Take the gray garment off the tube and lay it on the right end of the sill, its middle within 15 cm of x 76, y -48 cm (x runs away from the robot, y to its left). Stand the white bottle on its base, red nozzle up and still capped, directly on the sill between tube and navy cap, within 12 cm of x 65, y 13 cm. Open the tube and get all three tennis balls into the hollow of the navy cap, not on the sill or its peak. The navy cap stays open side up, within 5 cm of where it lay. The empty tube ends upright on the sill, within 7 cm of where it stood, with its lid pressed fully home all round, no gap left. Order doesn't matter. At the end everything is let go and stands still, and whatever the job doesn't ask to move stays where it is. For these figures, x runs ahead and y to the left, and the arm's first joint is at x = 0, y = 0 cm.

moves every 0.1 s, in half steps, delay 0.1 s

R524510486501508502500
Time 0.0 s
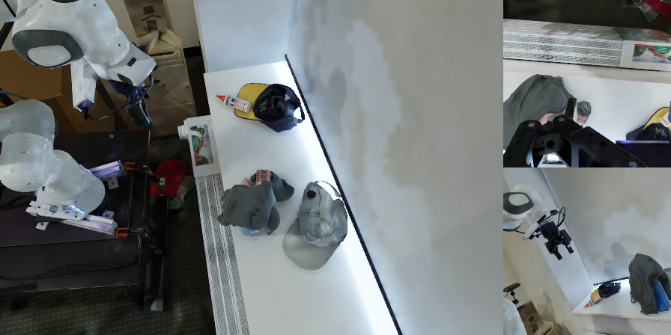C563 R433687378510599501473502596087e309633354

R548518472501516502500
R548518474499512503500
R546516478499512503493
R547514473499516503493
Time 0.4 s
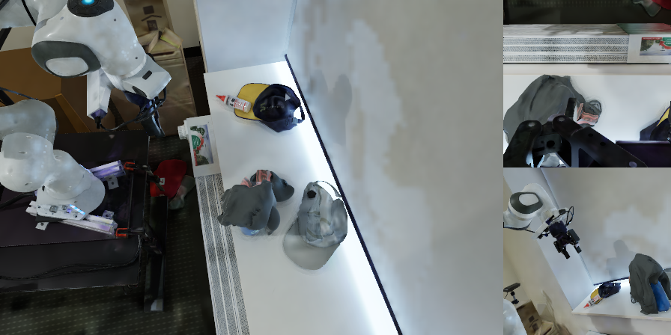C563 R441691373509600500482501598086e316629356

R562522463499520503495
R545518477499512503500
R538512481501512502500
R544512472501516502500
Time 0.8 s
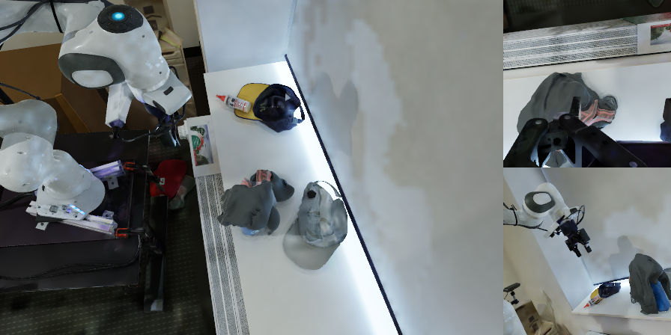C563 R451694368507600500493501600080e327624359

R563524462499518503500
R547520477499512503500
R538512481499512503492
R542510473501516502492
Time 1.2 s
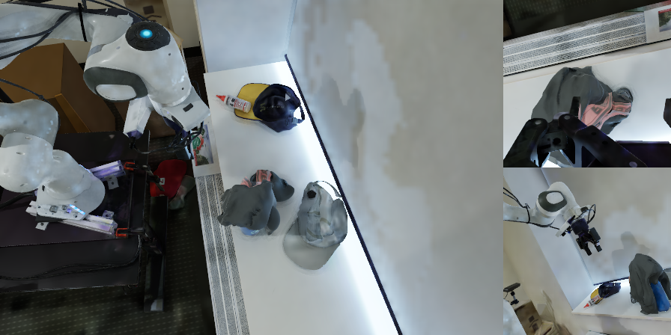C563 R461698362506600499504500600079e338621360

R562524463501518504494
R547520477499512503500
R539512483501512502500
R544510475501518502500
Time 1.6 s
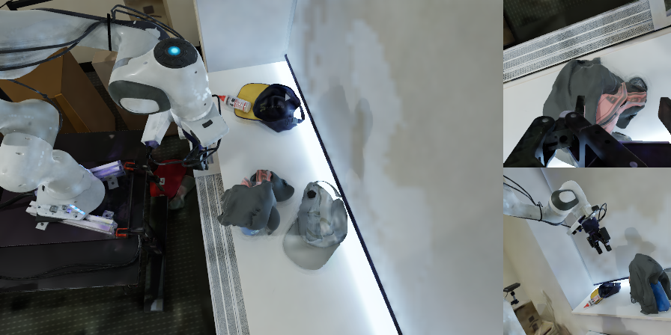C563 R471702357504600499515500599072e349619361

R562524463501520504500
R547522477499512503500
R536510485500510500493
R529504482502512499493
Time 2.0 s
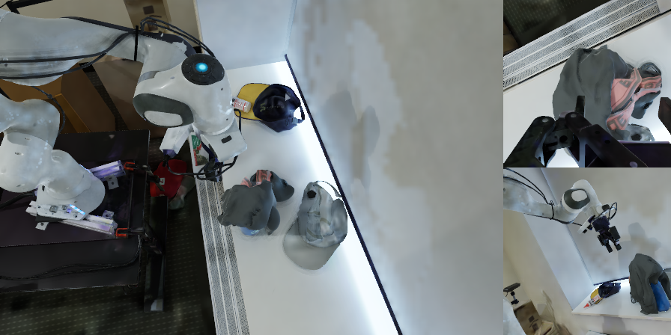C563 R480706351502600499526500597071e361619360

R537514477501512502494
R536518482502510503500
R526508492501506502500
R516502491501506502500
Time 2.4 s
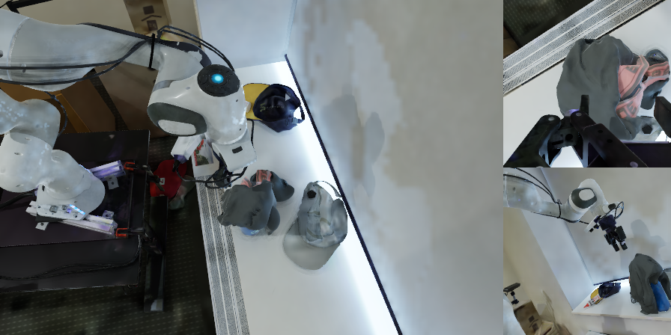C563 R487708347501600500533500594065e367620360

R512504492
R514506493501504502500
R514504493
R513504494500504500500
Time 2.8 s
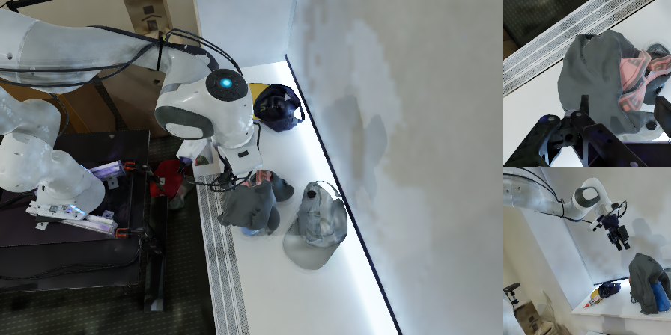C563 R489709346500600500536500593065e371620360

R513504494500504500500
R511504495500504500500
R507502495
hold
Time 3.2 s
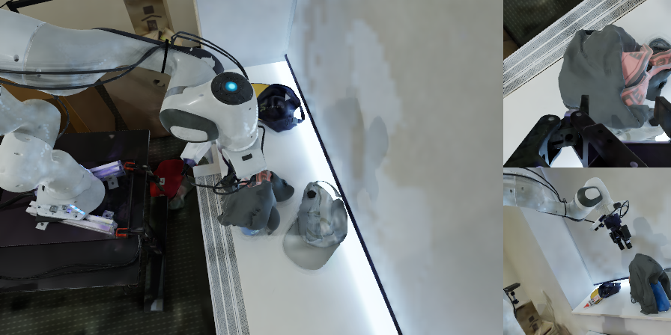C563 R492710345500600500538500593065e373621359

hold
hold
R497526499
R494550499501504502500
R495564496
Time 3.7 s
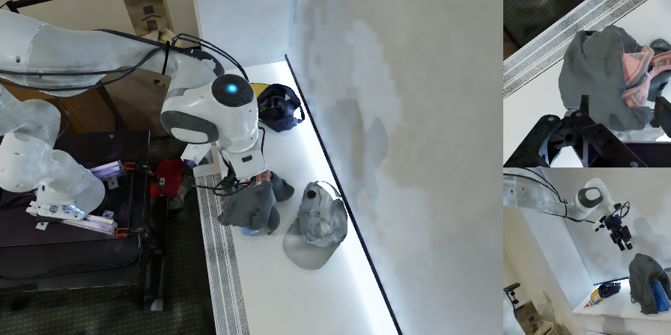C563 R491713345500600500538500592065e374621359

R497552495
R498530497
R497526499
R500526500
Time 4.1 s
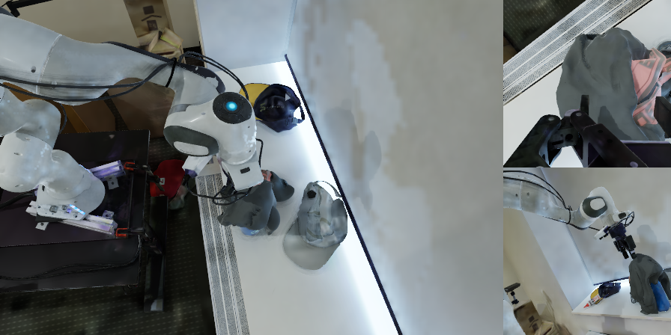C563 R490722344499600500540500592065e376621359

R502526499
R502516499
R502512499
R500514500
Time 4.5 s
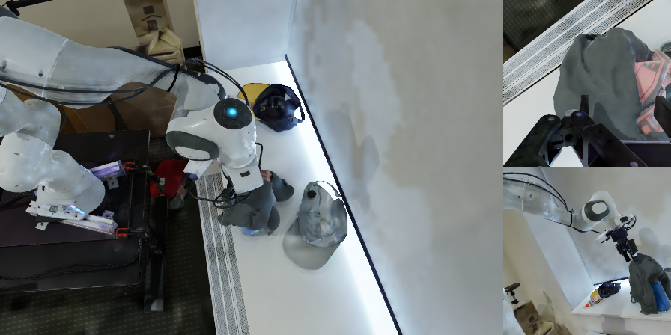C563 R490726344499600500540500592065e377622359

R500518500
R500516500
R502514499
R502508499500500500460
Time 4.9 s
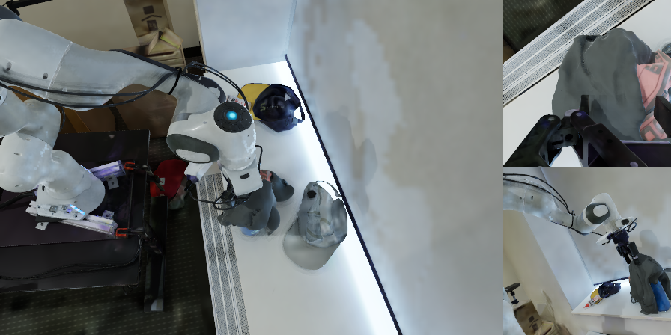C563 R490729344499600500540500592065e378622359

R502504499500500500460
R500500500499500498460
R500500500499500498460
R500500500500500500460
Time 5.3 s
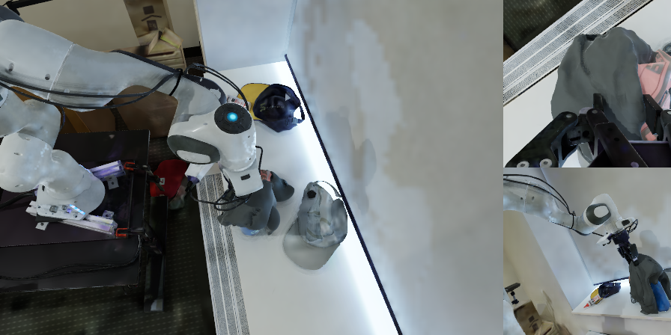C563 R490730344500600500540500592037e378622359

R500500500500500500467
R500500500500500500477
R500500500500500500486
R500500500500500500486
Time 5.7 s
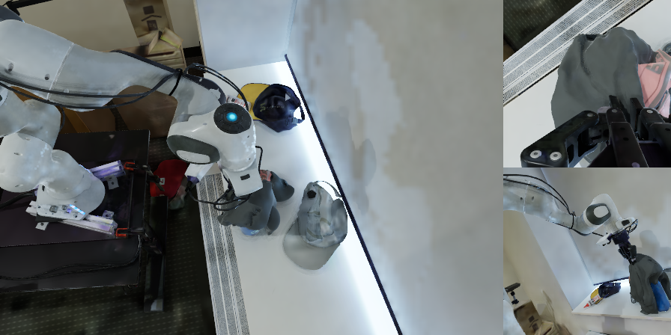C563 R490730344500600500540500592013e378622359

R500500500500500500486
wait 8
R500468500
R500434500
R497394499
R497384499
R500388500
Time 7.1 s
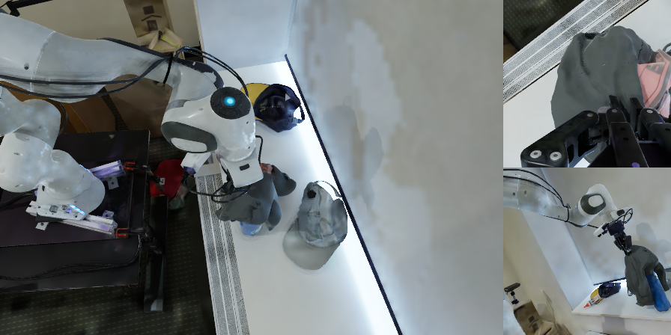C563 R490715344500600500540500592013e374621359

R503390501
R500390500
R497386499
R497394499
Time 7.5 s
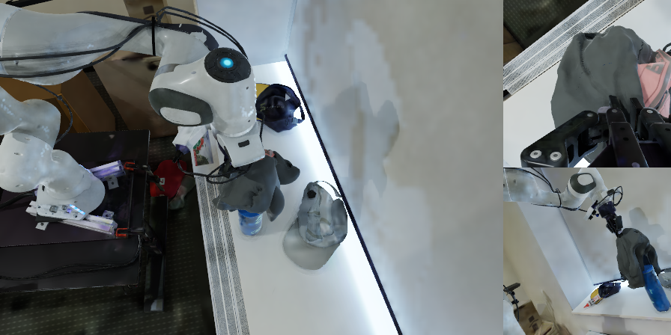C563 R490692344500600500540500592013e370620359

R500400500
R503424501
R504442499
R503476501
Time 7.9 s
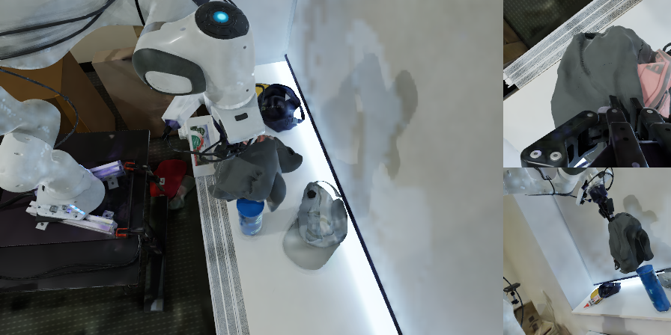C563 R490673344500600500540500592013e371620359

R502492499
hold
hold
R503496501
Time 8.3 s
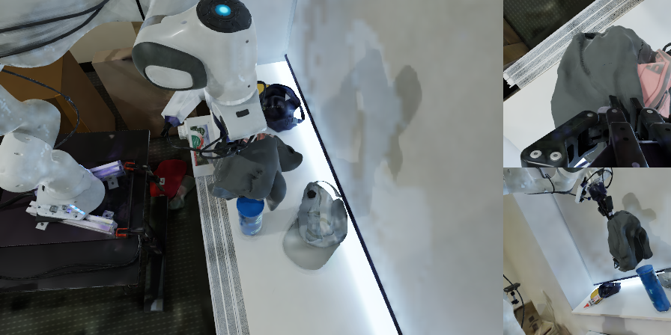C563 R490672344500600500540500592013e372621359

hold
hold
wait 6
R510502472499498498490
R518502442499496496490
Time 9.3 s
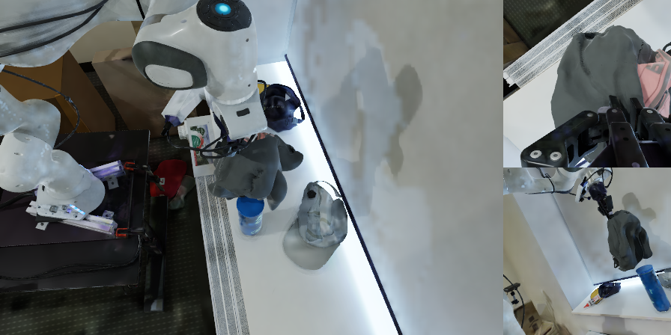C563 R490671343500600500539500592013e373621359

R517502447
R516500453499494498490
R519498453498492497490
R524500428498494497490
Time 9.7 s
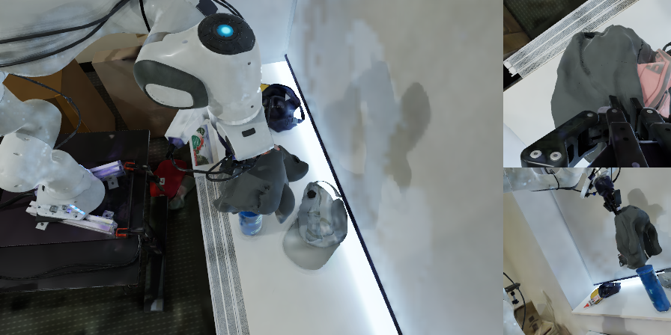C563 R494671333502600499536500593013e376622358

R515502451
R517500462499496496490
R518498452499494496490
R521500425499494496490
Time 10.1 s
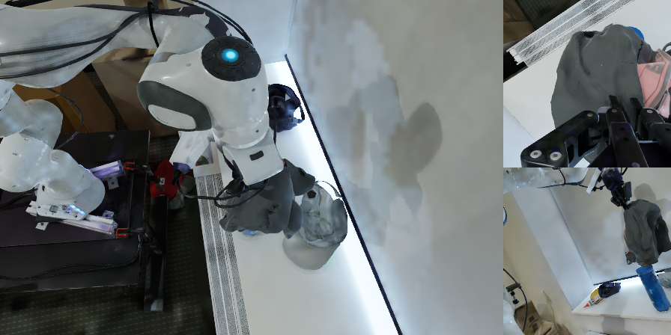C563 R498672322505600498532500595013e380623356

R516502453
R517500462498496497490
R518496452499494496490
R523500424499492496490
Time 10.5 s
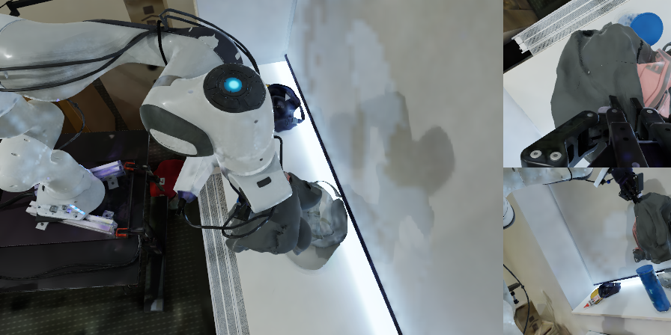C563 R501672311507600498529500596013e385625353

R518504452
R517502462499496498490
R517496454499494496490
R522502427498494494490
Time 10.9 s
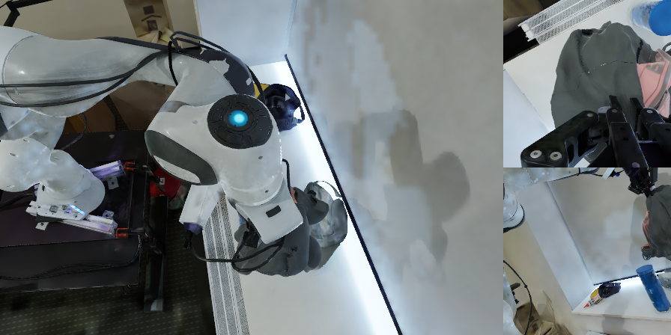C563 R505672299509600498525500597013e391628350

R517506450
R521510464498498497490
R524514457499496496490
R529524432499496496490
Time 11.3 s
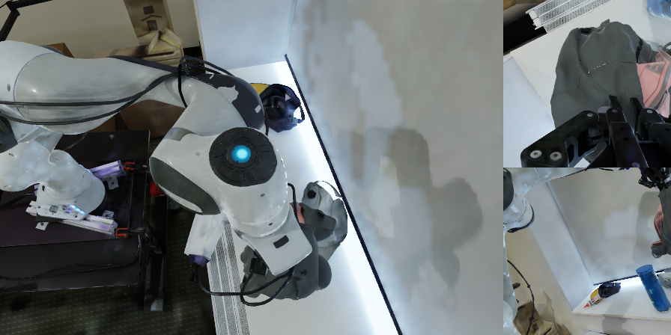C563 R509674289512599497522500598013e396632346

R519520453
R520520469499498496490
R523526470
R529544446500498493490
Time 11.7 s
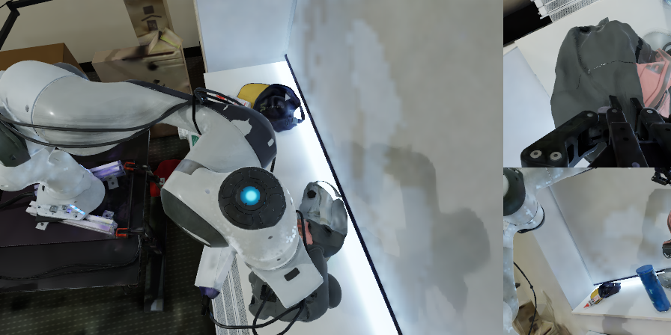C563 R514679279515599497520500598013e402637341

R522534461
R522528475
R521532478501500497490
R531556460499500496490
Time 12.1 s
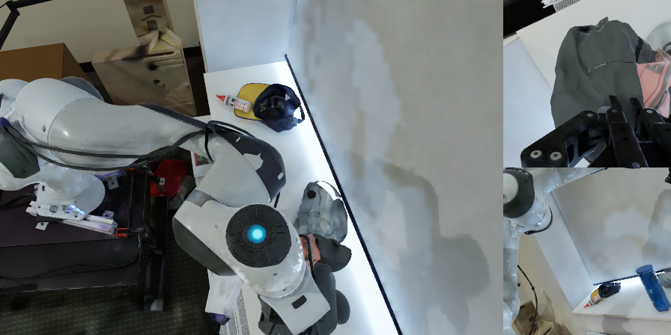C563 R518686272517598497519500598013e406642337

R522542468
R520528476499500496490
R522530475
R529556458499502496490
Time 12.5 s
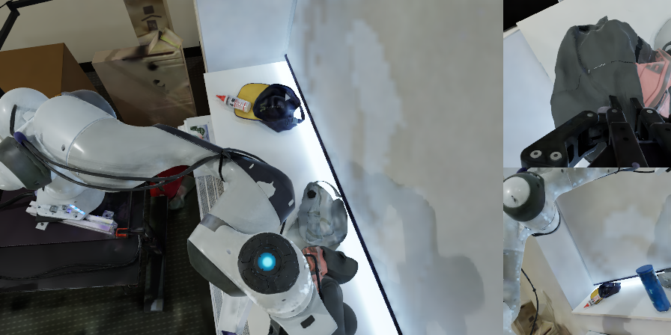C563 R523695266519598496519500598013e410647334

R522544468
R522528475498500494490
R522528475
R529554458501500494490
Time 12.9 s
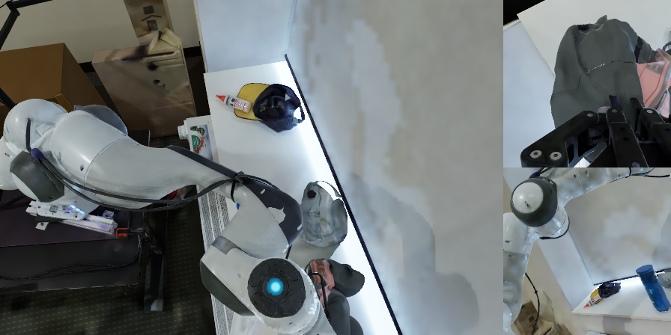C563 R528704260522598495519501598013e414654330

R523544470
R520530476499500496490
R516528482499500496490
R517540476
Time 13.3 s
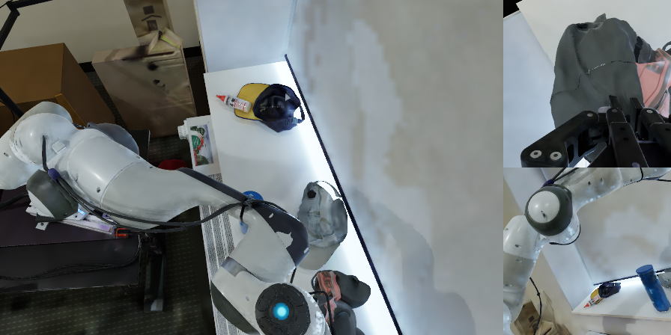C563 R532713255524597495519500598013e417662326

R511544480
R505526494
R502522499
R499522496
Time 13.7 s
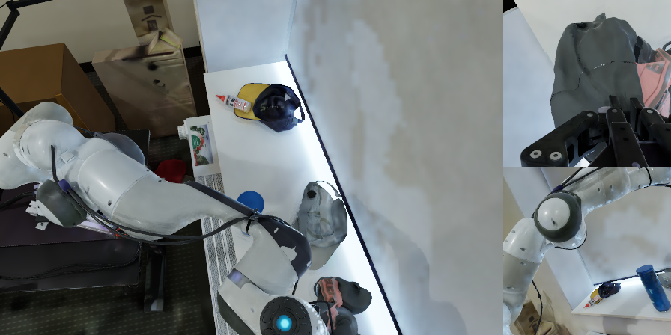C563 R534722252524597495519500598013e419667324

R499518496
R500514500
R500512500
R499512498
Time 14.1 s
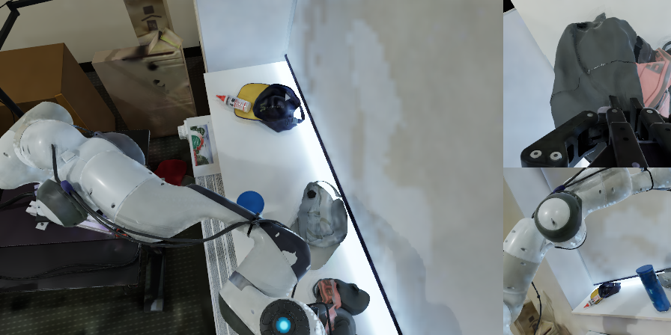C563 R534726252524597495519500598013e419667324

R499512498
R499512498
R500508500
hold
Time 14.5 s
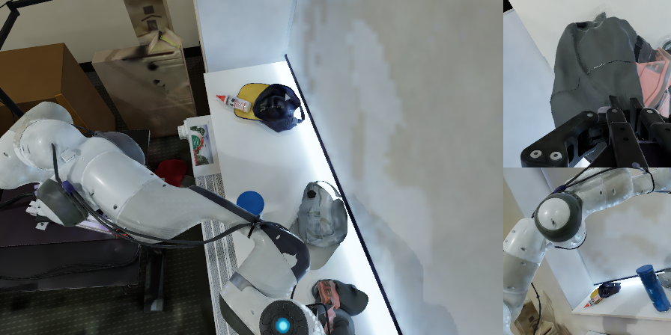C563 R534728251525597495519500598013e419667324

hold
hold
hold
hold
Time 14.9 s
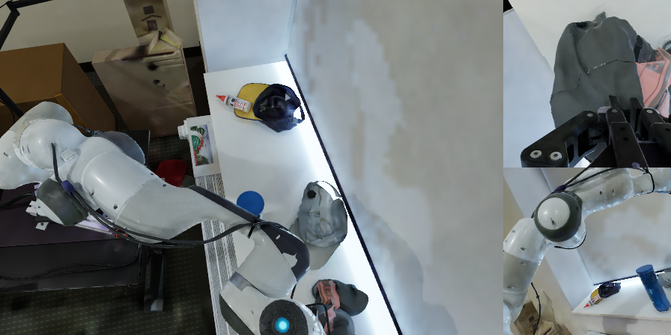C563 R534728251525597495519500598013e419667324

hold
R499500498500500500540
R500500500500500500540
R500500500500500500540
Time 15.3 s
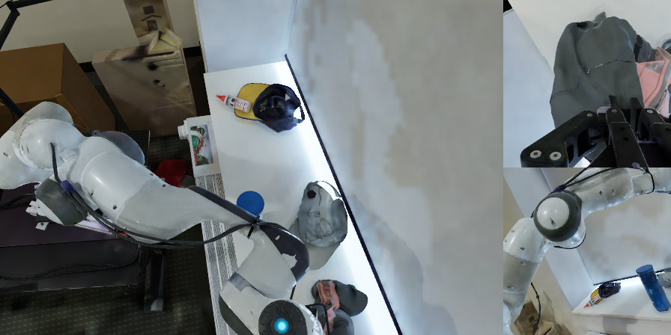C563 R534728251525597495519500598018e419667324

R499500498500500500540
R499500498500500500540
R500500500500500500540
R500500500500500500536
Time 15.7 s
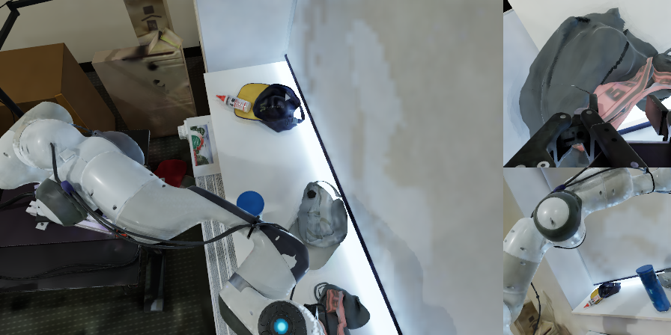C563 R534729251525597495519500598055e419667324

R500500500500500500527
R500500500500500500518
R500500500500500500509
hold
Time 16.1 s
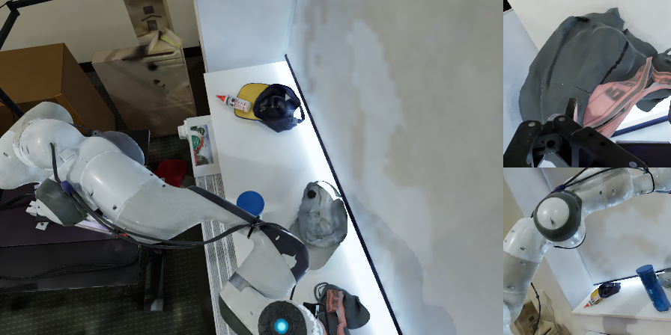C563 R534728251525597495519500598087e419666324

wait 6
R491470501
R482438502
R468410517
R462408526499498503500
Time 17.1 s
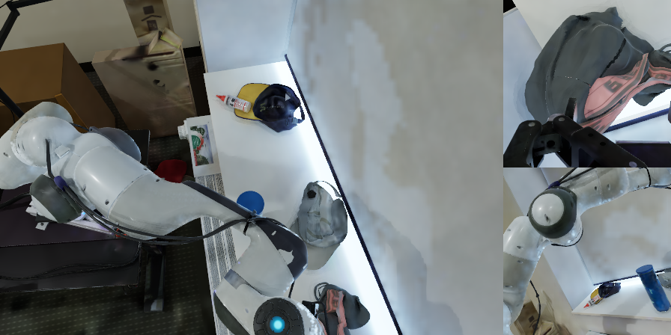C563 R532720252526597495519500598087e417662325

R463448545499496506500
R465484558500494507500
R468504563500494507500
R469502560499496506500
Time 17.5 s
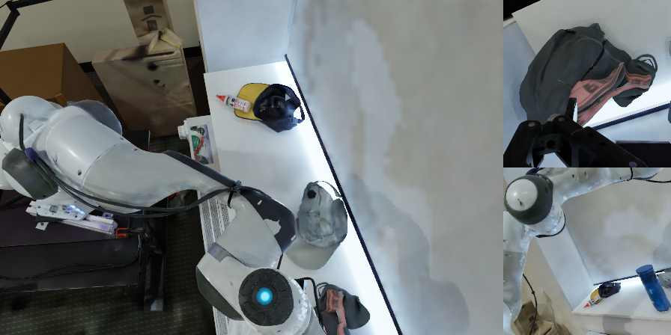C563 R525710262522597497515499599087e410649332

R467502561499494506500
R467510561497494507500
R482510537
R482506534498498504500
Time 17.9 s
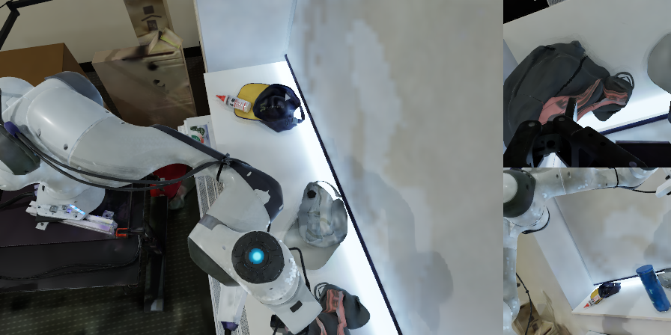C563 R519710275519598498511500599087e404639340

R476506546501496504500
R469508567500494507500
R482502541
R482506534498498504500
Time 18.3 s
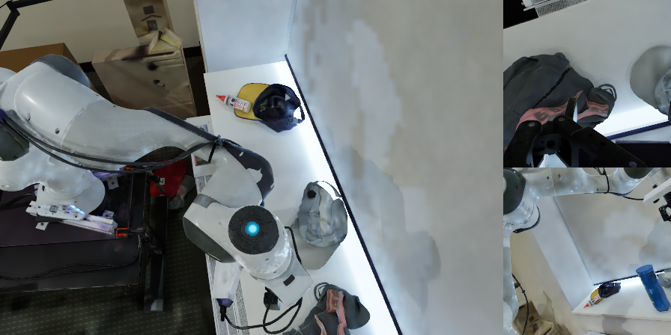C563 R514711286515599499508500600087e399634344

R476510543499494506500
R469508567499492506500
R482500541
R481506532499498503500
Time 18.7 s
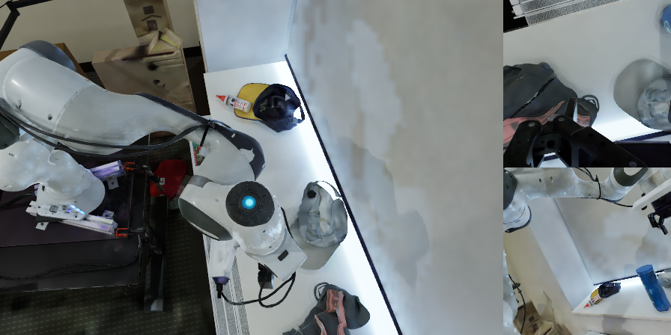C563 R510713296512599499503500600087e394630348

R477510545499496506500
R470508569499494506500
R481498542
R481504532499496503500
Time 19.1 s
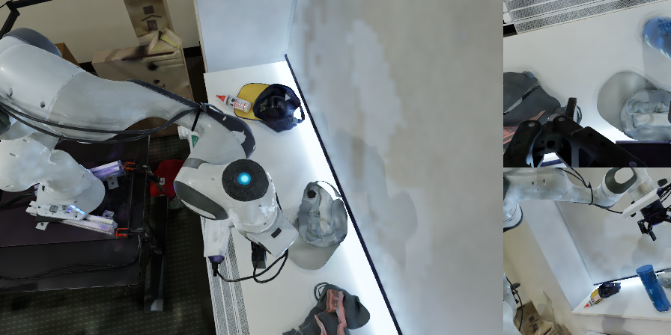C563 R505714306509600500500500600087e389627351

R479512544499494506500
R474512569498494508500
R484502540
R487510531499496503500
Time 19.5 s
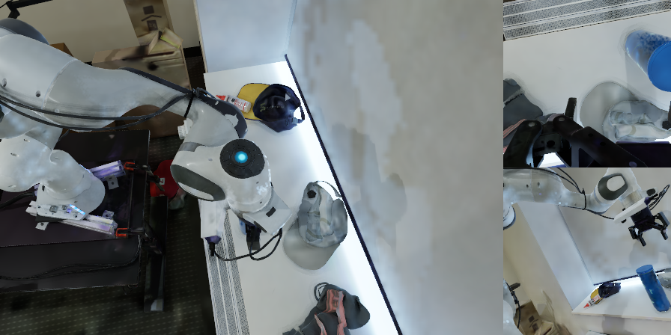C563 R501716317505600500496500600087e385625354

R486522543499492503500
R484526569499490506500
R492510542
R497512524498496501500
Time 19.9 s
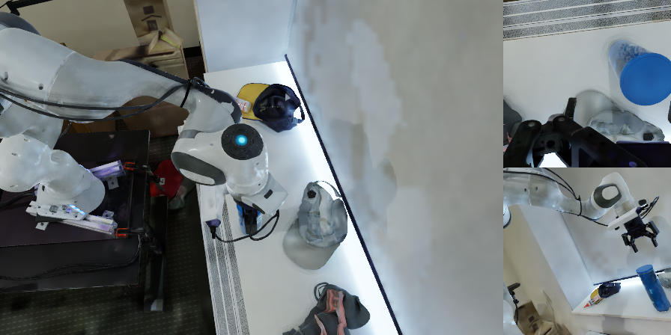C563 R498720327502600501491500600087e383624356

R500518524498494501500
R500524539498494501500
R501518530498496501500
R500512514498496501500
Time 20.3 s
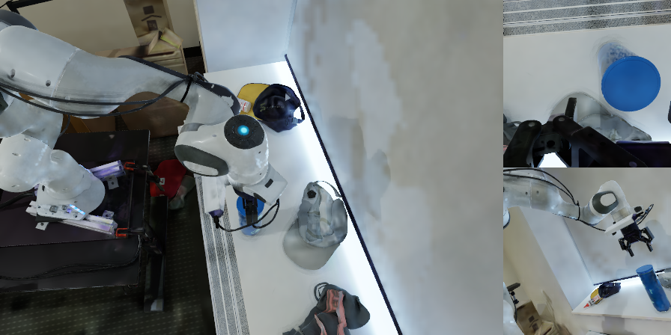C563 R497724334501600500487500599087e383624357

R501510512
R502508513500496500500
R503508512
R504508509
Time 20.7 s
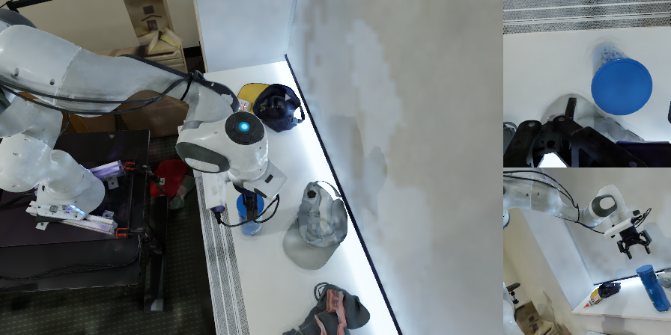C563 R497726337501600500484500599087e383624358

R503508512498498501500
R503510512
R503506508
hold
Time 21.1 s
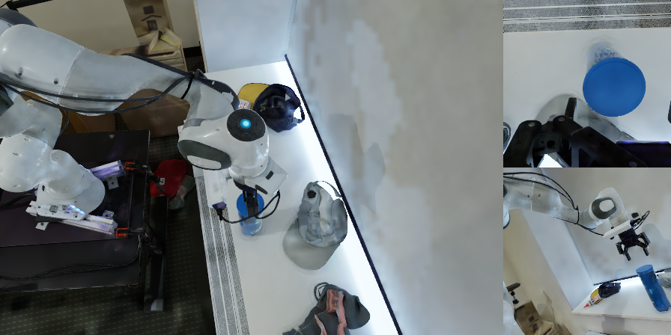C563 R497727339500600500483500599087e383624358

R503500498
R503498498
R503498498
hold
hold
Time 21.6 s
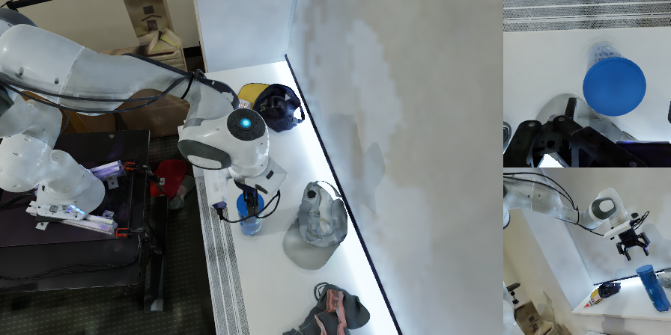C563 R497727339500600500483500599087e384624358

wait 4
R500522500
R500542500
R503538501
R503528501
R501520502
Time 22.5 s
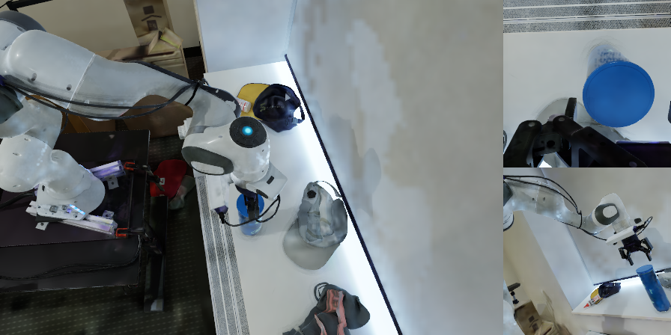C563 R497734339500600499483500599087e387625358

R501524502
R503524501
R501516502
R498516501
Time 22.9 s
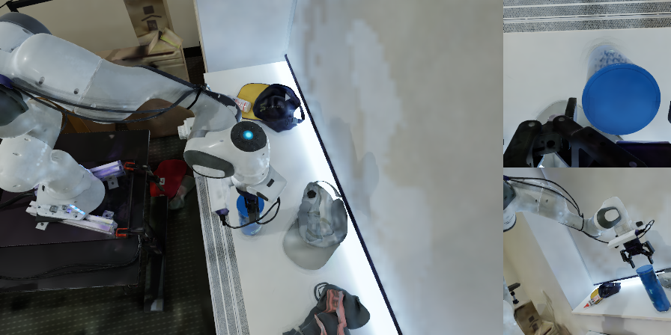C563 R498738339500600499483501599087e388626358

R501510502
R501510502
R501510502
R501516502
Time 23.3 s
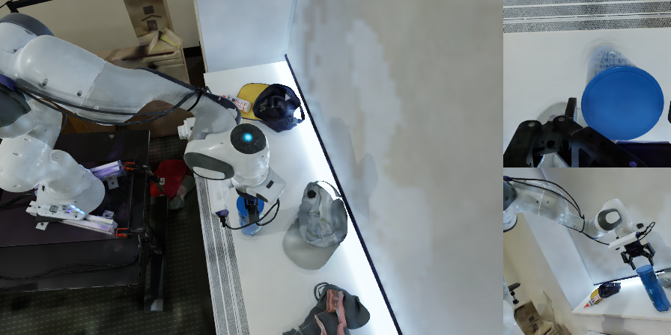C563 R497741339500600499483501599087e389626358

R501514502
R501506502502498499460
R500500500502498499460
R500500500502500499460
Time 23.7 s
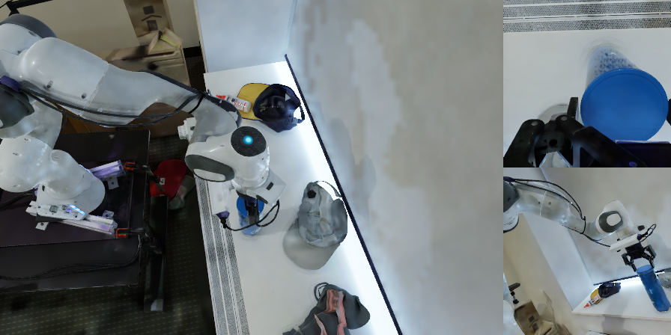C563 R498743339500600499483501598081e390627357

R498500501502500499460
R498500501502500499460
R498500501500500500460
hold
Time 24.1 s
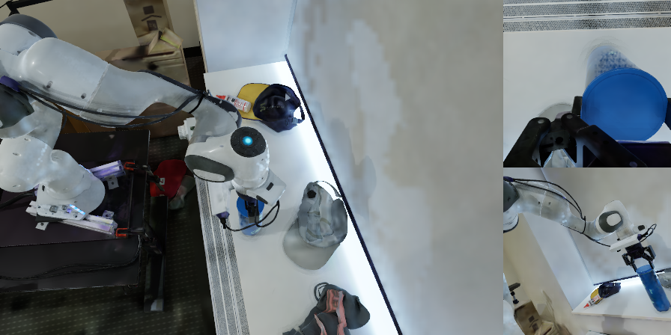C563 R498743339500600500483500598077e390627357

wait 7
R500508500
R500518500
R500514500494500499490
R500512500486500497490
R499510498482500498490
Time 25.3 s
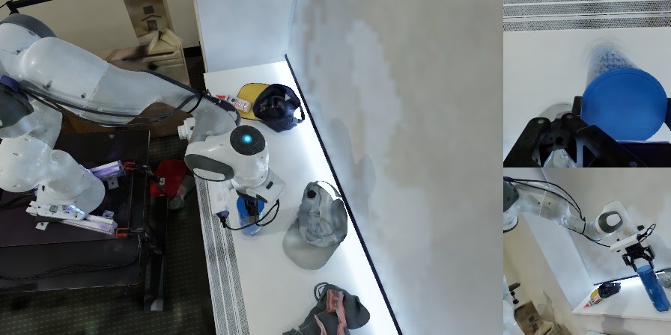C563 R498743339501600497483503598077e389627358

R499508498483500497490
R500506493483500497490
R500504493481500496490
R498496497486500497490
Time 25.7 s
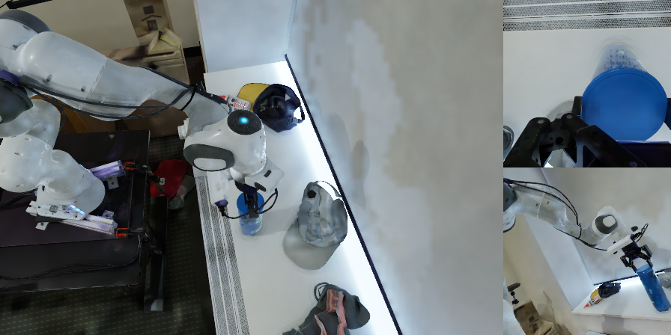C563 R498742339503599485483516597077e388626359

R498488497493500500490
R498478497
R500470500
R503458501
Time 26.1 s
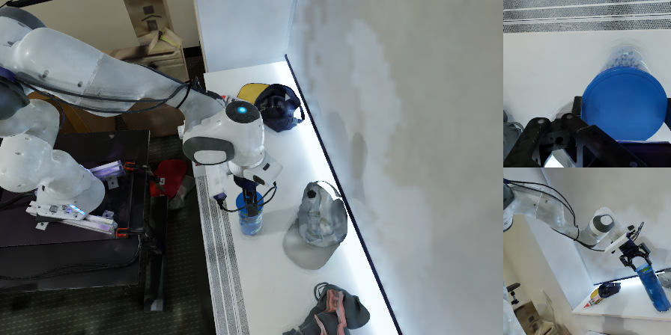C563 R497739339503598480483521596077e386625360

R501454497
R501472497
R500492500
R503506501
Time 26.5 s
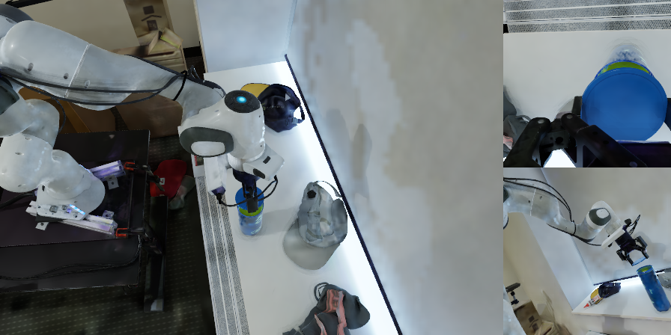C563 R497732339503598479483521596077e383624360

R504502499
R504500499
hold
hold
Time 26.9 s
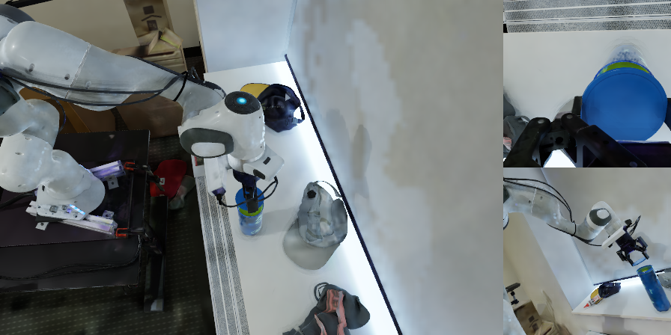C563 R497732339503598479483521596077e383624360

hold
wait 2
R496500529504494499490
R493500561508488502490
R489498558508492502490
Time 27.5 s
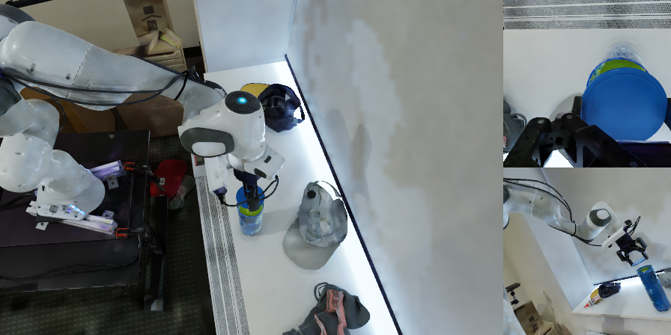C563 R498733342504598482480519596077e383624360

R489496551508492504490
R488498554509488503490
R486500575512486504490
R489498551507492503490
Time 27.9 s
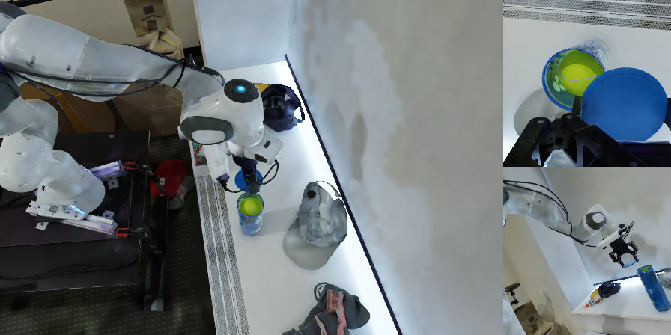C563 R496733355503599489471512595077e382623362

R489502544507492503490
R490506556509488503490
R487508577512486504490
R491504547507492503490
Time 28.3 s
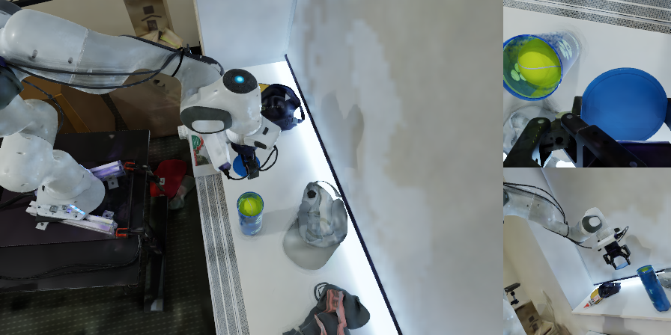C563 R494733367502600496463505593077e381623363

R494528523504494502490
R495554521504494502490
R496572534506494501490
R499540523
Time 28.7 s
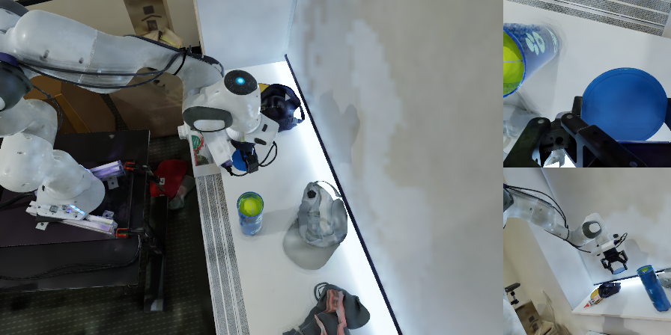C563 R493741374500600499459500591077e384624364

R499536506
R498550497
R499578498
R501554502
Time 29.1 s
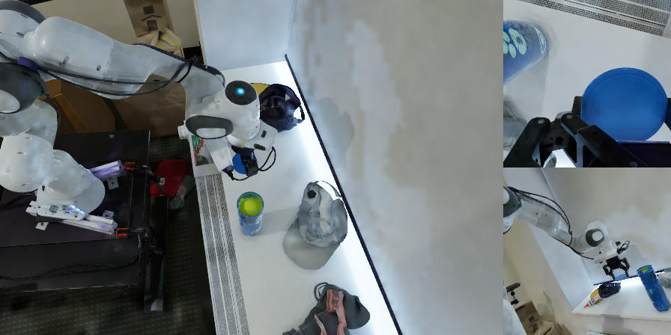C563 R492752376500600500458500591077e389626365

R501542502
R498548501
R498576501
R501556502
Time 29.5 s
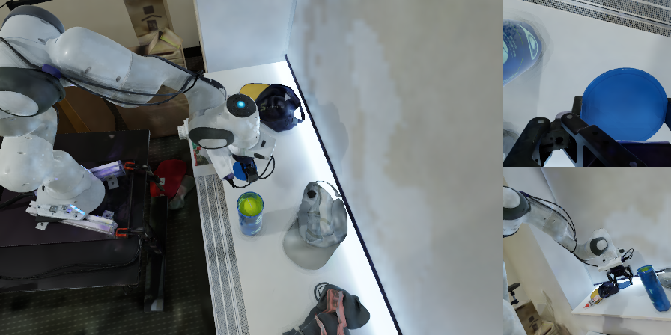C563 R492763376500600500458500591077e395629366

R501544502
R501548502
R501572502
R501552502
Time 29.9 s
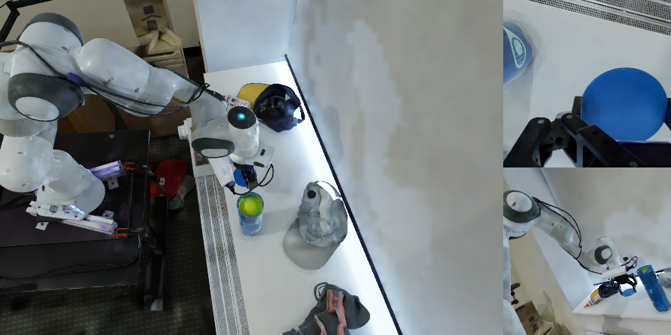C563 R492775376500600500458500591077e402634366

R501534502
R499528503
R499540503
R504532502
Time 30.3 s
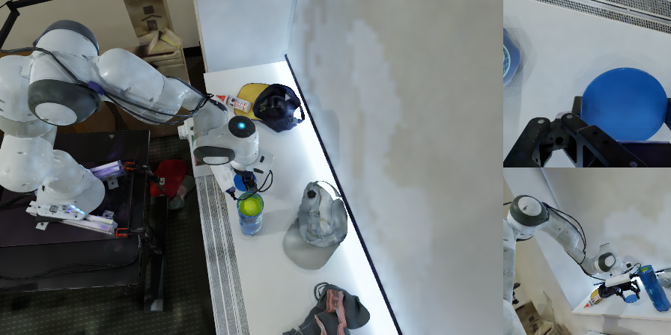C563 R492784376500600500458500591077e407638367

R501518502
R500514500
R498520501
R501514502
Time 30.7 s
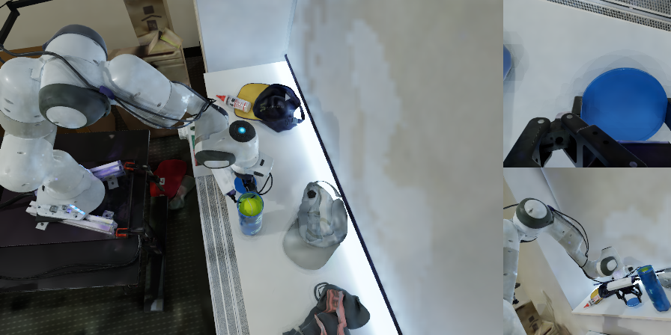C563 R492789376500600500458500591077e410641367

R501510502
R501510502
R498516501
R501516502
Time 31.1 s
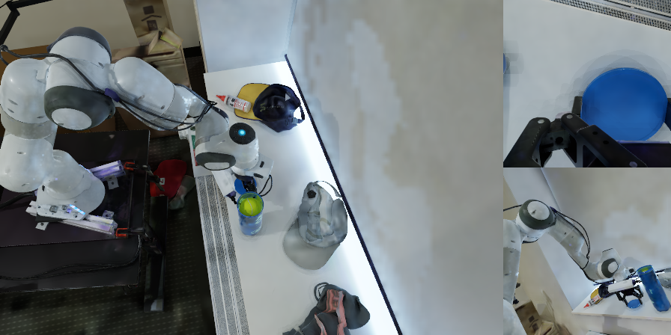C563 R492792376500600500458500591077e412642367

R501506502
hold
hold
hold
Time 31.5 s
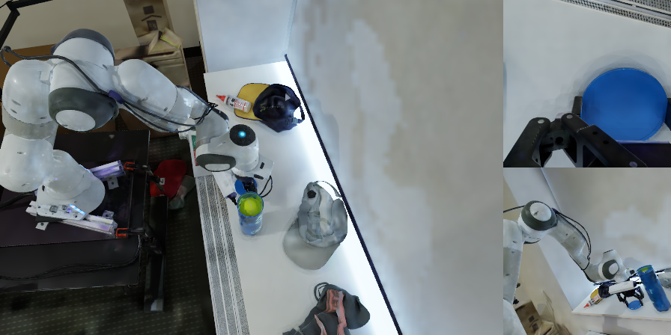C563 R493793376500600500458500591077e413644367

hold
R498500501500500500514
R498500501500500500510
R499500498500500500510
R500500500500500500505
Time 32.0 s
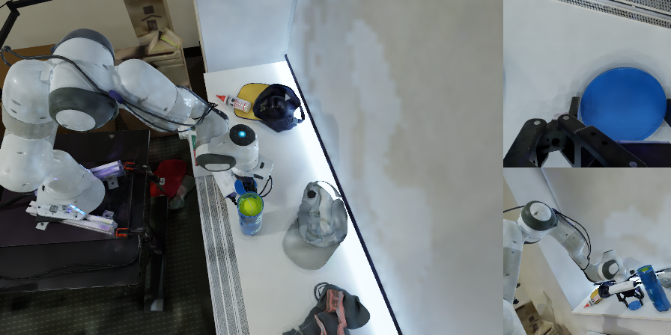C563 R492793376500600500458500591084e413643367

hold
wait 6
R499468498
R499436498
R477410487504494492500
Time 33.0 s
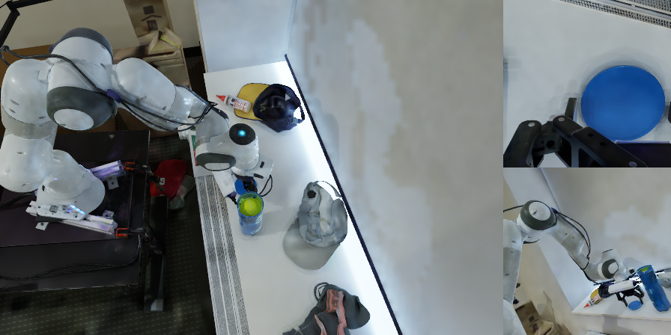C563 R493790376500600500458500591087e410641367

R455412477510488483500
R432438464516486474500
R431452462518484473500
R439462471517484476500
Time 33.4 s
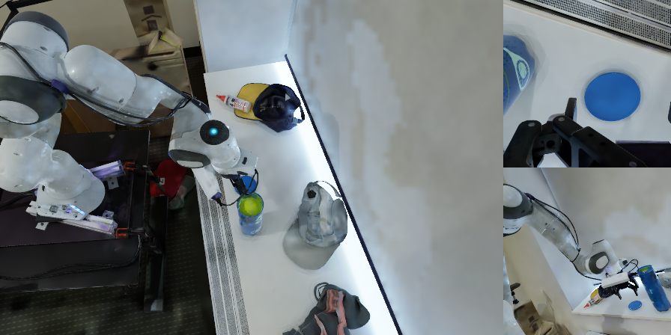C563 R484773370513599508450499587087e394629362

R462474483513490484500
R469474487511492485500
R473480489508492487500
R461468471514488481500
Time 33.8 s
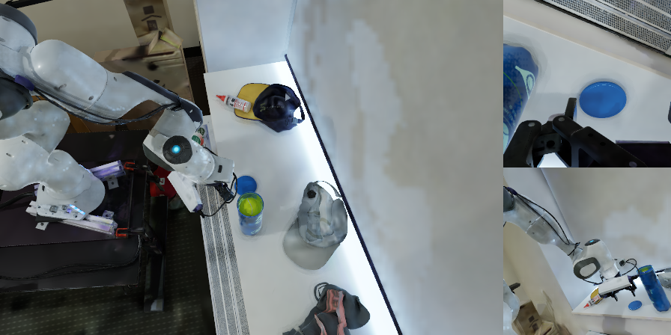C563 R475767366524595518443499582087e382624360

R454458464517484476500
R464454447524482471500
R474456438524482471500e447488500
R491472455516490482500
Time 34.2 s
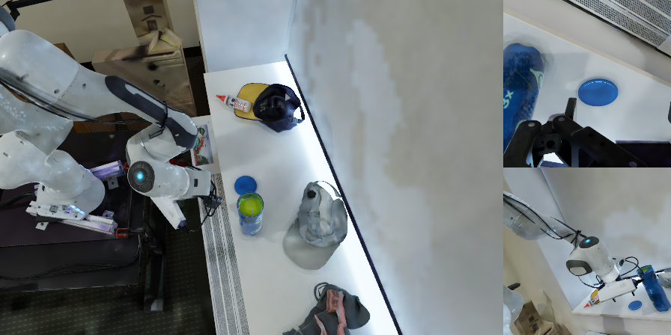C563 R467760357536588532434499575087e371620363

R505486458513492487500
R516482455514488485500
R517478440518490483500
R514484435518490483500
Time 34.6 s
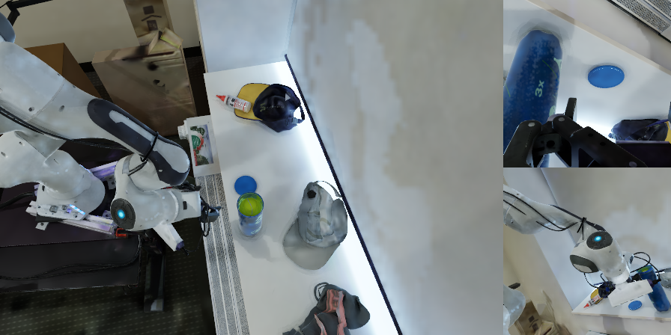C563 R468755347543579544429499570087e369620359

R519484446516488484500
R520480445516490484500
R530484441520490484500
R542488452522488483500
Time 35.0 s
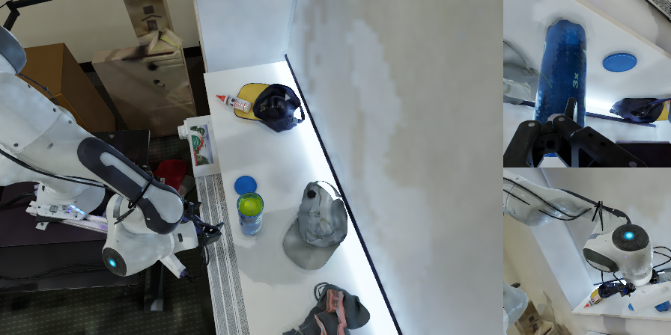C563 R471751335548567557424499565087e374622349

R538494467515490487500
R538498481514492488500
R539496497512494489500
R547498494512496489500
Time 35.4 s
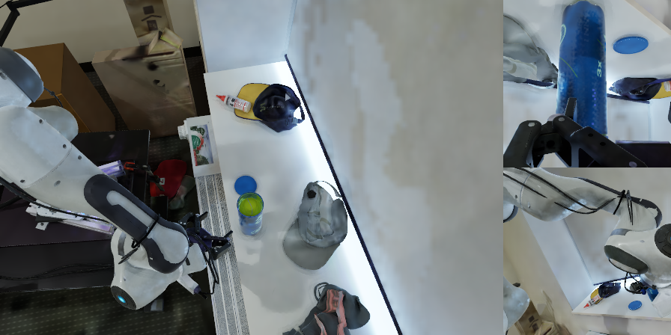C563 R478749329549555567420499560087e382627338

R535506491512496492500
R521500495508498494500
R521498495504498495500
R519500499504498495500
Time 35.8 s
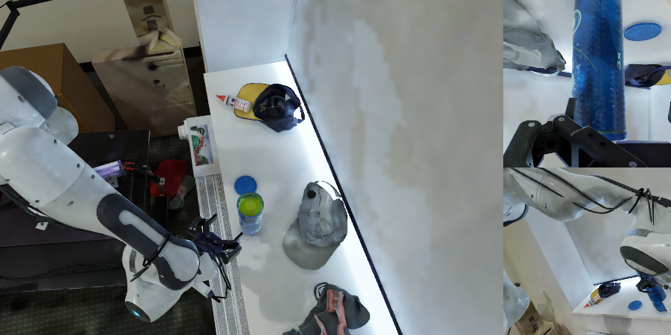C563 R484749328550548572418499557087e387632333

R522500500507498495500
R518502495505500497500
R517500496505500497500
R519500499504498495500
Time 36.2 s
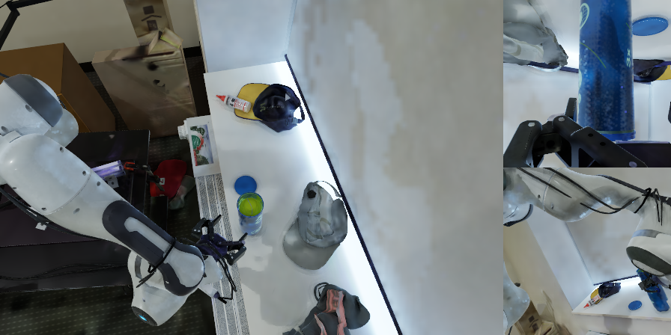C563 R488749328550545574417499556087e389634330

R516502499
R508502497
hold
hold
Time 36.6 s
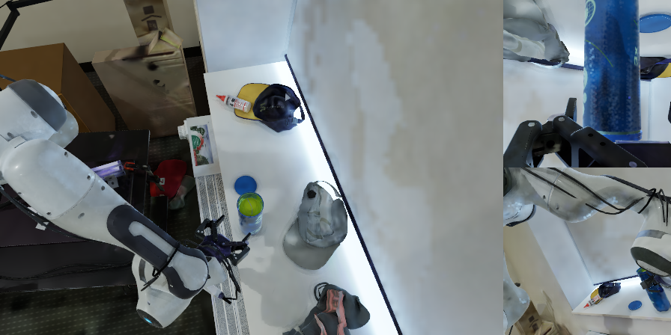C563 R490749328550543575417500556087e391635329

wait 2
R512508514
R522518529
R532526539
R531526535
R518514516
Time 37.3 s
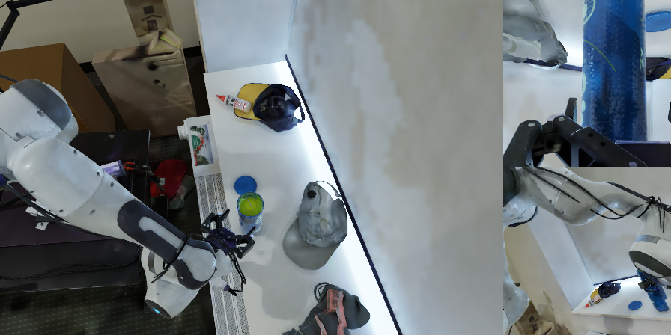C563 R494752334550542575417500556087e393636329

R513512513
R516512516
R519516521
R516514516
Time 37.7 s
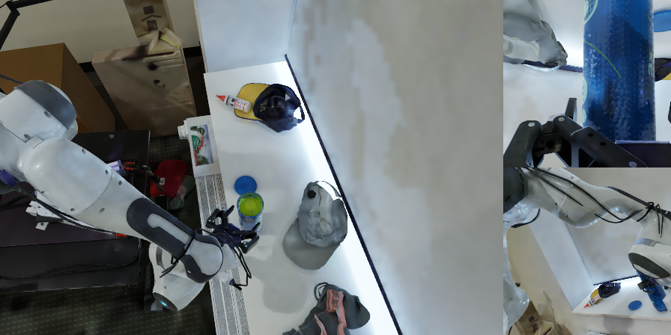C563 R497755338550542575417500556087e395637330

R510508508
R509506506
R511510509
R512510511
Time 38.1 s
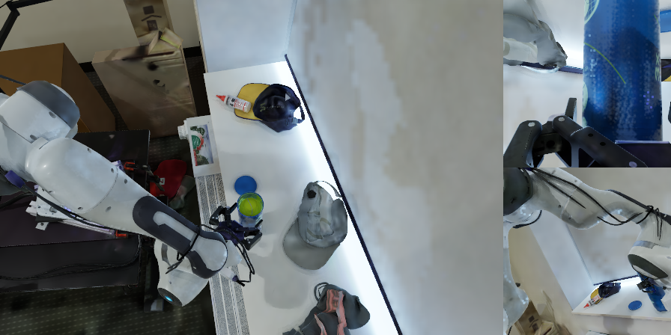C563 R498756341550542575417500556087e397638330

R511510509
R509506506
R506506501500502500460
R504504499500502500460
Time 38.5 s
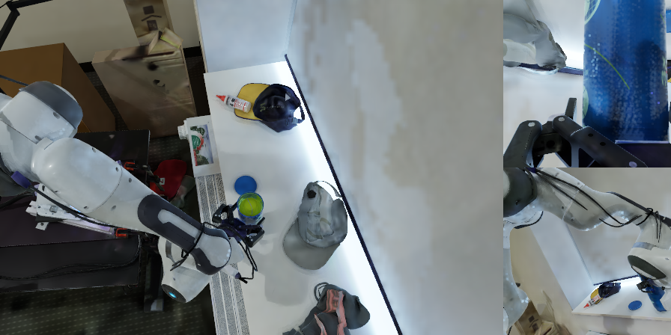C563 R500757342551542575417500556086e398639330

R502504499500500500460
R502502499500500500460
R502502499500500500460
R502502499500500500460
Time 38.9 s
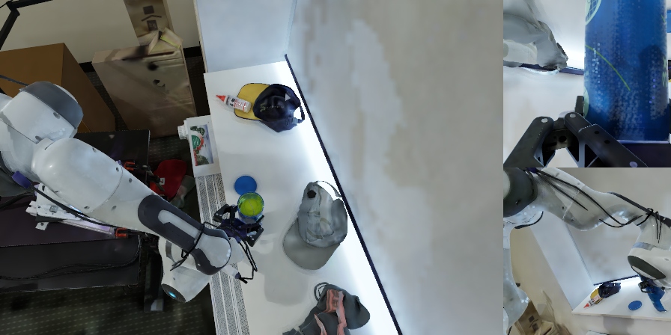C563 R500757342551542575417500556073e398639330

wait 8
R501470509498500501490
R503438515496500501490
R506440544487498502490
R506468566481496504490
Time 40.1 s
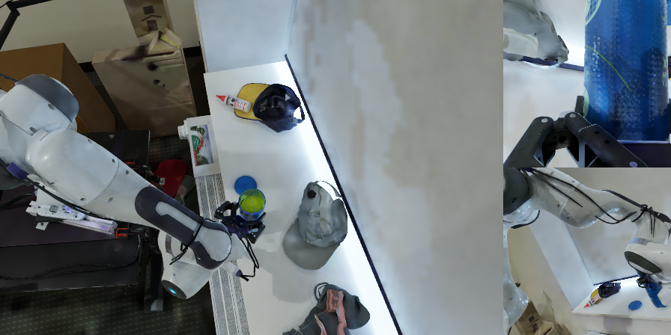C563 R501751344551544574417502556073e396636333

R509500581479496505490
R508496548489500502490
R507488539488500501490
R505494550486498500490
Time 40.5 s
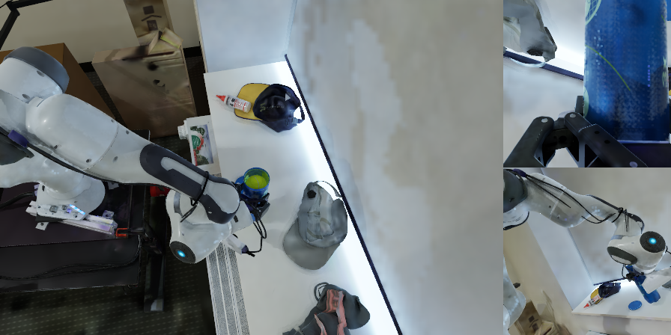C563 R503751357548555568416507554073e394631343

R511502577478496503490
R508496558485500503490
R508494543487500502490
R507498546486498500490
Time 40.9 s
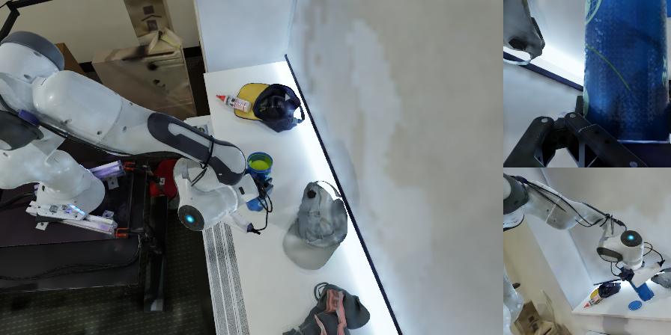C563 R505752369545564562415512551073e394630349

R512502574479496502490
R509496559485498503490
R508496543487500502490
R509498545485498503490
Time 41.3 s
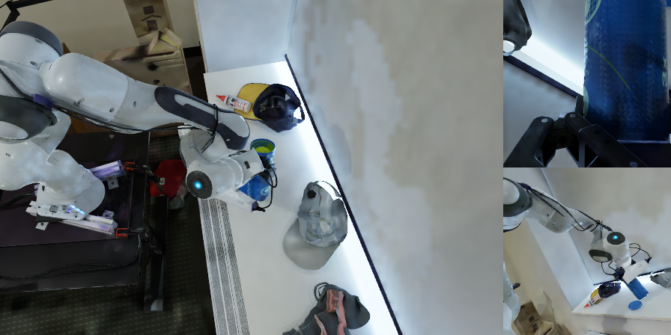C563 R507753380543572554413517547073e395629355

R514500573481496504490
R511498558485498503490
R511500541487500502490
R510502544484498501490
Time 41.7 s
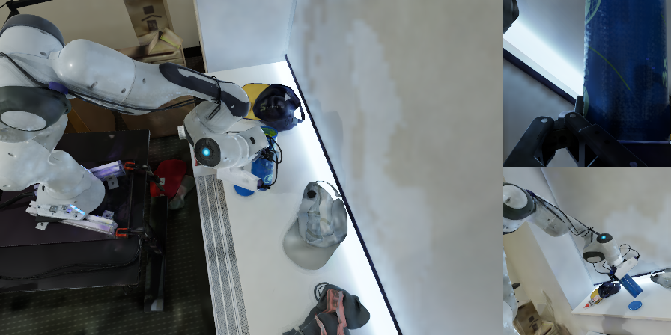C563 R509754392541579546412521543073e397630360

R515502575478498503490
R507498556485500503490
R508500540485498503490
R514502539483496504490
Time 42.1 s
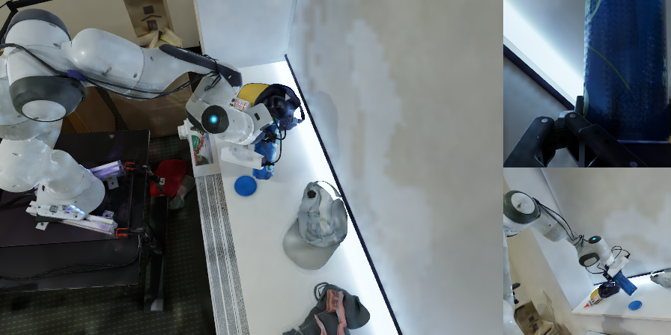C563 R511755404539585536411525539073e399632367

R514504573478498503490
R507500556484500501490
R509506535481500504490
R515510536476498507490
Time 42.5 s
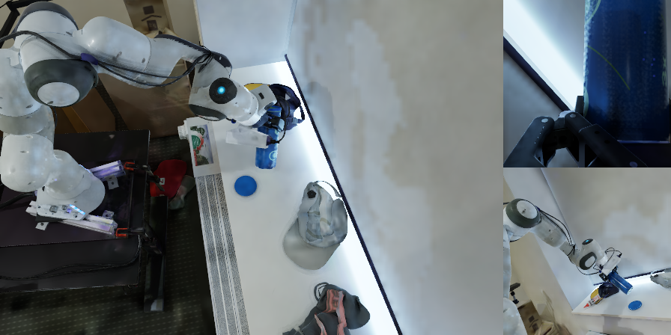C563 R513757415537589525410528533073e401634376

R511508555476500504490
R507514560472500505490
R512518538464500508490
R516520548461500510490
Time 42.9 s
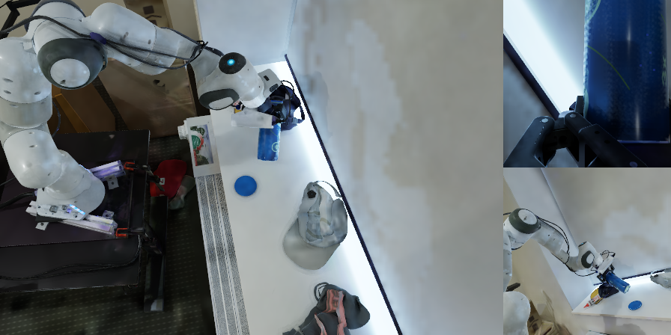C563 R515761425533594508408530525073e401639389

R510522554464500508490
R508512519479502505490
R510506510481502504490
R503508512479500505490
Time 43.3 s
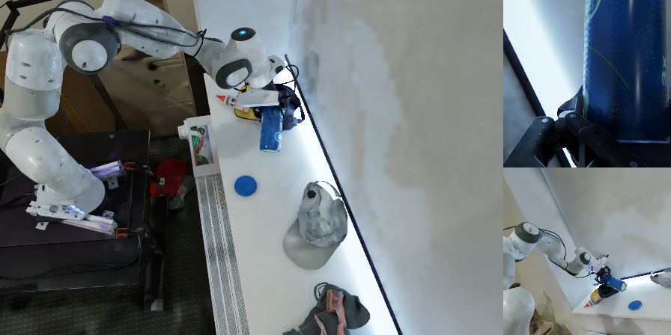C563 R517766435529595488406531517073e402649404

R504512527477502506490
R503508522485502503490
R506500501488502503490
R506498501489502502490
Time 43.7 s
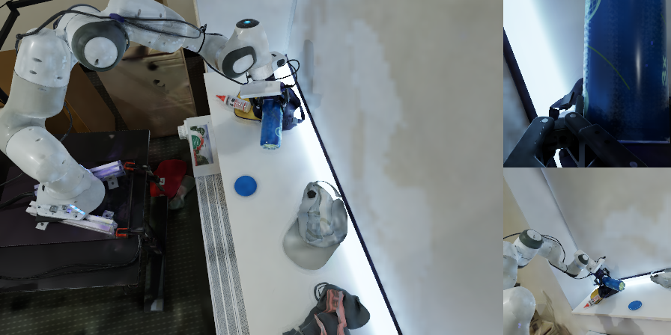C563 R517769439527593475405530512073e403655410

R501504512489502502490
R502504511491502501490
R502500503491502501490
R502498503489502502490
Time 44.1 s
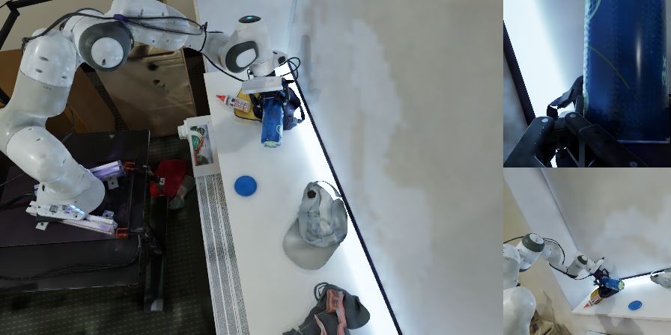C563 R518770442526592469405530509073e404660413

R501498504492502503490
hold
R502494492
R499494491
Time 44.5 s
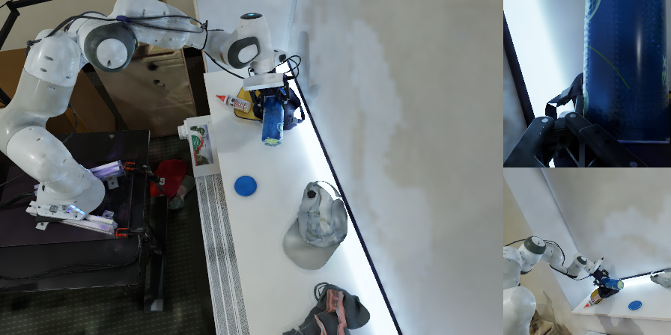C563 R518771443525590465405529508073e404663415

R497494495
R496494498
hold
hold
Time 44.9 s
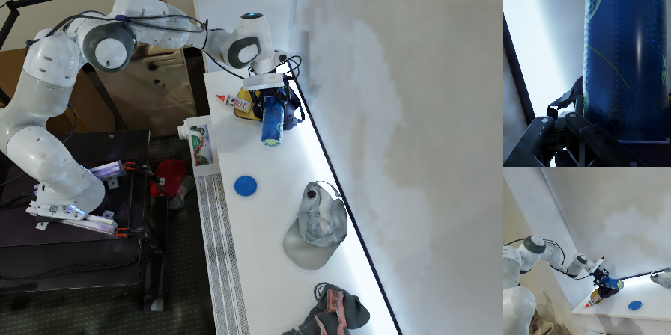C563 R518770442524591465405529509073e404662414

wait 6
R502502503494500499490
R503502505488500501490
R507502507484500501490
R509502506486500500490
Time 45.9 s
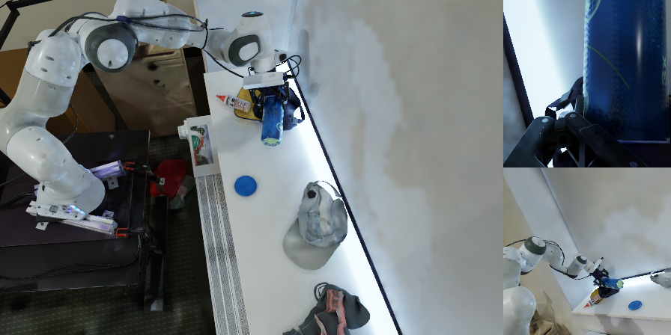C563 R517771443523589461404528508073e405664415

R509500503486500497490
R507500503487500499490
R503498505490500500490
R504498502493500500490
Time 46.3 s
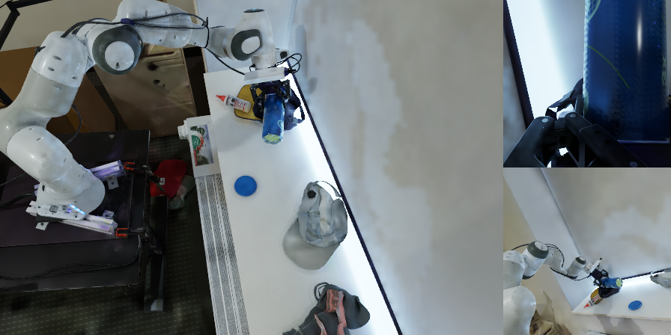C563 R518771444523586454404529505073e406670418

R503496498494500499490
R503498501493500500490
R504498502493500500490
R504498502494500499490
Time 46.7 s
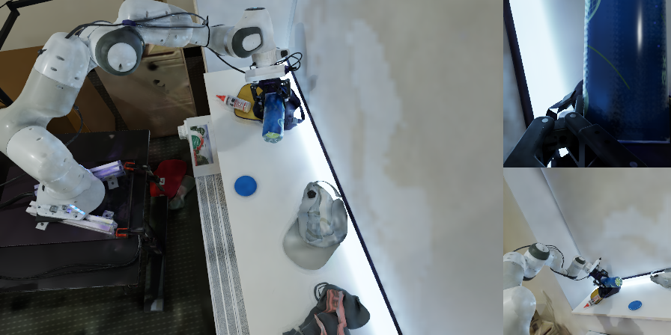C563 R518770444522584450404528504073e406672419

R504498499494500499490
R502498499493500497490
R501500502492498498490
R502500503494498499490
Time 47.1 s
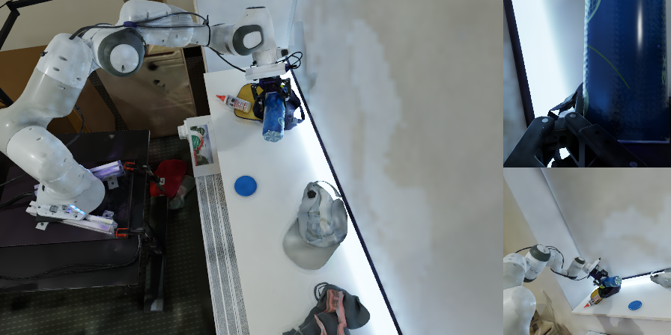C563 R519770444523582448404529503073e407674419

hold
R504498499
hold
hold
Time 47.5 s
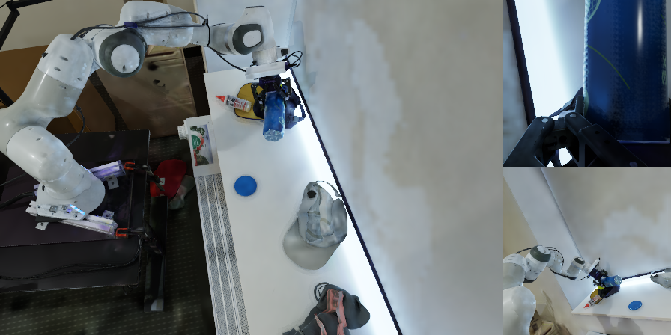C563 R519770444523581446404529503073e407675420

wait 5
R501502497504500499490
R499504496512500499490
R489504495512500499490
R478504496510500500490
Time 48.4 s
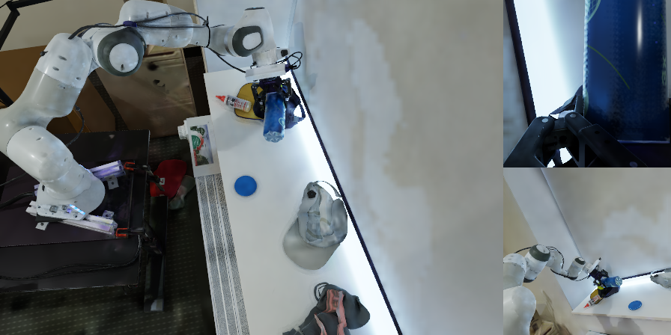C563 R519771444524583450405529504073e406673420

R466506504
R461508503
R460508501
R463508499
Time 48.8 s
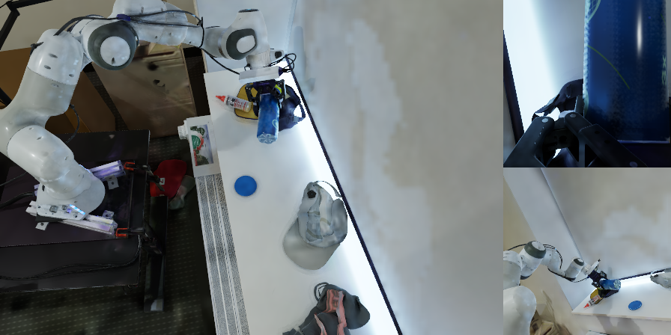C563 R513772444523585453404529505073e402667419

R467510498497500499490
R472508495493500500490
R484502494490500500490
R495498489487500499490
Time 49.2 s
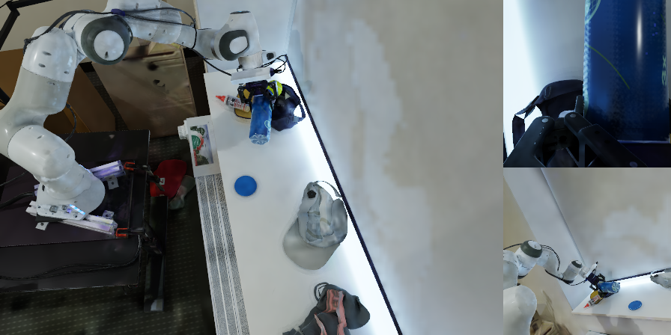C563 R506774444523584450404529504073e399665421

R501498484490500500490
R502500482
R500500483
R499498481
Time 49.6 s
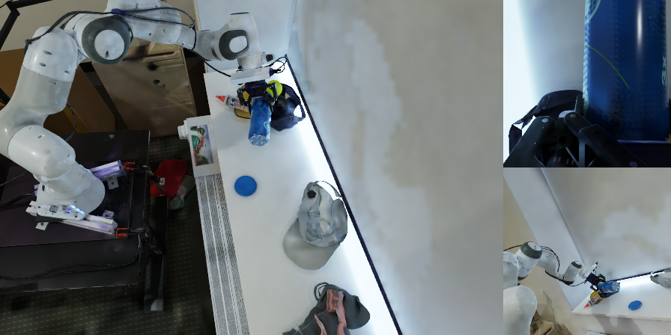C563 R506774441523581446404529503073e399666422

R498500482
R499500481497500499490
R500500483
R500500483
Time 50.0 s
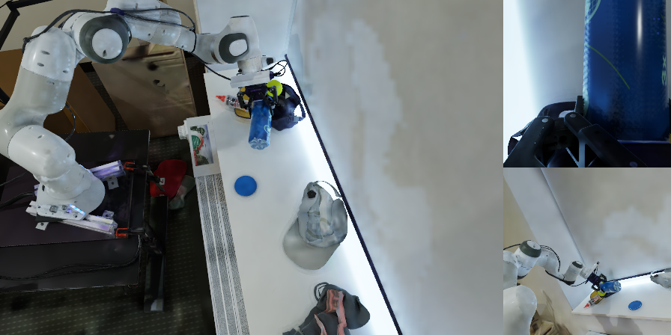C563 R507774437523580445404529502073e399665421

R509498484497500499490
R515494487
R522492490496500501490
R522494490494500502490
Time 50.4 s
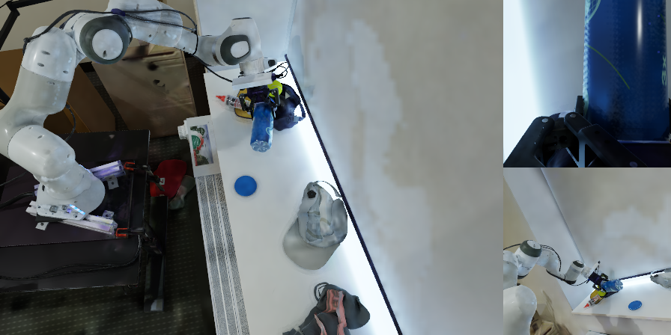C563 R509773434523579444404529502073e399665421

R517496486493500500490
R511494485493498500490
R506492481491498501490
R504492481491500501490
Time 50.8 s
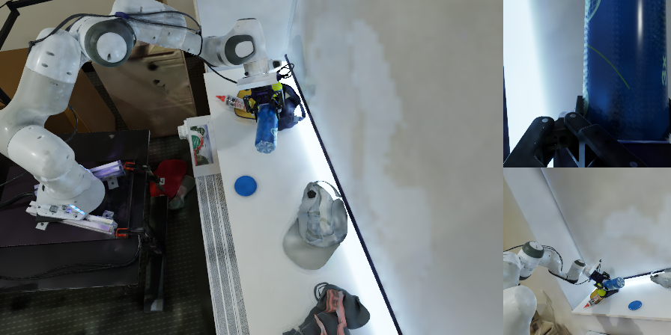C563 R512772431523577440404529500073e401668421

R502492482491500501490
R502492482493500500490
R500480483
R500470483496500501490
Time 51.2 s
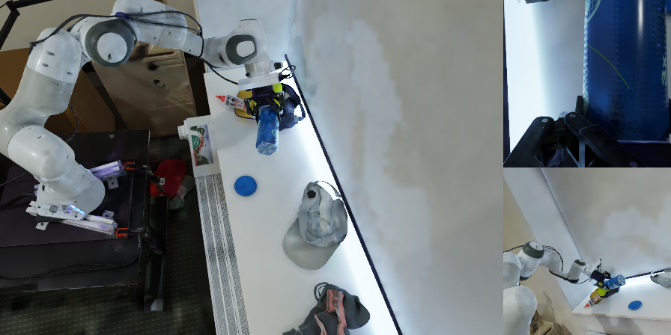C563 R513770427522573436404528499073e401668420

R496462483
R494460485
R494462485497500499490
R494462485
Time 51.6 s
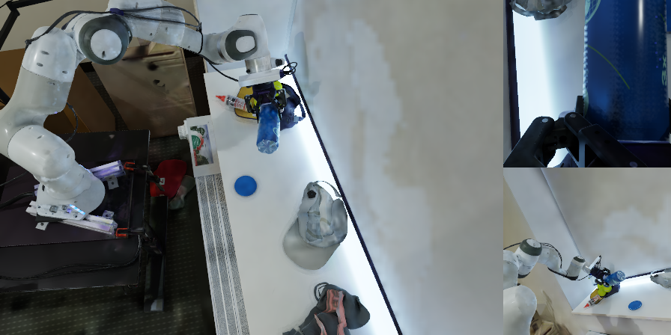C563 R513762424522572435404528499073e400664419

R495480493e501482487
R495496496e505488489
R498504497
hold
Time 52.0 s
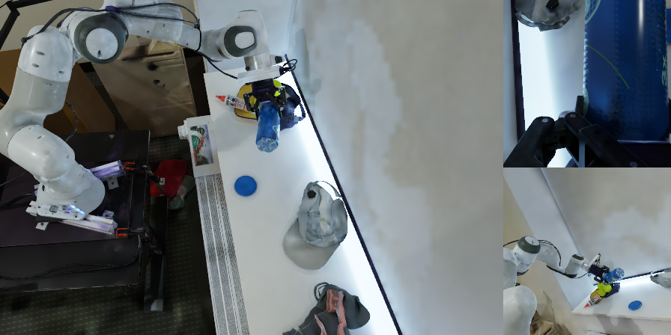C563 R513758423522572434404528498073e400661417

hold
hold
R498500494515500497490
R497498488531500496490
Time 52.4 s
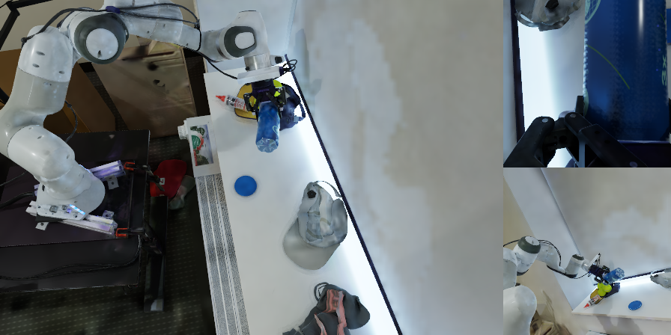C563 R513758423523572435404529499073e399659416

R494496480540500495490
R492496481538500496490
R492504488535500495490
R494504487537500494490
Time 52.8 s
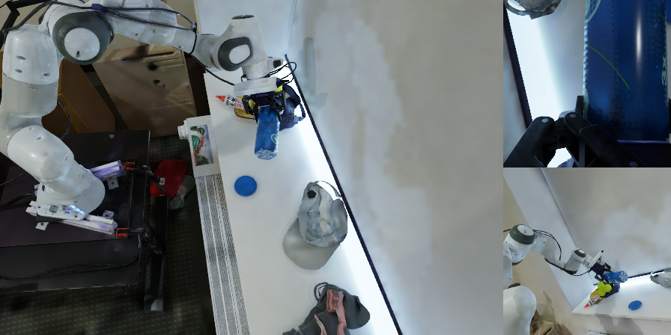C563 R512757420526586456406532508073e397647407

R494500485538498496490
R493498486538498496490
R494498487538500496490
R495500489539500493490
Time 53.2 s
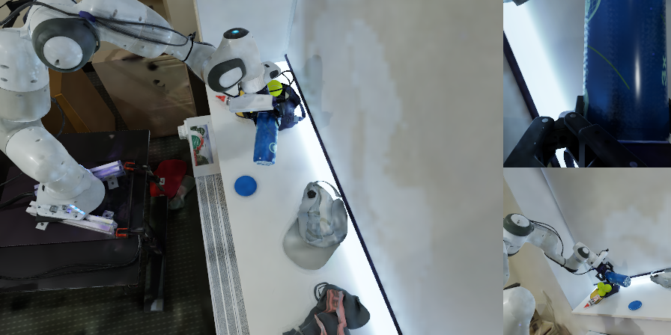C563 R512757417529593480407533517073e396638395

R495500482539500493490
R494498477537500494490
R493496468538500496490
R494496466540500495490
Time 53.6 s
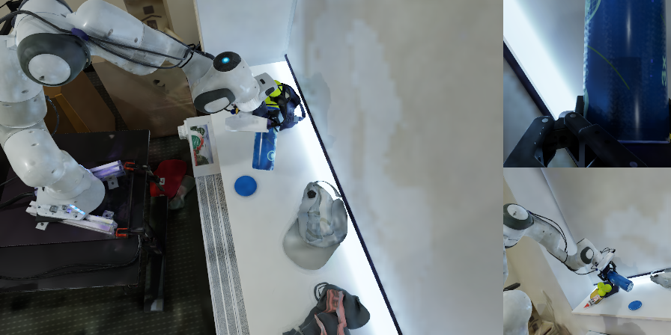C563 R511756412534594506409531527073e396633383

R491496448540502495490
R489496442537502494490
R494496466523500494490
R494496466519500496490
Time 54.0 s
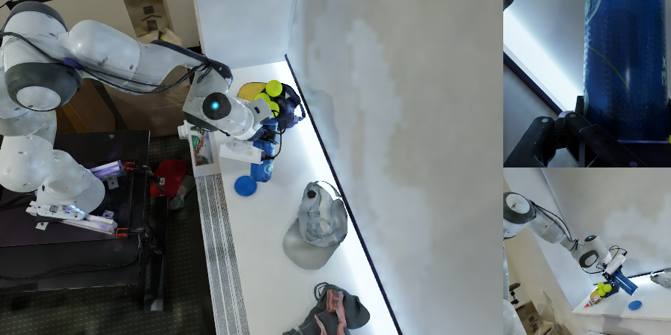C563 R509755401538588528411526536073e396631369

R488496457522502497490
R489494427527502496490
R491492424525502495490
R490494439524502496490
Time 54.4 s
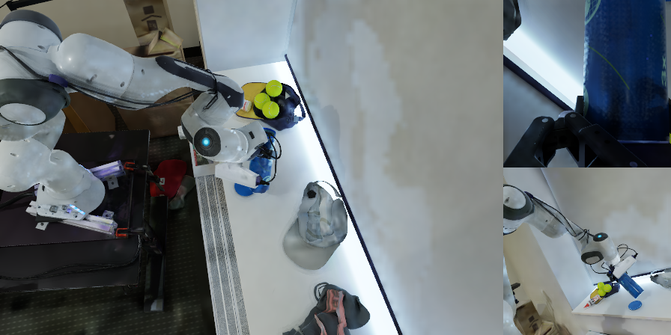C563 R507754389540582541412522542073e395629361

R488496440524504496490e489496459
R492494460518502498490e493498468
R494494456517502496490
R492496457519502496490
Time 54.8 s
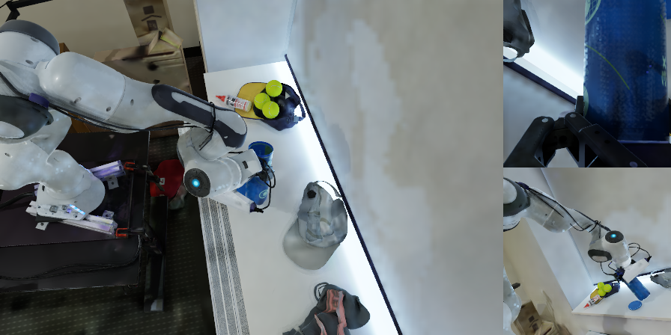C563 R505753378543574552413517547073e393629353

R491494431524504496490
R494496448517502496490
R496498459515502497490
R496498459521502498490
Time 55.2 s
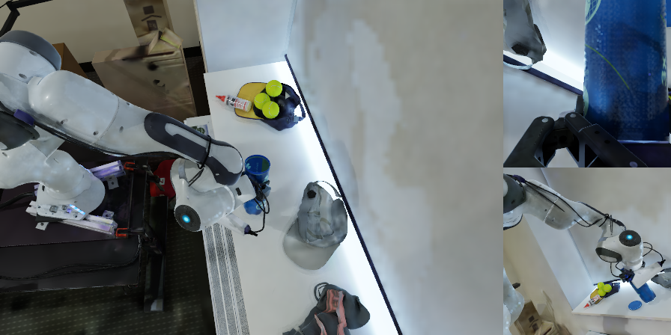C563 R503752367545566560415513550073e392629348

R494494427527504496490
R496498445517502496490
R497500461515500497490
R498494462518502498490
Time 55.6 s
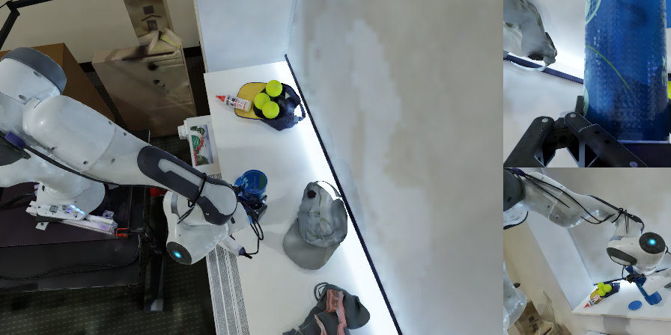C563 R502752356548555568416507554073e393632340

R492496435521504495490
R492502457512502497490
R500504483509498499490
R504504485507500500490
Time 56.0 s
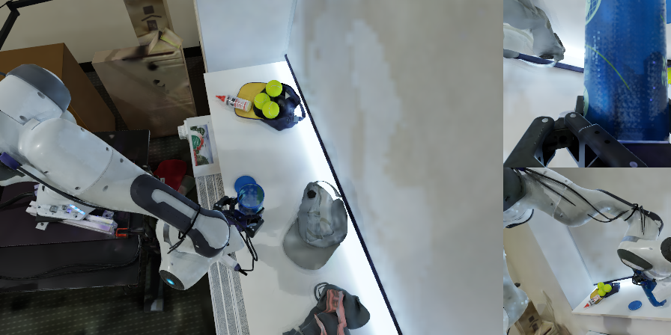C563 R500751347550547573417502556073e394634334

R499506467509502499490
R495514475508500497490
R501516494
R504518499
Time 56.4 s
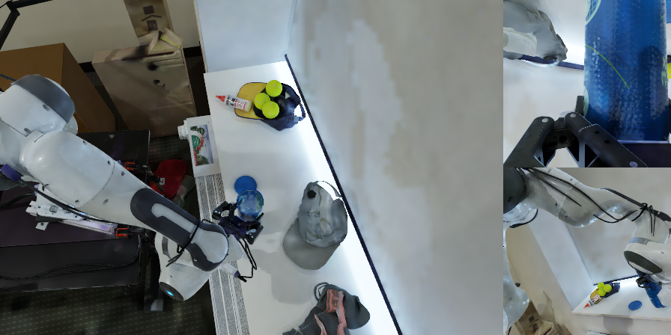C563 R500753343551543575417500556073e395637331

R504510495
R502508496
R503512498
R502518499
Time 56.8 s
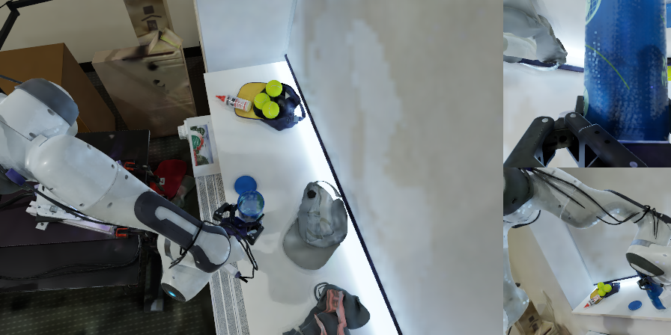C563 R500755343550543575417500556073e397638330

R503516498
R503508498
R503504498
R503504498
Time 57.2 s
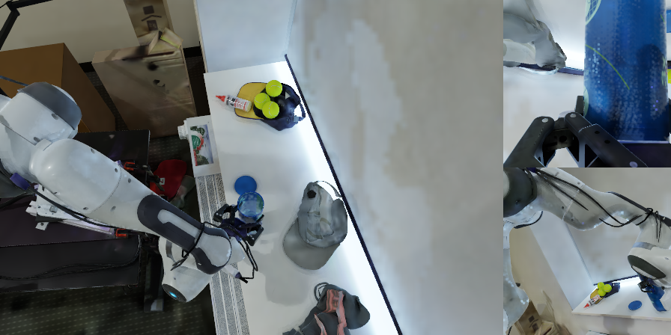C563 R500757343550543575417500555073e398639329

R503504498
R502504499
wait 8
R499502498501502502515
R499502498501502502515
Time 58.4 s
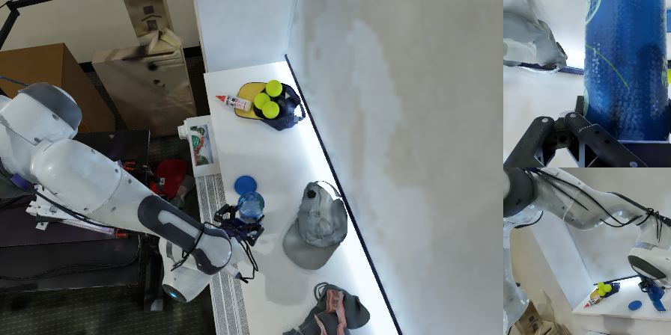C563 R500757342551542575417500556073e398639329

R500504500500500500515
R501498502500500500509
R503492501
R500494500
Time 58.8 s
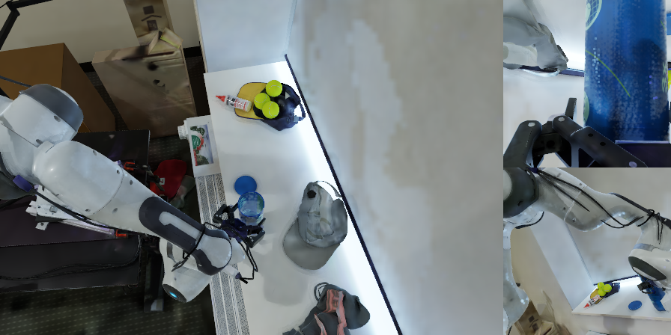C563 R500758342551542575417500556087e398640329

hold
hold
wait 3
R484486477
R468474454
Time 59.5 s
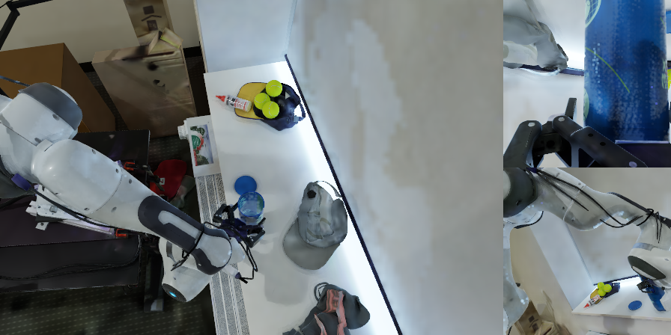C563 R500757342551542575418500557087e397639329

R468474457
R465478466498498501500
R461484471495498503500
R450474455495502506500
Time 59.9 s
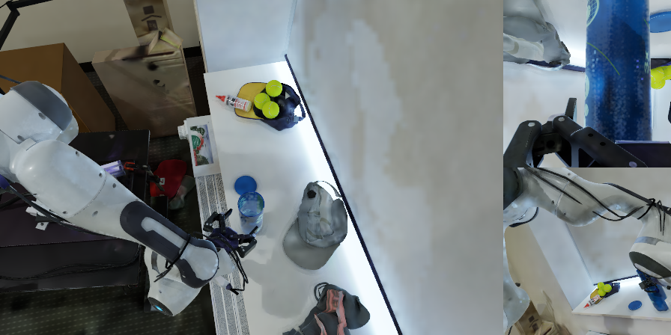C563 R494753333551543574417500557087e393636329

R464478469
R458496495491502508500
R444508510483504514500
R430500504477508516500
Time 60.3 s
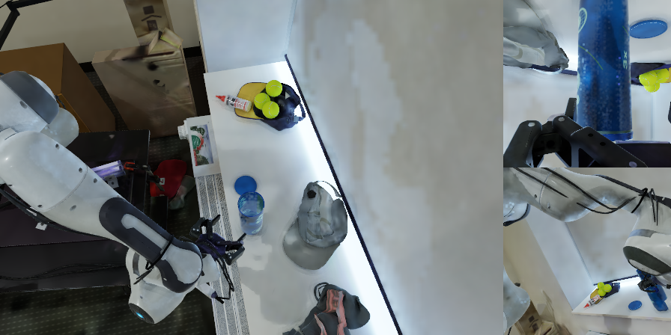C563 R485750328550549571419499558087e386631333

R437496521477510516500
R448514541477510520500
R465518541482508517500
R481514542485508513500
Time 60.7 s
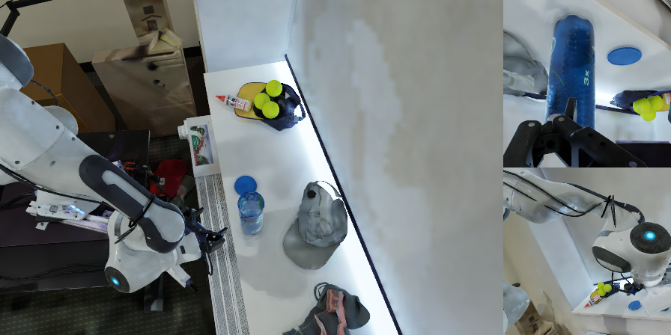C563 R472751333547566559423499564087e376623346

R485518549485510513500
R484526565482512517500
R487520569481512518500
R488518561482512517500
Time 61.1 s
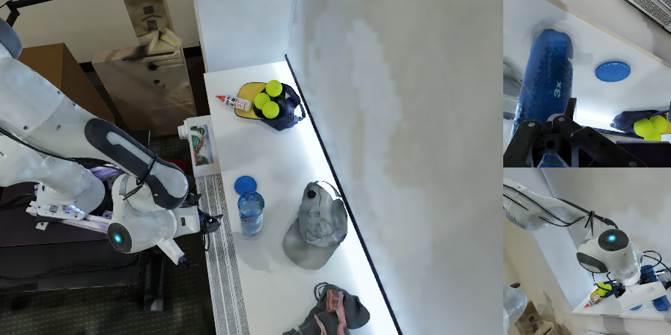C563 R469755344544577547428498569087e371621356

R488522557482512517500
R501526558481512518500
R512530557480514521500
R515526543485510517500
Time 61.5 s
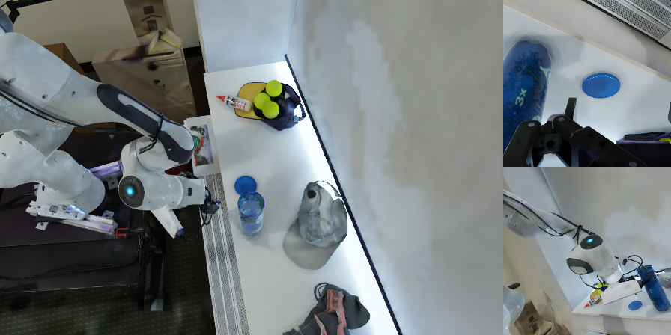C563 R467759357537587533435499576087e370620362

R527528532487510516500
R537530523486512519500
R533524523489508515500
R522516519492506510500
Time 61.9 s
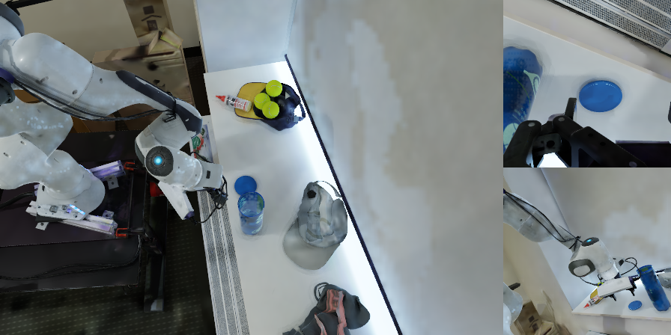C563 R473765364527594522441498581087e378622361

R527514511492508510500
R527518515492506510500
R536528521490508514500
R524518507492506510500
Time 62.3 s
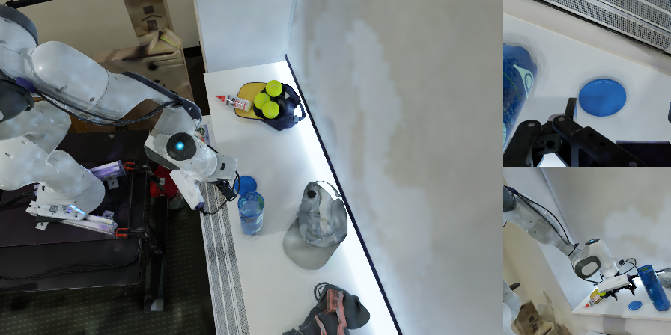C563 R477768368521596516445498584087e385625359

R531516513491506511500
R534520518492510513500
R542526522490508517500
R540524519490508514500
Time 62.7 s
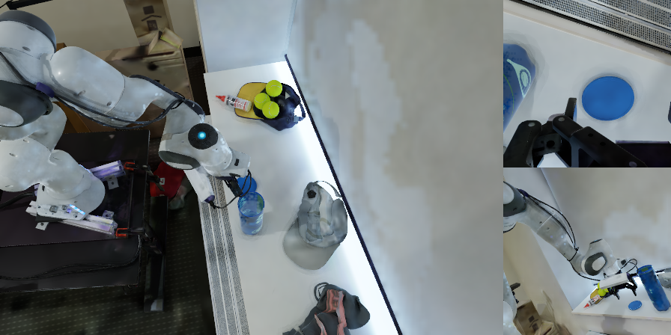C563 R483772371512599509451498587087e392628360

R531518510492506510500
R517510508495504506500
R515510507495504506500
R516510506495504506500
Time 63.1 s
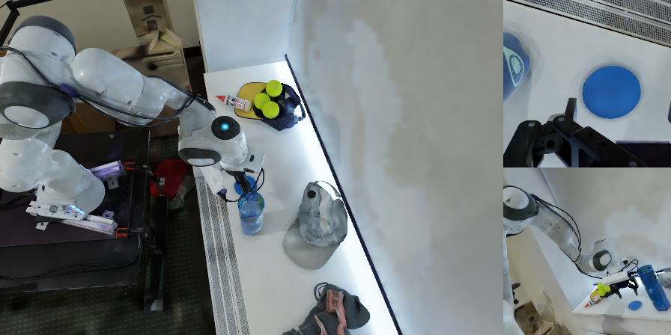C563 R488775374506600504455499589087e399632362

R516510509496502505500
R515510507498502504500
R512510504496502505500
R515508507496502505500
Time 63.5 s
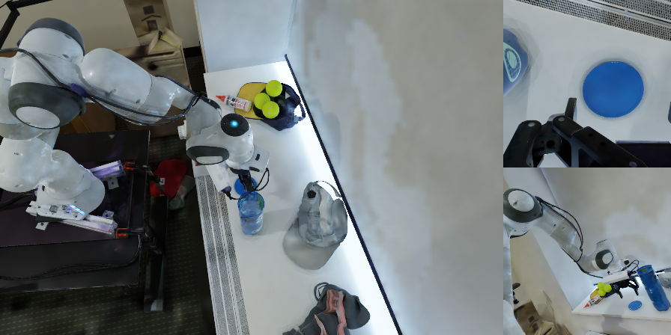C563 R490777375502600502457499590087e402634363

R515506507
R508504502
R502504499
hold
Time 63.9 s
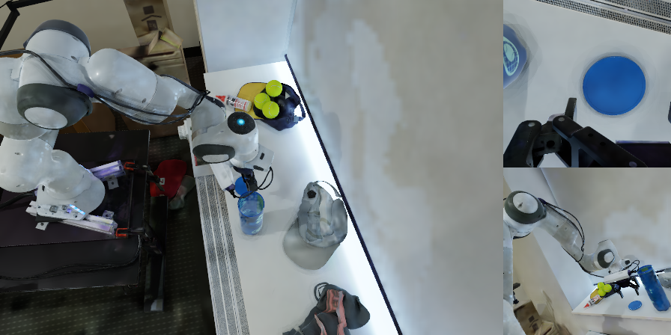C563 R492778376500600501458499591087e404635364

hold
hold
hold
hold
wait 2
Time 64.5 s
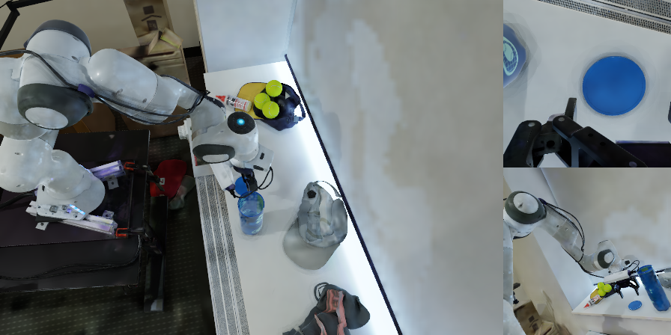C563 R492778376500600501457499590087e405636364

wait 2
R500524500
R500542500
R503548501
R504534499
R503520501
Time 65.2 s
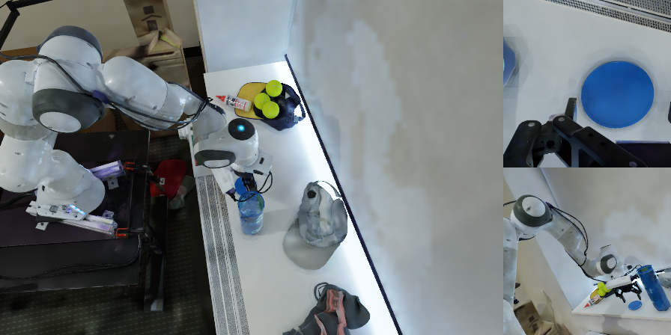C563 R492786376500600501457499590087e409640364

R500520500
R500518500
R500514500
R500510500
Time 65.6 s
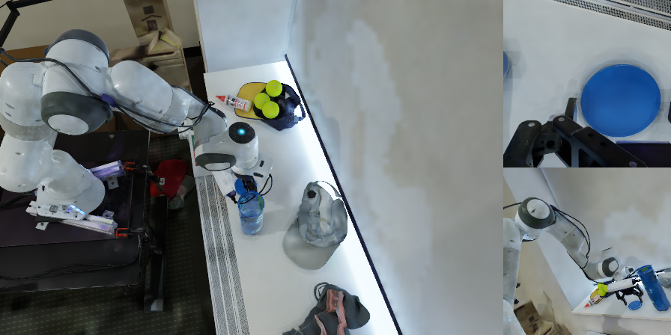C563 R492790376500600501457499590087e412642364

R501514502
R502516499
R502512499
R500502500498500501460
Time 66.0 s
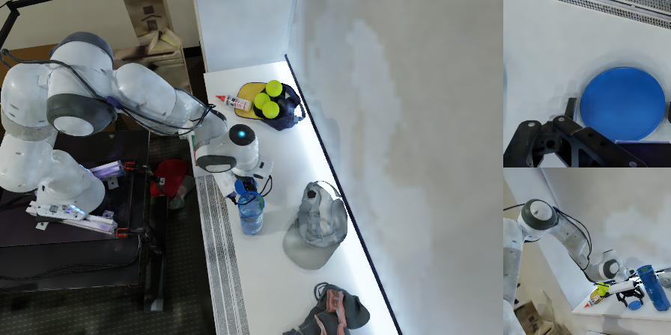C563 R492793376500600501457500590087e413643365

R500498500498500501460
R498498501498500501460
R499500498500500500460
R499500498500500500460
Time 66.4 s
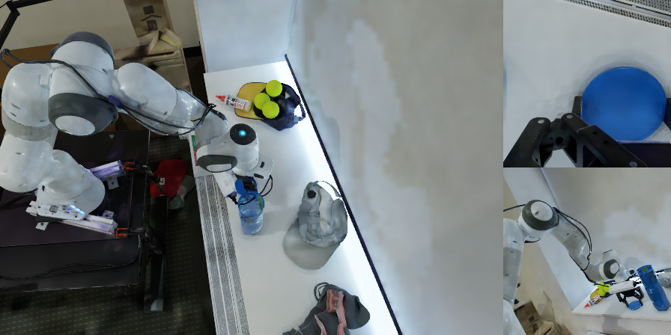C563 R493793376500600500457500590077e413644365

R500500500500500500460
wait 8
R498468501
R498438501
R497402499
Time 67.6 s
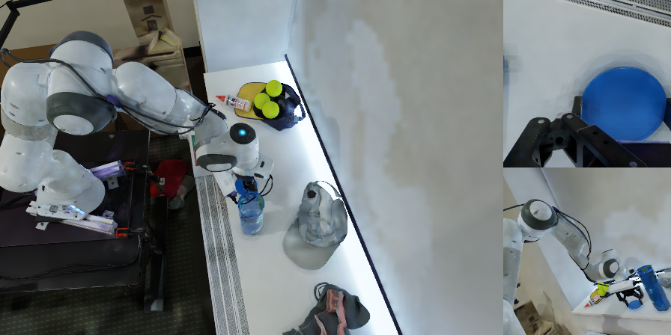C563 R493790376500600500457500590077e411642365

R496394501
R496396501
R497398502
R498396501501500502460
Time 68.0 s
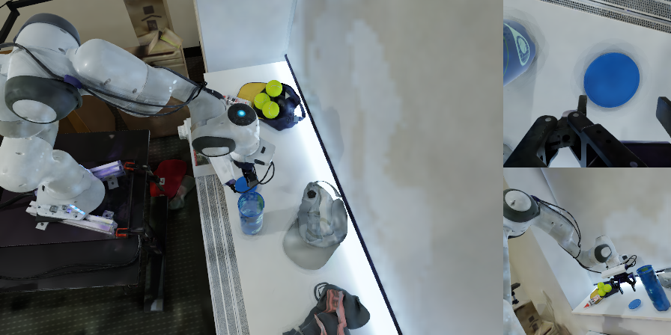C563 R493768376500600499457501590064e399632365

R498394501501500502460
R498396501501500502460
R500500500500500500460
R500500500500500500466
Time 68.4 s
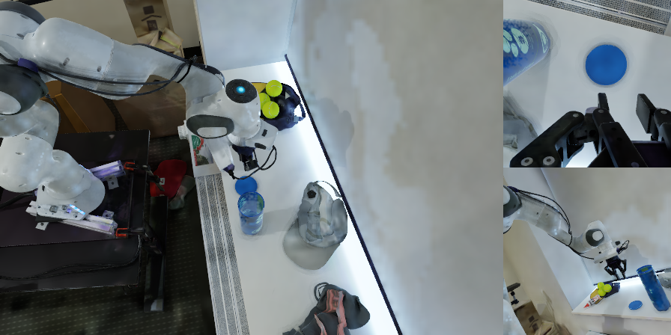C563 R493748376500600499458500591028e388626364

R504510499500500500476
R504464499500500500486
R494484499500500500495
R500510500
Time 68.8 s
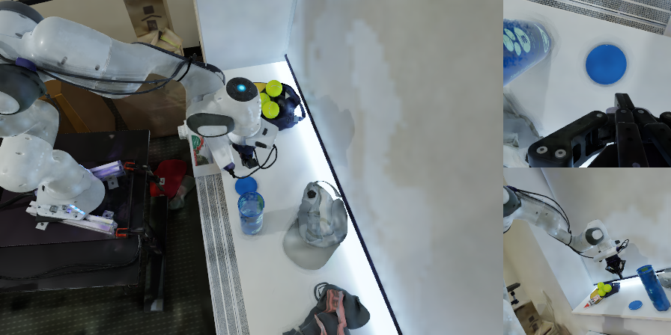C563 R493748376500600499457501590000e388626364

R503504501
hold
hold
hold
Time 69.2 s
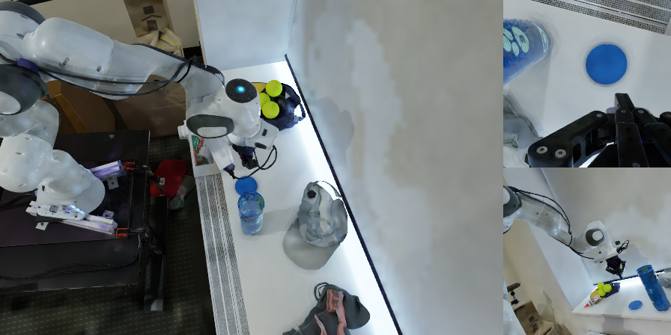C563 R493749376500600499457501590000e388626364

hold
R500530500500500500520
R500558500500500500520
R502580499500500500540
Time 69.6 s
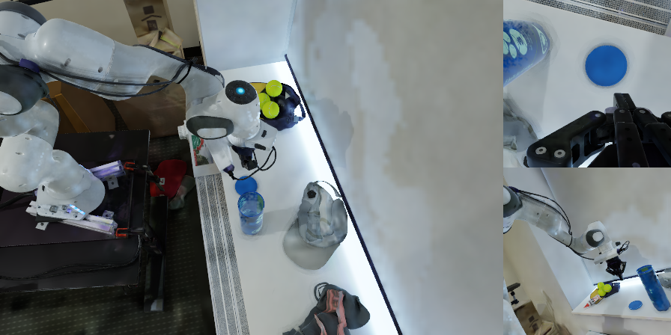C563 R493752376500600500457500590007e390627364

R506574498500500500538
R503562498500500500529
R503554498499500498540
R503548498499500498535
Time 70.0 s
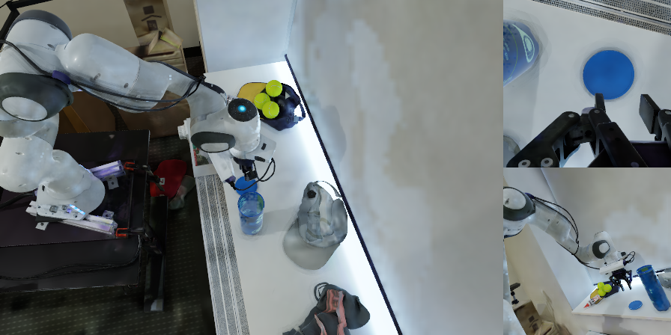C563 R493767376500600500457500591043e398631365

R503538498499502498526
R502528499500502500516
R502520499500500500508
R502518499500500500512
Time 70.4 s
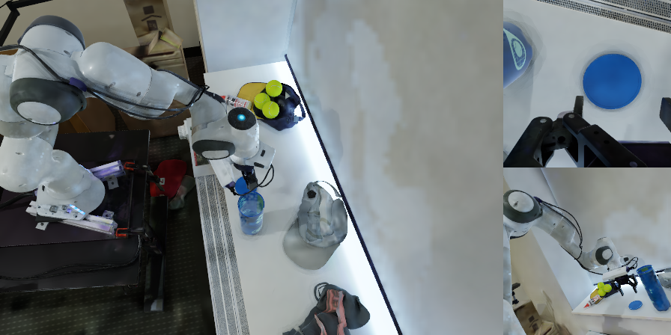C563 R493774376500600500458500591074e402634365

R504516499500500500513
R503518501500500500510
R503516501
R502516499
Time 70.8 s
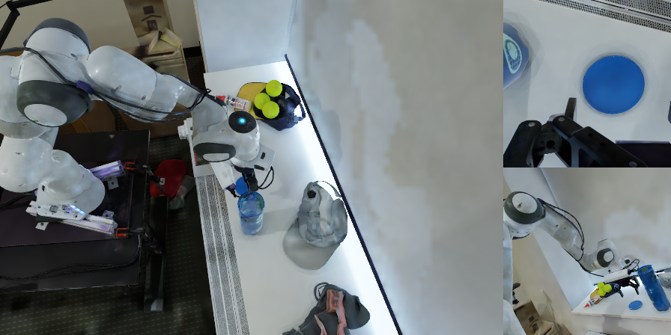C563 R493777376500600501458499591087e404635365

R502514499
R502508499
hold
hold
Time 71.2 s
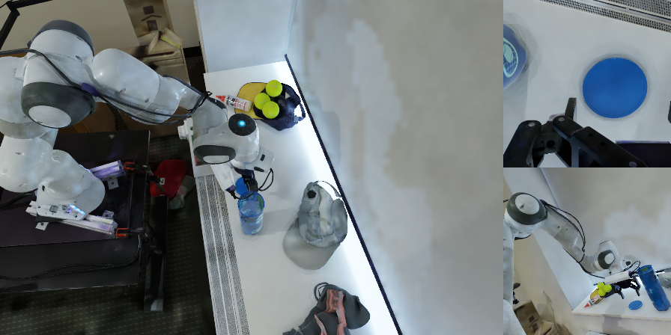C563 R493780375500600501458499591087e405636365

hold
R503522501
R503540501
R503546501499498498500
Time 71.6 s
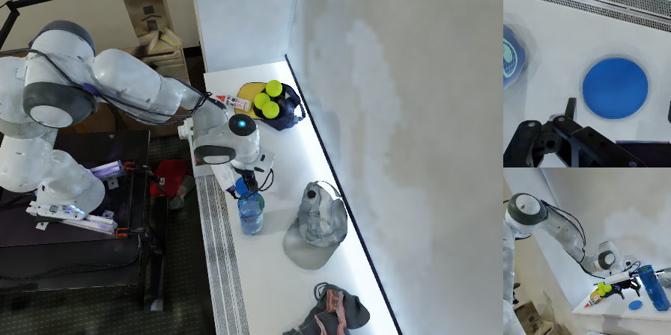C563 R493782375500600500458500591087e406637365

R503534501
R503520501
R502520499
R503518501
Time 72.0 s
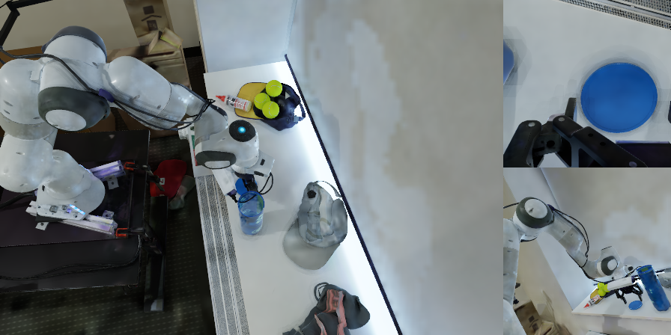C563 R493789376500600500457500590087e411641366

R503514501
R503512501
R502516499
R502518499
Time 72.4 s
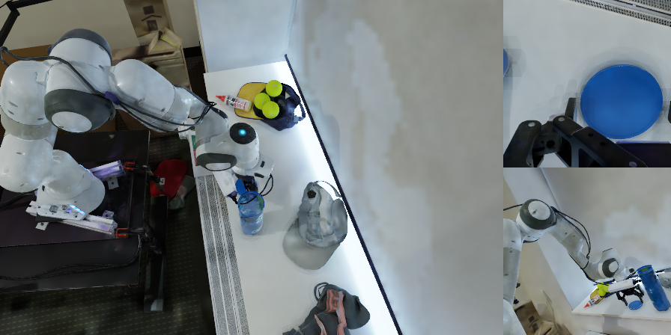C563 R493791376500600500457500590087e412643366

R502512499
R502504499498500501460
R500500500498500501460
R501500502498500501460
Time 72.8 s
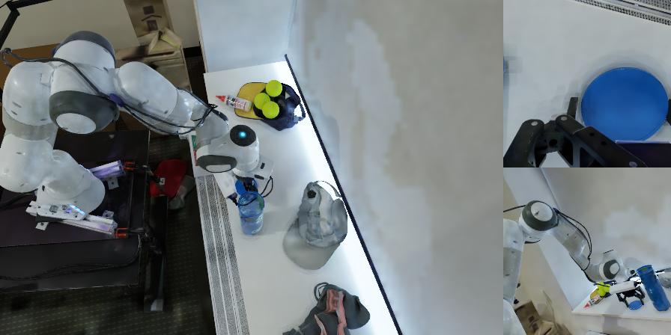C563 R493793376500600500457500590081e414644366

R500502500500500500460
R499502498500500500460
R499500498500500500460
R500500500
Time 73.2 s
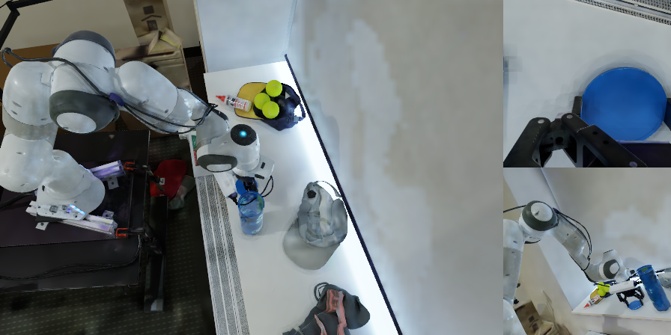C563 R493793376500600500457500590077e413643366

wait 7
R500466500
R500430500
R497390499
R494378502
R494382502
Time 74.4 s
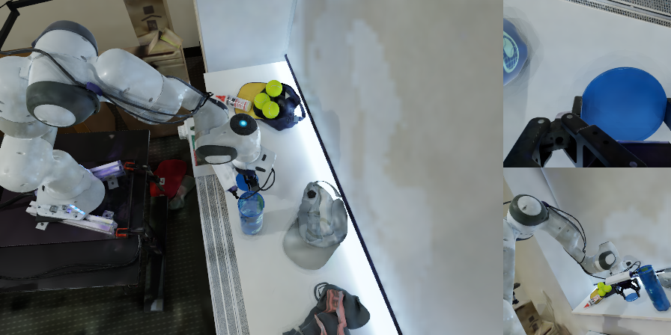C563 R494778375500600499457501590077e405636366

R495384503
R497384502
R497382502
R498384497
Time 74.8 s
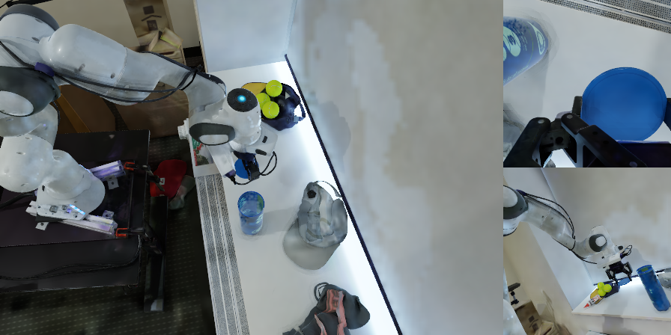C563 R494753375501600499457501590077e391627365

R497384492
R500420468
R504454449
R508476437
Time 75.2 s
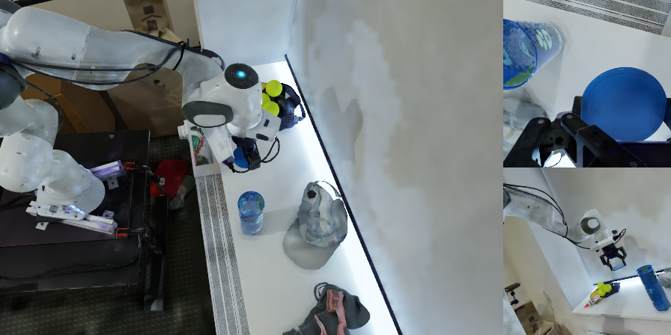C563 R494733371500600499457501590077e382623364

R506482467
R504488466
R505498451
R510498426
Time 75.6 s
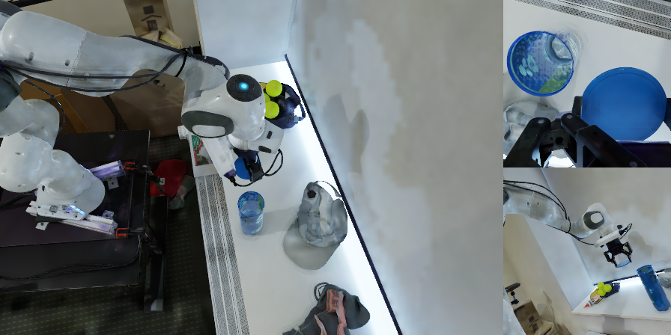C563 R495731360500600499457501590077e382623362

R509498453
R506498467
R505498465
R507498454
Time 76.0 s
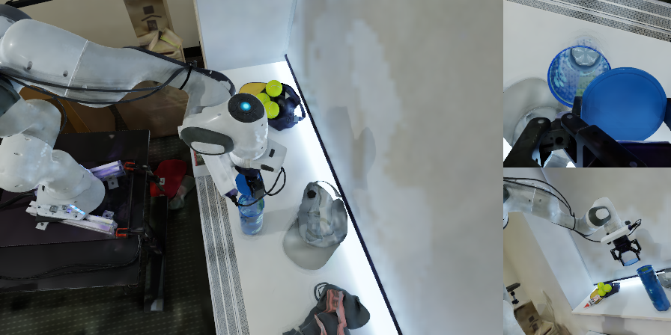C563 R497731349500600499457501590077e384624360

R506498467
R506498481
R504496488
R502504492
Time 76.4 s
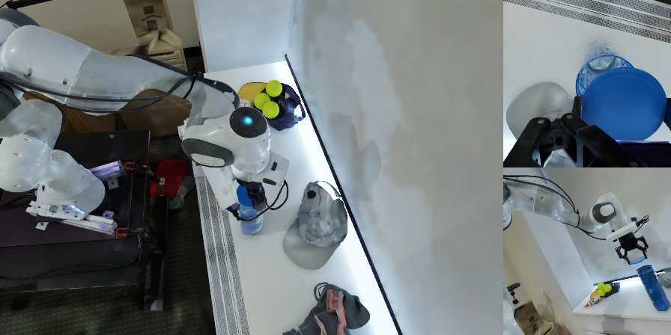C563 R498731342500600499457501590077e385625358

R501508497
R501510494
R503510493
R503510493
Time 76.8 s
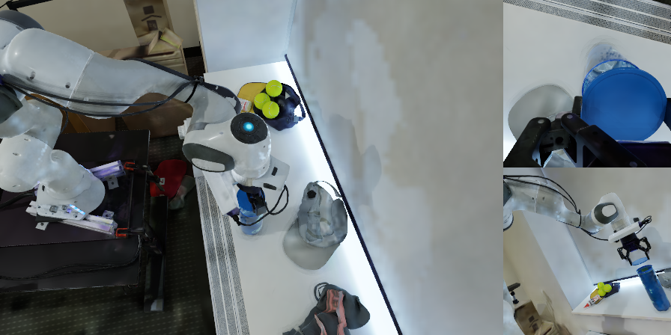C563 R498733340500600499457501590077e386625358

R502510496
R502506499
hold
R502496503
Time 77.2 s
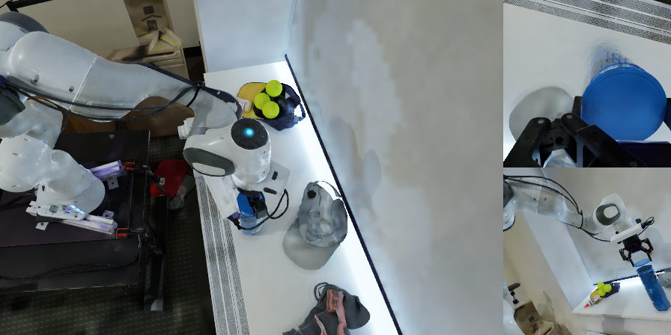C563 R498735338500600499457501590077e387626357

R502496503
R501498504
R499500503
hold
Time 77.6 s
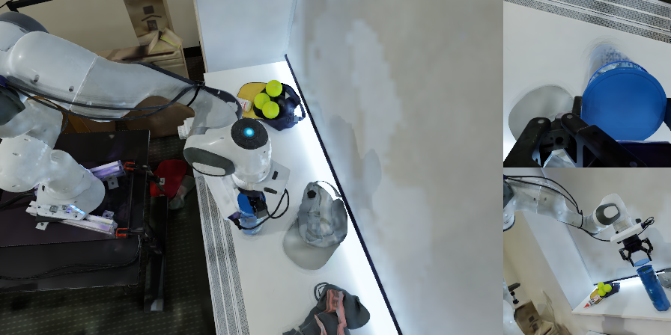C563 R498734339500600499457500590077e387626358

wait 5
R497514502
R498528504
R499526503
R503518501
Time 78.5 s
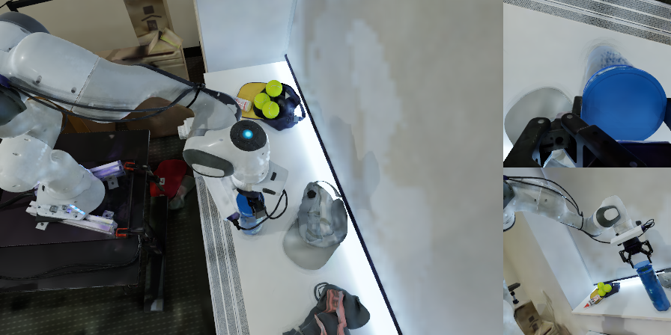C563 R498737339500600500457500590077e388626358

R501512502
R501516502
R503518501
R503516501
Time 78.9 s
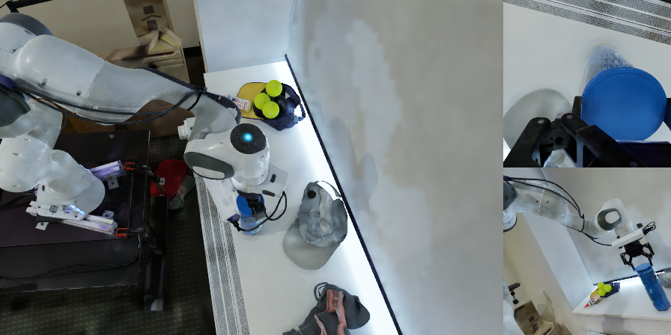C563 R498740340500600500457500590077e389626358

R502516499
R500514500
R500518500
R500522500
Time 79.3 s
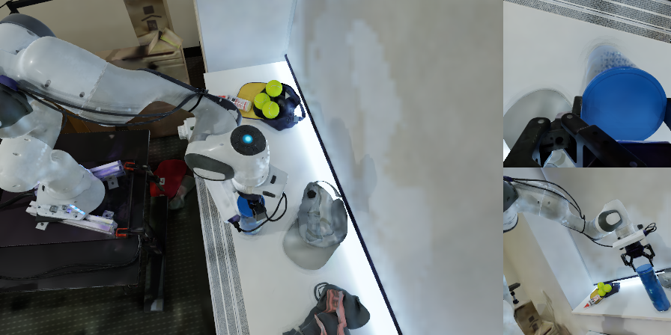C563 R498742340500600500457500590077e389627357

R500518500
R498514501
R498514501
R498514501
R498514501
R498514501
R498514501
R498514501
R498514501
R498514501
R498514501
R498514501
R498514501
R498514501
R498506501
R498498501
R497498499500500500514
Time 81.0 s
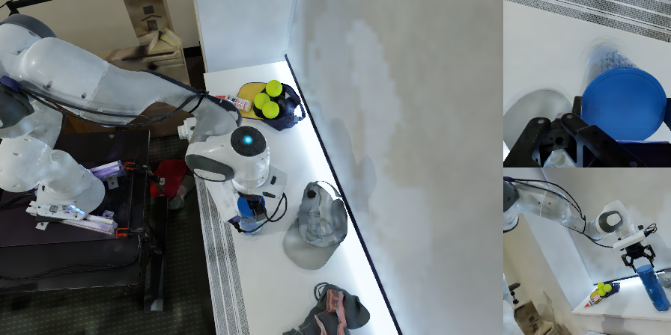C563 R498742340500600500457501590077e390627357

R498500501500500500510
R498500501500500500510
R500500500500500500505
hold
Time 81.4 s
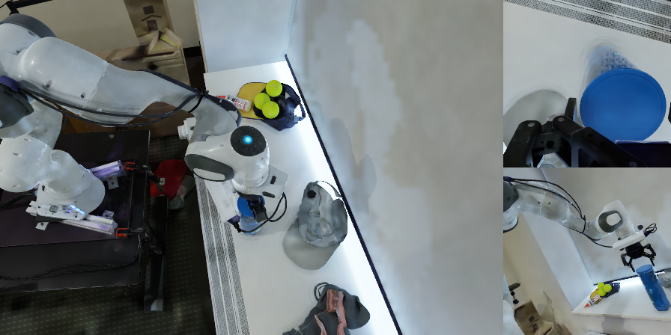C563 R498742340500600500457500590087e389627358

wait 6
R499468506500502500500
R497436509499504498500
R489438537500508493500
R482468558500512490500
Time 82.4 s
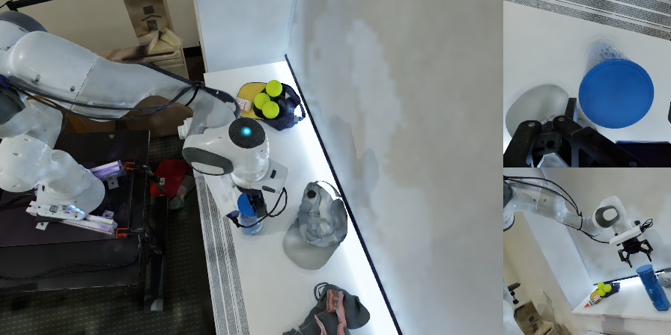C563 R498734341502600500459501591087e386625358

R481496571501514487500
R490496538500510493500
R489496537499510491500
R488502550499514488500
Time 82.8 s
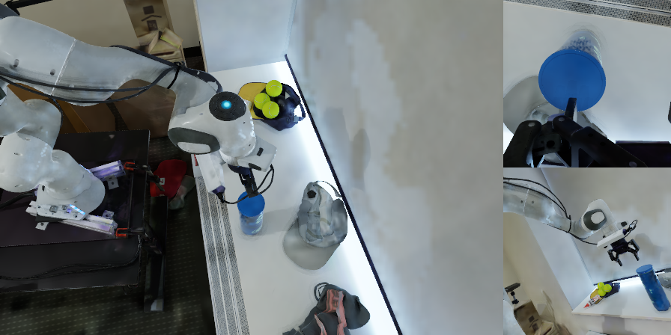C563 R495731353509600500467503594087e377622361

R481506576501516484500
R484502547500510490500
R489502537499510491500
R491502550500514490500
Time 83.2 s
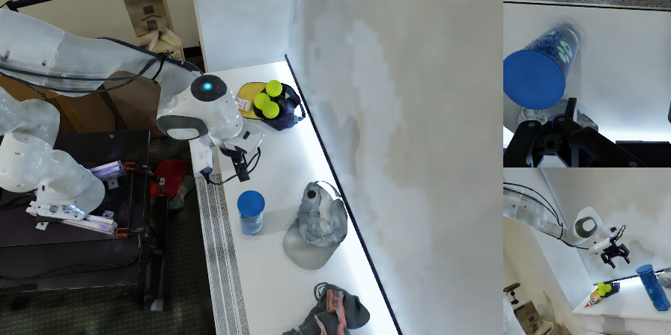C563 R492731364517598500476505597087e370620362

R481502576500516486500
R484500547500510490500
R487502538500510490500
R491504550502514489500
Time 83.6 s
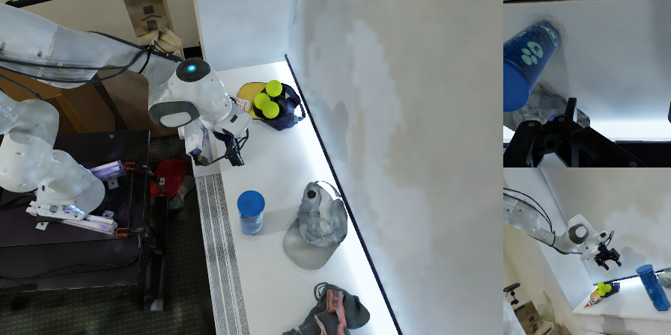C563 R490731376525597498486505599087e366620364

R483504575500516486500
R484502547499510491500
R489500537500510490500
R491500550501514487500
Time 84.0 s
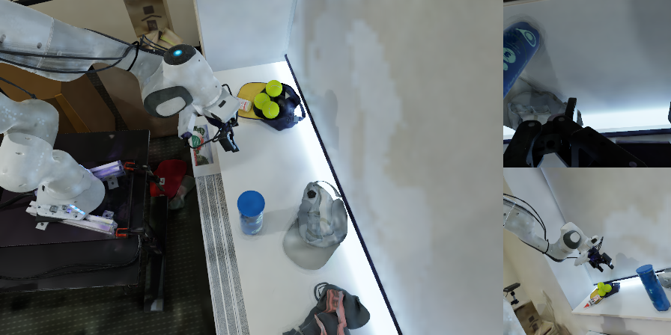C563 R487731387532595496495505600087e363619366

R480504574500516486500
R486502546499512491500
R493500536500510490500
R492504549501514487500
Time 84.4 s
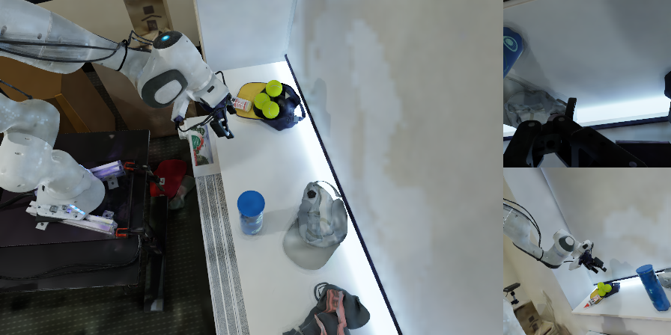C563 R484731399539592494505505600087e361619369

R480510574500514486500
R490506546499510491500
R494510538499510491500
R493514551500512490500
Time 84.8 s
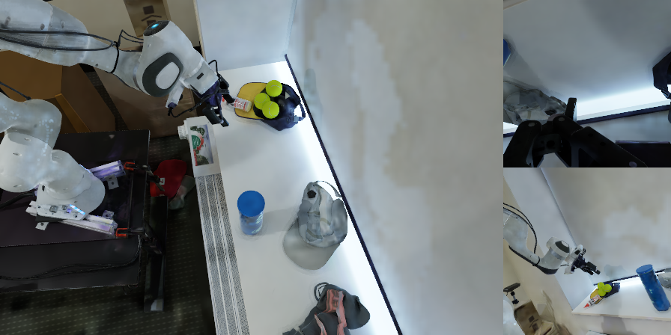C563 R481732410546588490514504599087e361619371

R485522573500512486500
R493510543499508491500
R497514538499508491500
R493524551499508491500
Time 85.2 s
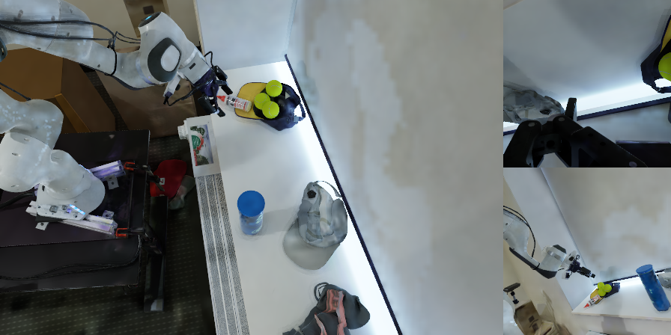C563 R479735421552584487521503598087e364620373

R485532571499510488500
R493520543500508493500
R497520538500504493493
R493530546499506491493
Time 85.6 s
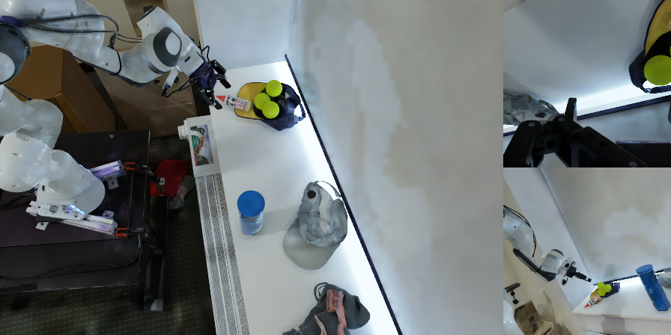C563 R476740431556581483527501596086e373622374

R486542565498508489495
R495526542497506492500
R498526536498502494500e536516521
R494536541498504494500e539522529
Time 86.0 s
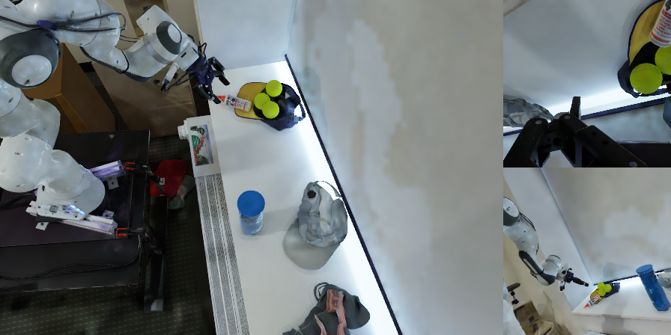C563 R474746441560578480530501595080e383625377

R487550559497504492500
R497534538497504492500
R501530533500502493492
R494536541497502492492
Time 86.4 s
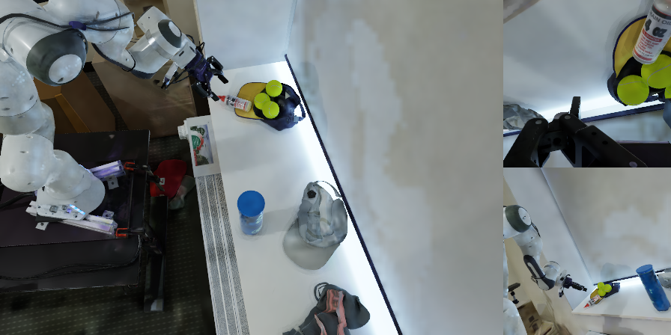C563 R472754450563575477533501594079e391631383

R486550558496504491494
R494536541498504494500
R500528532499502496500
R500524529498502494500
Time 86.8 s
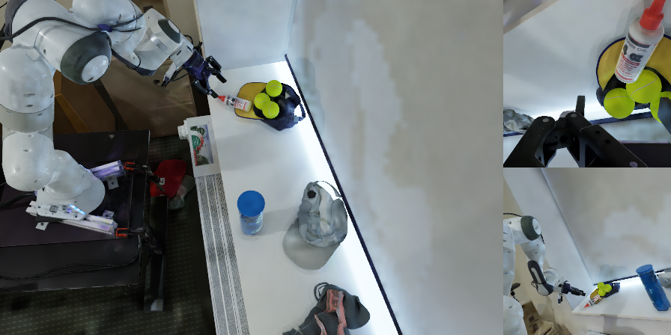C563 R470762459566571475535501594072e399638390

R492534537498504494500
R493530532498504494500
R502516521
R501514516498500497495
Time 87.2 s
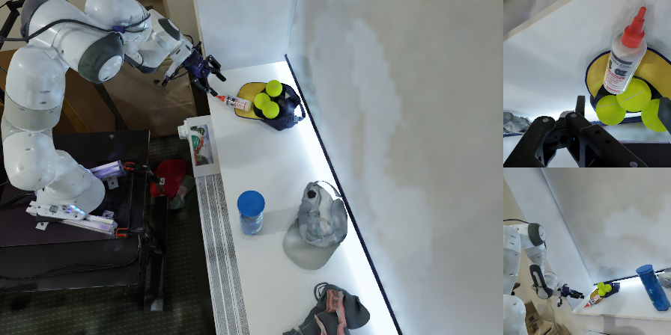C563 R468767465567569473537500593072e402643395

R499516516499500498495
R497514514499502498495
R500512510
R500512510498502497500
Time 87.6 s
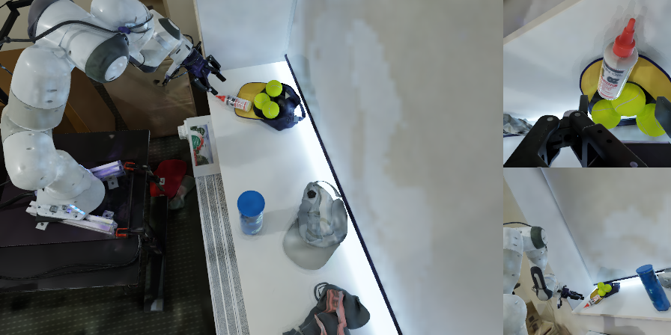C563 R468769468568568472537501593067e403646398

R498514511
R498512511
R502506506
hold
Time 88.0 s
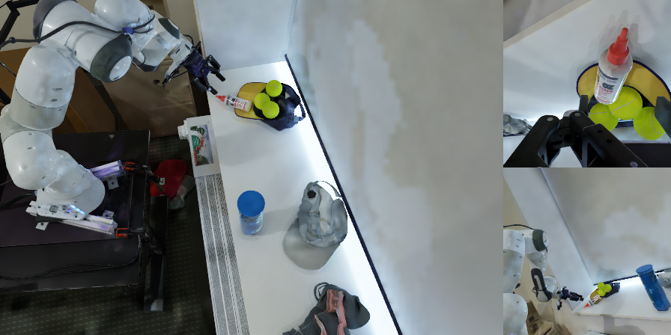C563 R467771469568567471538501593067e404648400

hold
hold
hold
hold
hold
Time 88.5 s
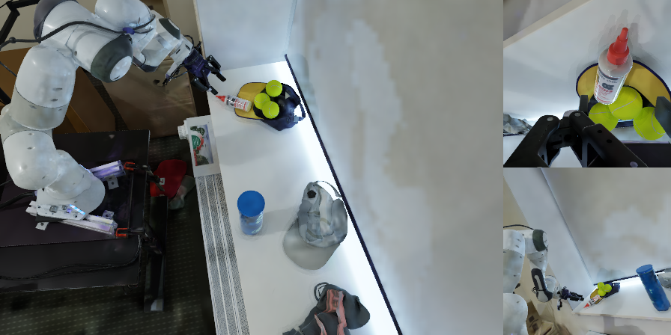C563 R467771469569567471538501593067e405648400

hold
R513520494
R527540486502504499500
R535552484
R529542490500502500500
R522526493
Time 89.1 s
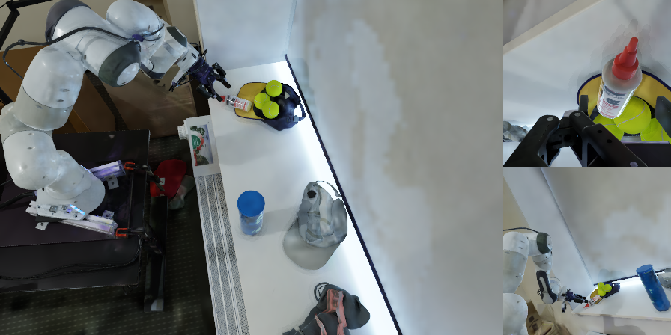C563 R473779467568567470540501592067e408653402

R518520495
R515520494500502500500
R512516497
R509510499
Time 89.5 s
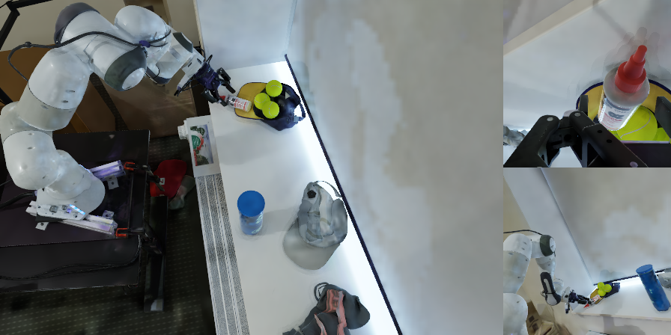C563 R476784465568566469541501591067e411656402

R508506497
R508508497
R509510496
R511510498
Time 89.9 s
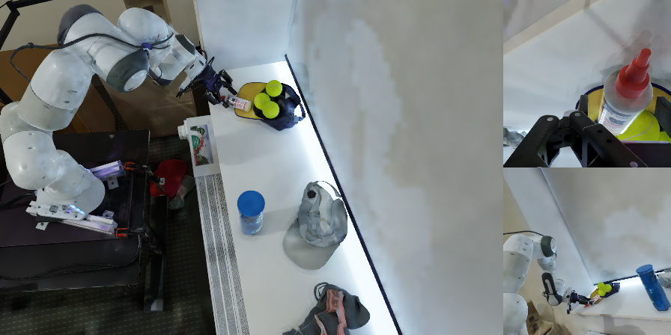C563 R478785464568566469541501591067e411658403

R508508497
R504504499501500502460
R500500500501500502460
R500500500500500500460
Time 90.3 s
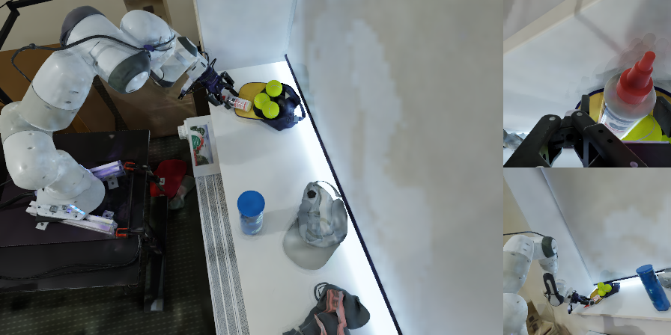C563 R479786464568566469541501591059e412659403

R500500500500500500460
R500500500500500500460
R500500500500500500460
R500500500500500500460
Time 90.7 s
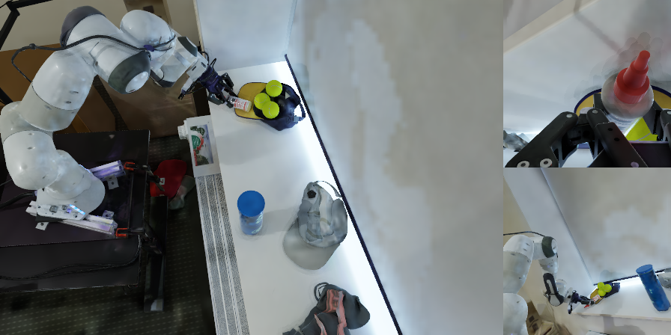C563 R479786464568566469541501591042e412659402

R500500500500500500460
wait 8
R494466502505500507490
R491434504508502512490
R495402489513502523490
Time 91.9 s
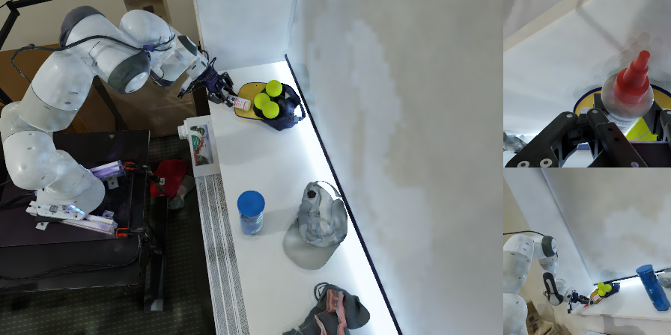C563 R479783465566569470541500591042e412656400

R496404473515502529490
R507432454518502534490
R514452447518502534490
R517472443519502535490
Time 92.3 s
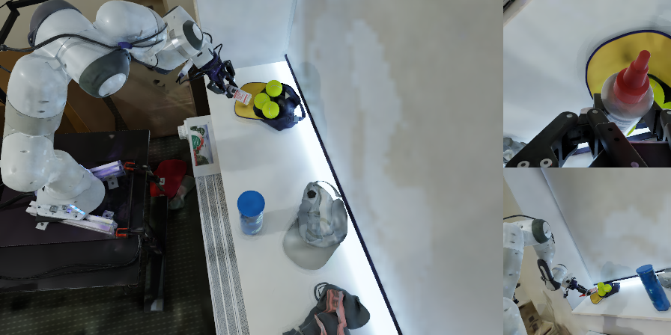C563 R480766459550584478543498590042e407642385

R518474442519504535490
R520472440518504534490
R519472443518502534490
R518472444518502534490
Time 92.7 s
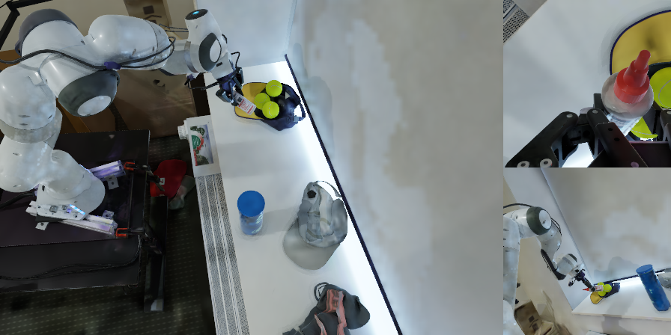C563 R485761446527596489546497588042e407638371

R519472443521502534490e498494451
R520472445521502534490e504502453
R520472448519502535490
R520478448519502535490
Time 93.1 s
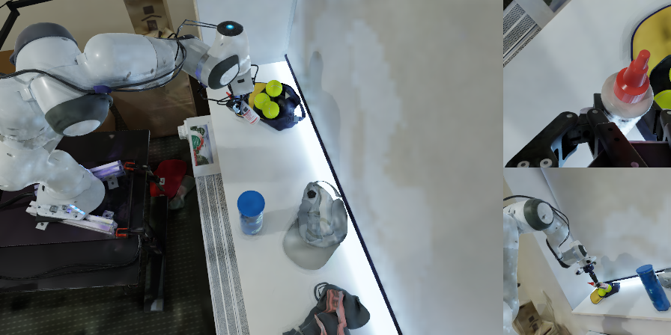C563 R489756433503600503549496587042e408638360

R524486447521504534490
R523498445520504533490
R523500448518502534490
R522512451519502535490
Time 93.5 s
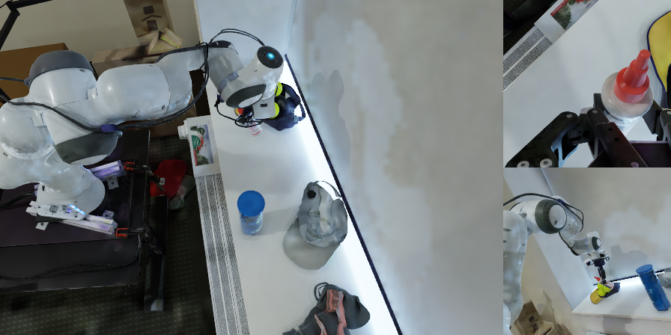C563 R494754420479596517553497585042e414646349

R526520446521502534490
R517516469512502518490e527540494
R516518474510502518490e526538502
R511522473510502522490
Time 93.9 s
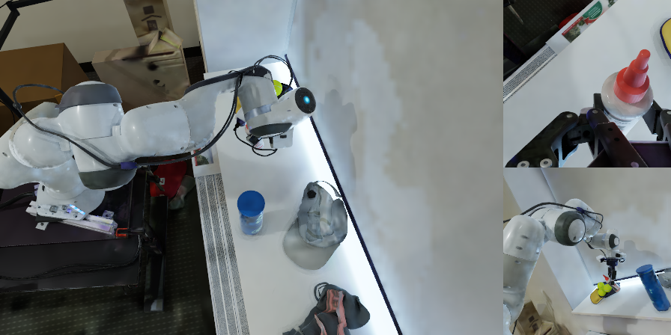C563 R498759410461587528555498584042e422659342

R516526467512502521490
R522534458514502520490
R516520470512500521490
R518516473511502519490
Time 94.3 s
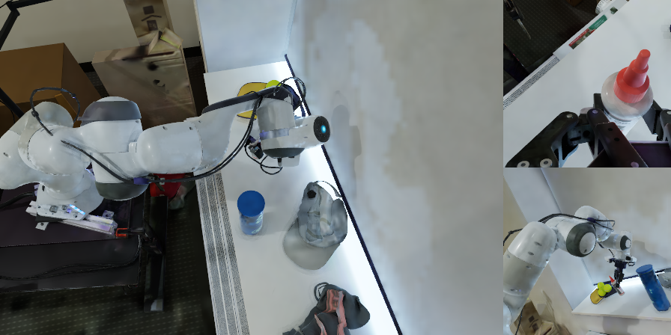C563 R500764403448578536556499583042e428670342

R517526479509502513490
R509520489507500510490
R507510495502500506490
R506514498
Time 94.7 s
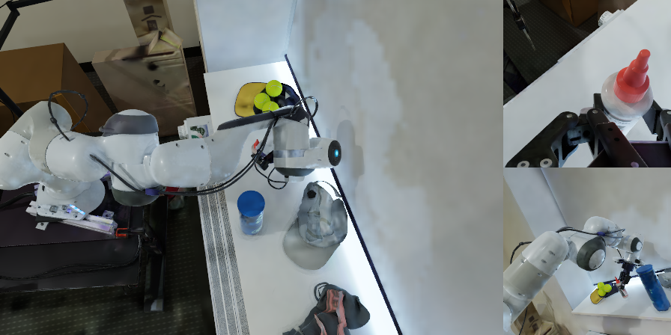C563 R502769398441570541557500582042e432682343

R501514502500500500490
R502514503
R504512502
R504508502
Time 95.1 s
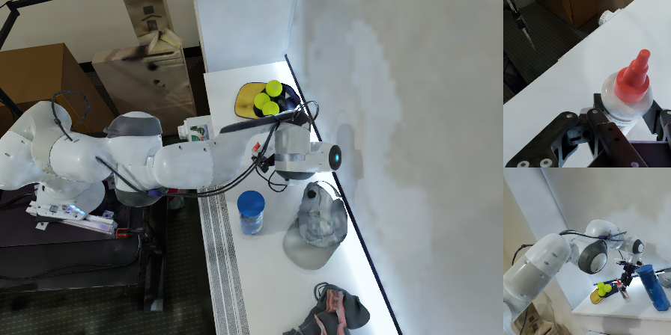C563 R502772398440569541557501582042e433685344

R502508503
R501514502
R502516503
R504508502
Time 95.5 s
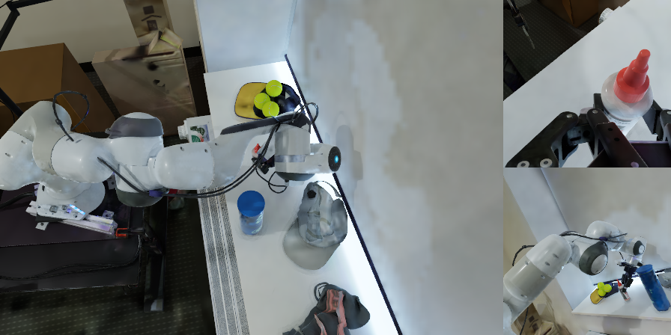C563 R502775398440569541557501582042e433686344

R504504502
R504504502
R502504503
R502504503
R501504502
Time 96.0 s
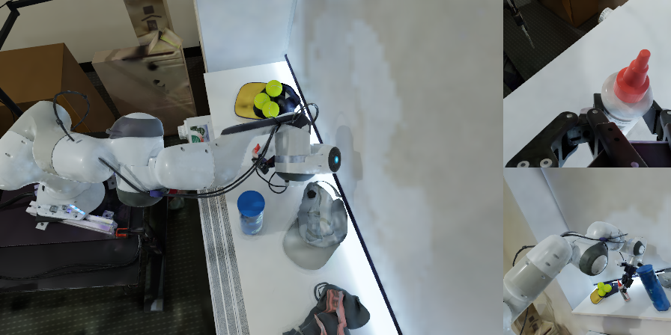C563 R502775398440569541557501582042e433687345

R503504501
R503504501
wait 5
R501502502
hold
R501502502502500499534
R501502502502500499534
R501502502500500500534
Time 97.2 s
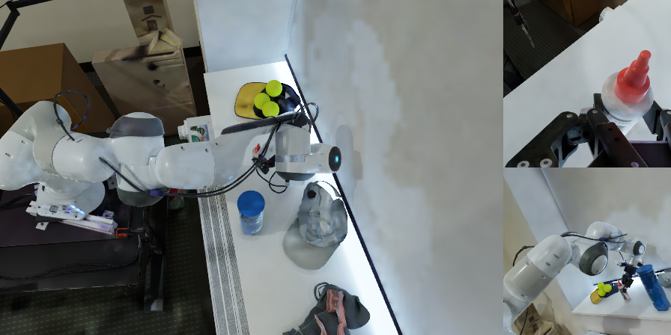C563 R503775398441570541557500582045e434687345

R496496501499500503527
R500492500501500502517
R499494498501500502508
hold
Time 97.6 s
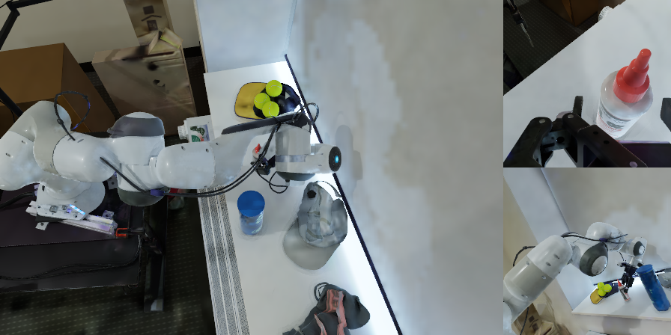C563 R503775398441569541557500582076e434687345

hold
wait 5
R517474489
R533448477
R543414471495500493500
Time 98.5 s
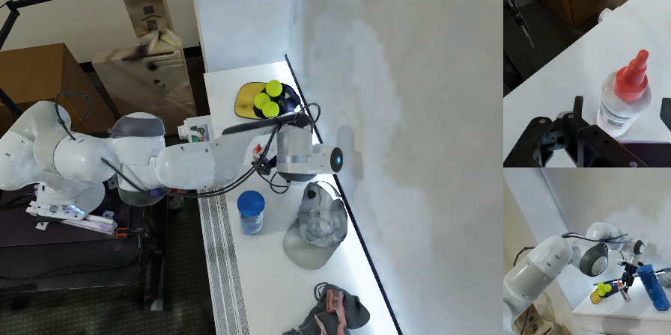C563 R504772397440569541557500582075e434687346

R539404476492498488500
R518406488483498478506
R499410496478500471506
R485420503477500467508
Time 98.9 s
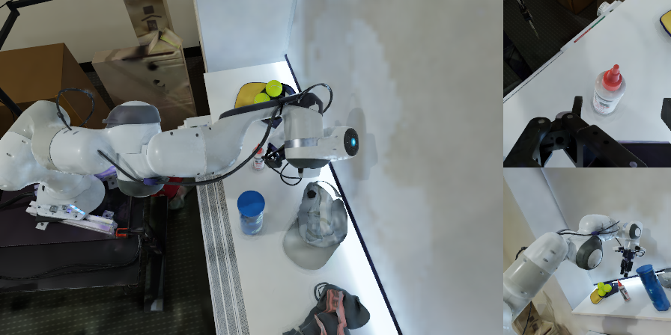C563 R512752393449578535557500582079e432678349

R480420499477500470500
R490440500481500476506e442402511
R492456503485500479500e450424519
R496482501493500490500
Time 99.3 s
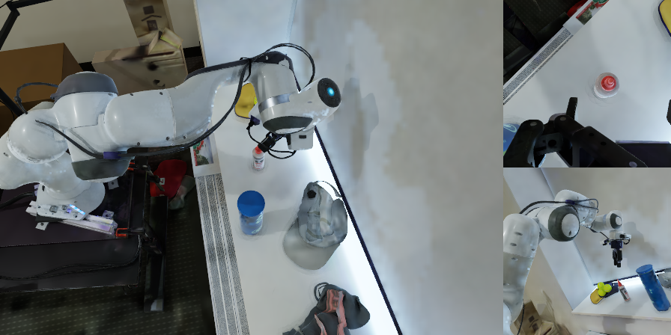C563 R510736394466591523557501582086e420653346

R495498496
R501508497
R502504496
hold
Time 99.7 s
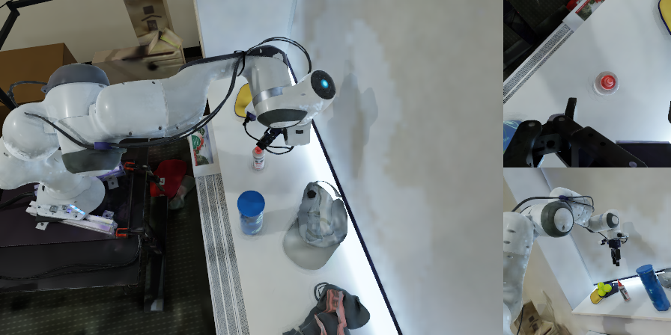C563 R509735394468592522557501582087e417650347

hold
hold
hold
hold
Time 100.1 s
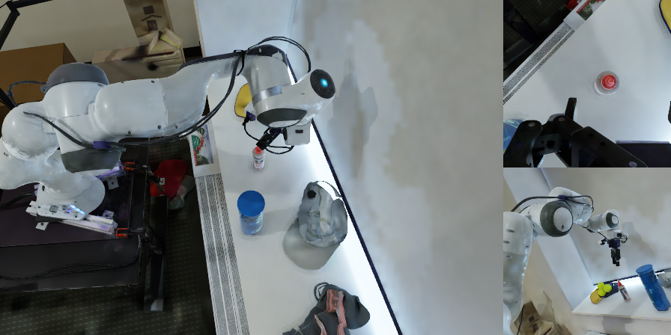C563 R509735393468593521557501582087e417649347

hold
hold
hold
hold
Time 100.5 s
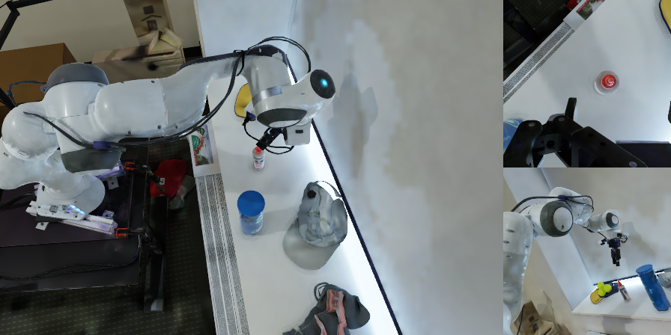C563 R509735393469593521557501582087e417649347

hold
hold
hold
hold
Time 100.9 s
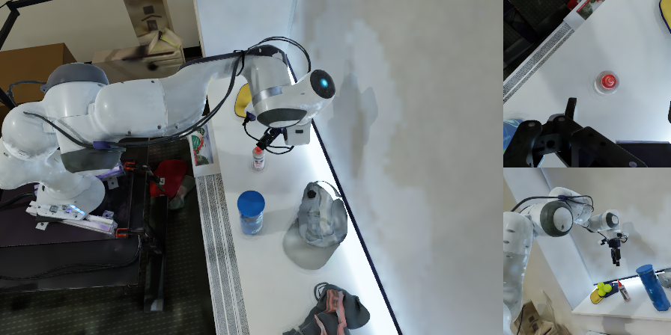C563 R509735393469593521557501582087e417649347

hold
hold
hold
hold
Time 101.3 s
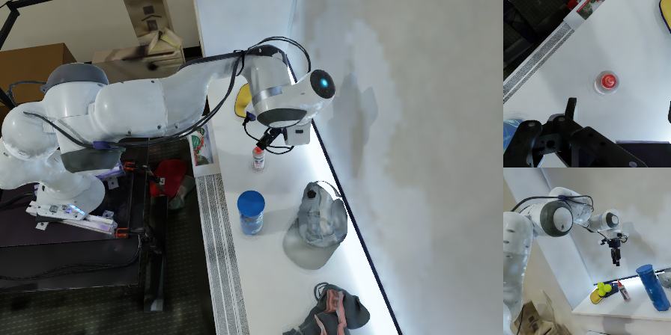C563 R509735393469593521557501582087e417649347

done
